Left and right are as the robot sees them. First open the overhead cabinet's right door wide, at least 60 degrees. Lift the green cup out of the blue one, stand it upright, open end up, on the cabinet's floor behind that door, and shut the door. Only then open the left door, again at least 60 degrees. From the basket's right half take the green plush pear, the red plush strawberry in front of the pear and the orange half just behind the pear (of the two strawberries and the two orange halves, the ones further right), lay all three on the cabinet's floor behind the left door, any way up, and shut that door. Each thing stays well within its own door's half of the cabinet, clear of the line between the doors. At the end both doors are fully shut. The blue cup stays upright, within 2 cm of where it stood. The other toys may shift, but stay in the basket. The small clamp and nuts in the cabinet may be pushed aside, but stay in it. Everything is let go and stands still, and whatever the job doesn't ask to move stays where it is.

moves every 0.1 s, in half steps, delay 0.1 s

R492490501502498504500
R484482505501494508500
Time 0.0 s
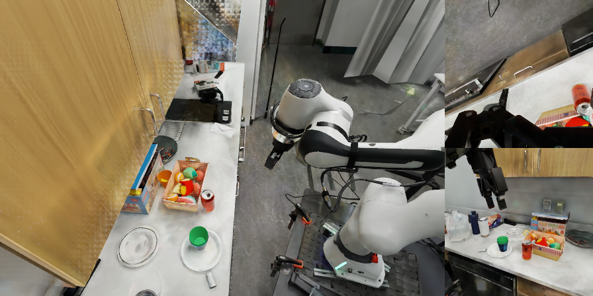C545 R547651386501597523439519423088e650580310

R463458509504488518493
R447436513505482529493
R424408517508474541485
R412388518509468551491
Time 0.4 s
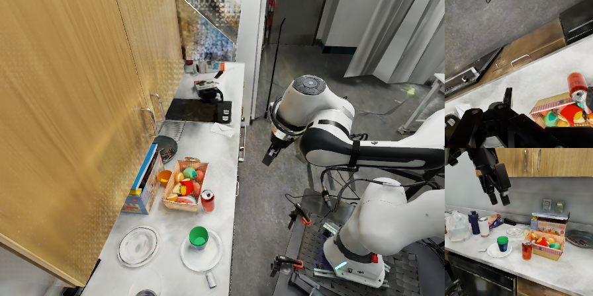C545 R541646388492596526441516421080e651580311

R402374521511464557483
R398368521511462559491
R396368521513462559484
R394368523513460557491
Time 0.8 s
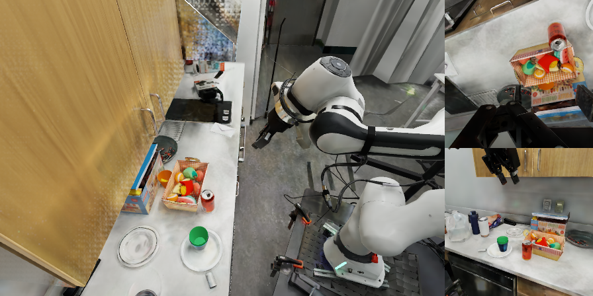C545 R527628392461588528452507413062e656581314

R398376521511462553485
R402384521511464551493
R414402520510470543490
R424418519509474535500
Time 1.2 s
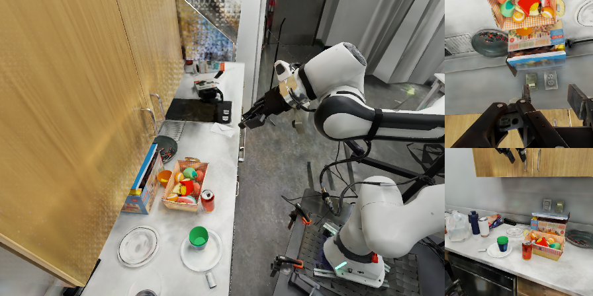C545 R513610395434571524467501406046e659581322

R442440515506482525494
R455454512504486518500
R471468509503490512500
R481478506503494506500
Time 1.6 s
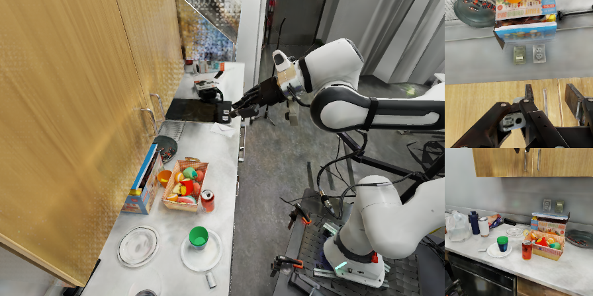C545 R505602396423561520475499403041e658580330

R487484507504496504500
R490488505
R490490505
R491490505
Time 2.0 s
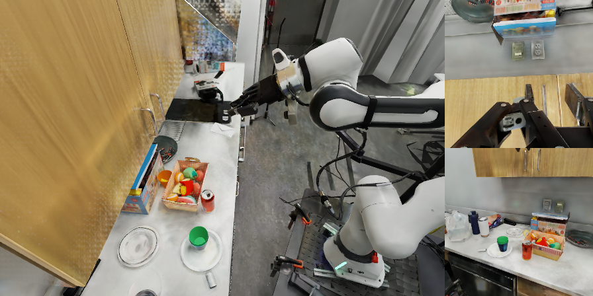C545 R504601396422560519476500403041e658580331

R492492503
R494494503
R496496502
hold
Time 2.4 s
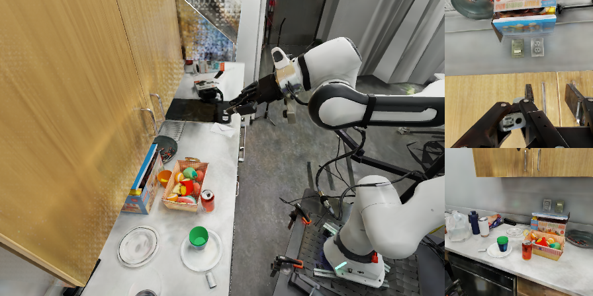C545 R503600397421559519477500403041e657580331

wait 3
R486504501
R470504503
R429510506
R395514511
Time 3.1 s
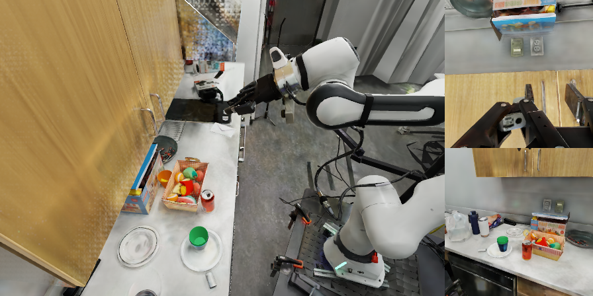C545 R501600397421558519477500403041e655578333

R360520516
R338522520
R327522523
R325520524
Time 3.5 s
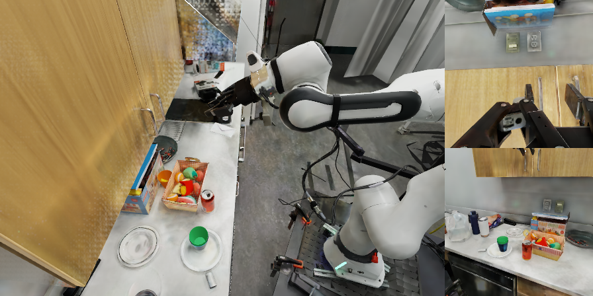C545 R484603397421558518478500402041e640573337

R339514528
R353508531
R377500533
R395496533
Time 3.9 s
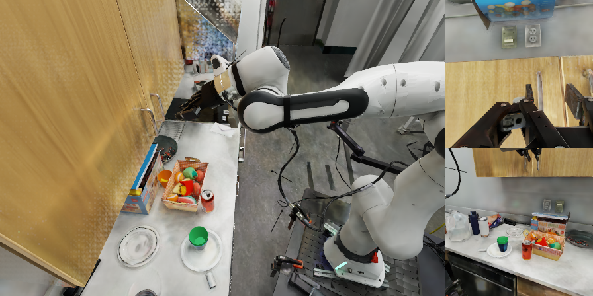C545 R461606399421559518478500403041e618570341

R421492527
R442494521
R465494513
R483496509
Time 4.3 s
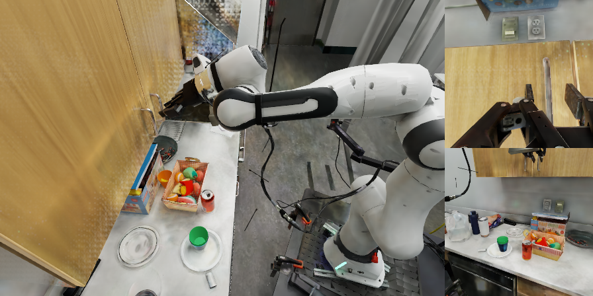C545 R449606402421558519477501403041e605571341

R496498504498498498460
R502500502496498498460
R504502500496498498462
R504502500496500496472
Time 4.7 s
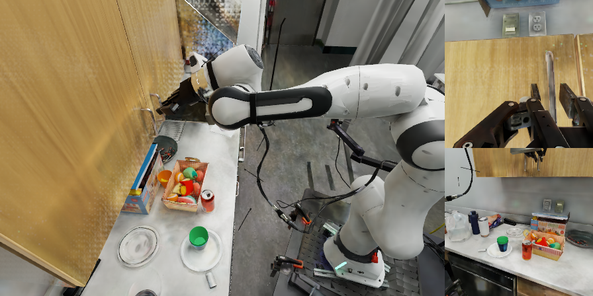C545 R448605403420557519477501403024e603571341

R504502498498500496482
R506502505498500498491
R506502505498502498491
R506502505498502498491
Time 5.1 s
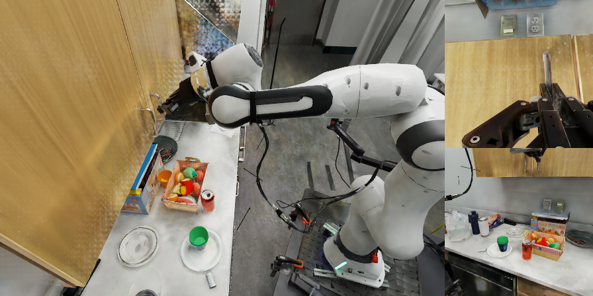C545 R447605402421558518478500402009e603572341

R506502505
R504502504
R504502504
R504502504
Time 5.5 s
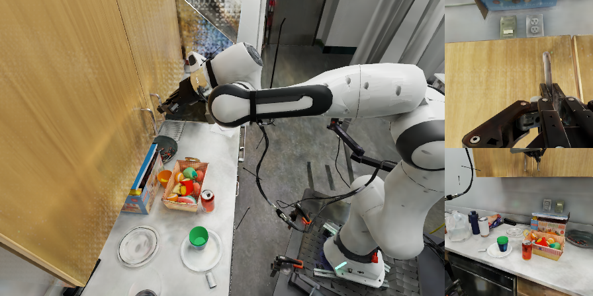C545 R447605402421559518478500402009e603572341

R504502504
R504502504
R504502504
R504502504
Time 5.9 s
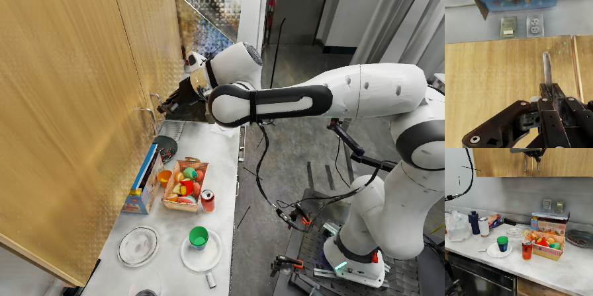C545 R448605402421559518477500403009e603572341

R504502504
R504502504
R504502504
R504502504
R504502504
R504502504
R504502504
R504502504
R504502504
R514502501500498500491
R524502500
R546502500500494500491
R568502500502492500491
R600502505502488500491
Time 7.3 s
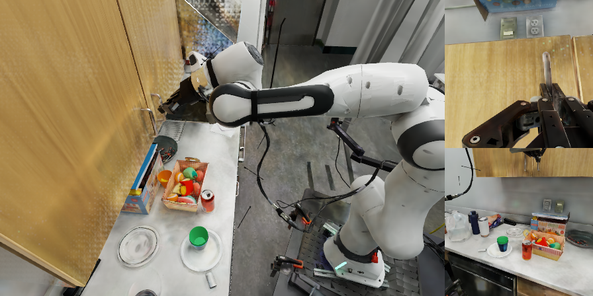C545 R449605402422559518478499403009e605571341

R624502509502486502491
R647502517502484502491
R662502527502482504491
R671502537502480504492
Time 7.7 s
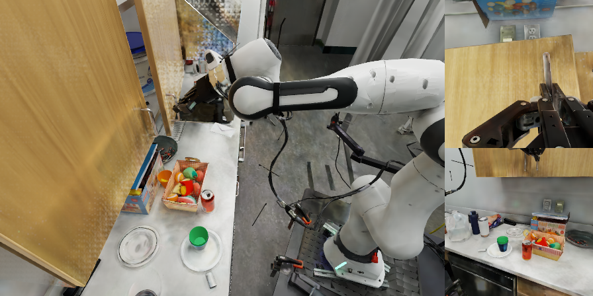C545 R463605403422561513483499401009e617570342

R671502545502480504492
R666502557503480506492
R657500564503482506492
R646500571503482508492
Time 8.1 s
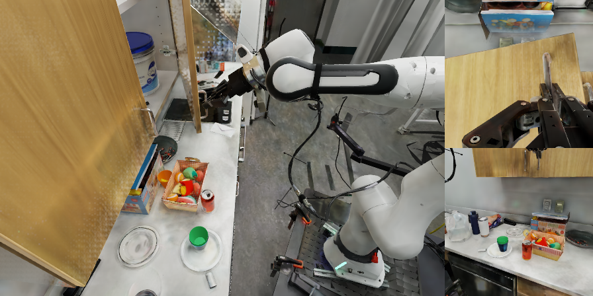C545 R486605409421562505492498400009e637573344

R636500576505482509492
R625500582505482507492
R615502585505482507492
R606502590506482505492
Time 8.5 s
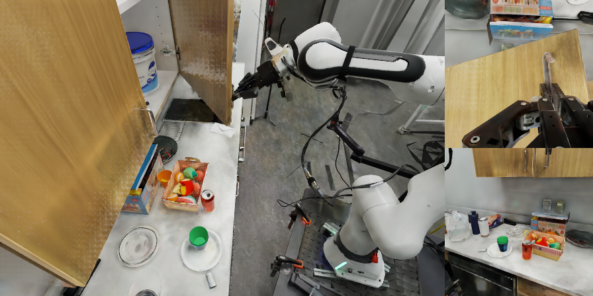C545 R509605421420560498500498400009e651577345

R598502593506480503492
R588502596504478502492
R580502596504476502492
R570502597504474500492
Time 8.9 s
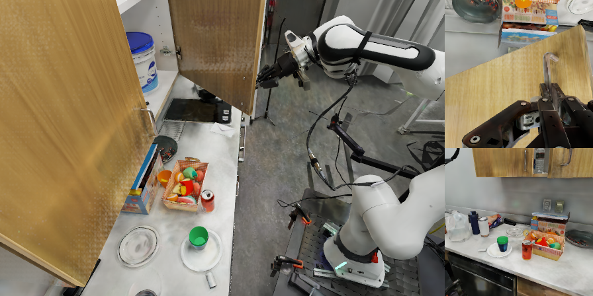C545 R527605437419559495506498400009e656581349

R565502600504474500492
R557502600504474498492
R552502597504476498492
R538502586504478496492
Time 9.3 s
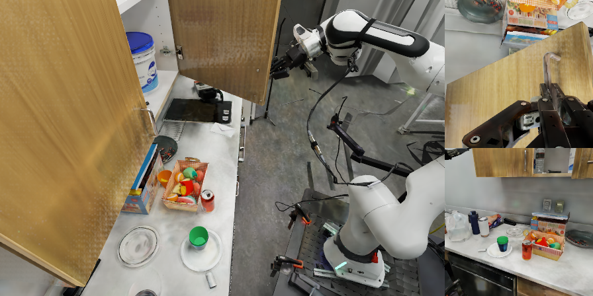C545 R538605453419557487514498401009e655583359

R529502575504482496492
R519502554505486494492
R511502539507488495492
R502502522506490497516
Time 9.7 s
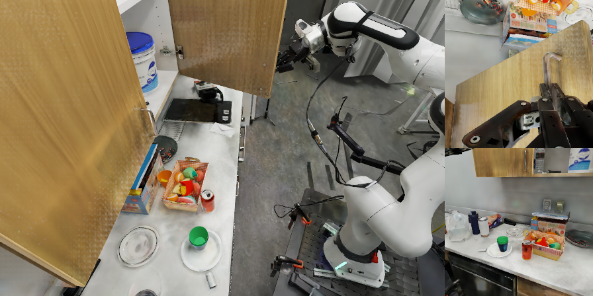C545 R544605464420557483520498402009e652586369

R497500510506490497516
R496500504504492498516
R482490502506492503507
R470482499506492505500
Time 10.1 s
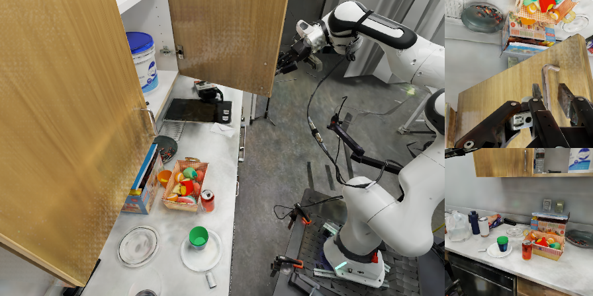C545 R548608466422560481521497402025e651586371

R466480497508492505500
R468482497506494505500
R478488500506496505500
R490494503
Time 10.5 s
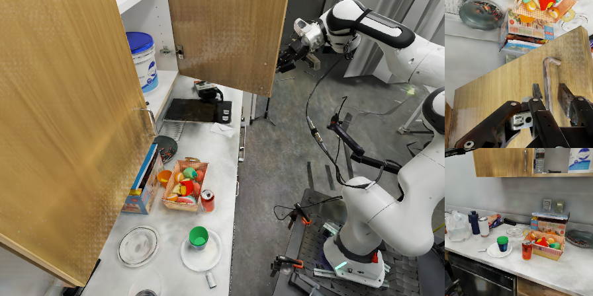C545 R544606465422560480524498403025e650586372

R497496506
R501498506
R500498504
hold
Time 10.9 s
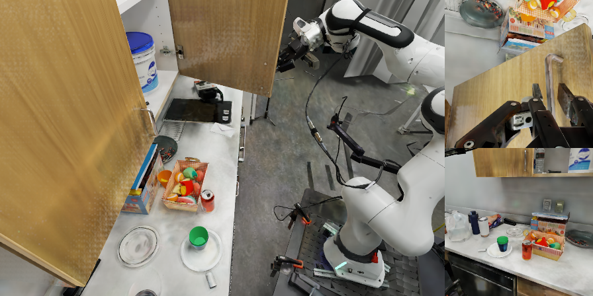C545 R544605466422560480525500403025e649587372

R496498500
hold
hold
hold
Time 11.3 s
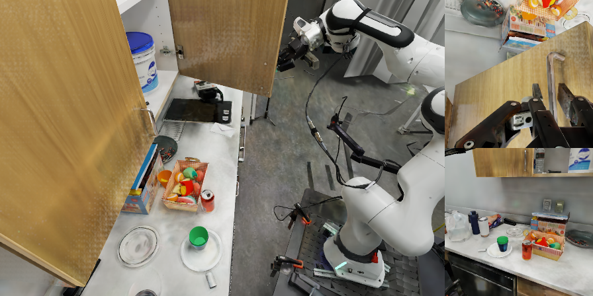C545 R544605466421559481524500403025e649587372

R498504498
R498504498
R498504498
R500504498
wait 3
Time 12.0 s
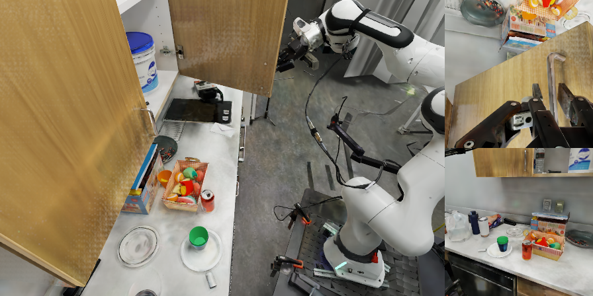C545 R544605466421559481524500403025e649587372

R516498501
R532498505
R561496514
R587494518
R595492511
R594490506
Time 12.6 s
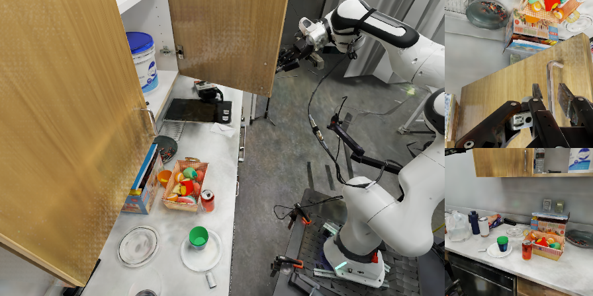C545 R551605468421559483522501402025e651587371

R572490486498498500500
R547492468498500498500
R514494431498502496500
R489496403499506494500
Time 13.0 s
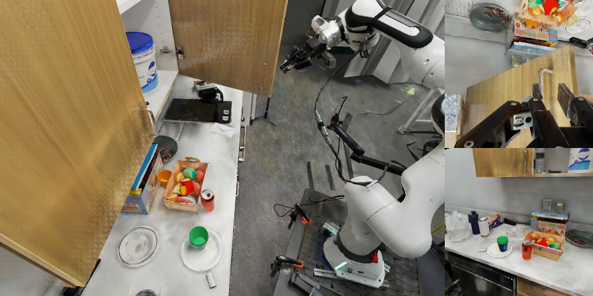C545 R561604468420558484520501402025e655587366

R465500372497512494500
R453502355497518494500
R446504339497522494500
R445502328496524496500
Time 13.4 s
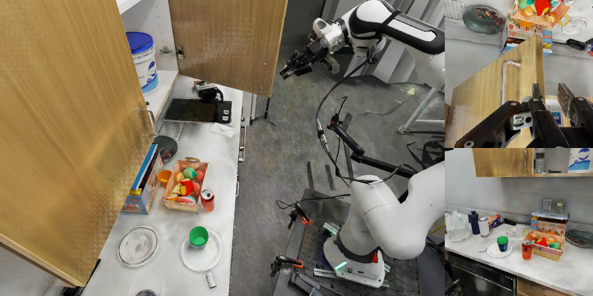C545 R556603451422562488516501401025e659583352

R444494322496524500500
R444488322498524502500
R434478339500524504512
R425472357500524504512
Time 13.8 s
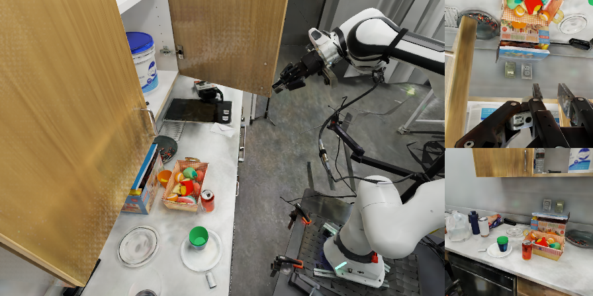C545 R544603427424565496505500400026e663583334

R404464387500526502526
R387458412498526502517
R375452443498524502535
R364448468498524502526
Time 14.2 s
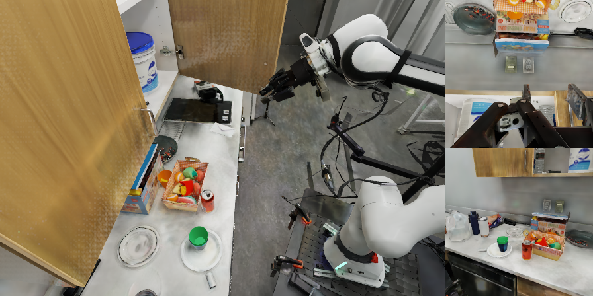C545 R528600410424565505494501400050e662583326

R376450489498520502529
R386446498498518502520
R413446502498514502515
R436448502498510502506
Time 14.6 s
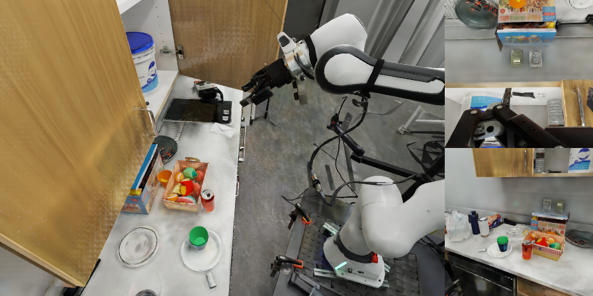C545 R511597407425565512484501401083e653578327

R462452501498506502500
R482456498500504504500
R492460497
R499462494
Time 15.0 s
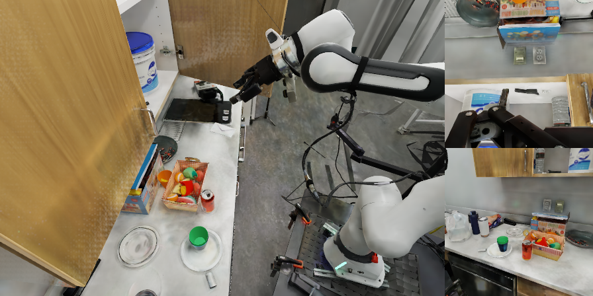C545 R504595408426566514482501402088e646575328

R499464492
R499464492
R499470490
R501480490
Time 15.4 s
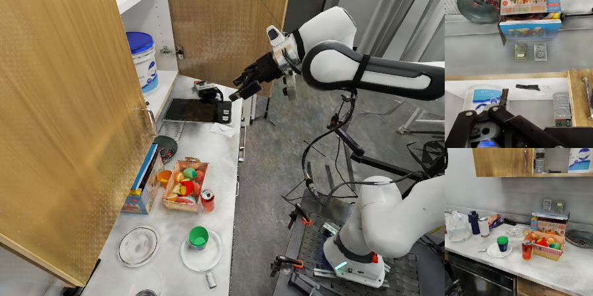C545 R504593408425564515481501402088e646575328

R503492492
R505500494
R504504496
R504506496
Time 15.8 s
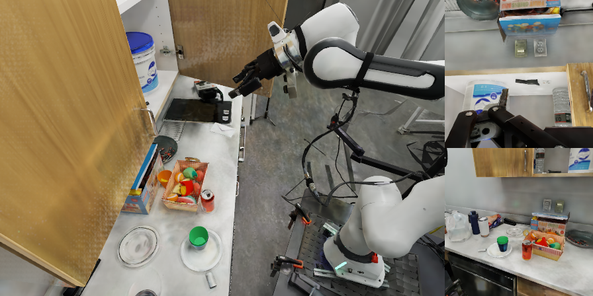C545 R504590407424563515481500402088e647575328

R504506498
R504504498
R504504500
hold
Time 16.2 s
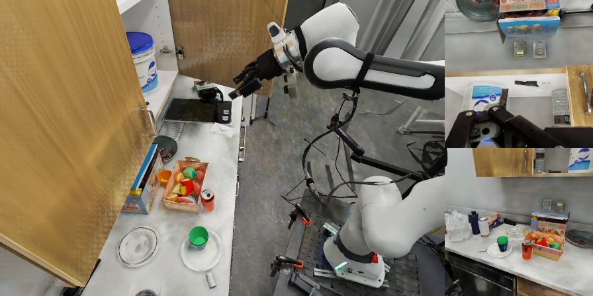C545 R504591407425564515481500402088e647575328

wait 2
R496514498498498498500
R489526491499498494500
R474556482499492490500
R460582476501490484500
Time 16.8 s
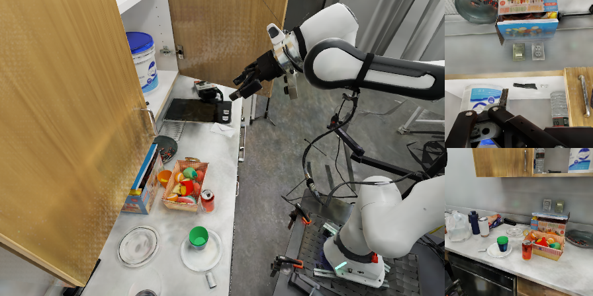C545 R504592406426565513482500402088e646575329

R443618469502484478500
R431642464503480472500
R421656461503478470500
R415664460505476470500
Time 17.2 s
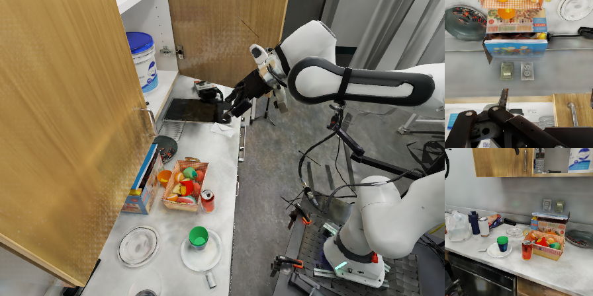C545 R497609399433574507489499401088e641573332

R417666460507474470500
R419666459506474474500
R426666457506472478500
R430666454505472484500
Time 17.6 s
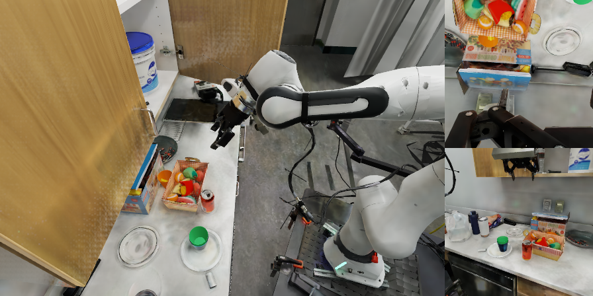C545 R487634391446584499502500400088e628570336

R440668448503470490500
R449670443500470496500
R463670440500468502500
R473670439499468506500
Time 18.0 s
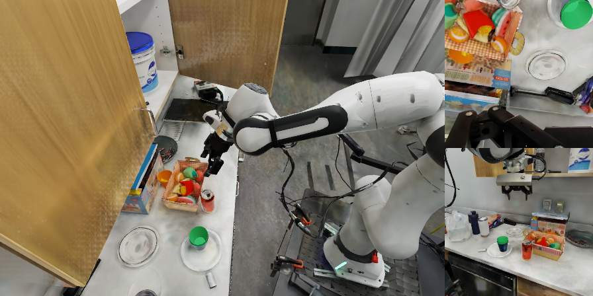C545 R480659380454588491518499402088e614570339

R487668439499468512500
R497666440499468516500
R509656445498470518500
R516644451500472520500
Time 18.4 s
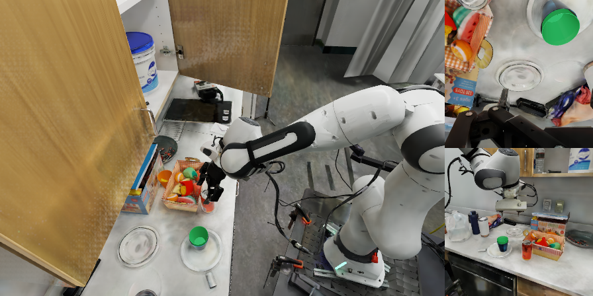C545 R478684367453585478535495406088e602572339

R520624462502476520500
R521610468502480520500
R518590476504484518500
R516576477503486514500
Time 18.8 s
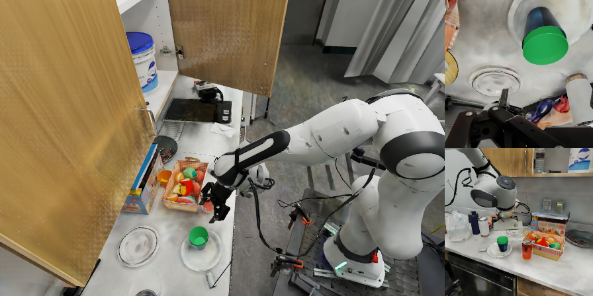C545 R481702358449580469547496412088e592574339

R513556485503488512500
R511542493501492510500
R508526503501496506500
R505516509
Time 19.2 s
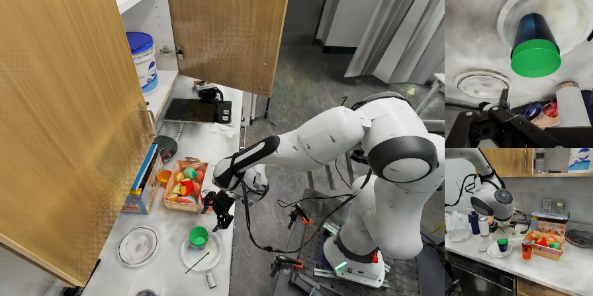C545 R482710354447577465553498415088e587576339

R505510510
R503506512
R503506512
R503506512
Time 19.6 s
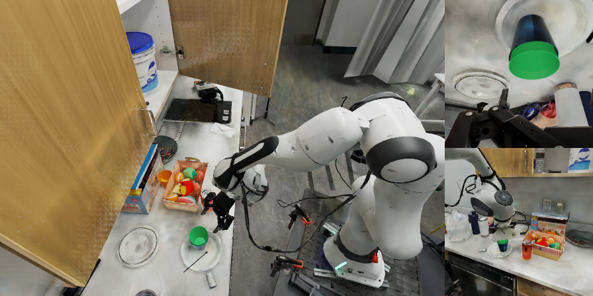C545 R483710354447577465554498416088e586576339

R503508510
R503508508
R504506504
R504504500
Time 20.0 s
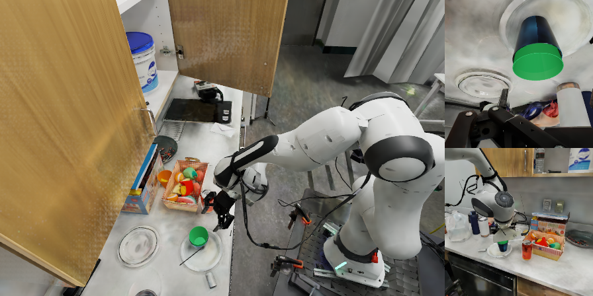C545 R483711355446577465553499415088e586577339

hold
hold
hold
hold
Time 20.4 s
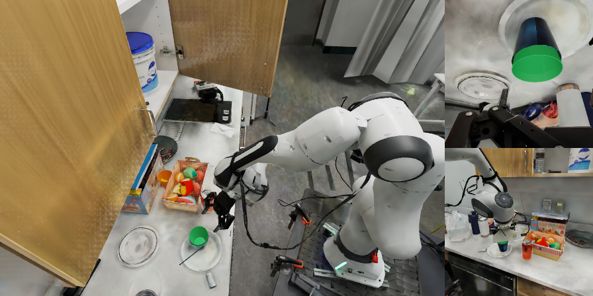C545 R483712355446577465553499415088e586577340

hold
R496514500
R492528497
R482554494
R475574492
R459580488
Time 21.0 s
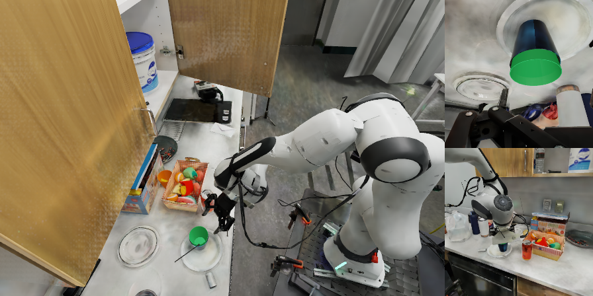C545 R483715354445576465553499415088e583578339

R447578485
R439562484
R437548482
R441534485
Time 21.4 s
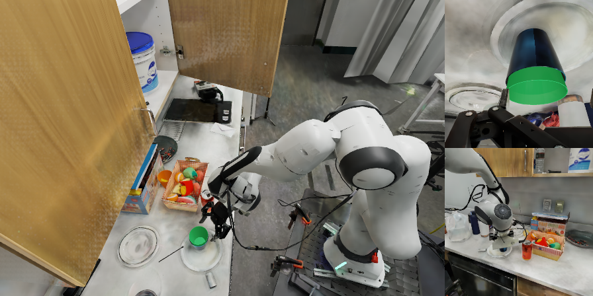C545 R479725351446577465553499415088e574583339

R445524485
R455518490
R463514493
R472510497
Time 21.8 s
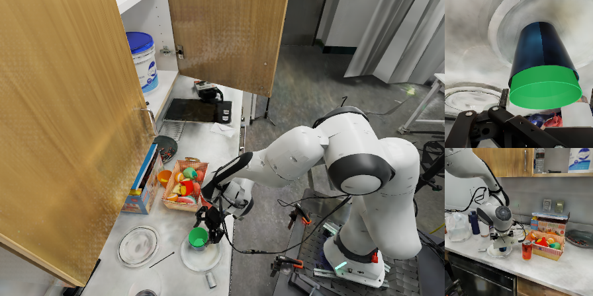C545 R473728348446576464554499416088e569586339

R480508502
R484506503
R486506503
R486504503
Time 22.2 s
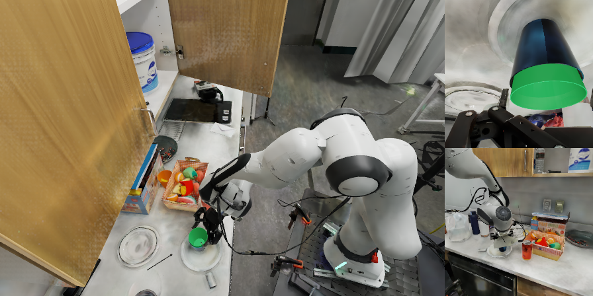C545 R472728347446576465554499416088e568587338

R486506503
R488506503502502500460
R492504501502502500460
R496504502500502500460
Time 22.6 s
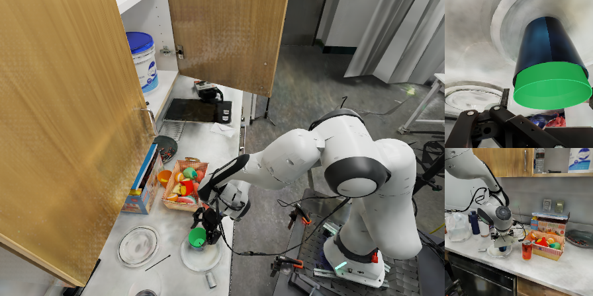C545 R471728348446576466553500415084e567588338

R500502502500500500460
R502504502500500498460
R504502502500500498460
R504502502
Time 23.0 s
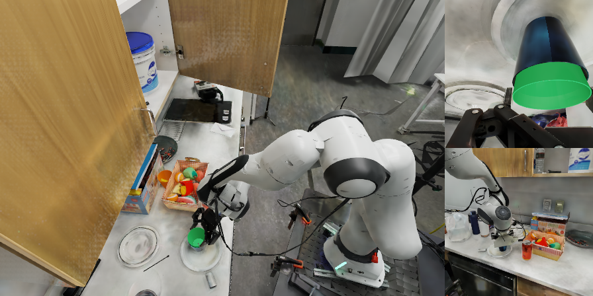C545 R470728347445576466553500415081e567588338

R504502502
R504502502
R504502502
R504494500
R506486501500500500490
R510468497500500504490
R514450495499500506490
R521424490497500510490
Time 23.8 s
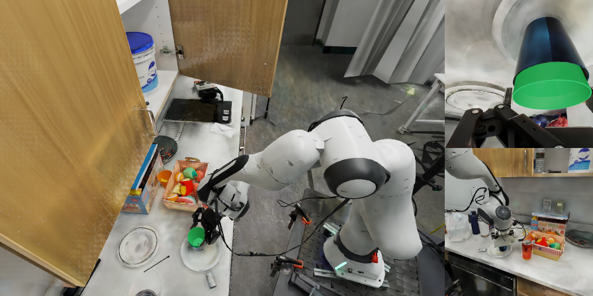C545 R470728348445577466553500415081e568587338

R528400484497500512490
R534388481497500514490
R538384479495500516490
R538402479495498514490
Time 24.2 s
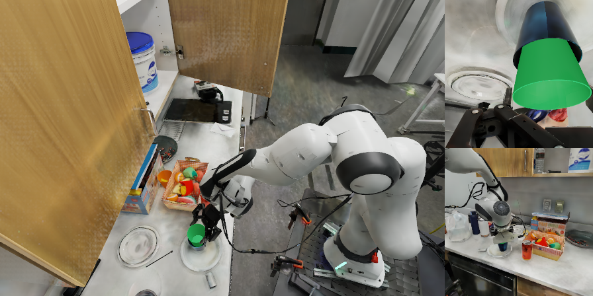C545 R470719348442574467552502415081e573583338

R536422481495498510490
R529446485495498508490
R525464486497498506490
R521474488
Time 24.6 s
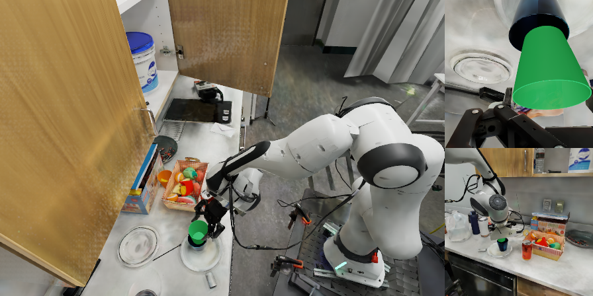C545 R473711347439572466552504414081e581579337

R517478489
R513478489
R513476489
R511478489
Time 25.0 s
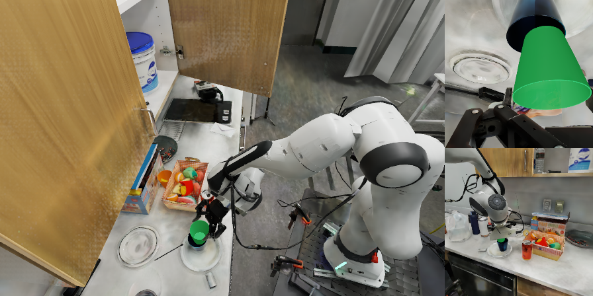C545 R474710347439572466552503414081e582578337

R509482491
R505488492
R501496494
R498502496
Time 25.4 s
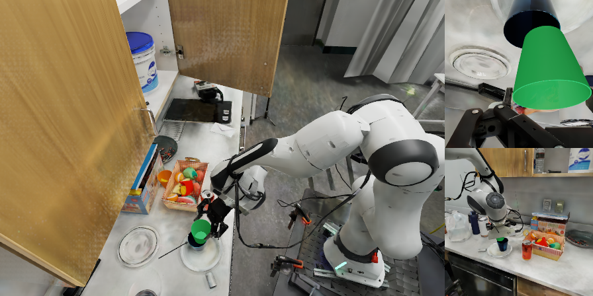C545 R475707346438571466552504415081e585577337

R496504498
R496506500
R496504502
R496504504
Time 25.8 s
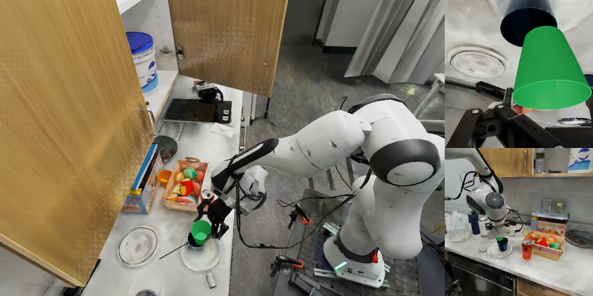C545 R476707345438570465553504415081e586576337

R496504504
R496506504
R496506504
R496504504
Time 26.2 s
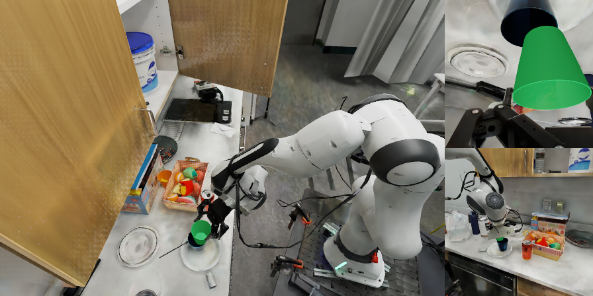C545 R476707345438570465552504415081e586577337

R496502502
R494500501
R494500501
R494500501
R496500502
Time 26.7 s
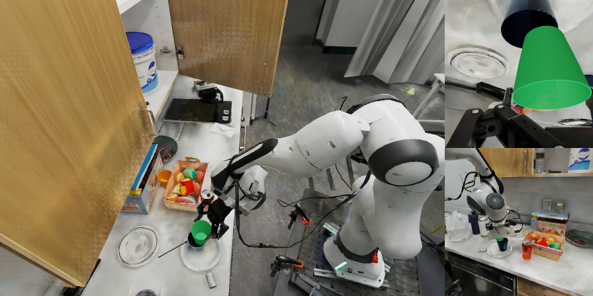C545 R476708345438570465552504415081e585577337

hold
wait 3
R499486508
R499472516498502500490
R495438532
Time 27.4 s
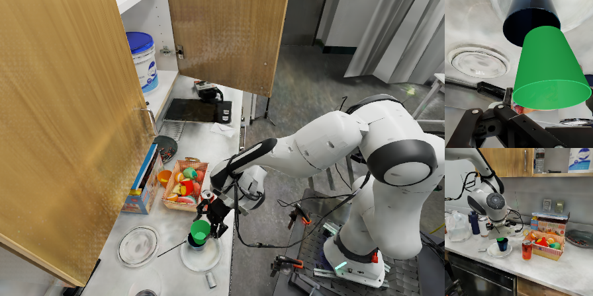C545 R475707346438570465552504415081e585577338

R494406546494504499490
R492364562492508501490
R493336574492512501490
R497320580492518501490
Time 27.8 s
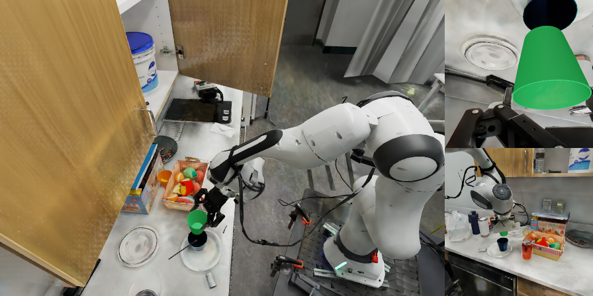C545 R472696354437570466551504414081e590575339

R501316578490520501490
R503318577490524499490
R505324575490528497490
R503328577492532495490
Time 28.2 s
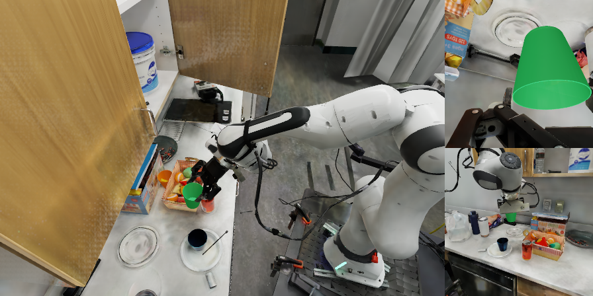C545 R469669367433568471542503409081e604571339

R503332575493536493490
R503332577495540493490
R501334576495544491490
R499334576495544491490
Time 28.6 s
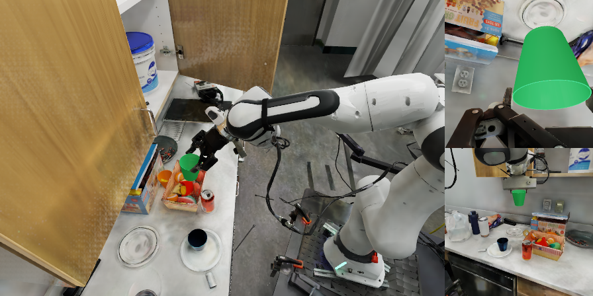C545 R468644381429569483525502403081e613570338

R497336576495546491490
R487342581497544492490
R478350586497544492490
R456366592497538494490
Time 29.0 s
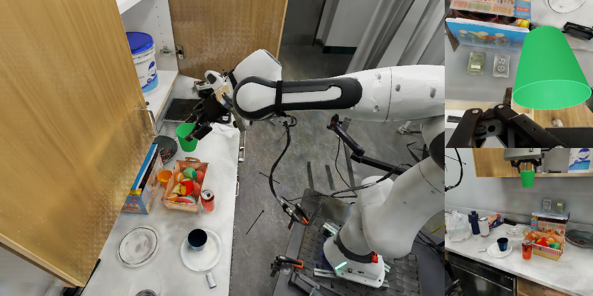C545 R467618393429570499504502400081e615570337

R433382598495534493490
R406408602495528493490
R386428604497524494490
R375456595497518494490
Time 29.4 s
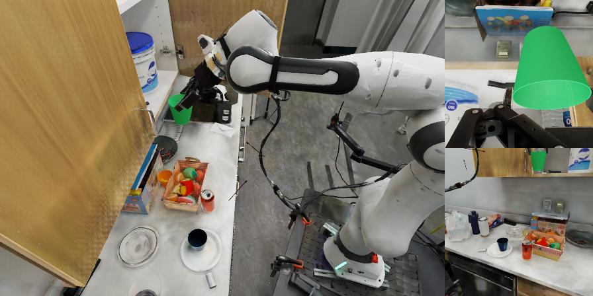C545 R461599406430571508489501401081e607571340

R372476587499514494490
R377500569498512496490
R385516556498510496490
R398528539500508496490
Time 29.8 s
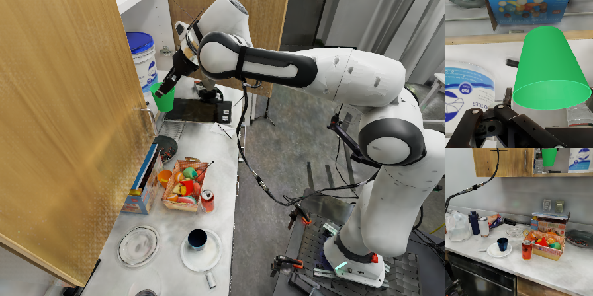C545 R445596417432572511483500401081e589577349

R407534530500506496490
R418528521
R426522515
R435512512
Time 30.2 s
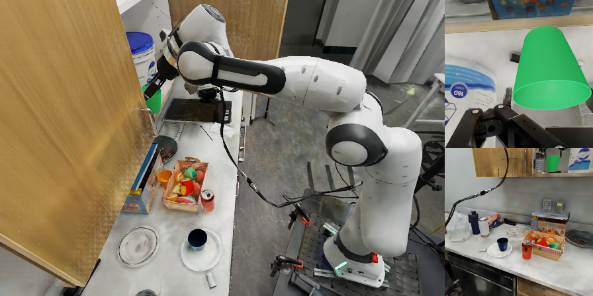C545 R433603422433573512483500402081e577584354

R443504509
R451498508
R457500506
R470500503
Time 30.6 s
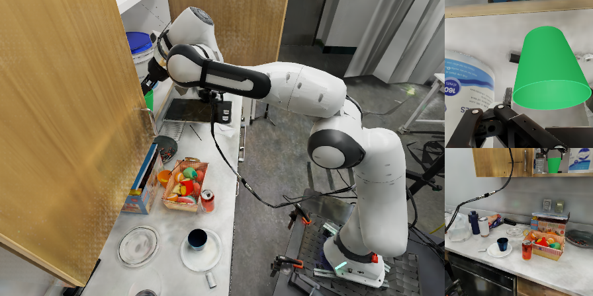C545 R425604423433573512483500402081e569591358

R480500502
R488500501500504498514
R494500497500504498508
R496500496500504498508
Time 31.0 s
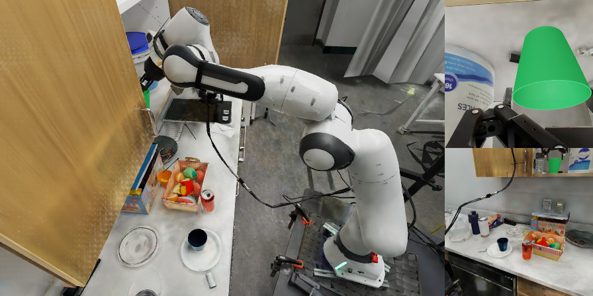C545 R423604424432573512482500402083e566594360

R496500496
R496500496
R498500496
hold
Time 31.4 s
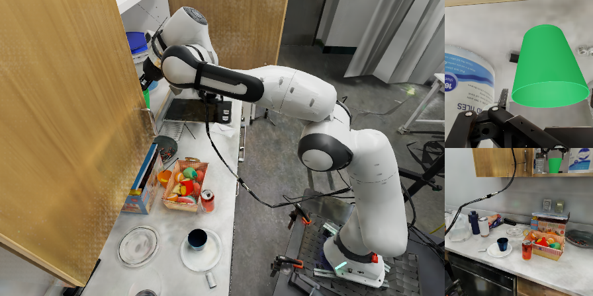C545 R422604424433573513481500402089e565595360

hold
hold
hold
hold
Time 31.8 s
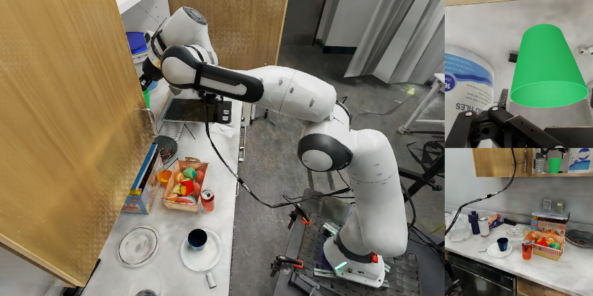C545 R422604423433573513481500402089e565595360

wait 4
R512488499
R524476496
R551450493
R579428487
R620426483498502496500
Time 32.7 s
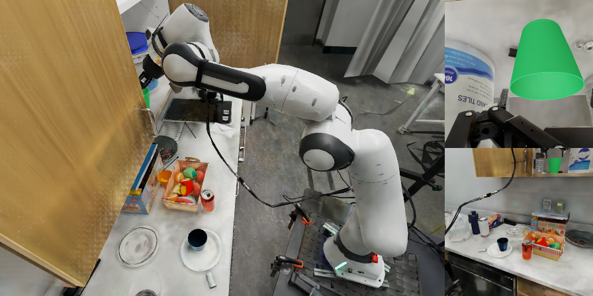C545 R424600423432572514481501402089e568593359

R651434477499502494500
R683446472497502494500
R708460466497502492500
R724470462499502492500
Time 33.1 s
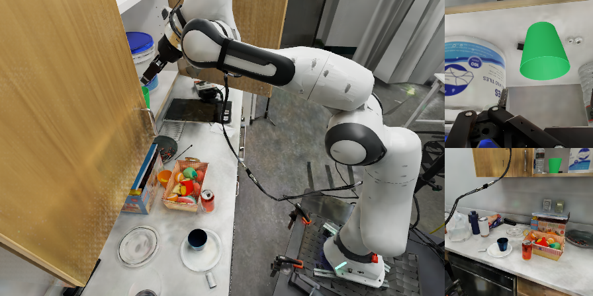C545 R440586423432572516478500403089e581582353

R733476459499500492500
R734484463500498496494
R732490467500494500494
R729500478501492506485
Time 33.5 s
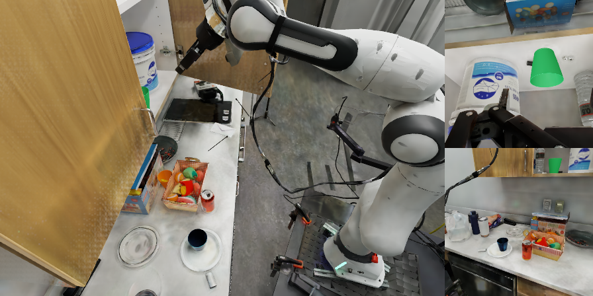C545 R470578421434573518474500403085e604572343

R722506486501488512490
R717514495500484518476
R711520503502480522486
R704528514503476530468
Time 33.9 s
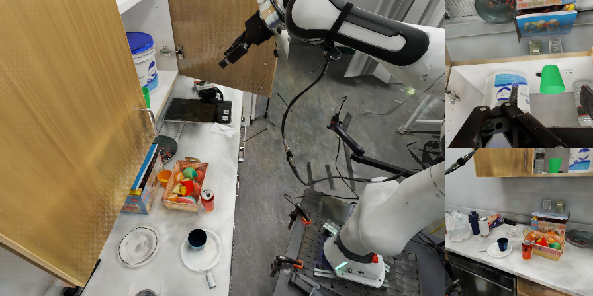C545 R502575424430570517476500403065e628571333

R695532522503474534478
R684538533504470541460
R673538538506468543467
R652534552506470541465
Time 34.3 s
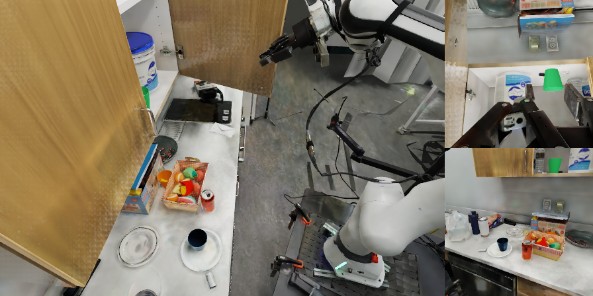C545 R534579432420559511485499401034e647575328

R635526564507472537474
R607512578505478529481
R588500588506482523491
R552484591507488515500
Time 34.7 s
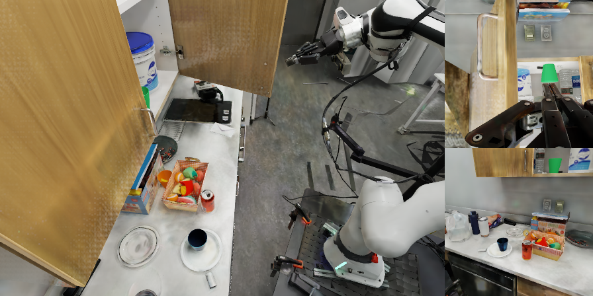C545 R557585444411546503495497400002e659580332

R526476591507492509500
R484474585508494505500
R455476580508494501500
R421480569508494499500
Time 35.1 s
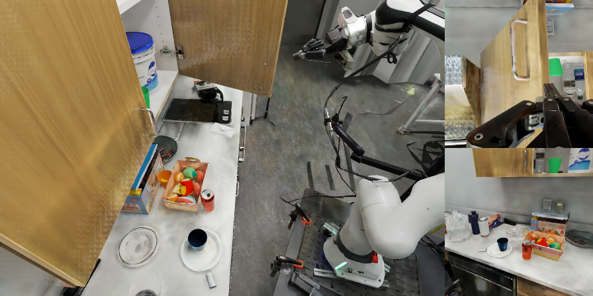C545 R564585456409541501498497400000e658581342

R402482561508496499500
R398482535508498499500
R404480515508500499500
R423480489508502501500
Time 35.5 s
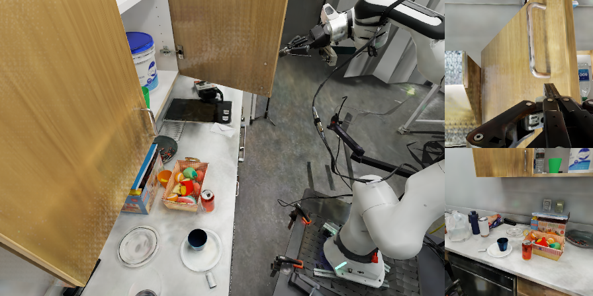C545 R550585462410543499500497400000e650578350

R438480470506502503500
R448480451506504503500
R454486434
R444490409502504500500
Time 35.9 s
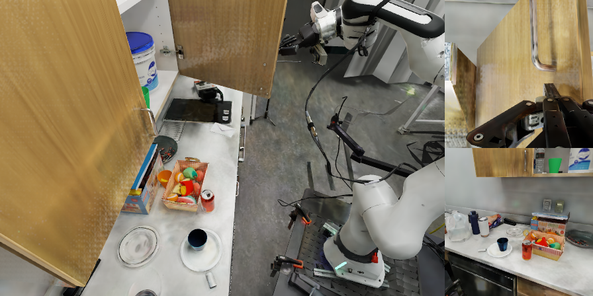C545 R541584459411545500499499400000e646576349

R434492390500504498500
R417494370500504496500
R404496357501504494500
R392498358503504492500
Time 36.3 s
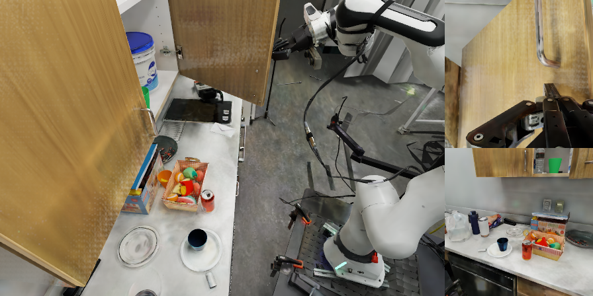C545 R530583445412548502497499400000e648576342

R386500361503506492500
R379502375503506492500
R376504386501508490500
R370506404501508490500
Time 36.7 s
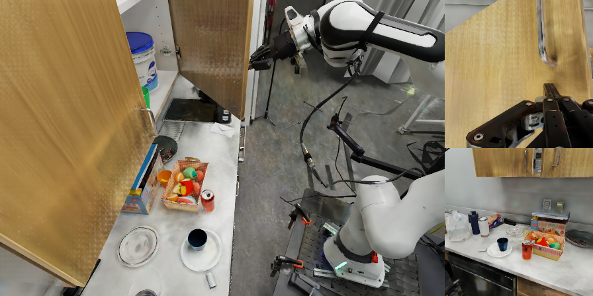C545 R512583424415552502497499400000e646575336

R363506419501510488500
R353506439503510488500
R344502452503512488500
R336496467503510488500
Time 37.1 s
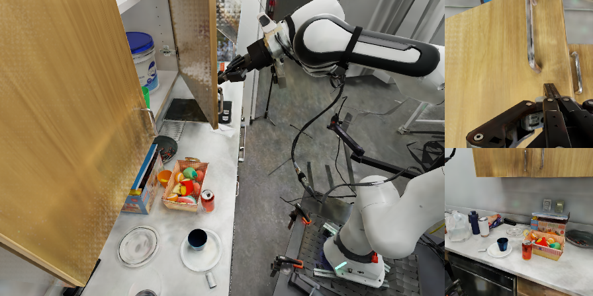C545 R492584408418558503495499400000e637572335

R329494477501510488500
R342492492501510490500
R355490501503508492500
R387488508503506494500
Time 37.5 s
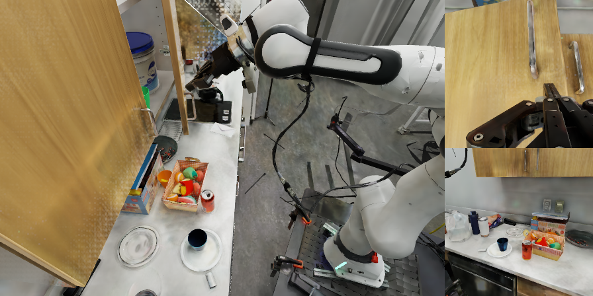C545 R470585401423563506491499400000e621570337

R415486510
R447486509
R471486507
R488488503
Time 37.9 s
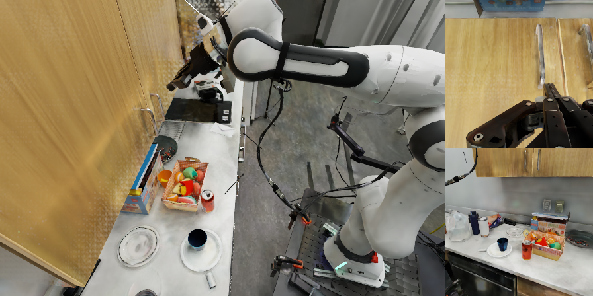C545 R458585401424564508489500401000e609570340

R494490501
R496494502
R496496502
R496498502
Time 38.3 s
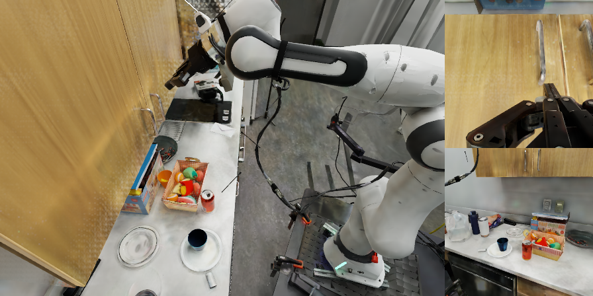C545 R457584401424564508489500401000e608571340

R498500504
R498500502
hold
hold
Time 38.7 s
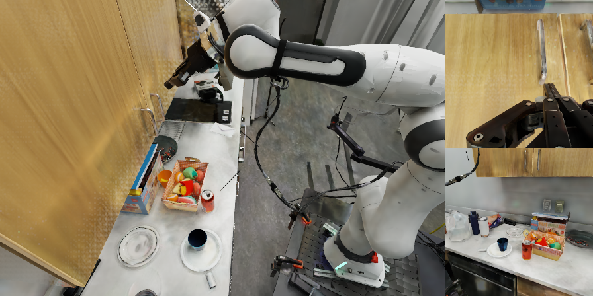C545 R457584402424565508489500401000e607571340

hold
hold
R516506495
R531512493
R550526482
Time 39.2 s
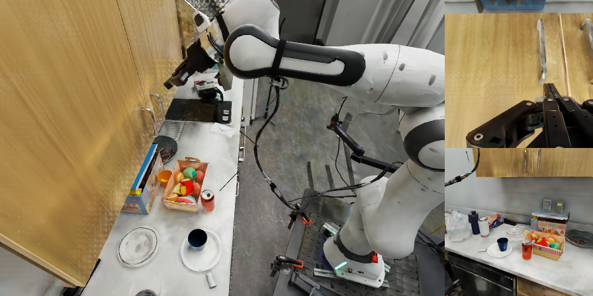C545 R457584402424565509489500401000e608571340

R567540470500502500500
R563550449500506498514
R550556436500508498511
R526566416500512498524
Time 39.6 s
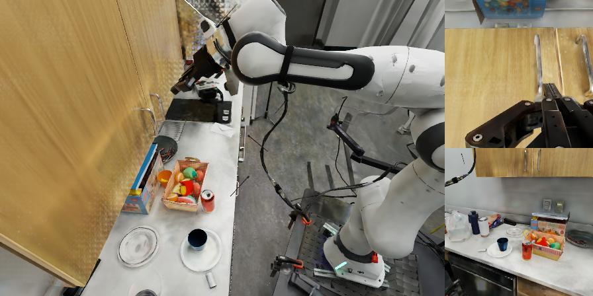C545 R462588399426567509488500401007e612570338

R505574404498516498515
R486574412500518498524
R475570423500516498514
R462556452500512500514
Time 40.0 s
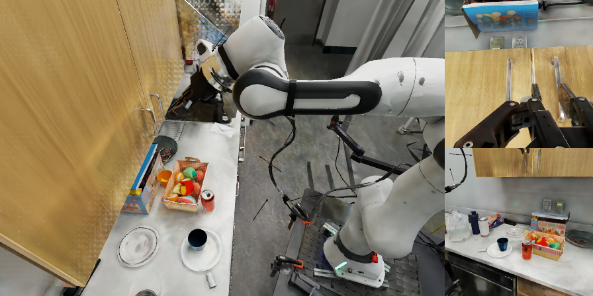C545 R461598386430570514481500402030e615570335

R448544479500510502507
R437532504500506502500
R430522516
R434508518
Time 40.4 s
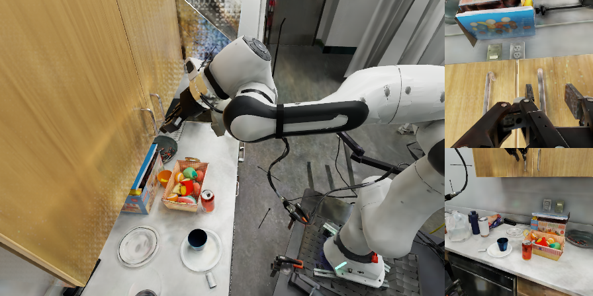C545 R454605381432571517476500403040e611570335

R442502517501502506500
R461496511501500506500
R476494504501500506500
R486492501501500506460
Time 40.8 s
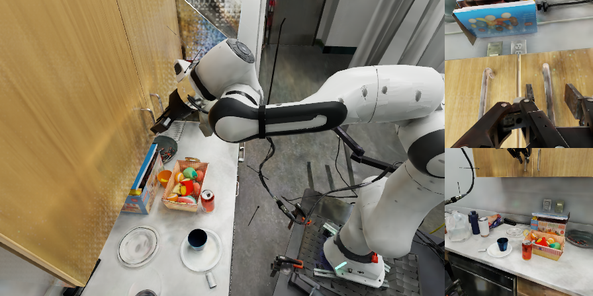C545 R448607383432571517475500403040e604571337

R492490499501500506460
R494492497502500504463
R494494497502500504473
R494496497502500504483
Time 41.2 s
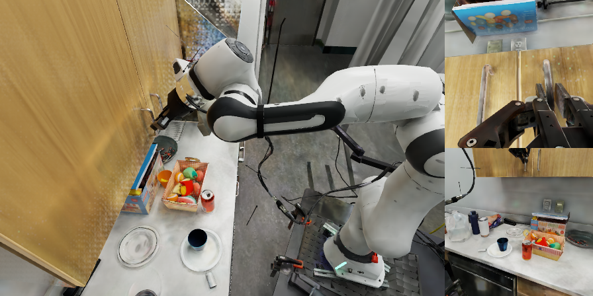C545 R447606383431571517475500403013e603571337

R496498502502500502492
R496498502502500502492
R496498502502500502492
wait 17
R506498499
R516498497
R539498491502502502492
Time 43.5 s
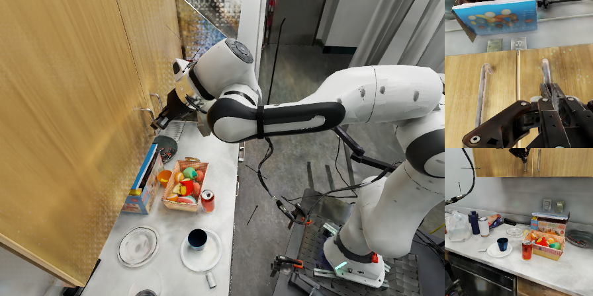C545 R447606383431570517475500403009e604571337

R560498485502504502492
R593498474500508500492
R626500463498510498492
R655500448498512498492
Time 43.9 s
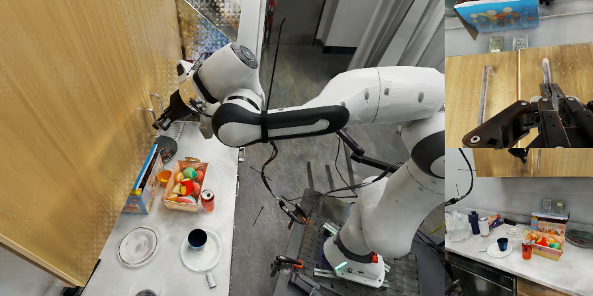C545 R449606382430569520473500404009e607571336

R676500436498512496492
R686500420498512496492
R687500410498512496492
R684500398498512496492
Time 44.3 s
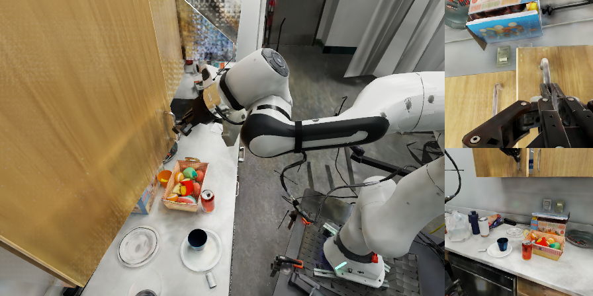C545 R466606377431569524467500406009e623570329

R679500390500512496492
R669500381500512496492
R660500374500512498492
R649500367498512498492
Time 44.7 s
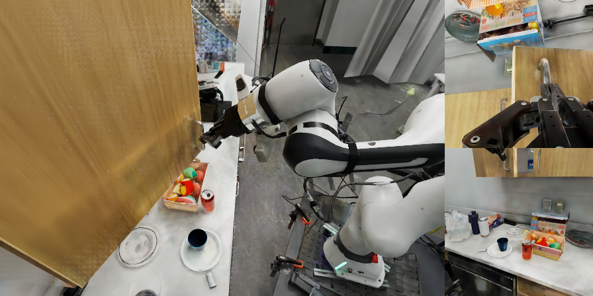C545 R486606365434570529460500408009e643575318

R639500364498510500492
R627500357498510500492
R618500354498508500492
R608500347496508500492
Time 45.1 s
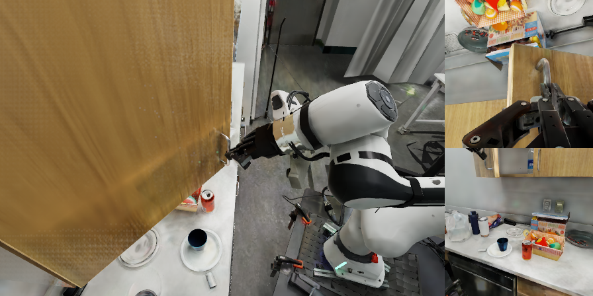C545 R504606350438570535453502412009e659585308

R601500342496506502492
R589500337494506501492
R581500335494506501492
R569500334492506499492
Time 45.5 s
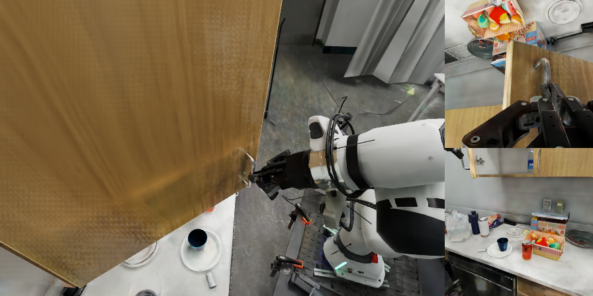C545 R516606331440569541446503416009e670596302

R561500333492506499492
R548500342490504497492
R537500353490504495492
R527500374490502495492
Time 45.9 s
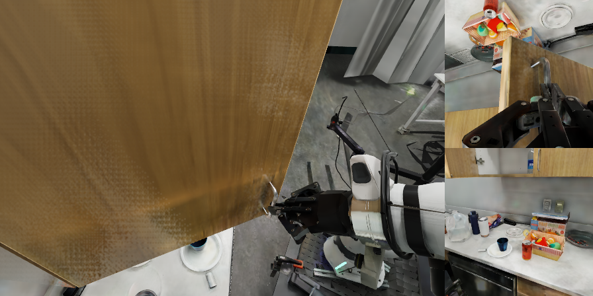C545 R524606310441567545441502419009e674603299

R520500391490500495492
R511500419491500493492
R508500438491500493492
R506500460493500491516
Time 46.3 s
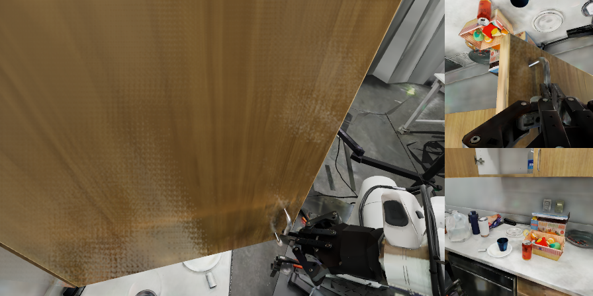C545 R527606296441567545439501420009e674604297

R503500472493498491516
R502500478493498491516
R505504484493498491507
R509508489493500491500
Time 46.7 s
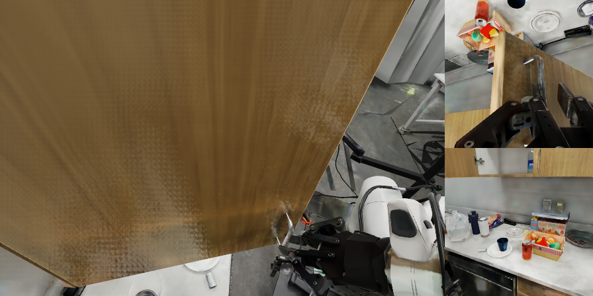C545 R526605293441567545440501420025e673603296

R513510491493500491500
R513510493495500493500
R510508495497498494500
R508504497
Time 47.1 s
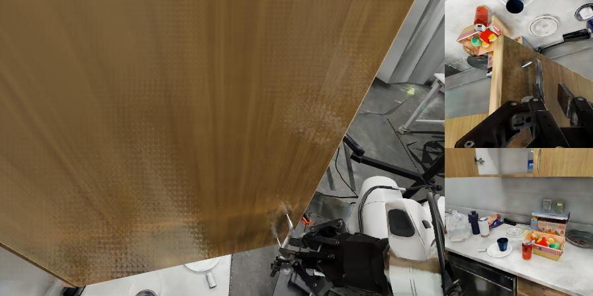C545 R527605292443569543439499421025e672603295

R506502501
R504500502
R502498504
R502498504
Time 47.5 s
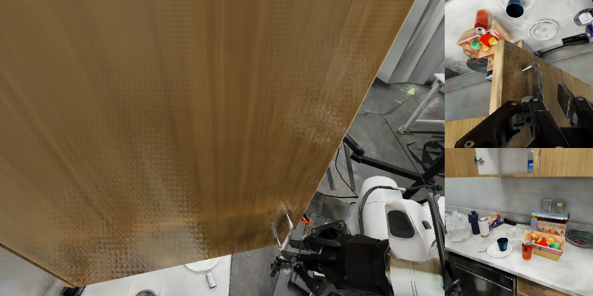C545 R528606291444571543440500420025e672603295

R502498504
R502498504
R502498504
R502498504
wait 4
R513500491
R526498482
R550496462
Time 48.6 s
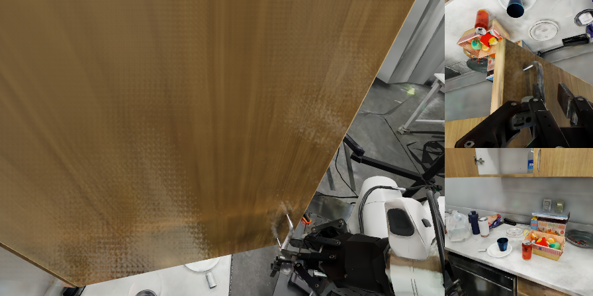C545 R528606292444571542440500420025e672603296

R571492446
R579494445
R579498449498504504500
R564506476494504499500
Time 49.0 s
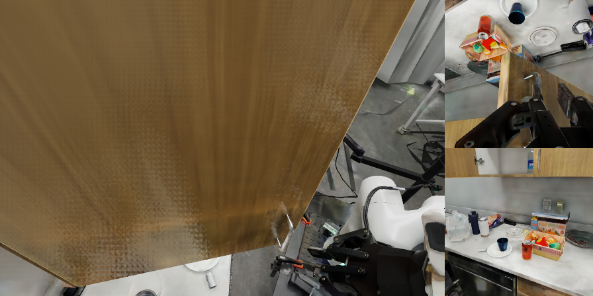C545 R537605286444572542442502419025e676605298

R552512499492504497500
R539520540487502491500
R532528573483502486500
R528542613478498478500
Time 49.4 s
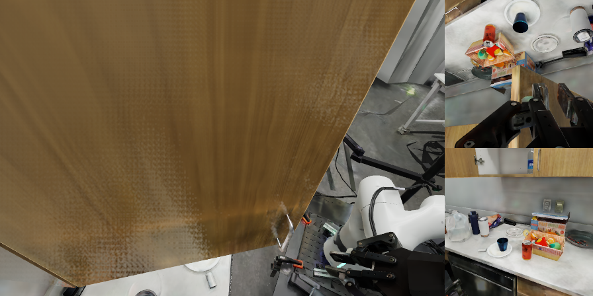C545 R546605286447574541441502419025e680608302

R526554639474496474500
R516566656473494469500
R509574663473496469500
R493582662474498472507
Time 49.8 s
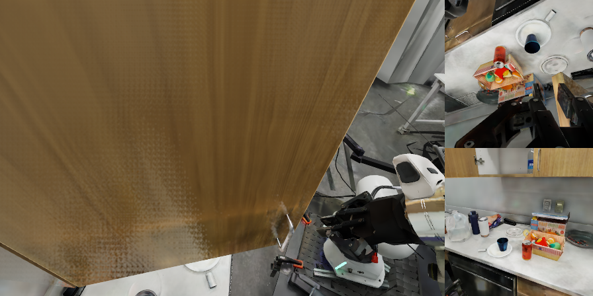C545 R549611307458586530442499419025e682606309

R480588661476502472507
R454592651478504472512
R431594646482508474507
R405596636484512478513
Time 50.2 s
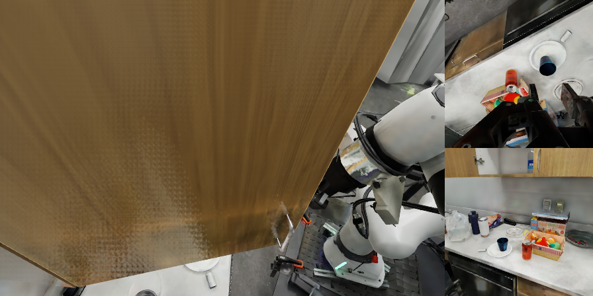C545 R548623330472595517441497419035e678600314

R388600628488514481507
R377602619489516483513
R371602615491518483507
R369600613491518483514
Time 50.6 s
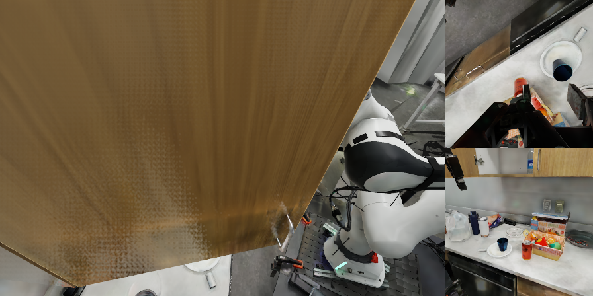C545 R535637349482598510435496424048e662585316

R365594612491516485510
R363594614493516487512
R363594616493514489505
R365598618495514491508
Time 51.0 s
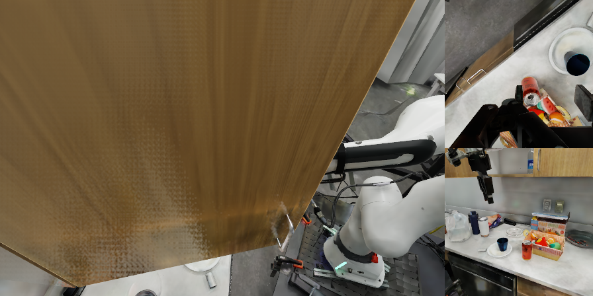C545 R518652364490599506429497430063e638573323

R365598618497512494500
R367600619498510496505
R369602619500510498500
R371604619502508500500
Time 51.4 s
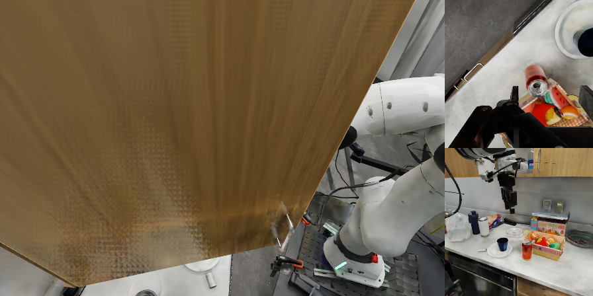C545 R502667381494600503424498435069e613570334

R373606621506506503500
R377610621508502503500
R379612622510500503500
R383614622512498503500
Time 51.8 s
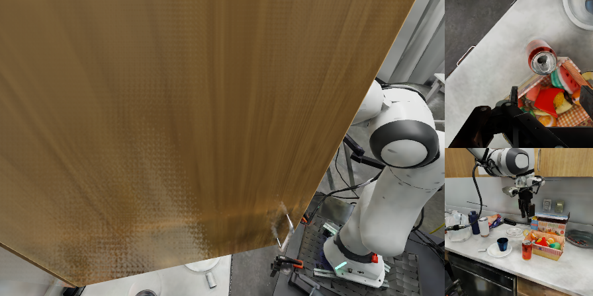C545 R487683398494600504422498437070e592576346

R385614622514496501500
R391610619516496501500
R393606613518494502500
R403596602516494501500
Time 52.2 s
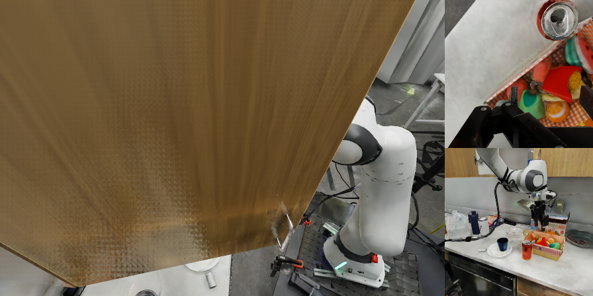C545 R474699415495599510423502436070e574587357

R412586590516494501500
R423570575514494501500
R432556564514494501500
R444540547512496501500
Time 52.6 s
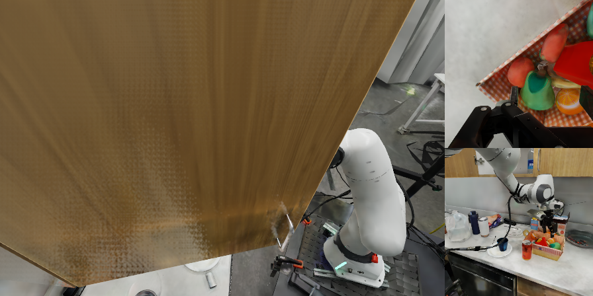C545 R465712428496599515425507435070e563600364

R453526536510496503500
R464514521508498503500
R473504512506498503500
R480500504
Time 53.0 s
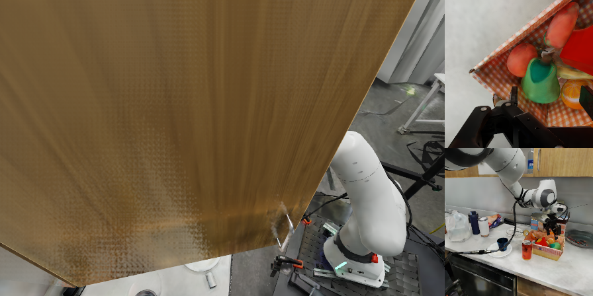C545 R461717433496598518425509434070e559606367

R484498501
R486498499
R488500499
R490502497
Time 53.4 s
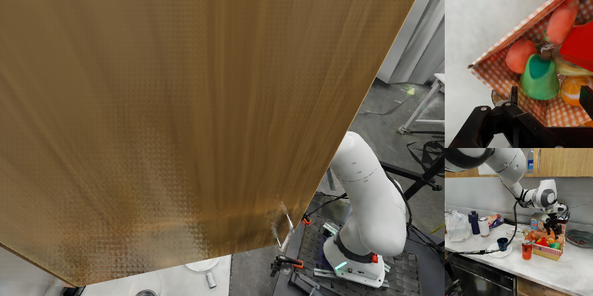C545 R460717434496598519426510434070e558607367

R492502499
R494502499
R496500502
hold
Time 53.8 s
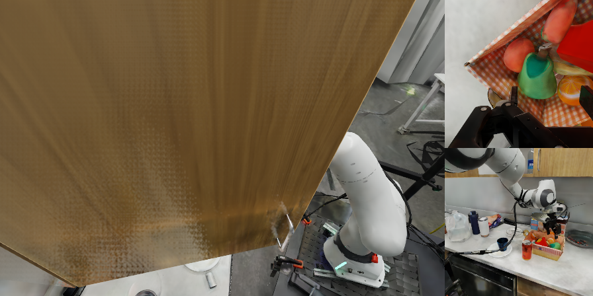C545 R459717433496598520427510433070e558607366

hold
hold
hold
hold
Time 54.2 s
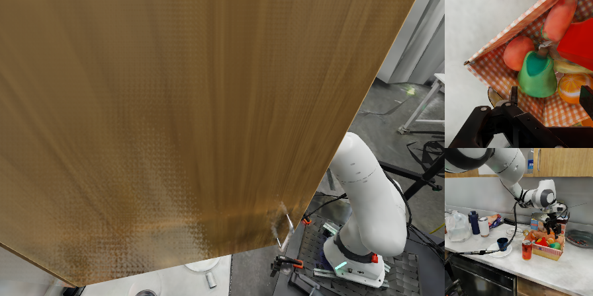C545 R459717433495598520426510433070e558608366

hold
R500516504
R497532510
R494556520
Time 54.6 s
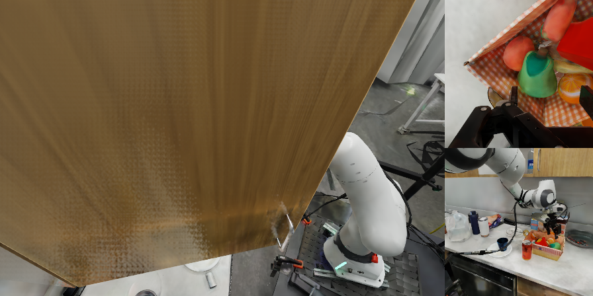C545 R459718433495598520426510434070e557608367

R490574527
R487580529
R487580529
R488568525
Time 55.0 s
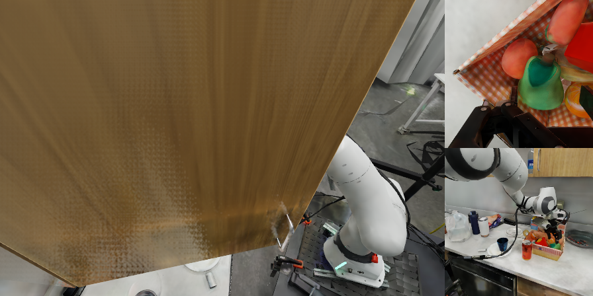C545 R458727436496598520426511434070e555614368

R488556523
R490540519
R493528515
R493514511
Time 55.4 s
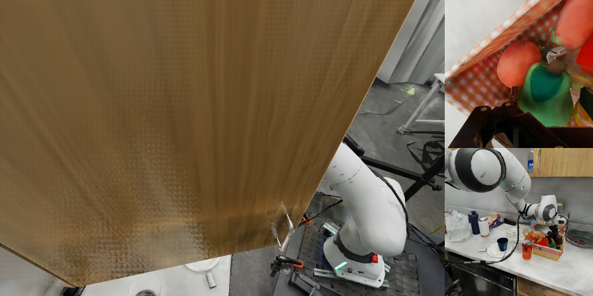C545 R457737438496598520426511434070e552621371

R495506510
R497500508
R499500506
R501500506
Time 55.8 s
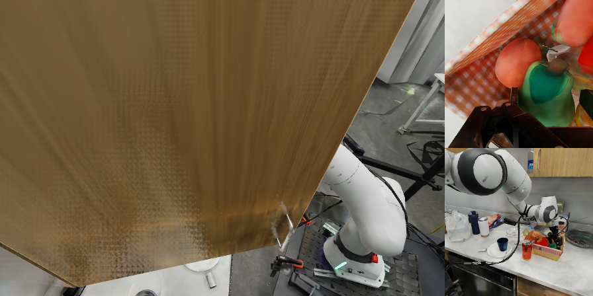C545 R457738439495598521425510434070e552623371

R502500504
R502500502498498500460
R500500500498498500460
R500500498498498500460
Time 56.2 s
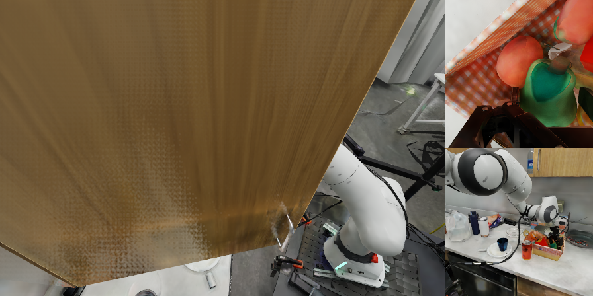C545 R457738440495598521425510434063e552623371

R500502496498498500460
R500502496498498500460
R500502496498498500460
R500500496498500500460
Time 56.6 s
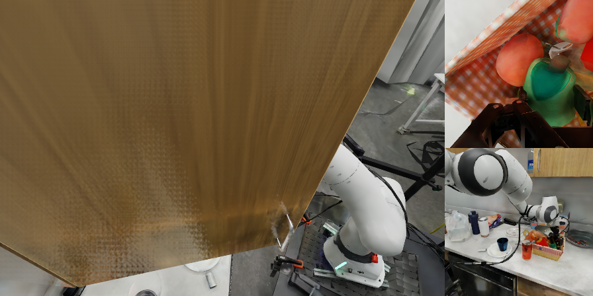C545 R457738440495598521426510434052e552623372

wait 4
R500490496
R501478494
R503454488
R505432484
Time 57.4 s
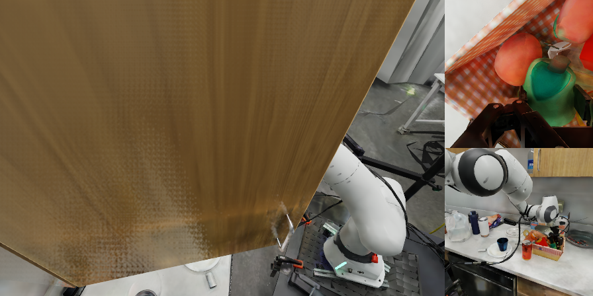C545 R456737439495598520426510434052e552622372

R512406479
R516390473
R523400472
R527420470
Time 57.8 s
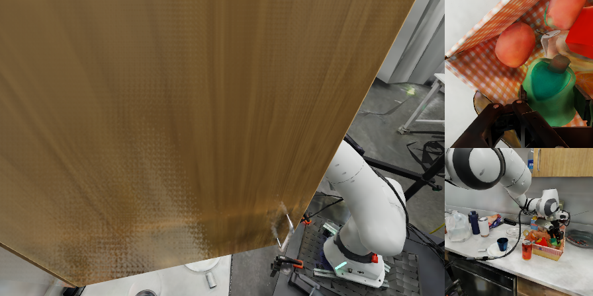C545 R454726439494598520426509434052e554618371

R528452474
R528476478
R526490482
R524494484
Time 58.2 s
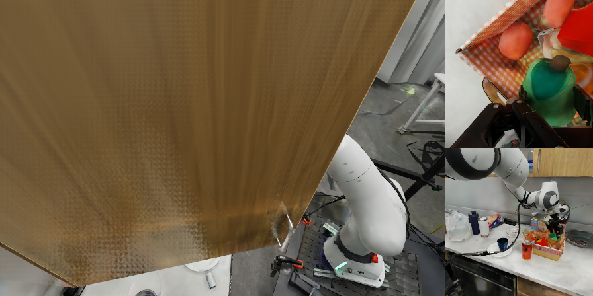C545 R455719437494598520426509434052e556613369

R521492486
R519490488
R515490489
R513492493
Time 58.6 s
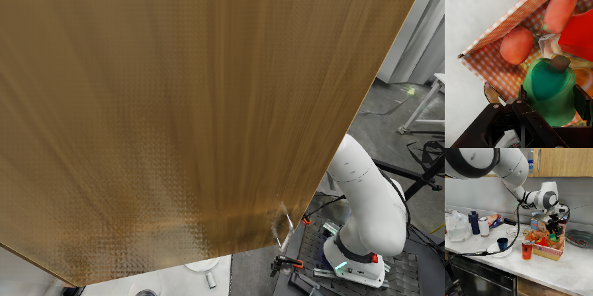C545 R456719436495598520426509433052e556611368

R508496497
R504500500
R502502504
R498504504
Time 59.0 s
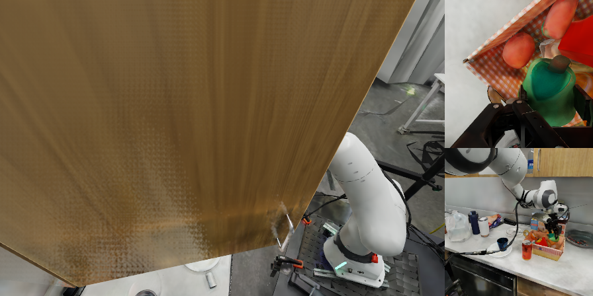C545 R458718435496598519426510433052e557609368

R496504504
R494502503
R492502503
R494502503
R494502503
R494502503
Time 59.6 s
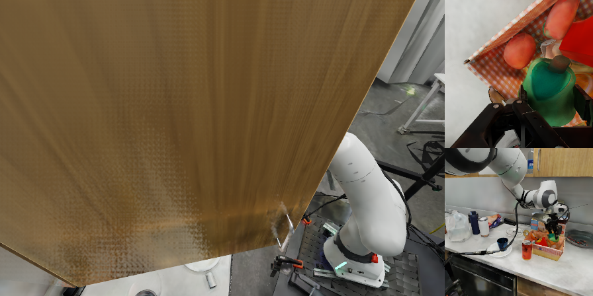C545 R458718435496598520426510434052e557609367

R496502502
R496504502
R496504502
R501490494
R505476488500500502490
R515442471498500504490
R526410456493498505490
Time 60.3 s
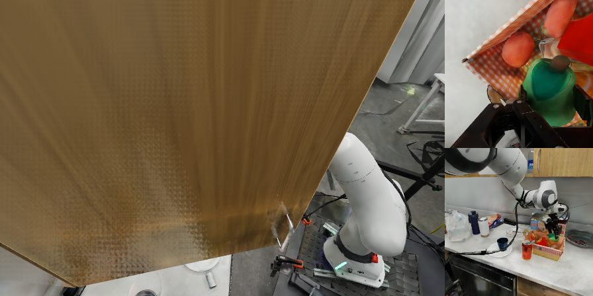C545 R458717435495598520426509434052e558608367

R538370431491496507490
R548342410491490509490
R550328390491484509490
R553326378491478507490
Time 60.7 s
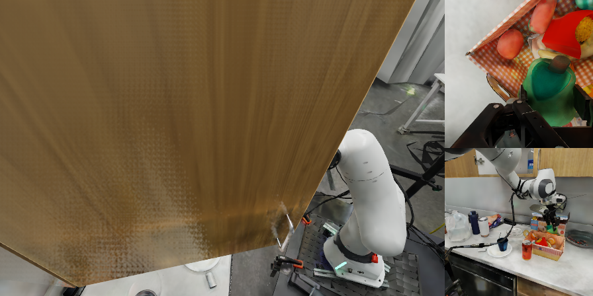C545 R457701429488598518425504434052e564598363

R552330372493474507490
R547338374495470508490
R538344373499464508490
R531348374501462508490
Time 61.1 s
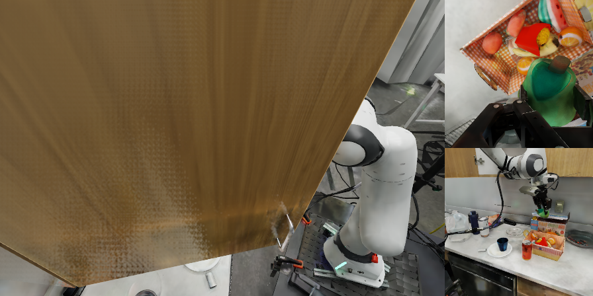C545 R459675413479597515432497427052e577584354

R521352373503458510490
R513354375505456510490
R505358376507454511490
R499360377509452513490
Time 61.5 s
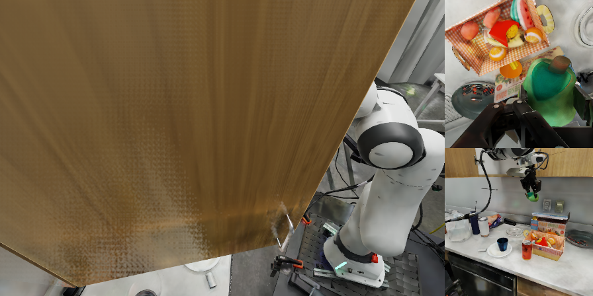C545 R457651395468594512447493416052e589576346

R491362377511450513490
R485364378513448513490
R481362380515446513490
R473360381515446513490
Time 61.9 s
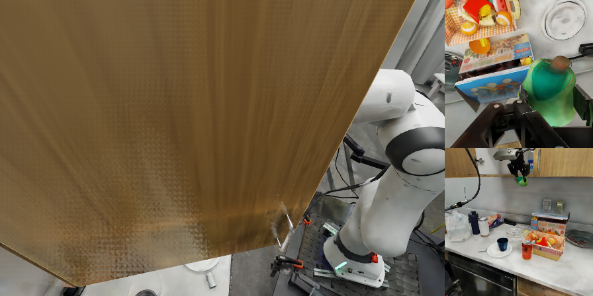C545 R453630377457590508468493406052e596573340

R465364380515446515490
R456368382515448515490
R442382380513450515490
R429396379511450515490
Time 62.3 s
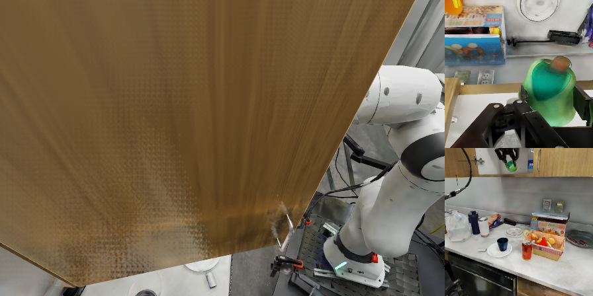C545 R447609359446584502491497400052e598572336

R406420379509454517490
R388442383507456517490
R371468390503462516490
R356484399500466518490
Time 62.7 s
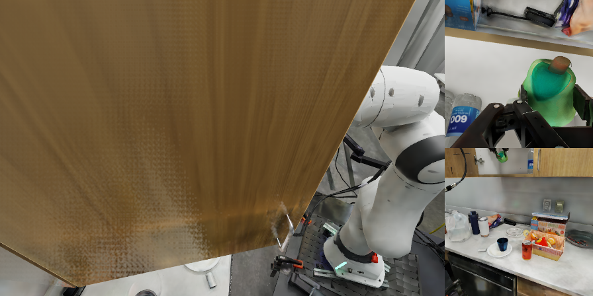C545 R436597340439579493512501401052e592574336

R351502412498472518490
R350512422498478518490
R363518437499482516490
R376520449499486514490
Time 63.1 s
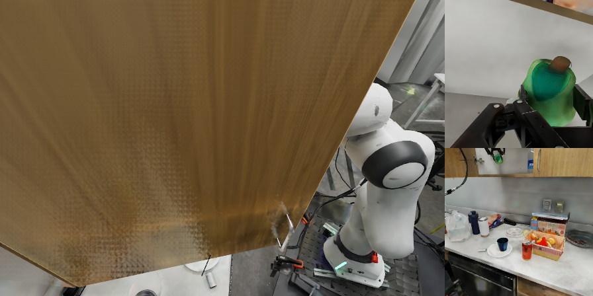C545 R418599325435574484523499403051e577581337

R403524465501488512490
R426530477501492510490
R451526492501494508490
R470520499503494506490
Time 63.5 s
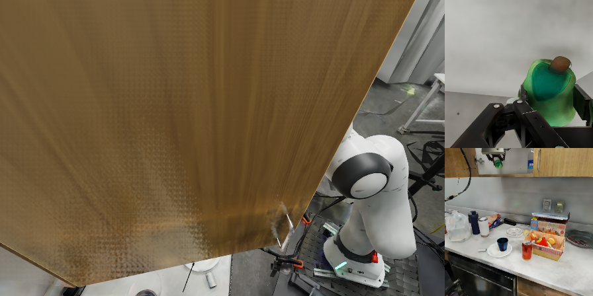C545 R405605318432571479527498404051e565590337

R486510503506494505490
R492512503506494501490
R494512503506494501523
R494512503506494501523
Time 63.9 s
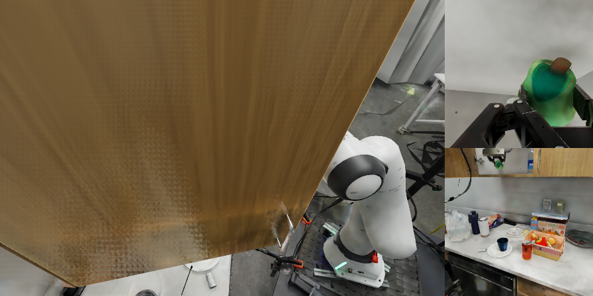C545 R403606318431569479527498404051e563591337

R494512503506494501524
R496508504506496501517
R497500506504496500507
R497492506
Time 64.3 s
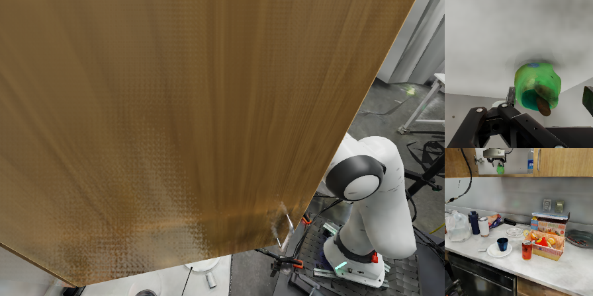C545 R402609318432570479528499404075e563592337

R499488506
R500492504
hold
hold
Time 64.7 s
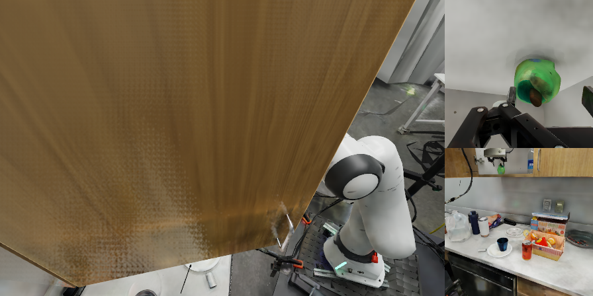C545 R402607319431569479529500404074e562592338

R502504498
R502504498
hold
hold
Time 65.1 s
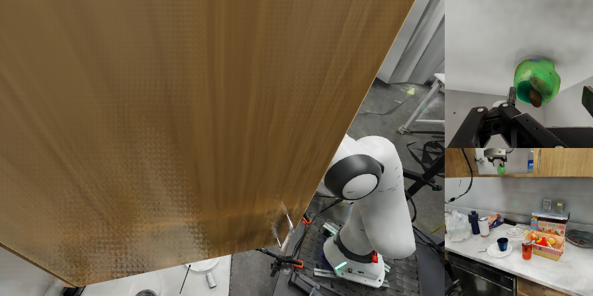C545 R402607319431570479529500404074e562592338

hold
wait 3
R512490503
R522478506
R545462516502502500500
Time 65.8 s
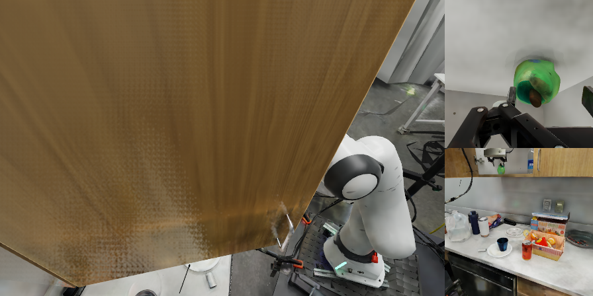C545 R402607319432570479529500404074e562592338

R566450526
R587460542505506494500
R601478555507510491500
R620506577511516485494
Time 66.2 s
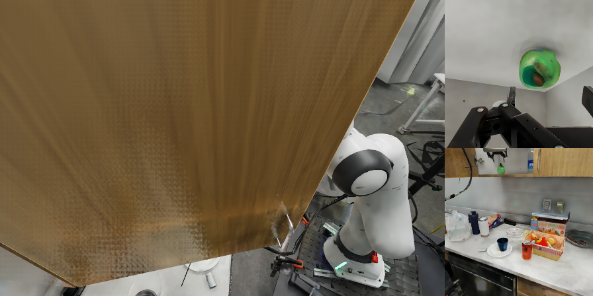C545 R407600322430569481528502404074e567588339

R632528594514522481494
R645558611512530477492
R652578622512534473500
R652606622507538470500
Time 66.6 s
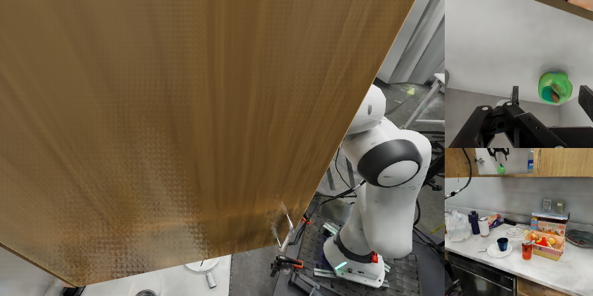C545 R420601334435575491521506402067e579580339

R646624618503538470500
R635644607497538472500
R626654600493536471500
R616658595493534471500
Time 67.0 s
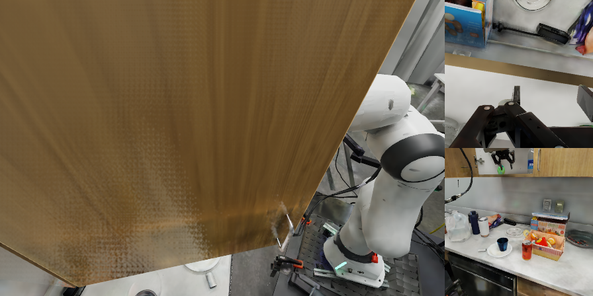C545 R436618351447585501507505400065e589575338

R608656592492532473500
R600652593494530475500
R594650597498530476500
R583648600502526476500
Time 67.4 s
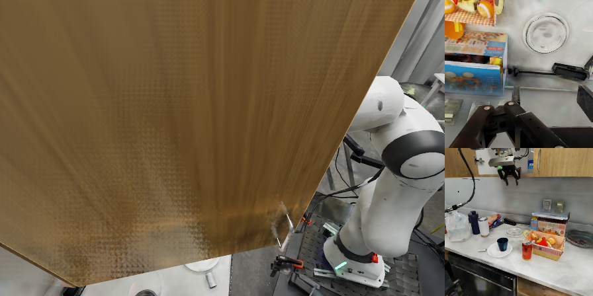C545 R449642364461592504495502400065e591575340

R571648601504524478500
R559650606506520478500
R548650609508518479500
R540650614512516479500
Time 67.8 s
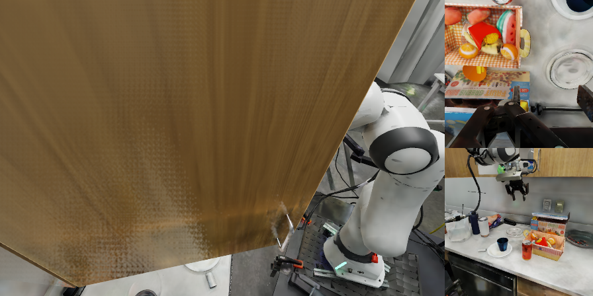C545 R459664379476597509487506401065e588576343

R532648615514512479500
R524646617518510482500
R515642620518506482500
R505638623522504482500
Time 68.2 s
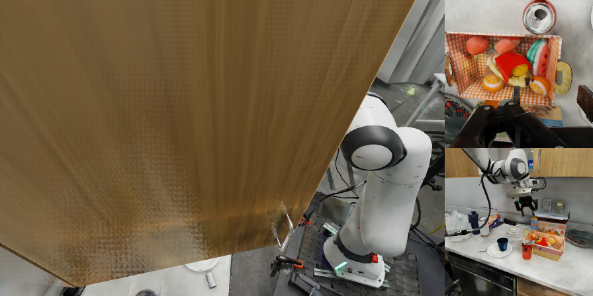C545 R466686396491598518485516402065e579582350

R497636626524500482500
R489626622524498482500
R484618613524496484500
R479600599523496488500
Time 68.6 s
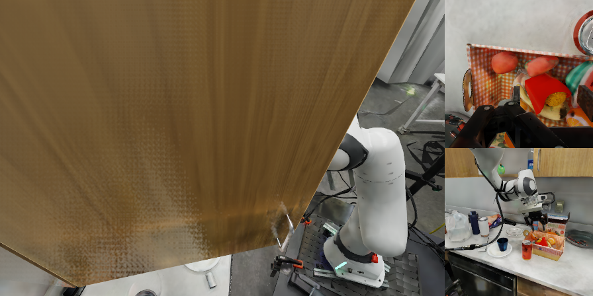C545 R468707414502596528491528405065e568592357

R478586588523494490500
R477568574521496492500
R478554564516496495500
R482538549514498497500
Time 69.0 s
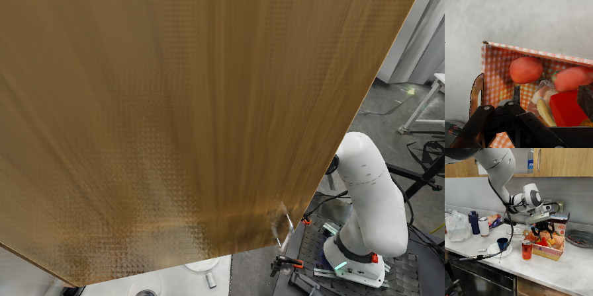C545 R467720426509592538498538408065e559603361

R484526539510500499500
R490512525508502503500
R492504517506502503500
R497498512
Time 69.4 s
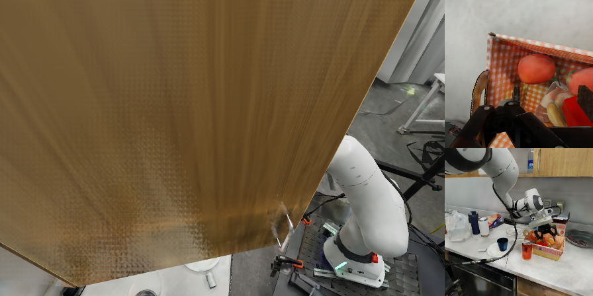C545 R465725431510590542501542409065e555609362

R499496508
R501496506
R503498506
R504498504
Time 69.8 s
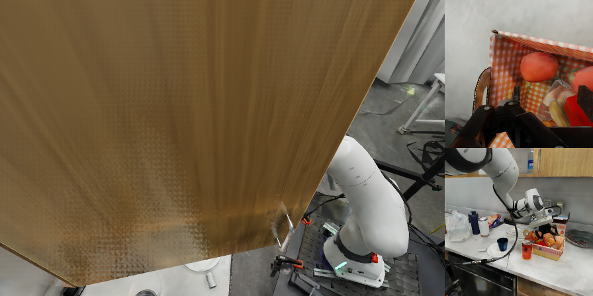C545 R465725431510590543501543410065e555609362

hold
hold
hold
hold
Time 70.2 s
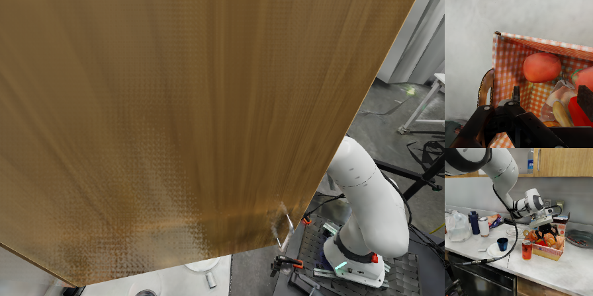C545 R465724432510590543499544410065e554609361

R504502498
R504502498
R504502498
R504500498
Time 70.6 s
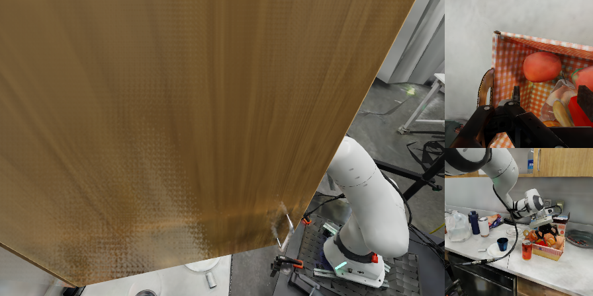C545 R465725432509590543499544410065e554609362

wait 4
R504512504
R507528509
R513550517
R512570527
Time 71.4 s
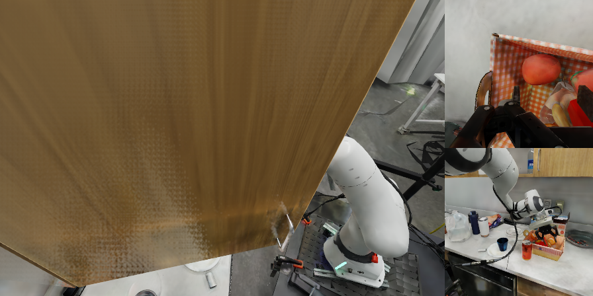C545 R466726432509590543499543410065e554610362

R509580533
R505582537
R499572534
R491560533
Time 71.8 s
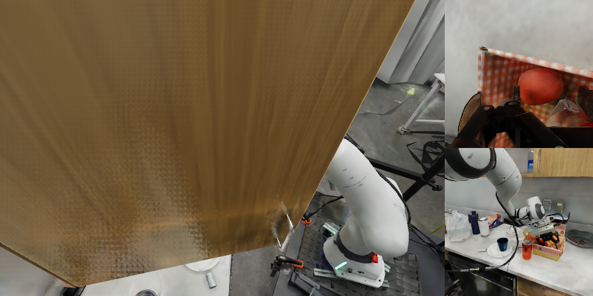C545 R469736435510590542499543410065e553613364

R485544529
R482534524
R480522518
R482516516
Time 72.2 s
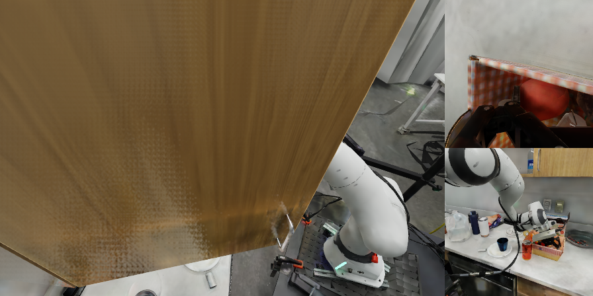C545 R470742438510590542499543410065e552617366

R483514515
R485514513
R485514513
R487514513
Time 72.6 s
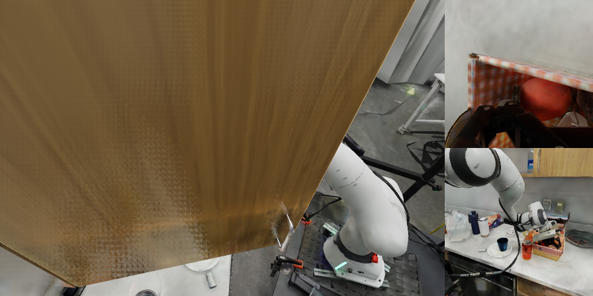C545 R470742438509590543499543410065e551618366

R487514511500500500460
R491512507500500500460
R497512506500500500460
R502510500498500498460
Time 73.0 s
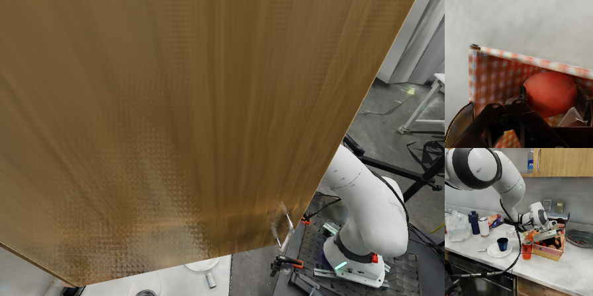C545 R468743440508590543499544410051e551620366

R504508496498500498460
R504508496498500498460
R506508497498500498460
R506508497
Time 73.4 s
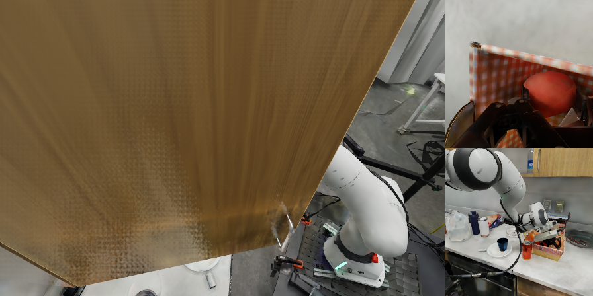C545 R467743440508590544499544410048e551620367

R506508497
R506508497
R506508497
R505498490
R503488486
R502466476
R501444464
R500418452
R501394442
R507394442
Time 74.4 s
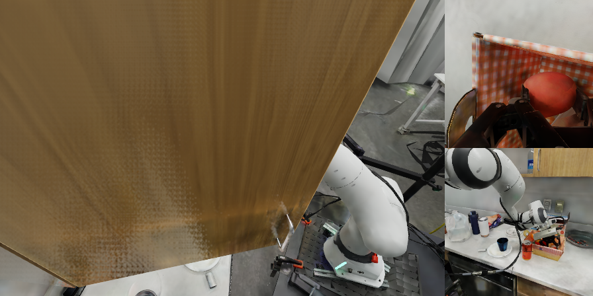C545 R465739439507590544499544410048e551619366

R515406445
R526436454
R533460463496502496490
R535476469496502496490
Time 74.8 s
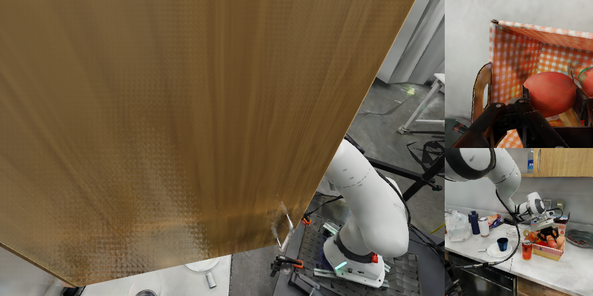C545 R462729435507589545499545411048e553613363

R533480473496502496490
R528478474496502496490
R526476476
R524476476
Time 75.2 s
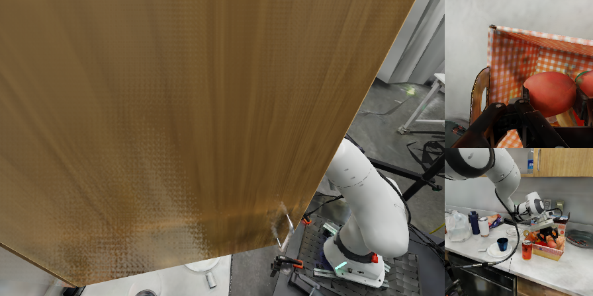C545 R463728434508589544500545410048e553612363

R520482478
R516490483
R511500489
R504506496
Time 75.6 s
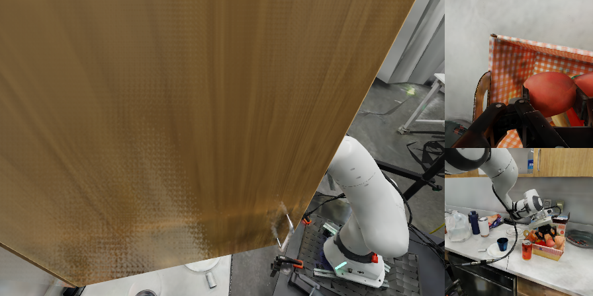C545 R466725431509589544500544410048e555608361

R500508502
R496506504
R493504505
R493504505
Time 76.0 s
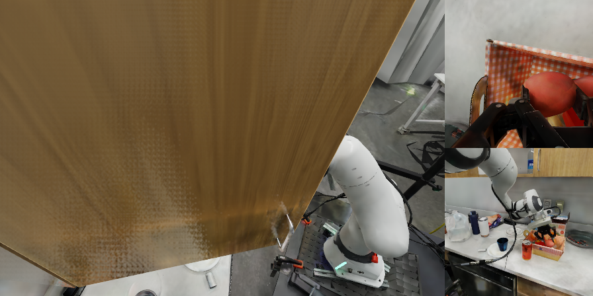C545 R467725430510590543500543410048e555607361

R493504507
R493504507
R493504507
R493504505
R493504505
R493502505
R493502505
R494500503
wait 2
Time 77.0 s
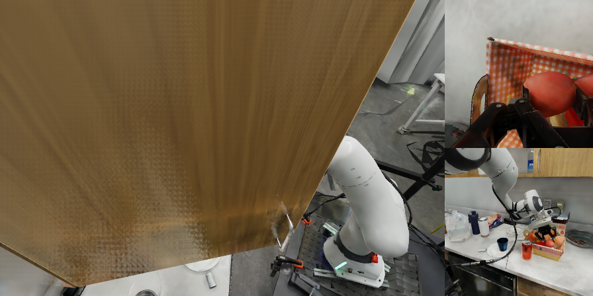C545 R466726431509590543499543410048e555608361

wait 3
R503488494498500502490
R503474488498502504490
R506442476493502509490
R511412465491504515490
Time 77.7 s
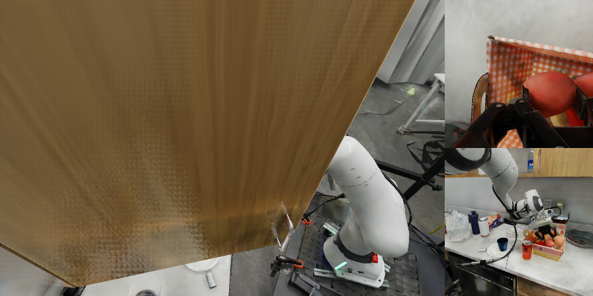C545 R466725431509590543498543410048e555607361

R519372445486506521490
R530346432482506522490
R539328419480506524490
R546322414480504526490
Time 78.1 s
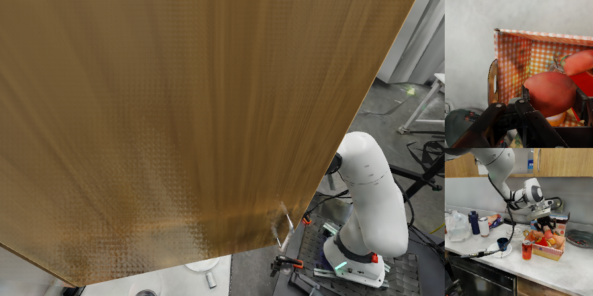C545 R463709427501593537490537408048e562598359

R546324408480502524490
R545328406482502524490
R539334405482500522490
R533338405484498521490
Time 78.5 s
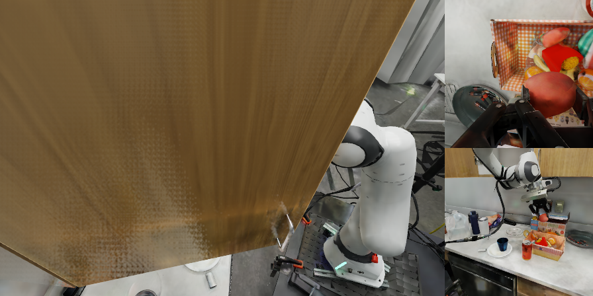C545 R463681416486595528482525405048e576584354

R523342404484496521490
R515346405486494521490
R505350404488492519490
R498354405488492519490
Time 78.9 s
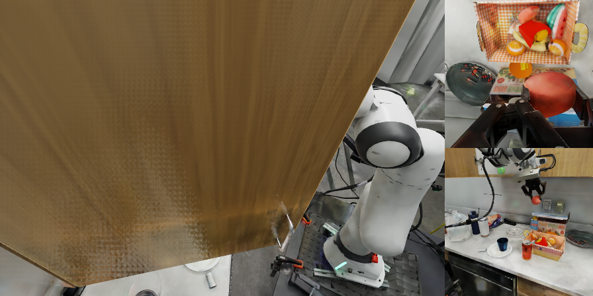C545 R461656403473594520480515403048e588577347

R486356406490490517490
R474356407490486517490
R460358408492484517490
R450360407492482517490
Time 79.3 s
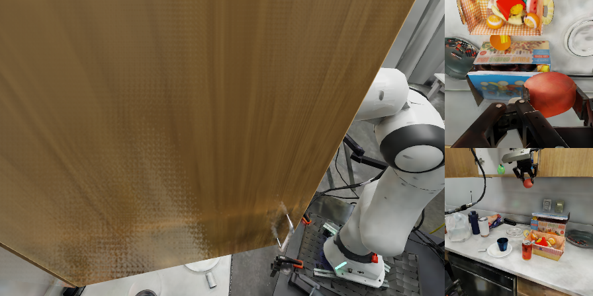C545 R457633389461591514483508402048e595573342

R442366408494480518490
R436372410497480516490
R426382409497478516490
R414392408497478516490
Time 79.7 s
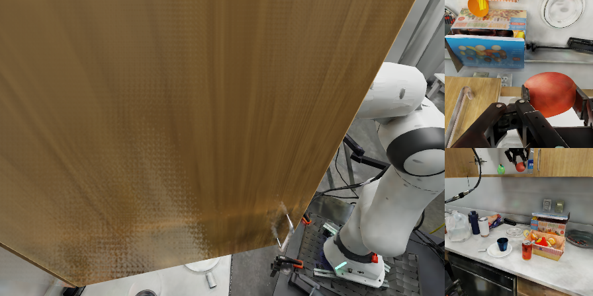C545 R448611375450586508491504400048e595573340

R400418409496478518490
R392438408496480518490
R384472409496482520490
R376494408496484522490
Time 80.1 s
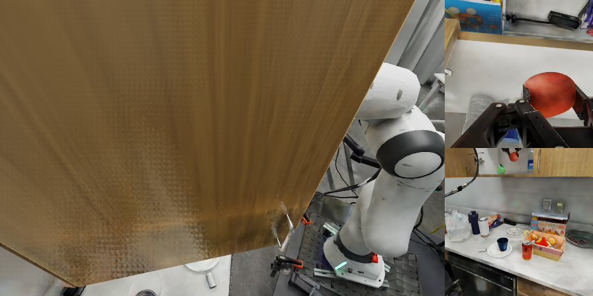C545 R435598361441581501501502400048e588576340

R373522412496486522490
R377542417498490522490
R390554430498494520490
R405560441498496518490
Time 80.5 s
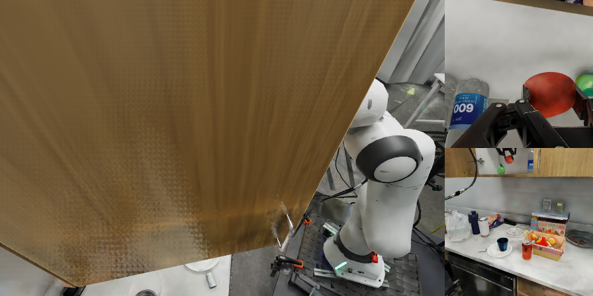C545 R418601347433574494509500400048e578581341

R432558458499500514490
R450556471501500510490
R473544484501502506490
R489536491
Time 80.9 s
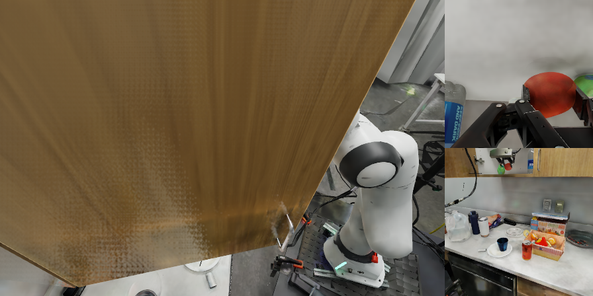C545 R408611341428569491512499401048e571585341

R499522494
R505512494
R507506495504502500519
R507504495504502500519
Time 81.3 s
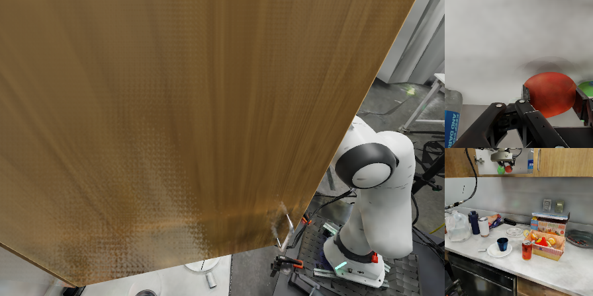C545 R406614340428568491511499401048e570586341

R507504495502502500519
R509504495502502500513
R508504497
R508502499
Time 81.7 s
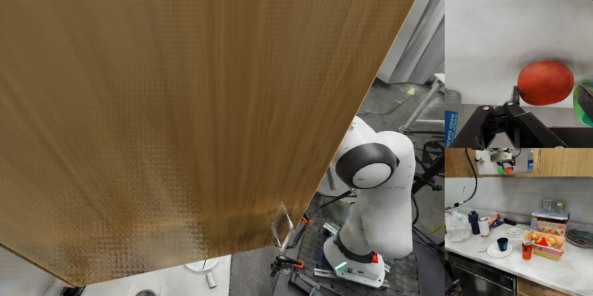C545 R406614340427568492511500401067e570586341

R508500501
R506498501
R504498502
hold
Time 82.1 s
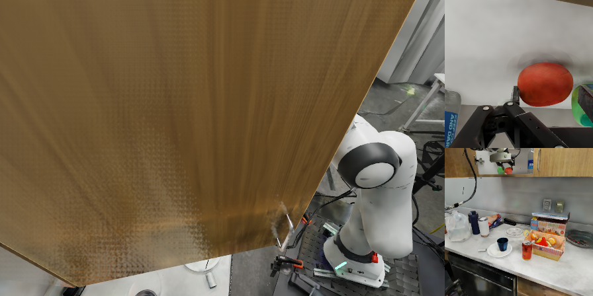C545 R407614339427568492511500401067e571585341

hold
R500502504
R500500504
R500500504
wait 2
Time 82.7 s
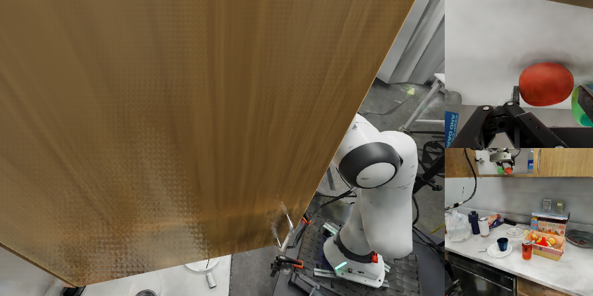C545 R407614340427568492511500401067e571585341

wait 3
R510490501
R522478502
R544464506
R565456510
R585468520500502496500
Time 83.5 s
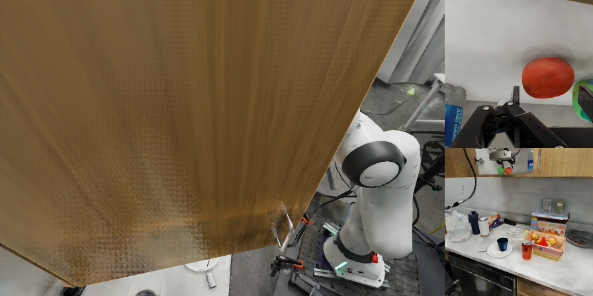C545 R409611341427568493510501400067e574583341

R598484527505502492500
R617516543507504489500
R630540556509506487500
R642566575511508485500
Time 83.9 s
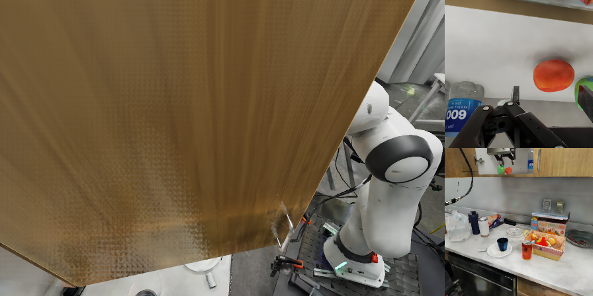C545 R420607347428569497506502400067e584578339

R647580589512510483500
R636598597510510483505
R622610597508510483505
R594624595506510482500
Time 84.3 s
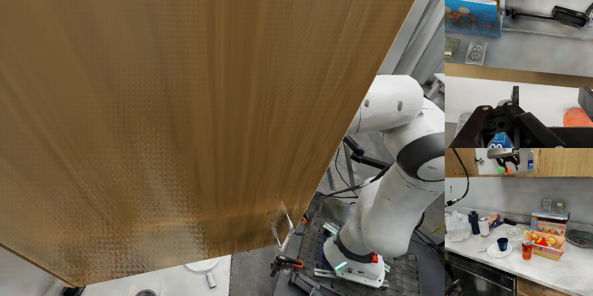C545 R439619361435576506499506400070e597573337

R570634593502510480500
R542642590500508480500
R522646588498508480500
R504648591498506480500
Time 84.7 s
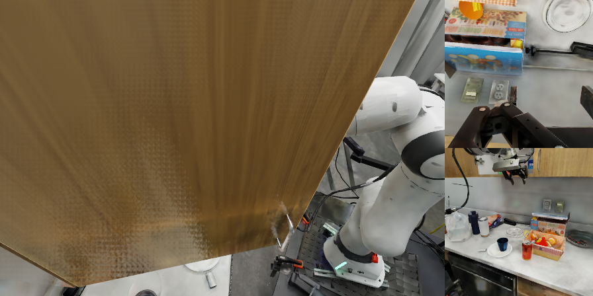C545 R452640376445583510491507401072e600572338

R494652592498506480500
R485652595498506480500
R479650599498506482500
R471646600498506482500
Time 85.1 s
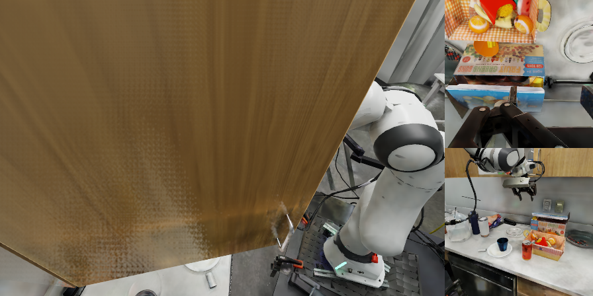C545 R457664390456589511486506401072e591575344

R463644603497508484500
R454644606499508486500
R448646608499508488500
R442640607499508490500
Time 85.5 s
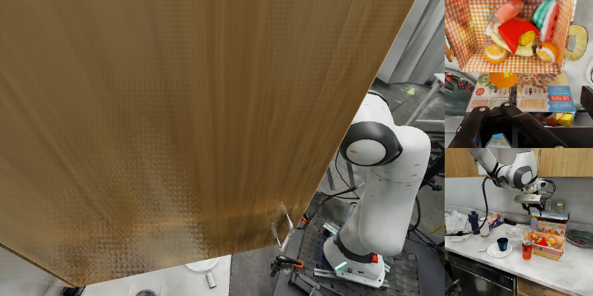C545 R458686405466593512482506402072e580582353

R436634605499508492500
R433618594500506496500
R434606586500506498500
R437586573
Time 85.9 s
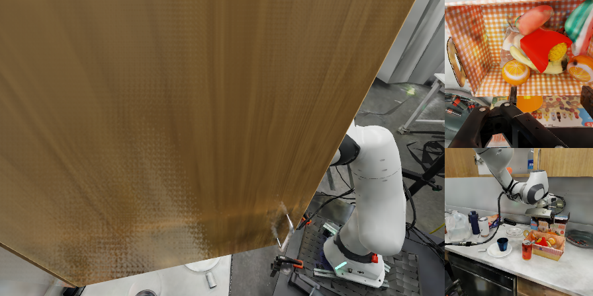C545 R455705419472595512477506403072e568594362

R440572563502502500500
R447552549
R452538538
R462522525
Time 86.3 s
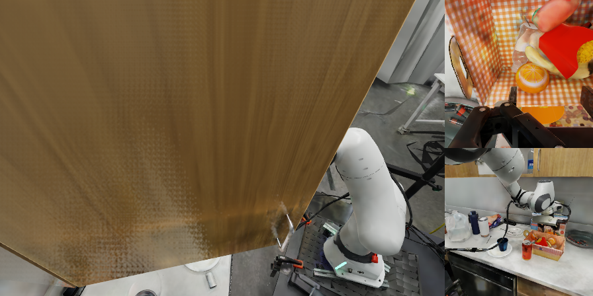C545 R450716427473595513475506403072e562604368

R469512515
R475506510
R479504506
R482506504
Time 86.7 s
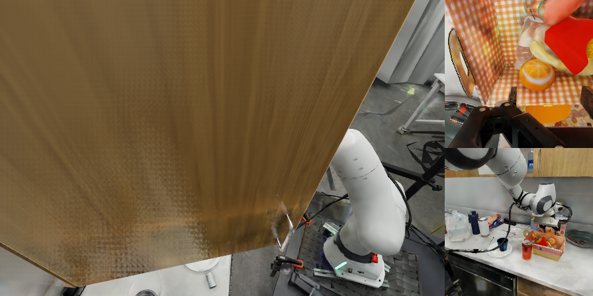C545 R448717429472595514475506403072e560607369

R484508503
R488506499
R492504497
R494500495
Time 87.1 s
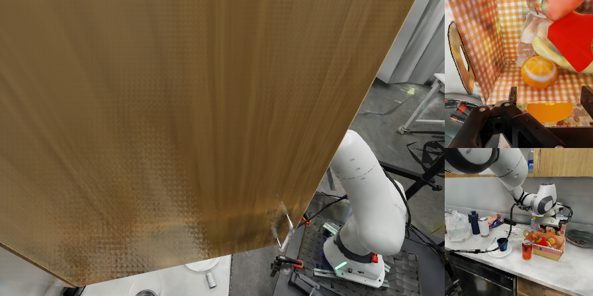C545 R446718430472595514475507403072e559609369

R498498496
R500496496
R502498498
R504498498
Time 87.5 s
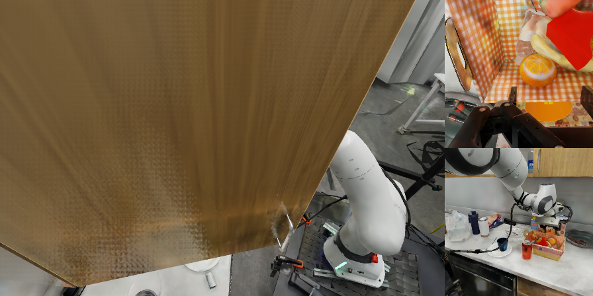C545 R446718430472595514476507403072e558610370

R504498498
R504498498
R504498498
R504498498
R504498498
R500514498
R498530500
R492556501
R484576505
R475584510
R465582515
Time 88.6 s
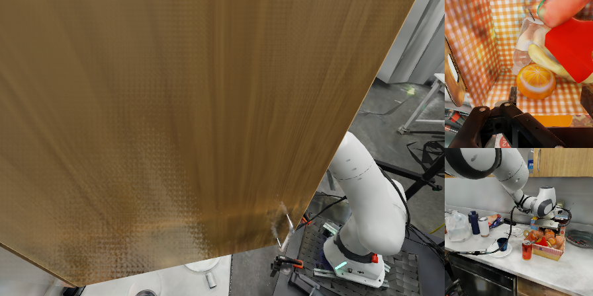C545 R447724429474596512476506403072e557612370

R462572519503502506500
R466568517
R475564514
R477552514
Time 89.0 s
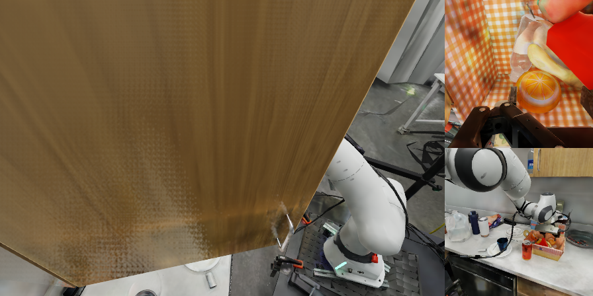C545 R444733430474596512476505403072e554619372

R477530514
R477514512504502504500
R479506510504502504500
R481504508
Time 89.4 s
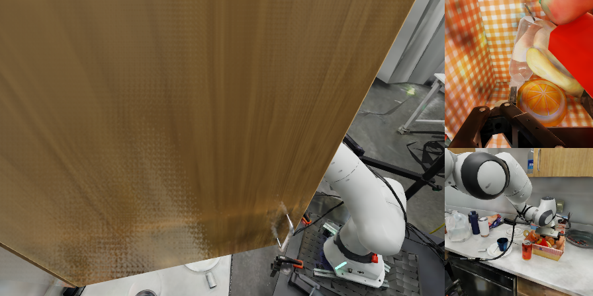C545 R443738431474596512476505403072e553623373

R485506507
R485506507
R490506505504502502460
R491506505504502502460
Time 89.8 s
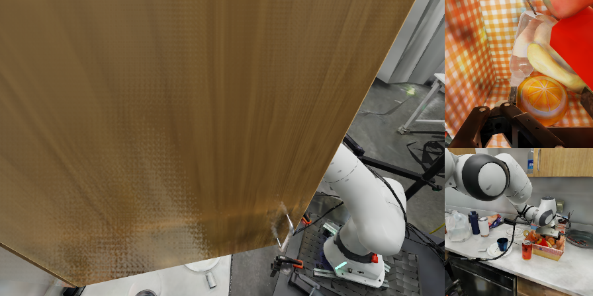C545 R442737431473596512476505403071e552624373

R495504506504502502460
R499502506502502500460
R504504504502502498460
R506506503500502498461
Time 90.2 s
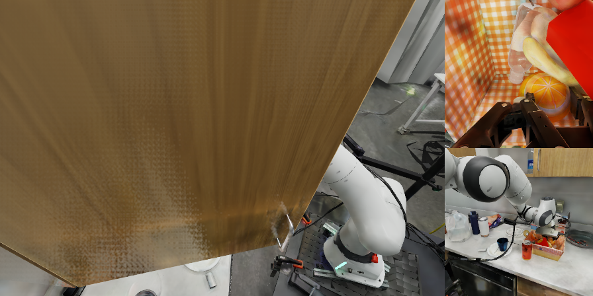C545 R440737431472595513476506403039e552625373

R506504503500500498462
R506504501500500500462
R504504500500500500462
R504504500
R504504500
R504504498
R504504498
R504494498
R504484498
R504462498
R504440498
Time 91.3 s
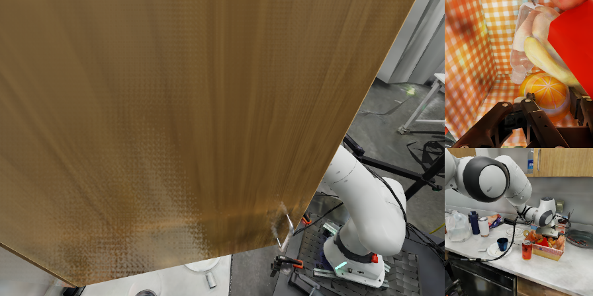C545 R440737432472595514475507403038e552625373

R506414499
R507392495
R507392491
R509402485
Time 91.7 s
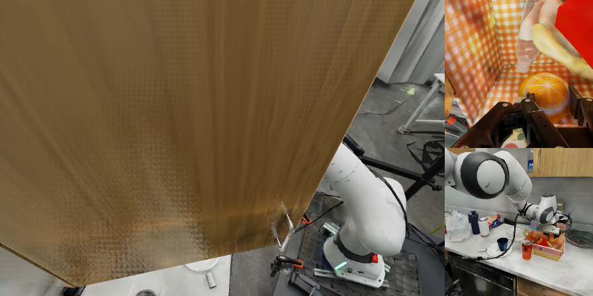C545 R440731434471595515475508403038e552623372

R512430483
R514454481
R514470481494500495490
R514476481494500495490
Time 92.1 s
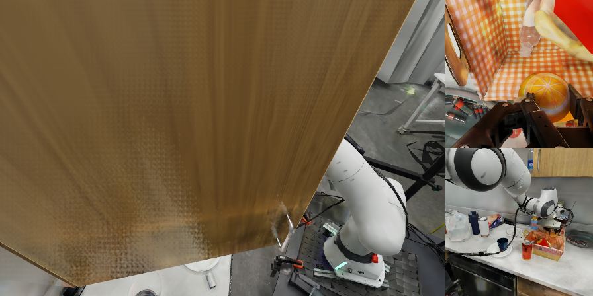C545 R439724434471594515475508404038e554618371

R512474483
R509472485
R507472485
R505478486
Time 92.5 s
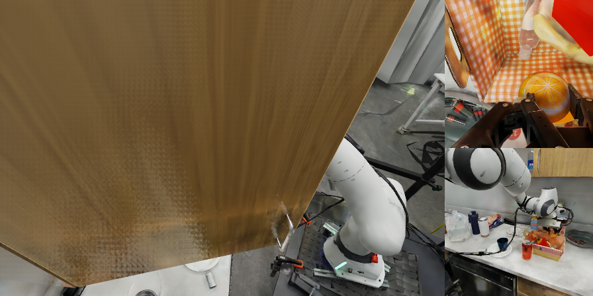C545 R440723433472595515475508403038e554617371

R503488488
R503498494
R500504498
R500506502
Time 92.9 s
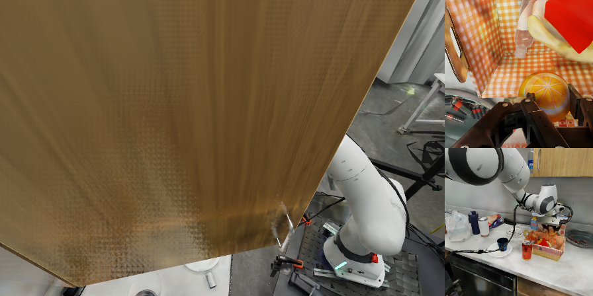C545 R441720431473595513475507403038e555615371

R498504504
R496502504
R494502501
R494502501
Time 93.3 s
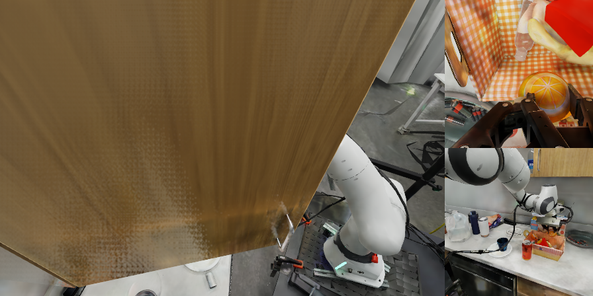C545 R442720431473595513475506403038e556614371

R494502501
R494502501
R494502503
R504494500500500500490
R516486497498500496490
R539464489495502490490
R564442480491502485490
R590404464490504481490
R607374449488504479490
R607350431488506481490
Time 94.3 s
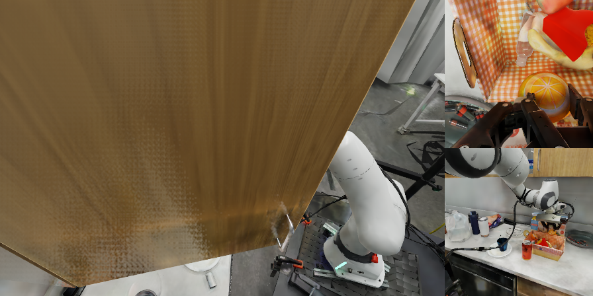C545 R447714430479597511475505403038e559609369

R602336421489506485490
R588332412493508493490
R577332408494508497490
R563336407498508502490
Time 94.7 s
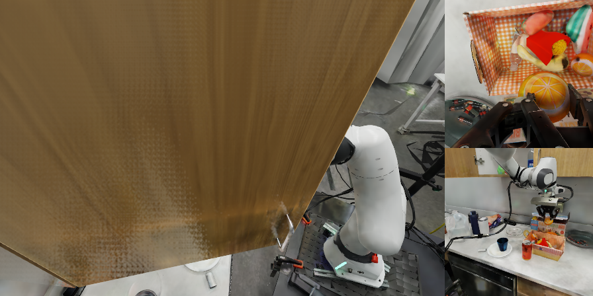C545 R457689422484598507473503404038e569593362

R550338408499508506490
R536340409501506510490
R528340410501506512490
R518342411503506514490
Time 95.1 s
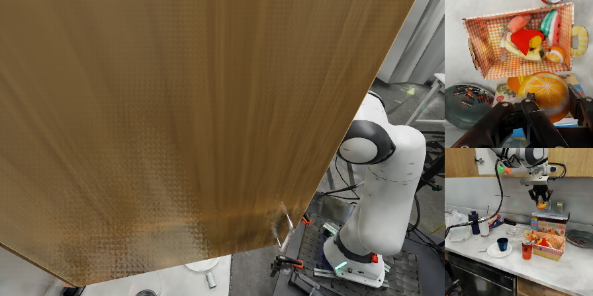C545 R461664410479597509471502404038e581581353

R512342413505508516490
R506342414504508518490
R502344416506508519490
R495346419506506521490
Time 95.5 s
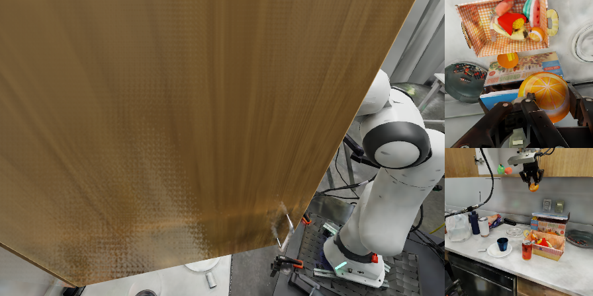C545 R459639397470595512469502405038e591575345

R487346423508506523490
R466354427510506525490
R450360431511506529490
R423382437513504533490
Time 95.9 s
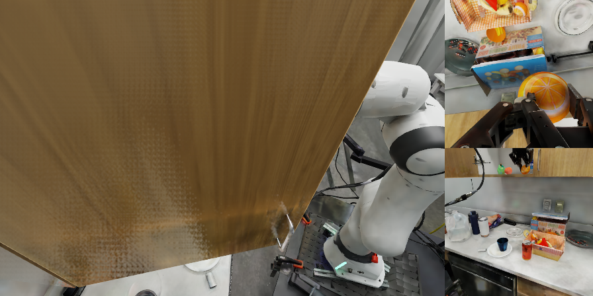C545 R456616384457589516467501406038e598572339

R403400445515504539490
R378428453514502543490
R359448457516502548490
R344474466514500547490
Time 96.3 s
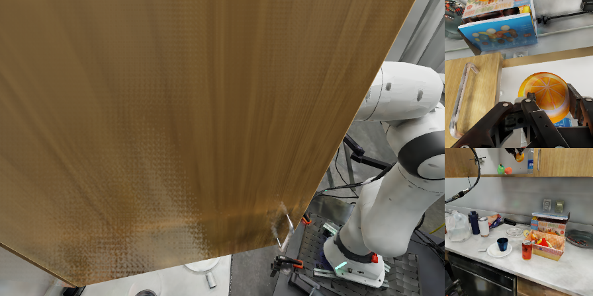C545 R444600373440577522466502406038e597573338

R334494469514498547490
R339510478512496545490
R347516484510496541490
R366520492509498537490
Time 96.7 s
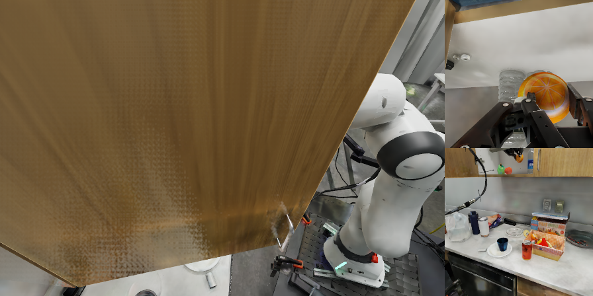C545 R423600367424559527468501405037e588576340

R382518497509498533490
R406522500508500525490
R426528499506500519490
R450524501505500512490
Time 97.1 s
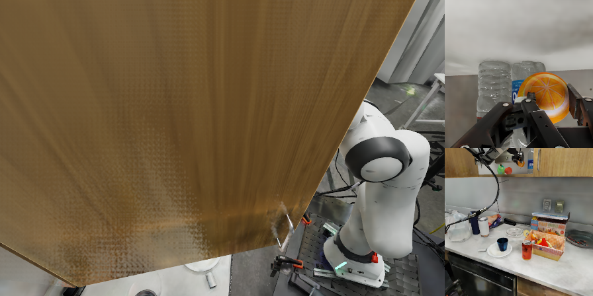C545 R408606366416547527469500405037e576582343

R466518503503500510490
R477506506503502506490
R483496507503502506490
R486492505504502504528
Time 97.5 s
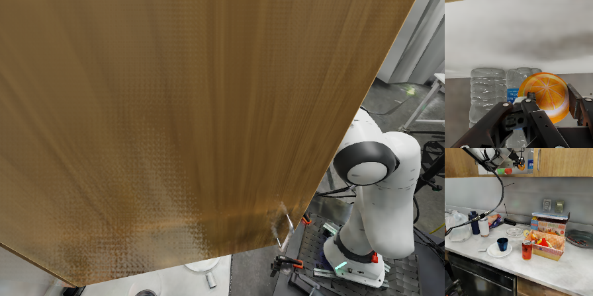C545 R405610365415544527469499405037e572585343

R488494505502500504528
R488494505502500504528
R488494505502500504520
R488496505502500502510
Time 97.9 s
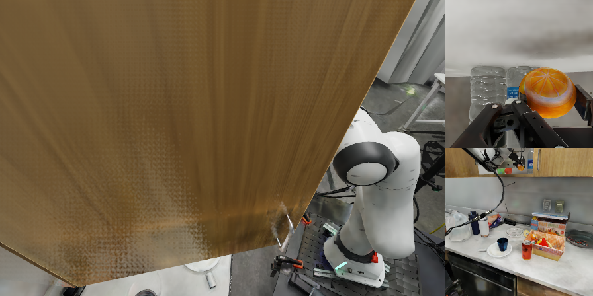C545 R404610366414543527469499405059e572585343

R490498501
R494498499
hold
hold
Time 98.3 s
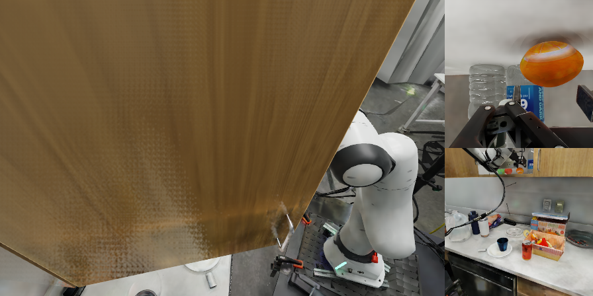C545 R403609366414543528469500405064e571586343

hold
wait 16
R516494497
R531488493
R566472484
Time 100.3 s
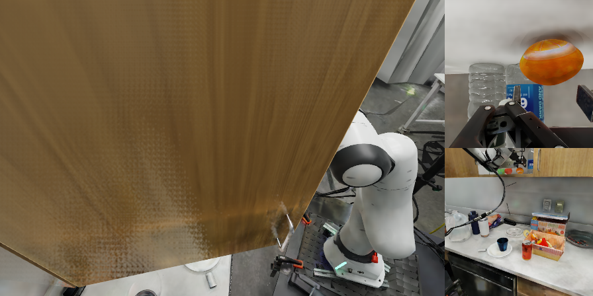C545 R403609366414542528469500405064e572585343

R597460475500502498500
R638452480498506498500
R668450487496512496500
R699456500495516491500
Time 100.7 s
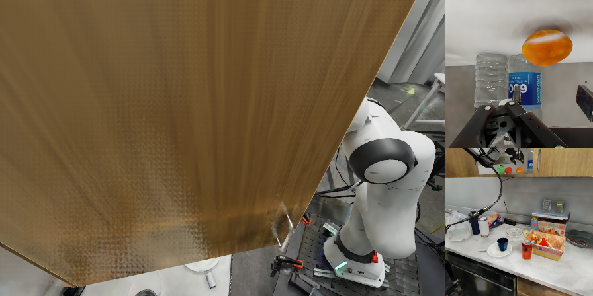C545 R413602364414542528469501405064e581579340

R718460512495520490500
R729464517493522487500
R733468517491524487500
R732470515493522487500
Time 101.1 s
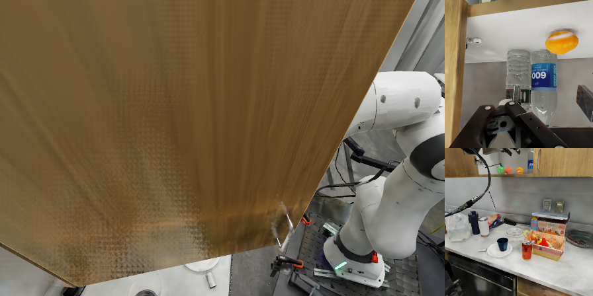C545 R439593366418544536461502408064e606571335

R728470512493520487500
R725472504493518487500
R721474496493514487500
R717478475493510487491
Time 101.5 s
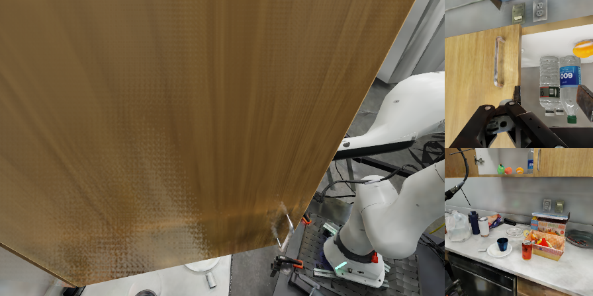C545 R471585369425549545450503413064e634572330

R713482459491508487491
R705490434489502487481
R698496415489498487489
R687506390489494487475
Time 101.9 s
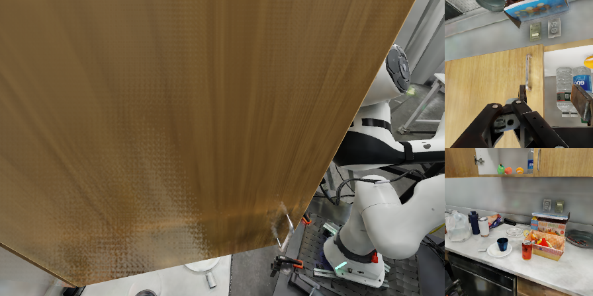C545 R501581365431555547446504416049e659581327

R676512375489492489485
R665516364489490489470
R657518360489488489480
R638518352489488491474
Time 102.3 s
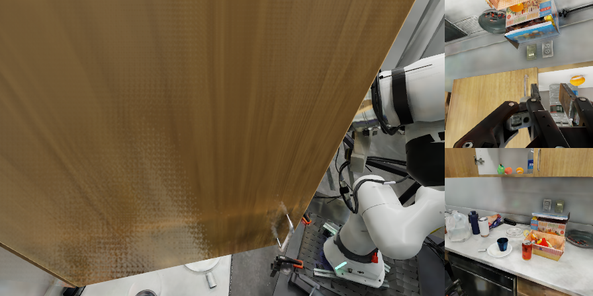C545 R528581348434562543447502415025e677595327

R620514346491488493481
R589510337492490495488
R565506333492494497500
R541500329494498497500
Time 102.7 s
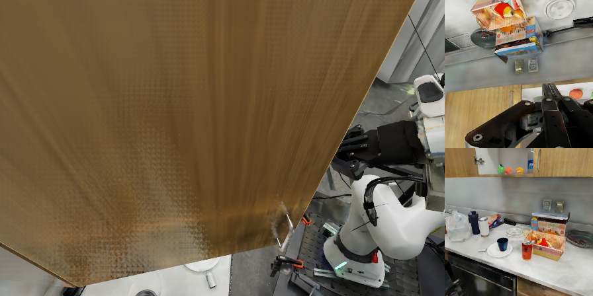C545 R546584326434565537453502412002e686606328

R528494328494500497500
R510490344494502497500
R497488359494502495500
R468486387494502495500
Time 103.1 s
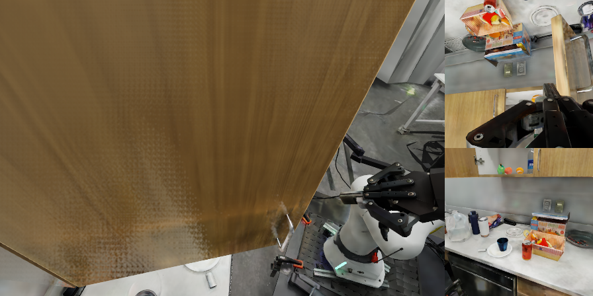C545 R552585303433564536454501411000e686607324

R444486407492502495500
R412488430492502495500
R389488444492500495500
R384486468492498497500
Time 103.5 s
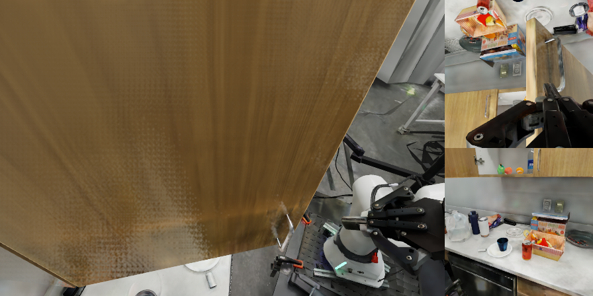C545 R546585293434565538452502412000e681602319

R391486486492498497500
R413486512492498499500
R433484532494496499500
R453480550496496502500
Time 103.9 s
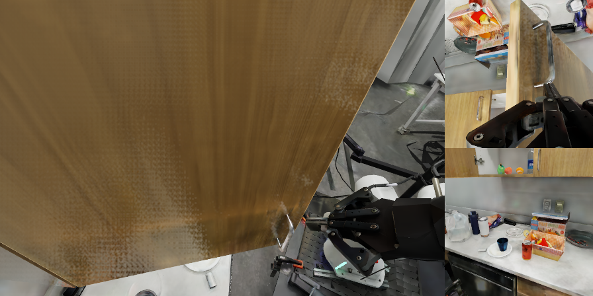C545 R532586295435567537451501413000e674595314

R464480561498494502500
R465486577500492502500
R463490595500492502500
R453492622502492502500
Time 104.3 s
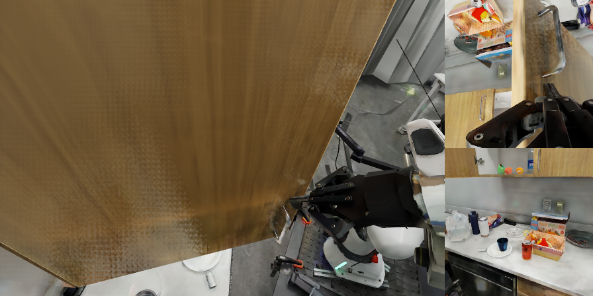C545 R527585305435568536452500412000e672593316

R445494640502492504500
R430494648502492504500
R422494652502492502500
R407494646502492502500
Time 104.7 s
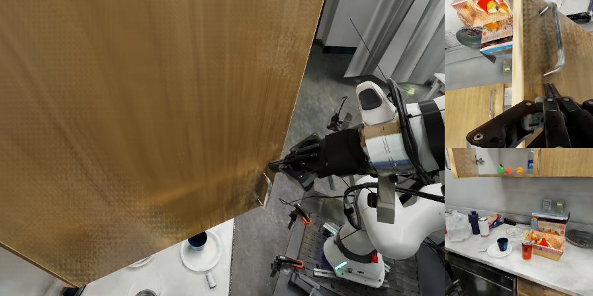C545 R521584326434567534454500411000e671591319

R393494641502492502500
R379494636502492502500
R370492631502494502500
R358488624502494500500
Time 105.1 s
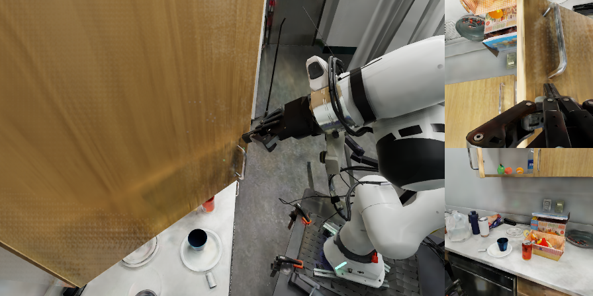C545 R509586348433567532456500410000e664585323

R349482617502494500500
R336478610502494500500
R326478605502494502500
R319478594502494502500
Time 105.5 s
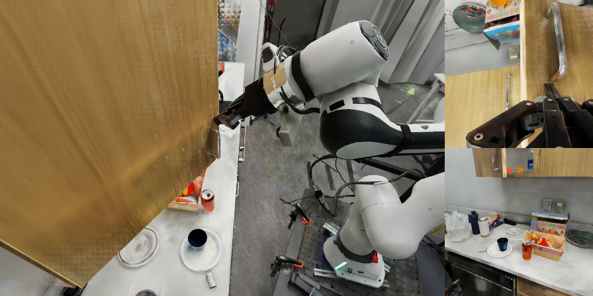C545 R491586365432567531458500409000e648576327

R314478586502494502500
R327478567
R339478552500494502500
R370478535498496504500
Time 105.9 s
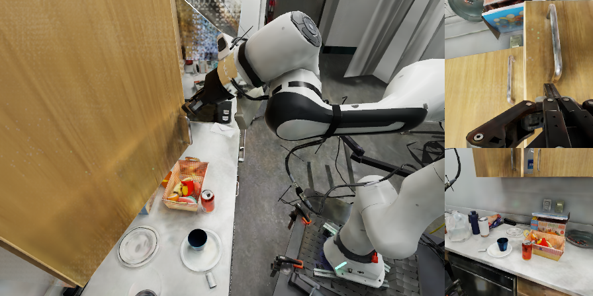C545 R470587378432567531460501409000e628570333

R398478523498496504500
R431478512498496504500
R453478504
R468480501
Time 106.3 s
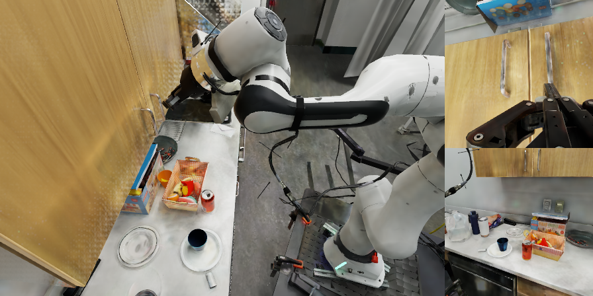C545 R458586382432567530460501408000e615570335

R476484498
R478488498
R480490498
R482492498
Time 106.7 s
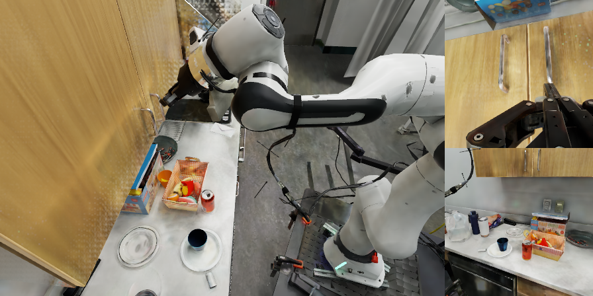C545 R457585382431566530461501408000e614570336

R486496501
R492498499
hold
hold
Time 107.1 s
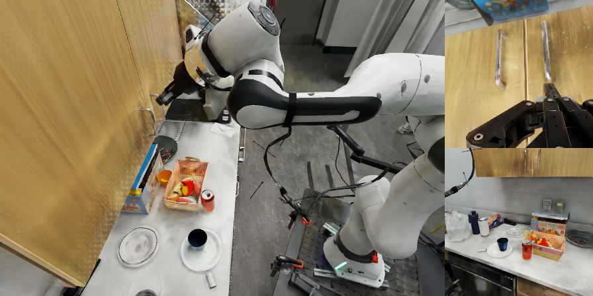C545 R455584382431566529461500408000e612570336

hold
R504500498
R504502498
R504502498
R504502498
R504502498
R504502498
R504502498
R517502493500500500514
R529502491500500500509
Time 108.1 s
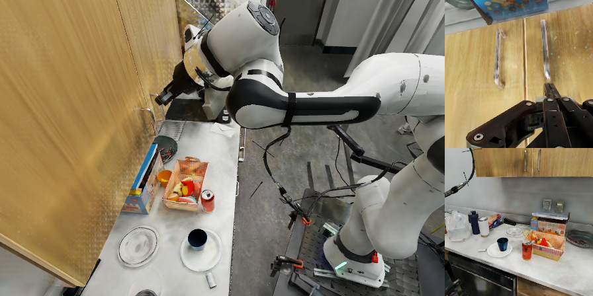C545 R454584382430566529462500408001e612570336

R558502477500500500528
R583504467500500500519
R612506456500500500540
R631508446500502500536
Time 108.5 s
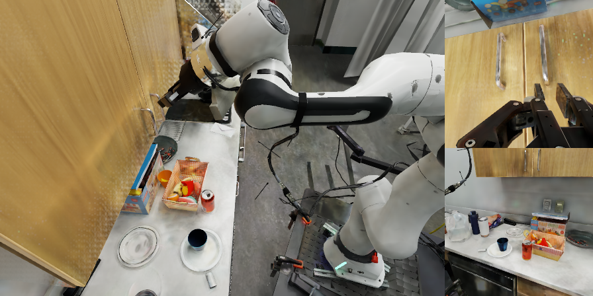C545 R460583380430566528462499407026e617570335

R629510447502502500540
R621512451502502500534
R594514462502504500531
R569516474502506500522
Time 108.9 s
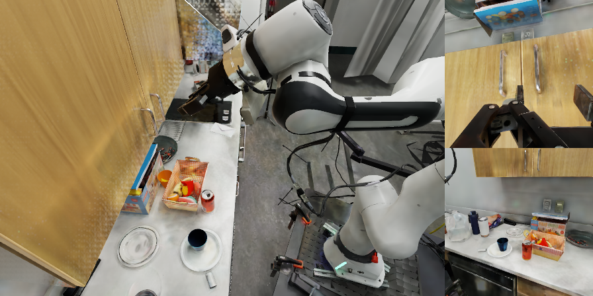C545 R476582373430566527464499407063e633571332

R542516484502506500513
R523516492502506500500
R510512497502506500500
R504510500504506500500
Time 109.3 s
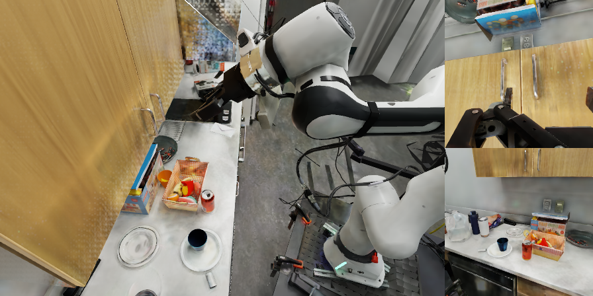C545 R482583370430566526464499407081e640573330

R504506500504506500500
R504504500504506500500
R502504500502506502500
R502502500
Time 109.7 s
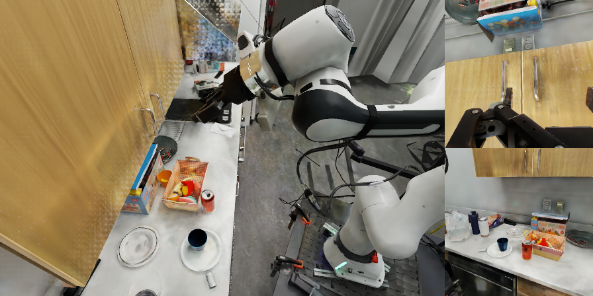C545 R482584370431567527463500407081e640573330

R502500504
R502498504
R500496504
R498496502
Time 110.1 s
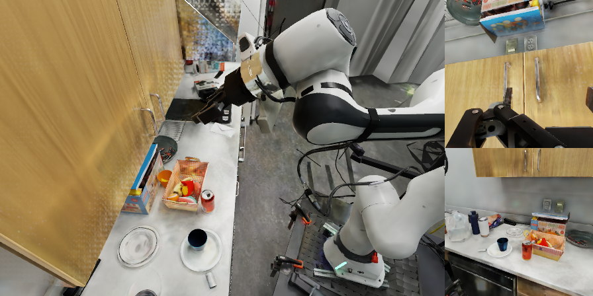C545 R483584370431566529461500408081e640573329

R496498500
R496500500
hold
hold
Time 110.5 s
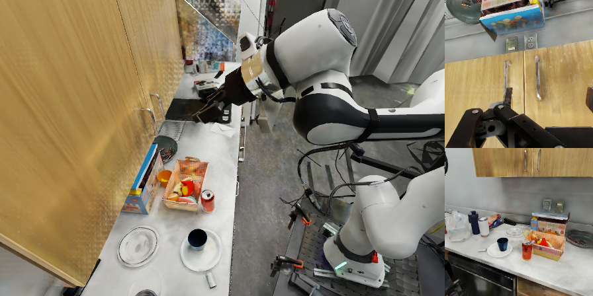C545 R483584370430566529461500408081e641573329

hold
hold
hold
hold
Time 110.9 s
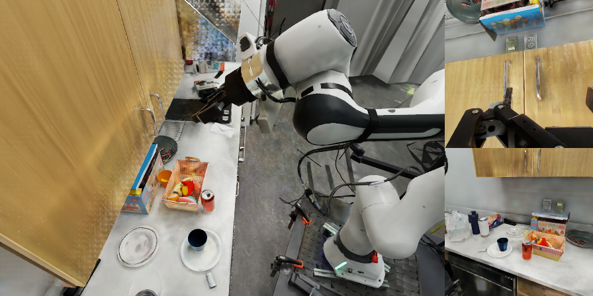C545 R483584370430566529461500408081e641573329

hold
hold
hold
hold
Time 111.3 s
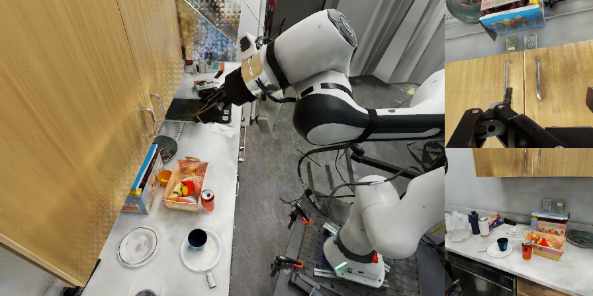C545 R483584370430566529461500408081e641573329

hold
hold
hold
hold
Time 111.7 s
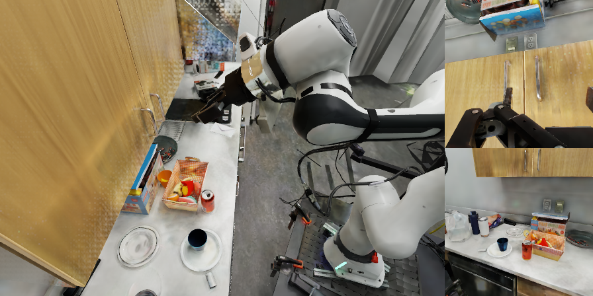C545 R483584370430566529461500408081e641573329

done
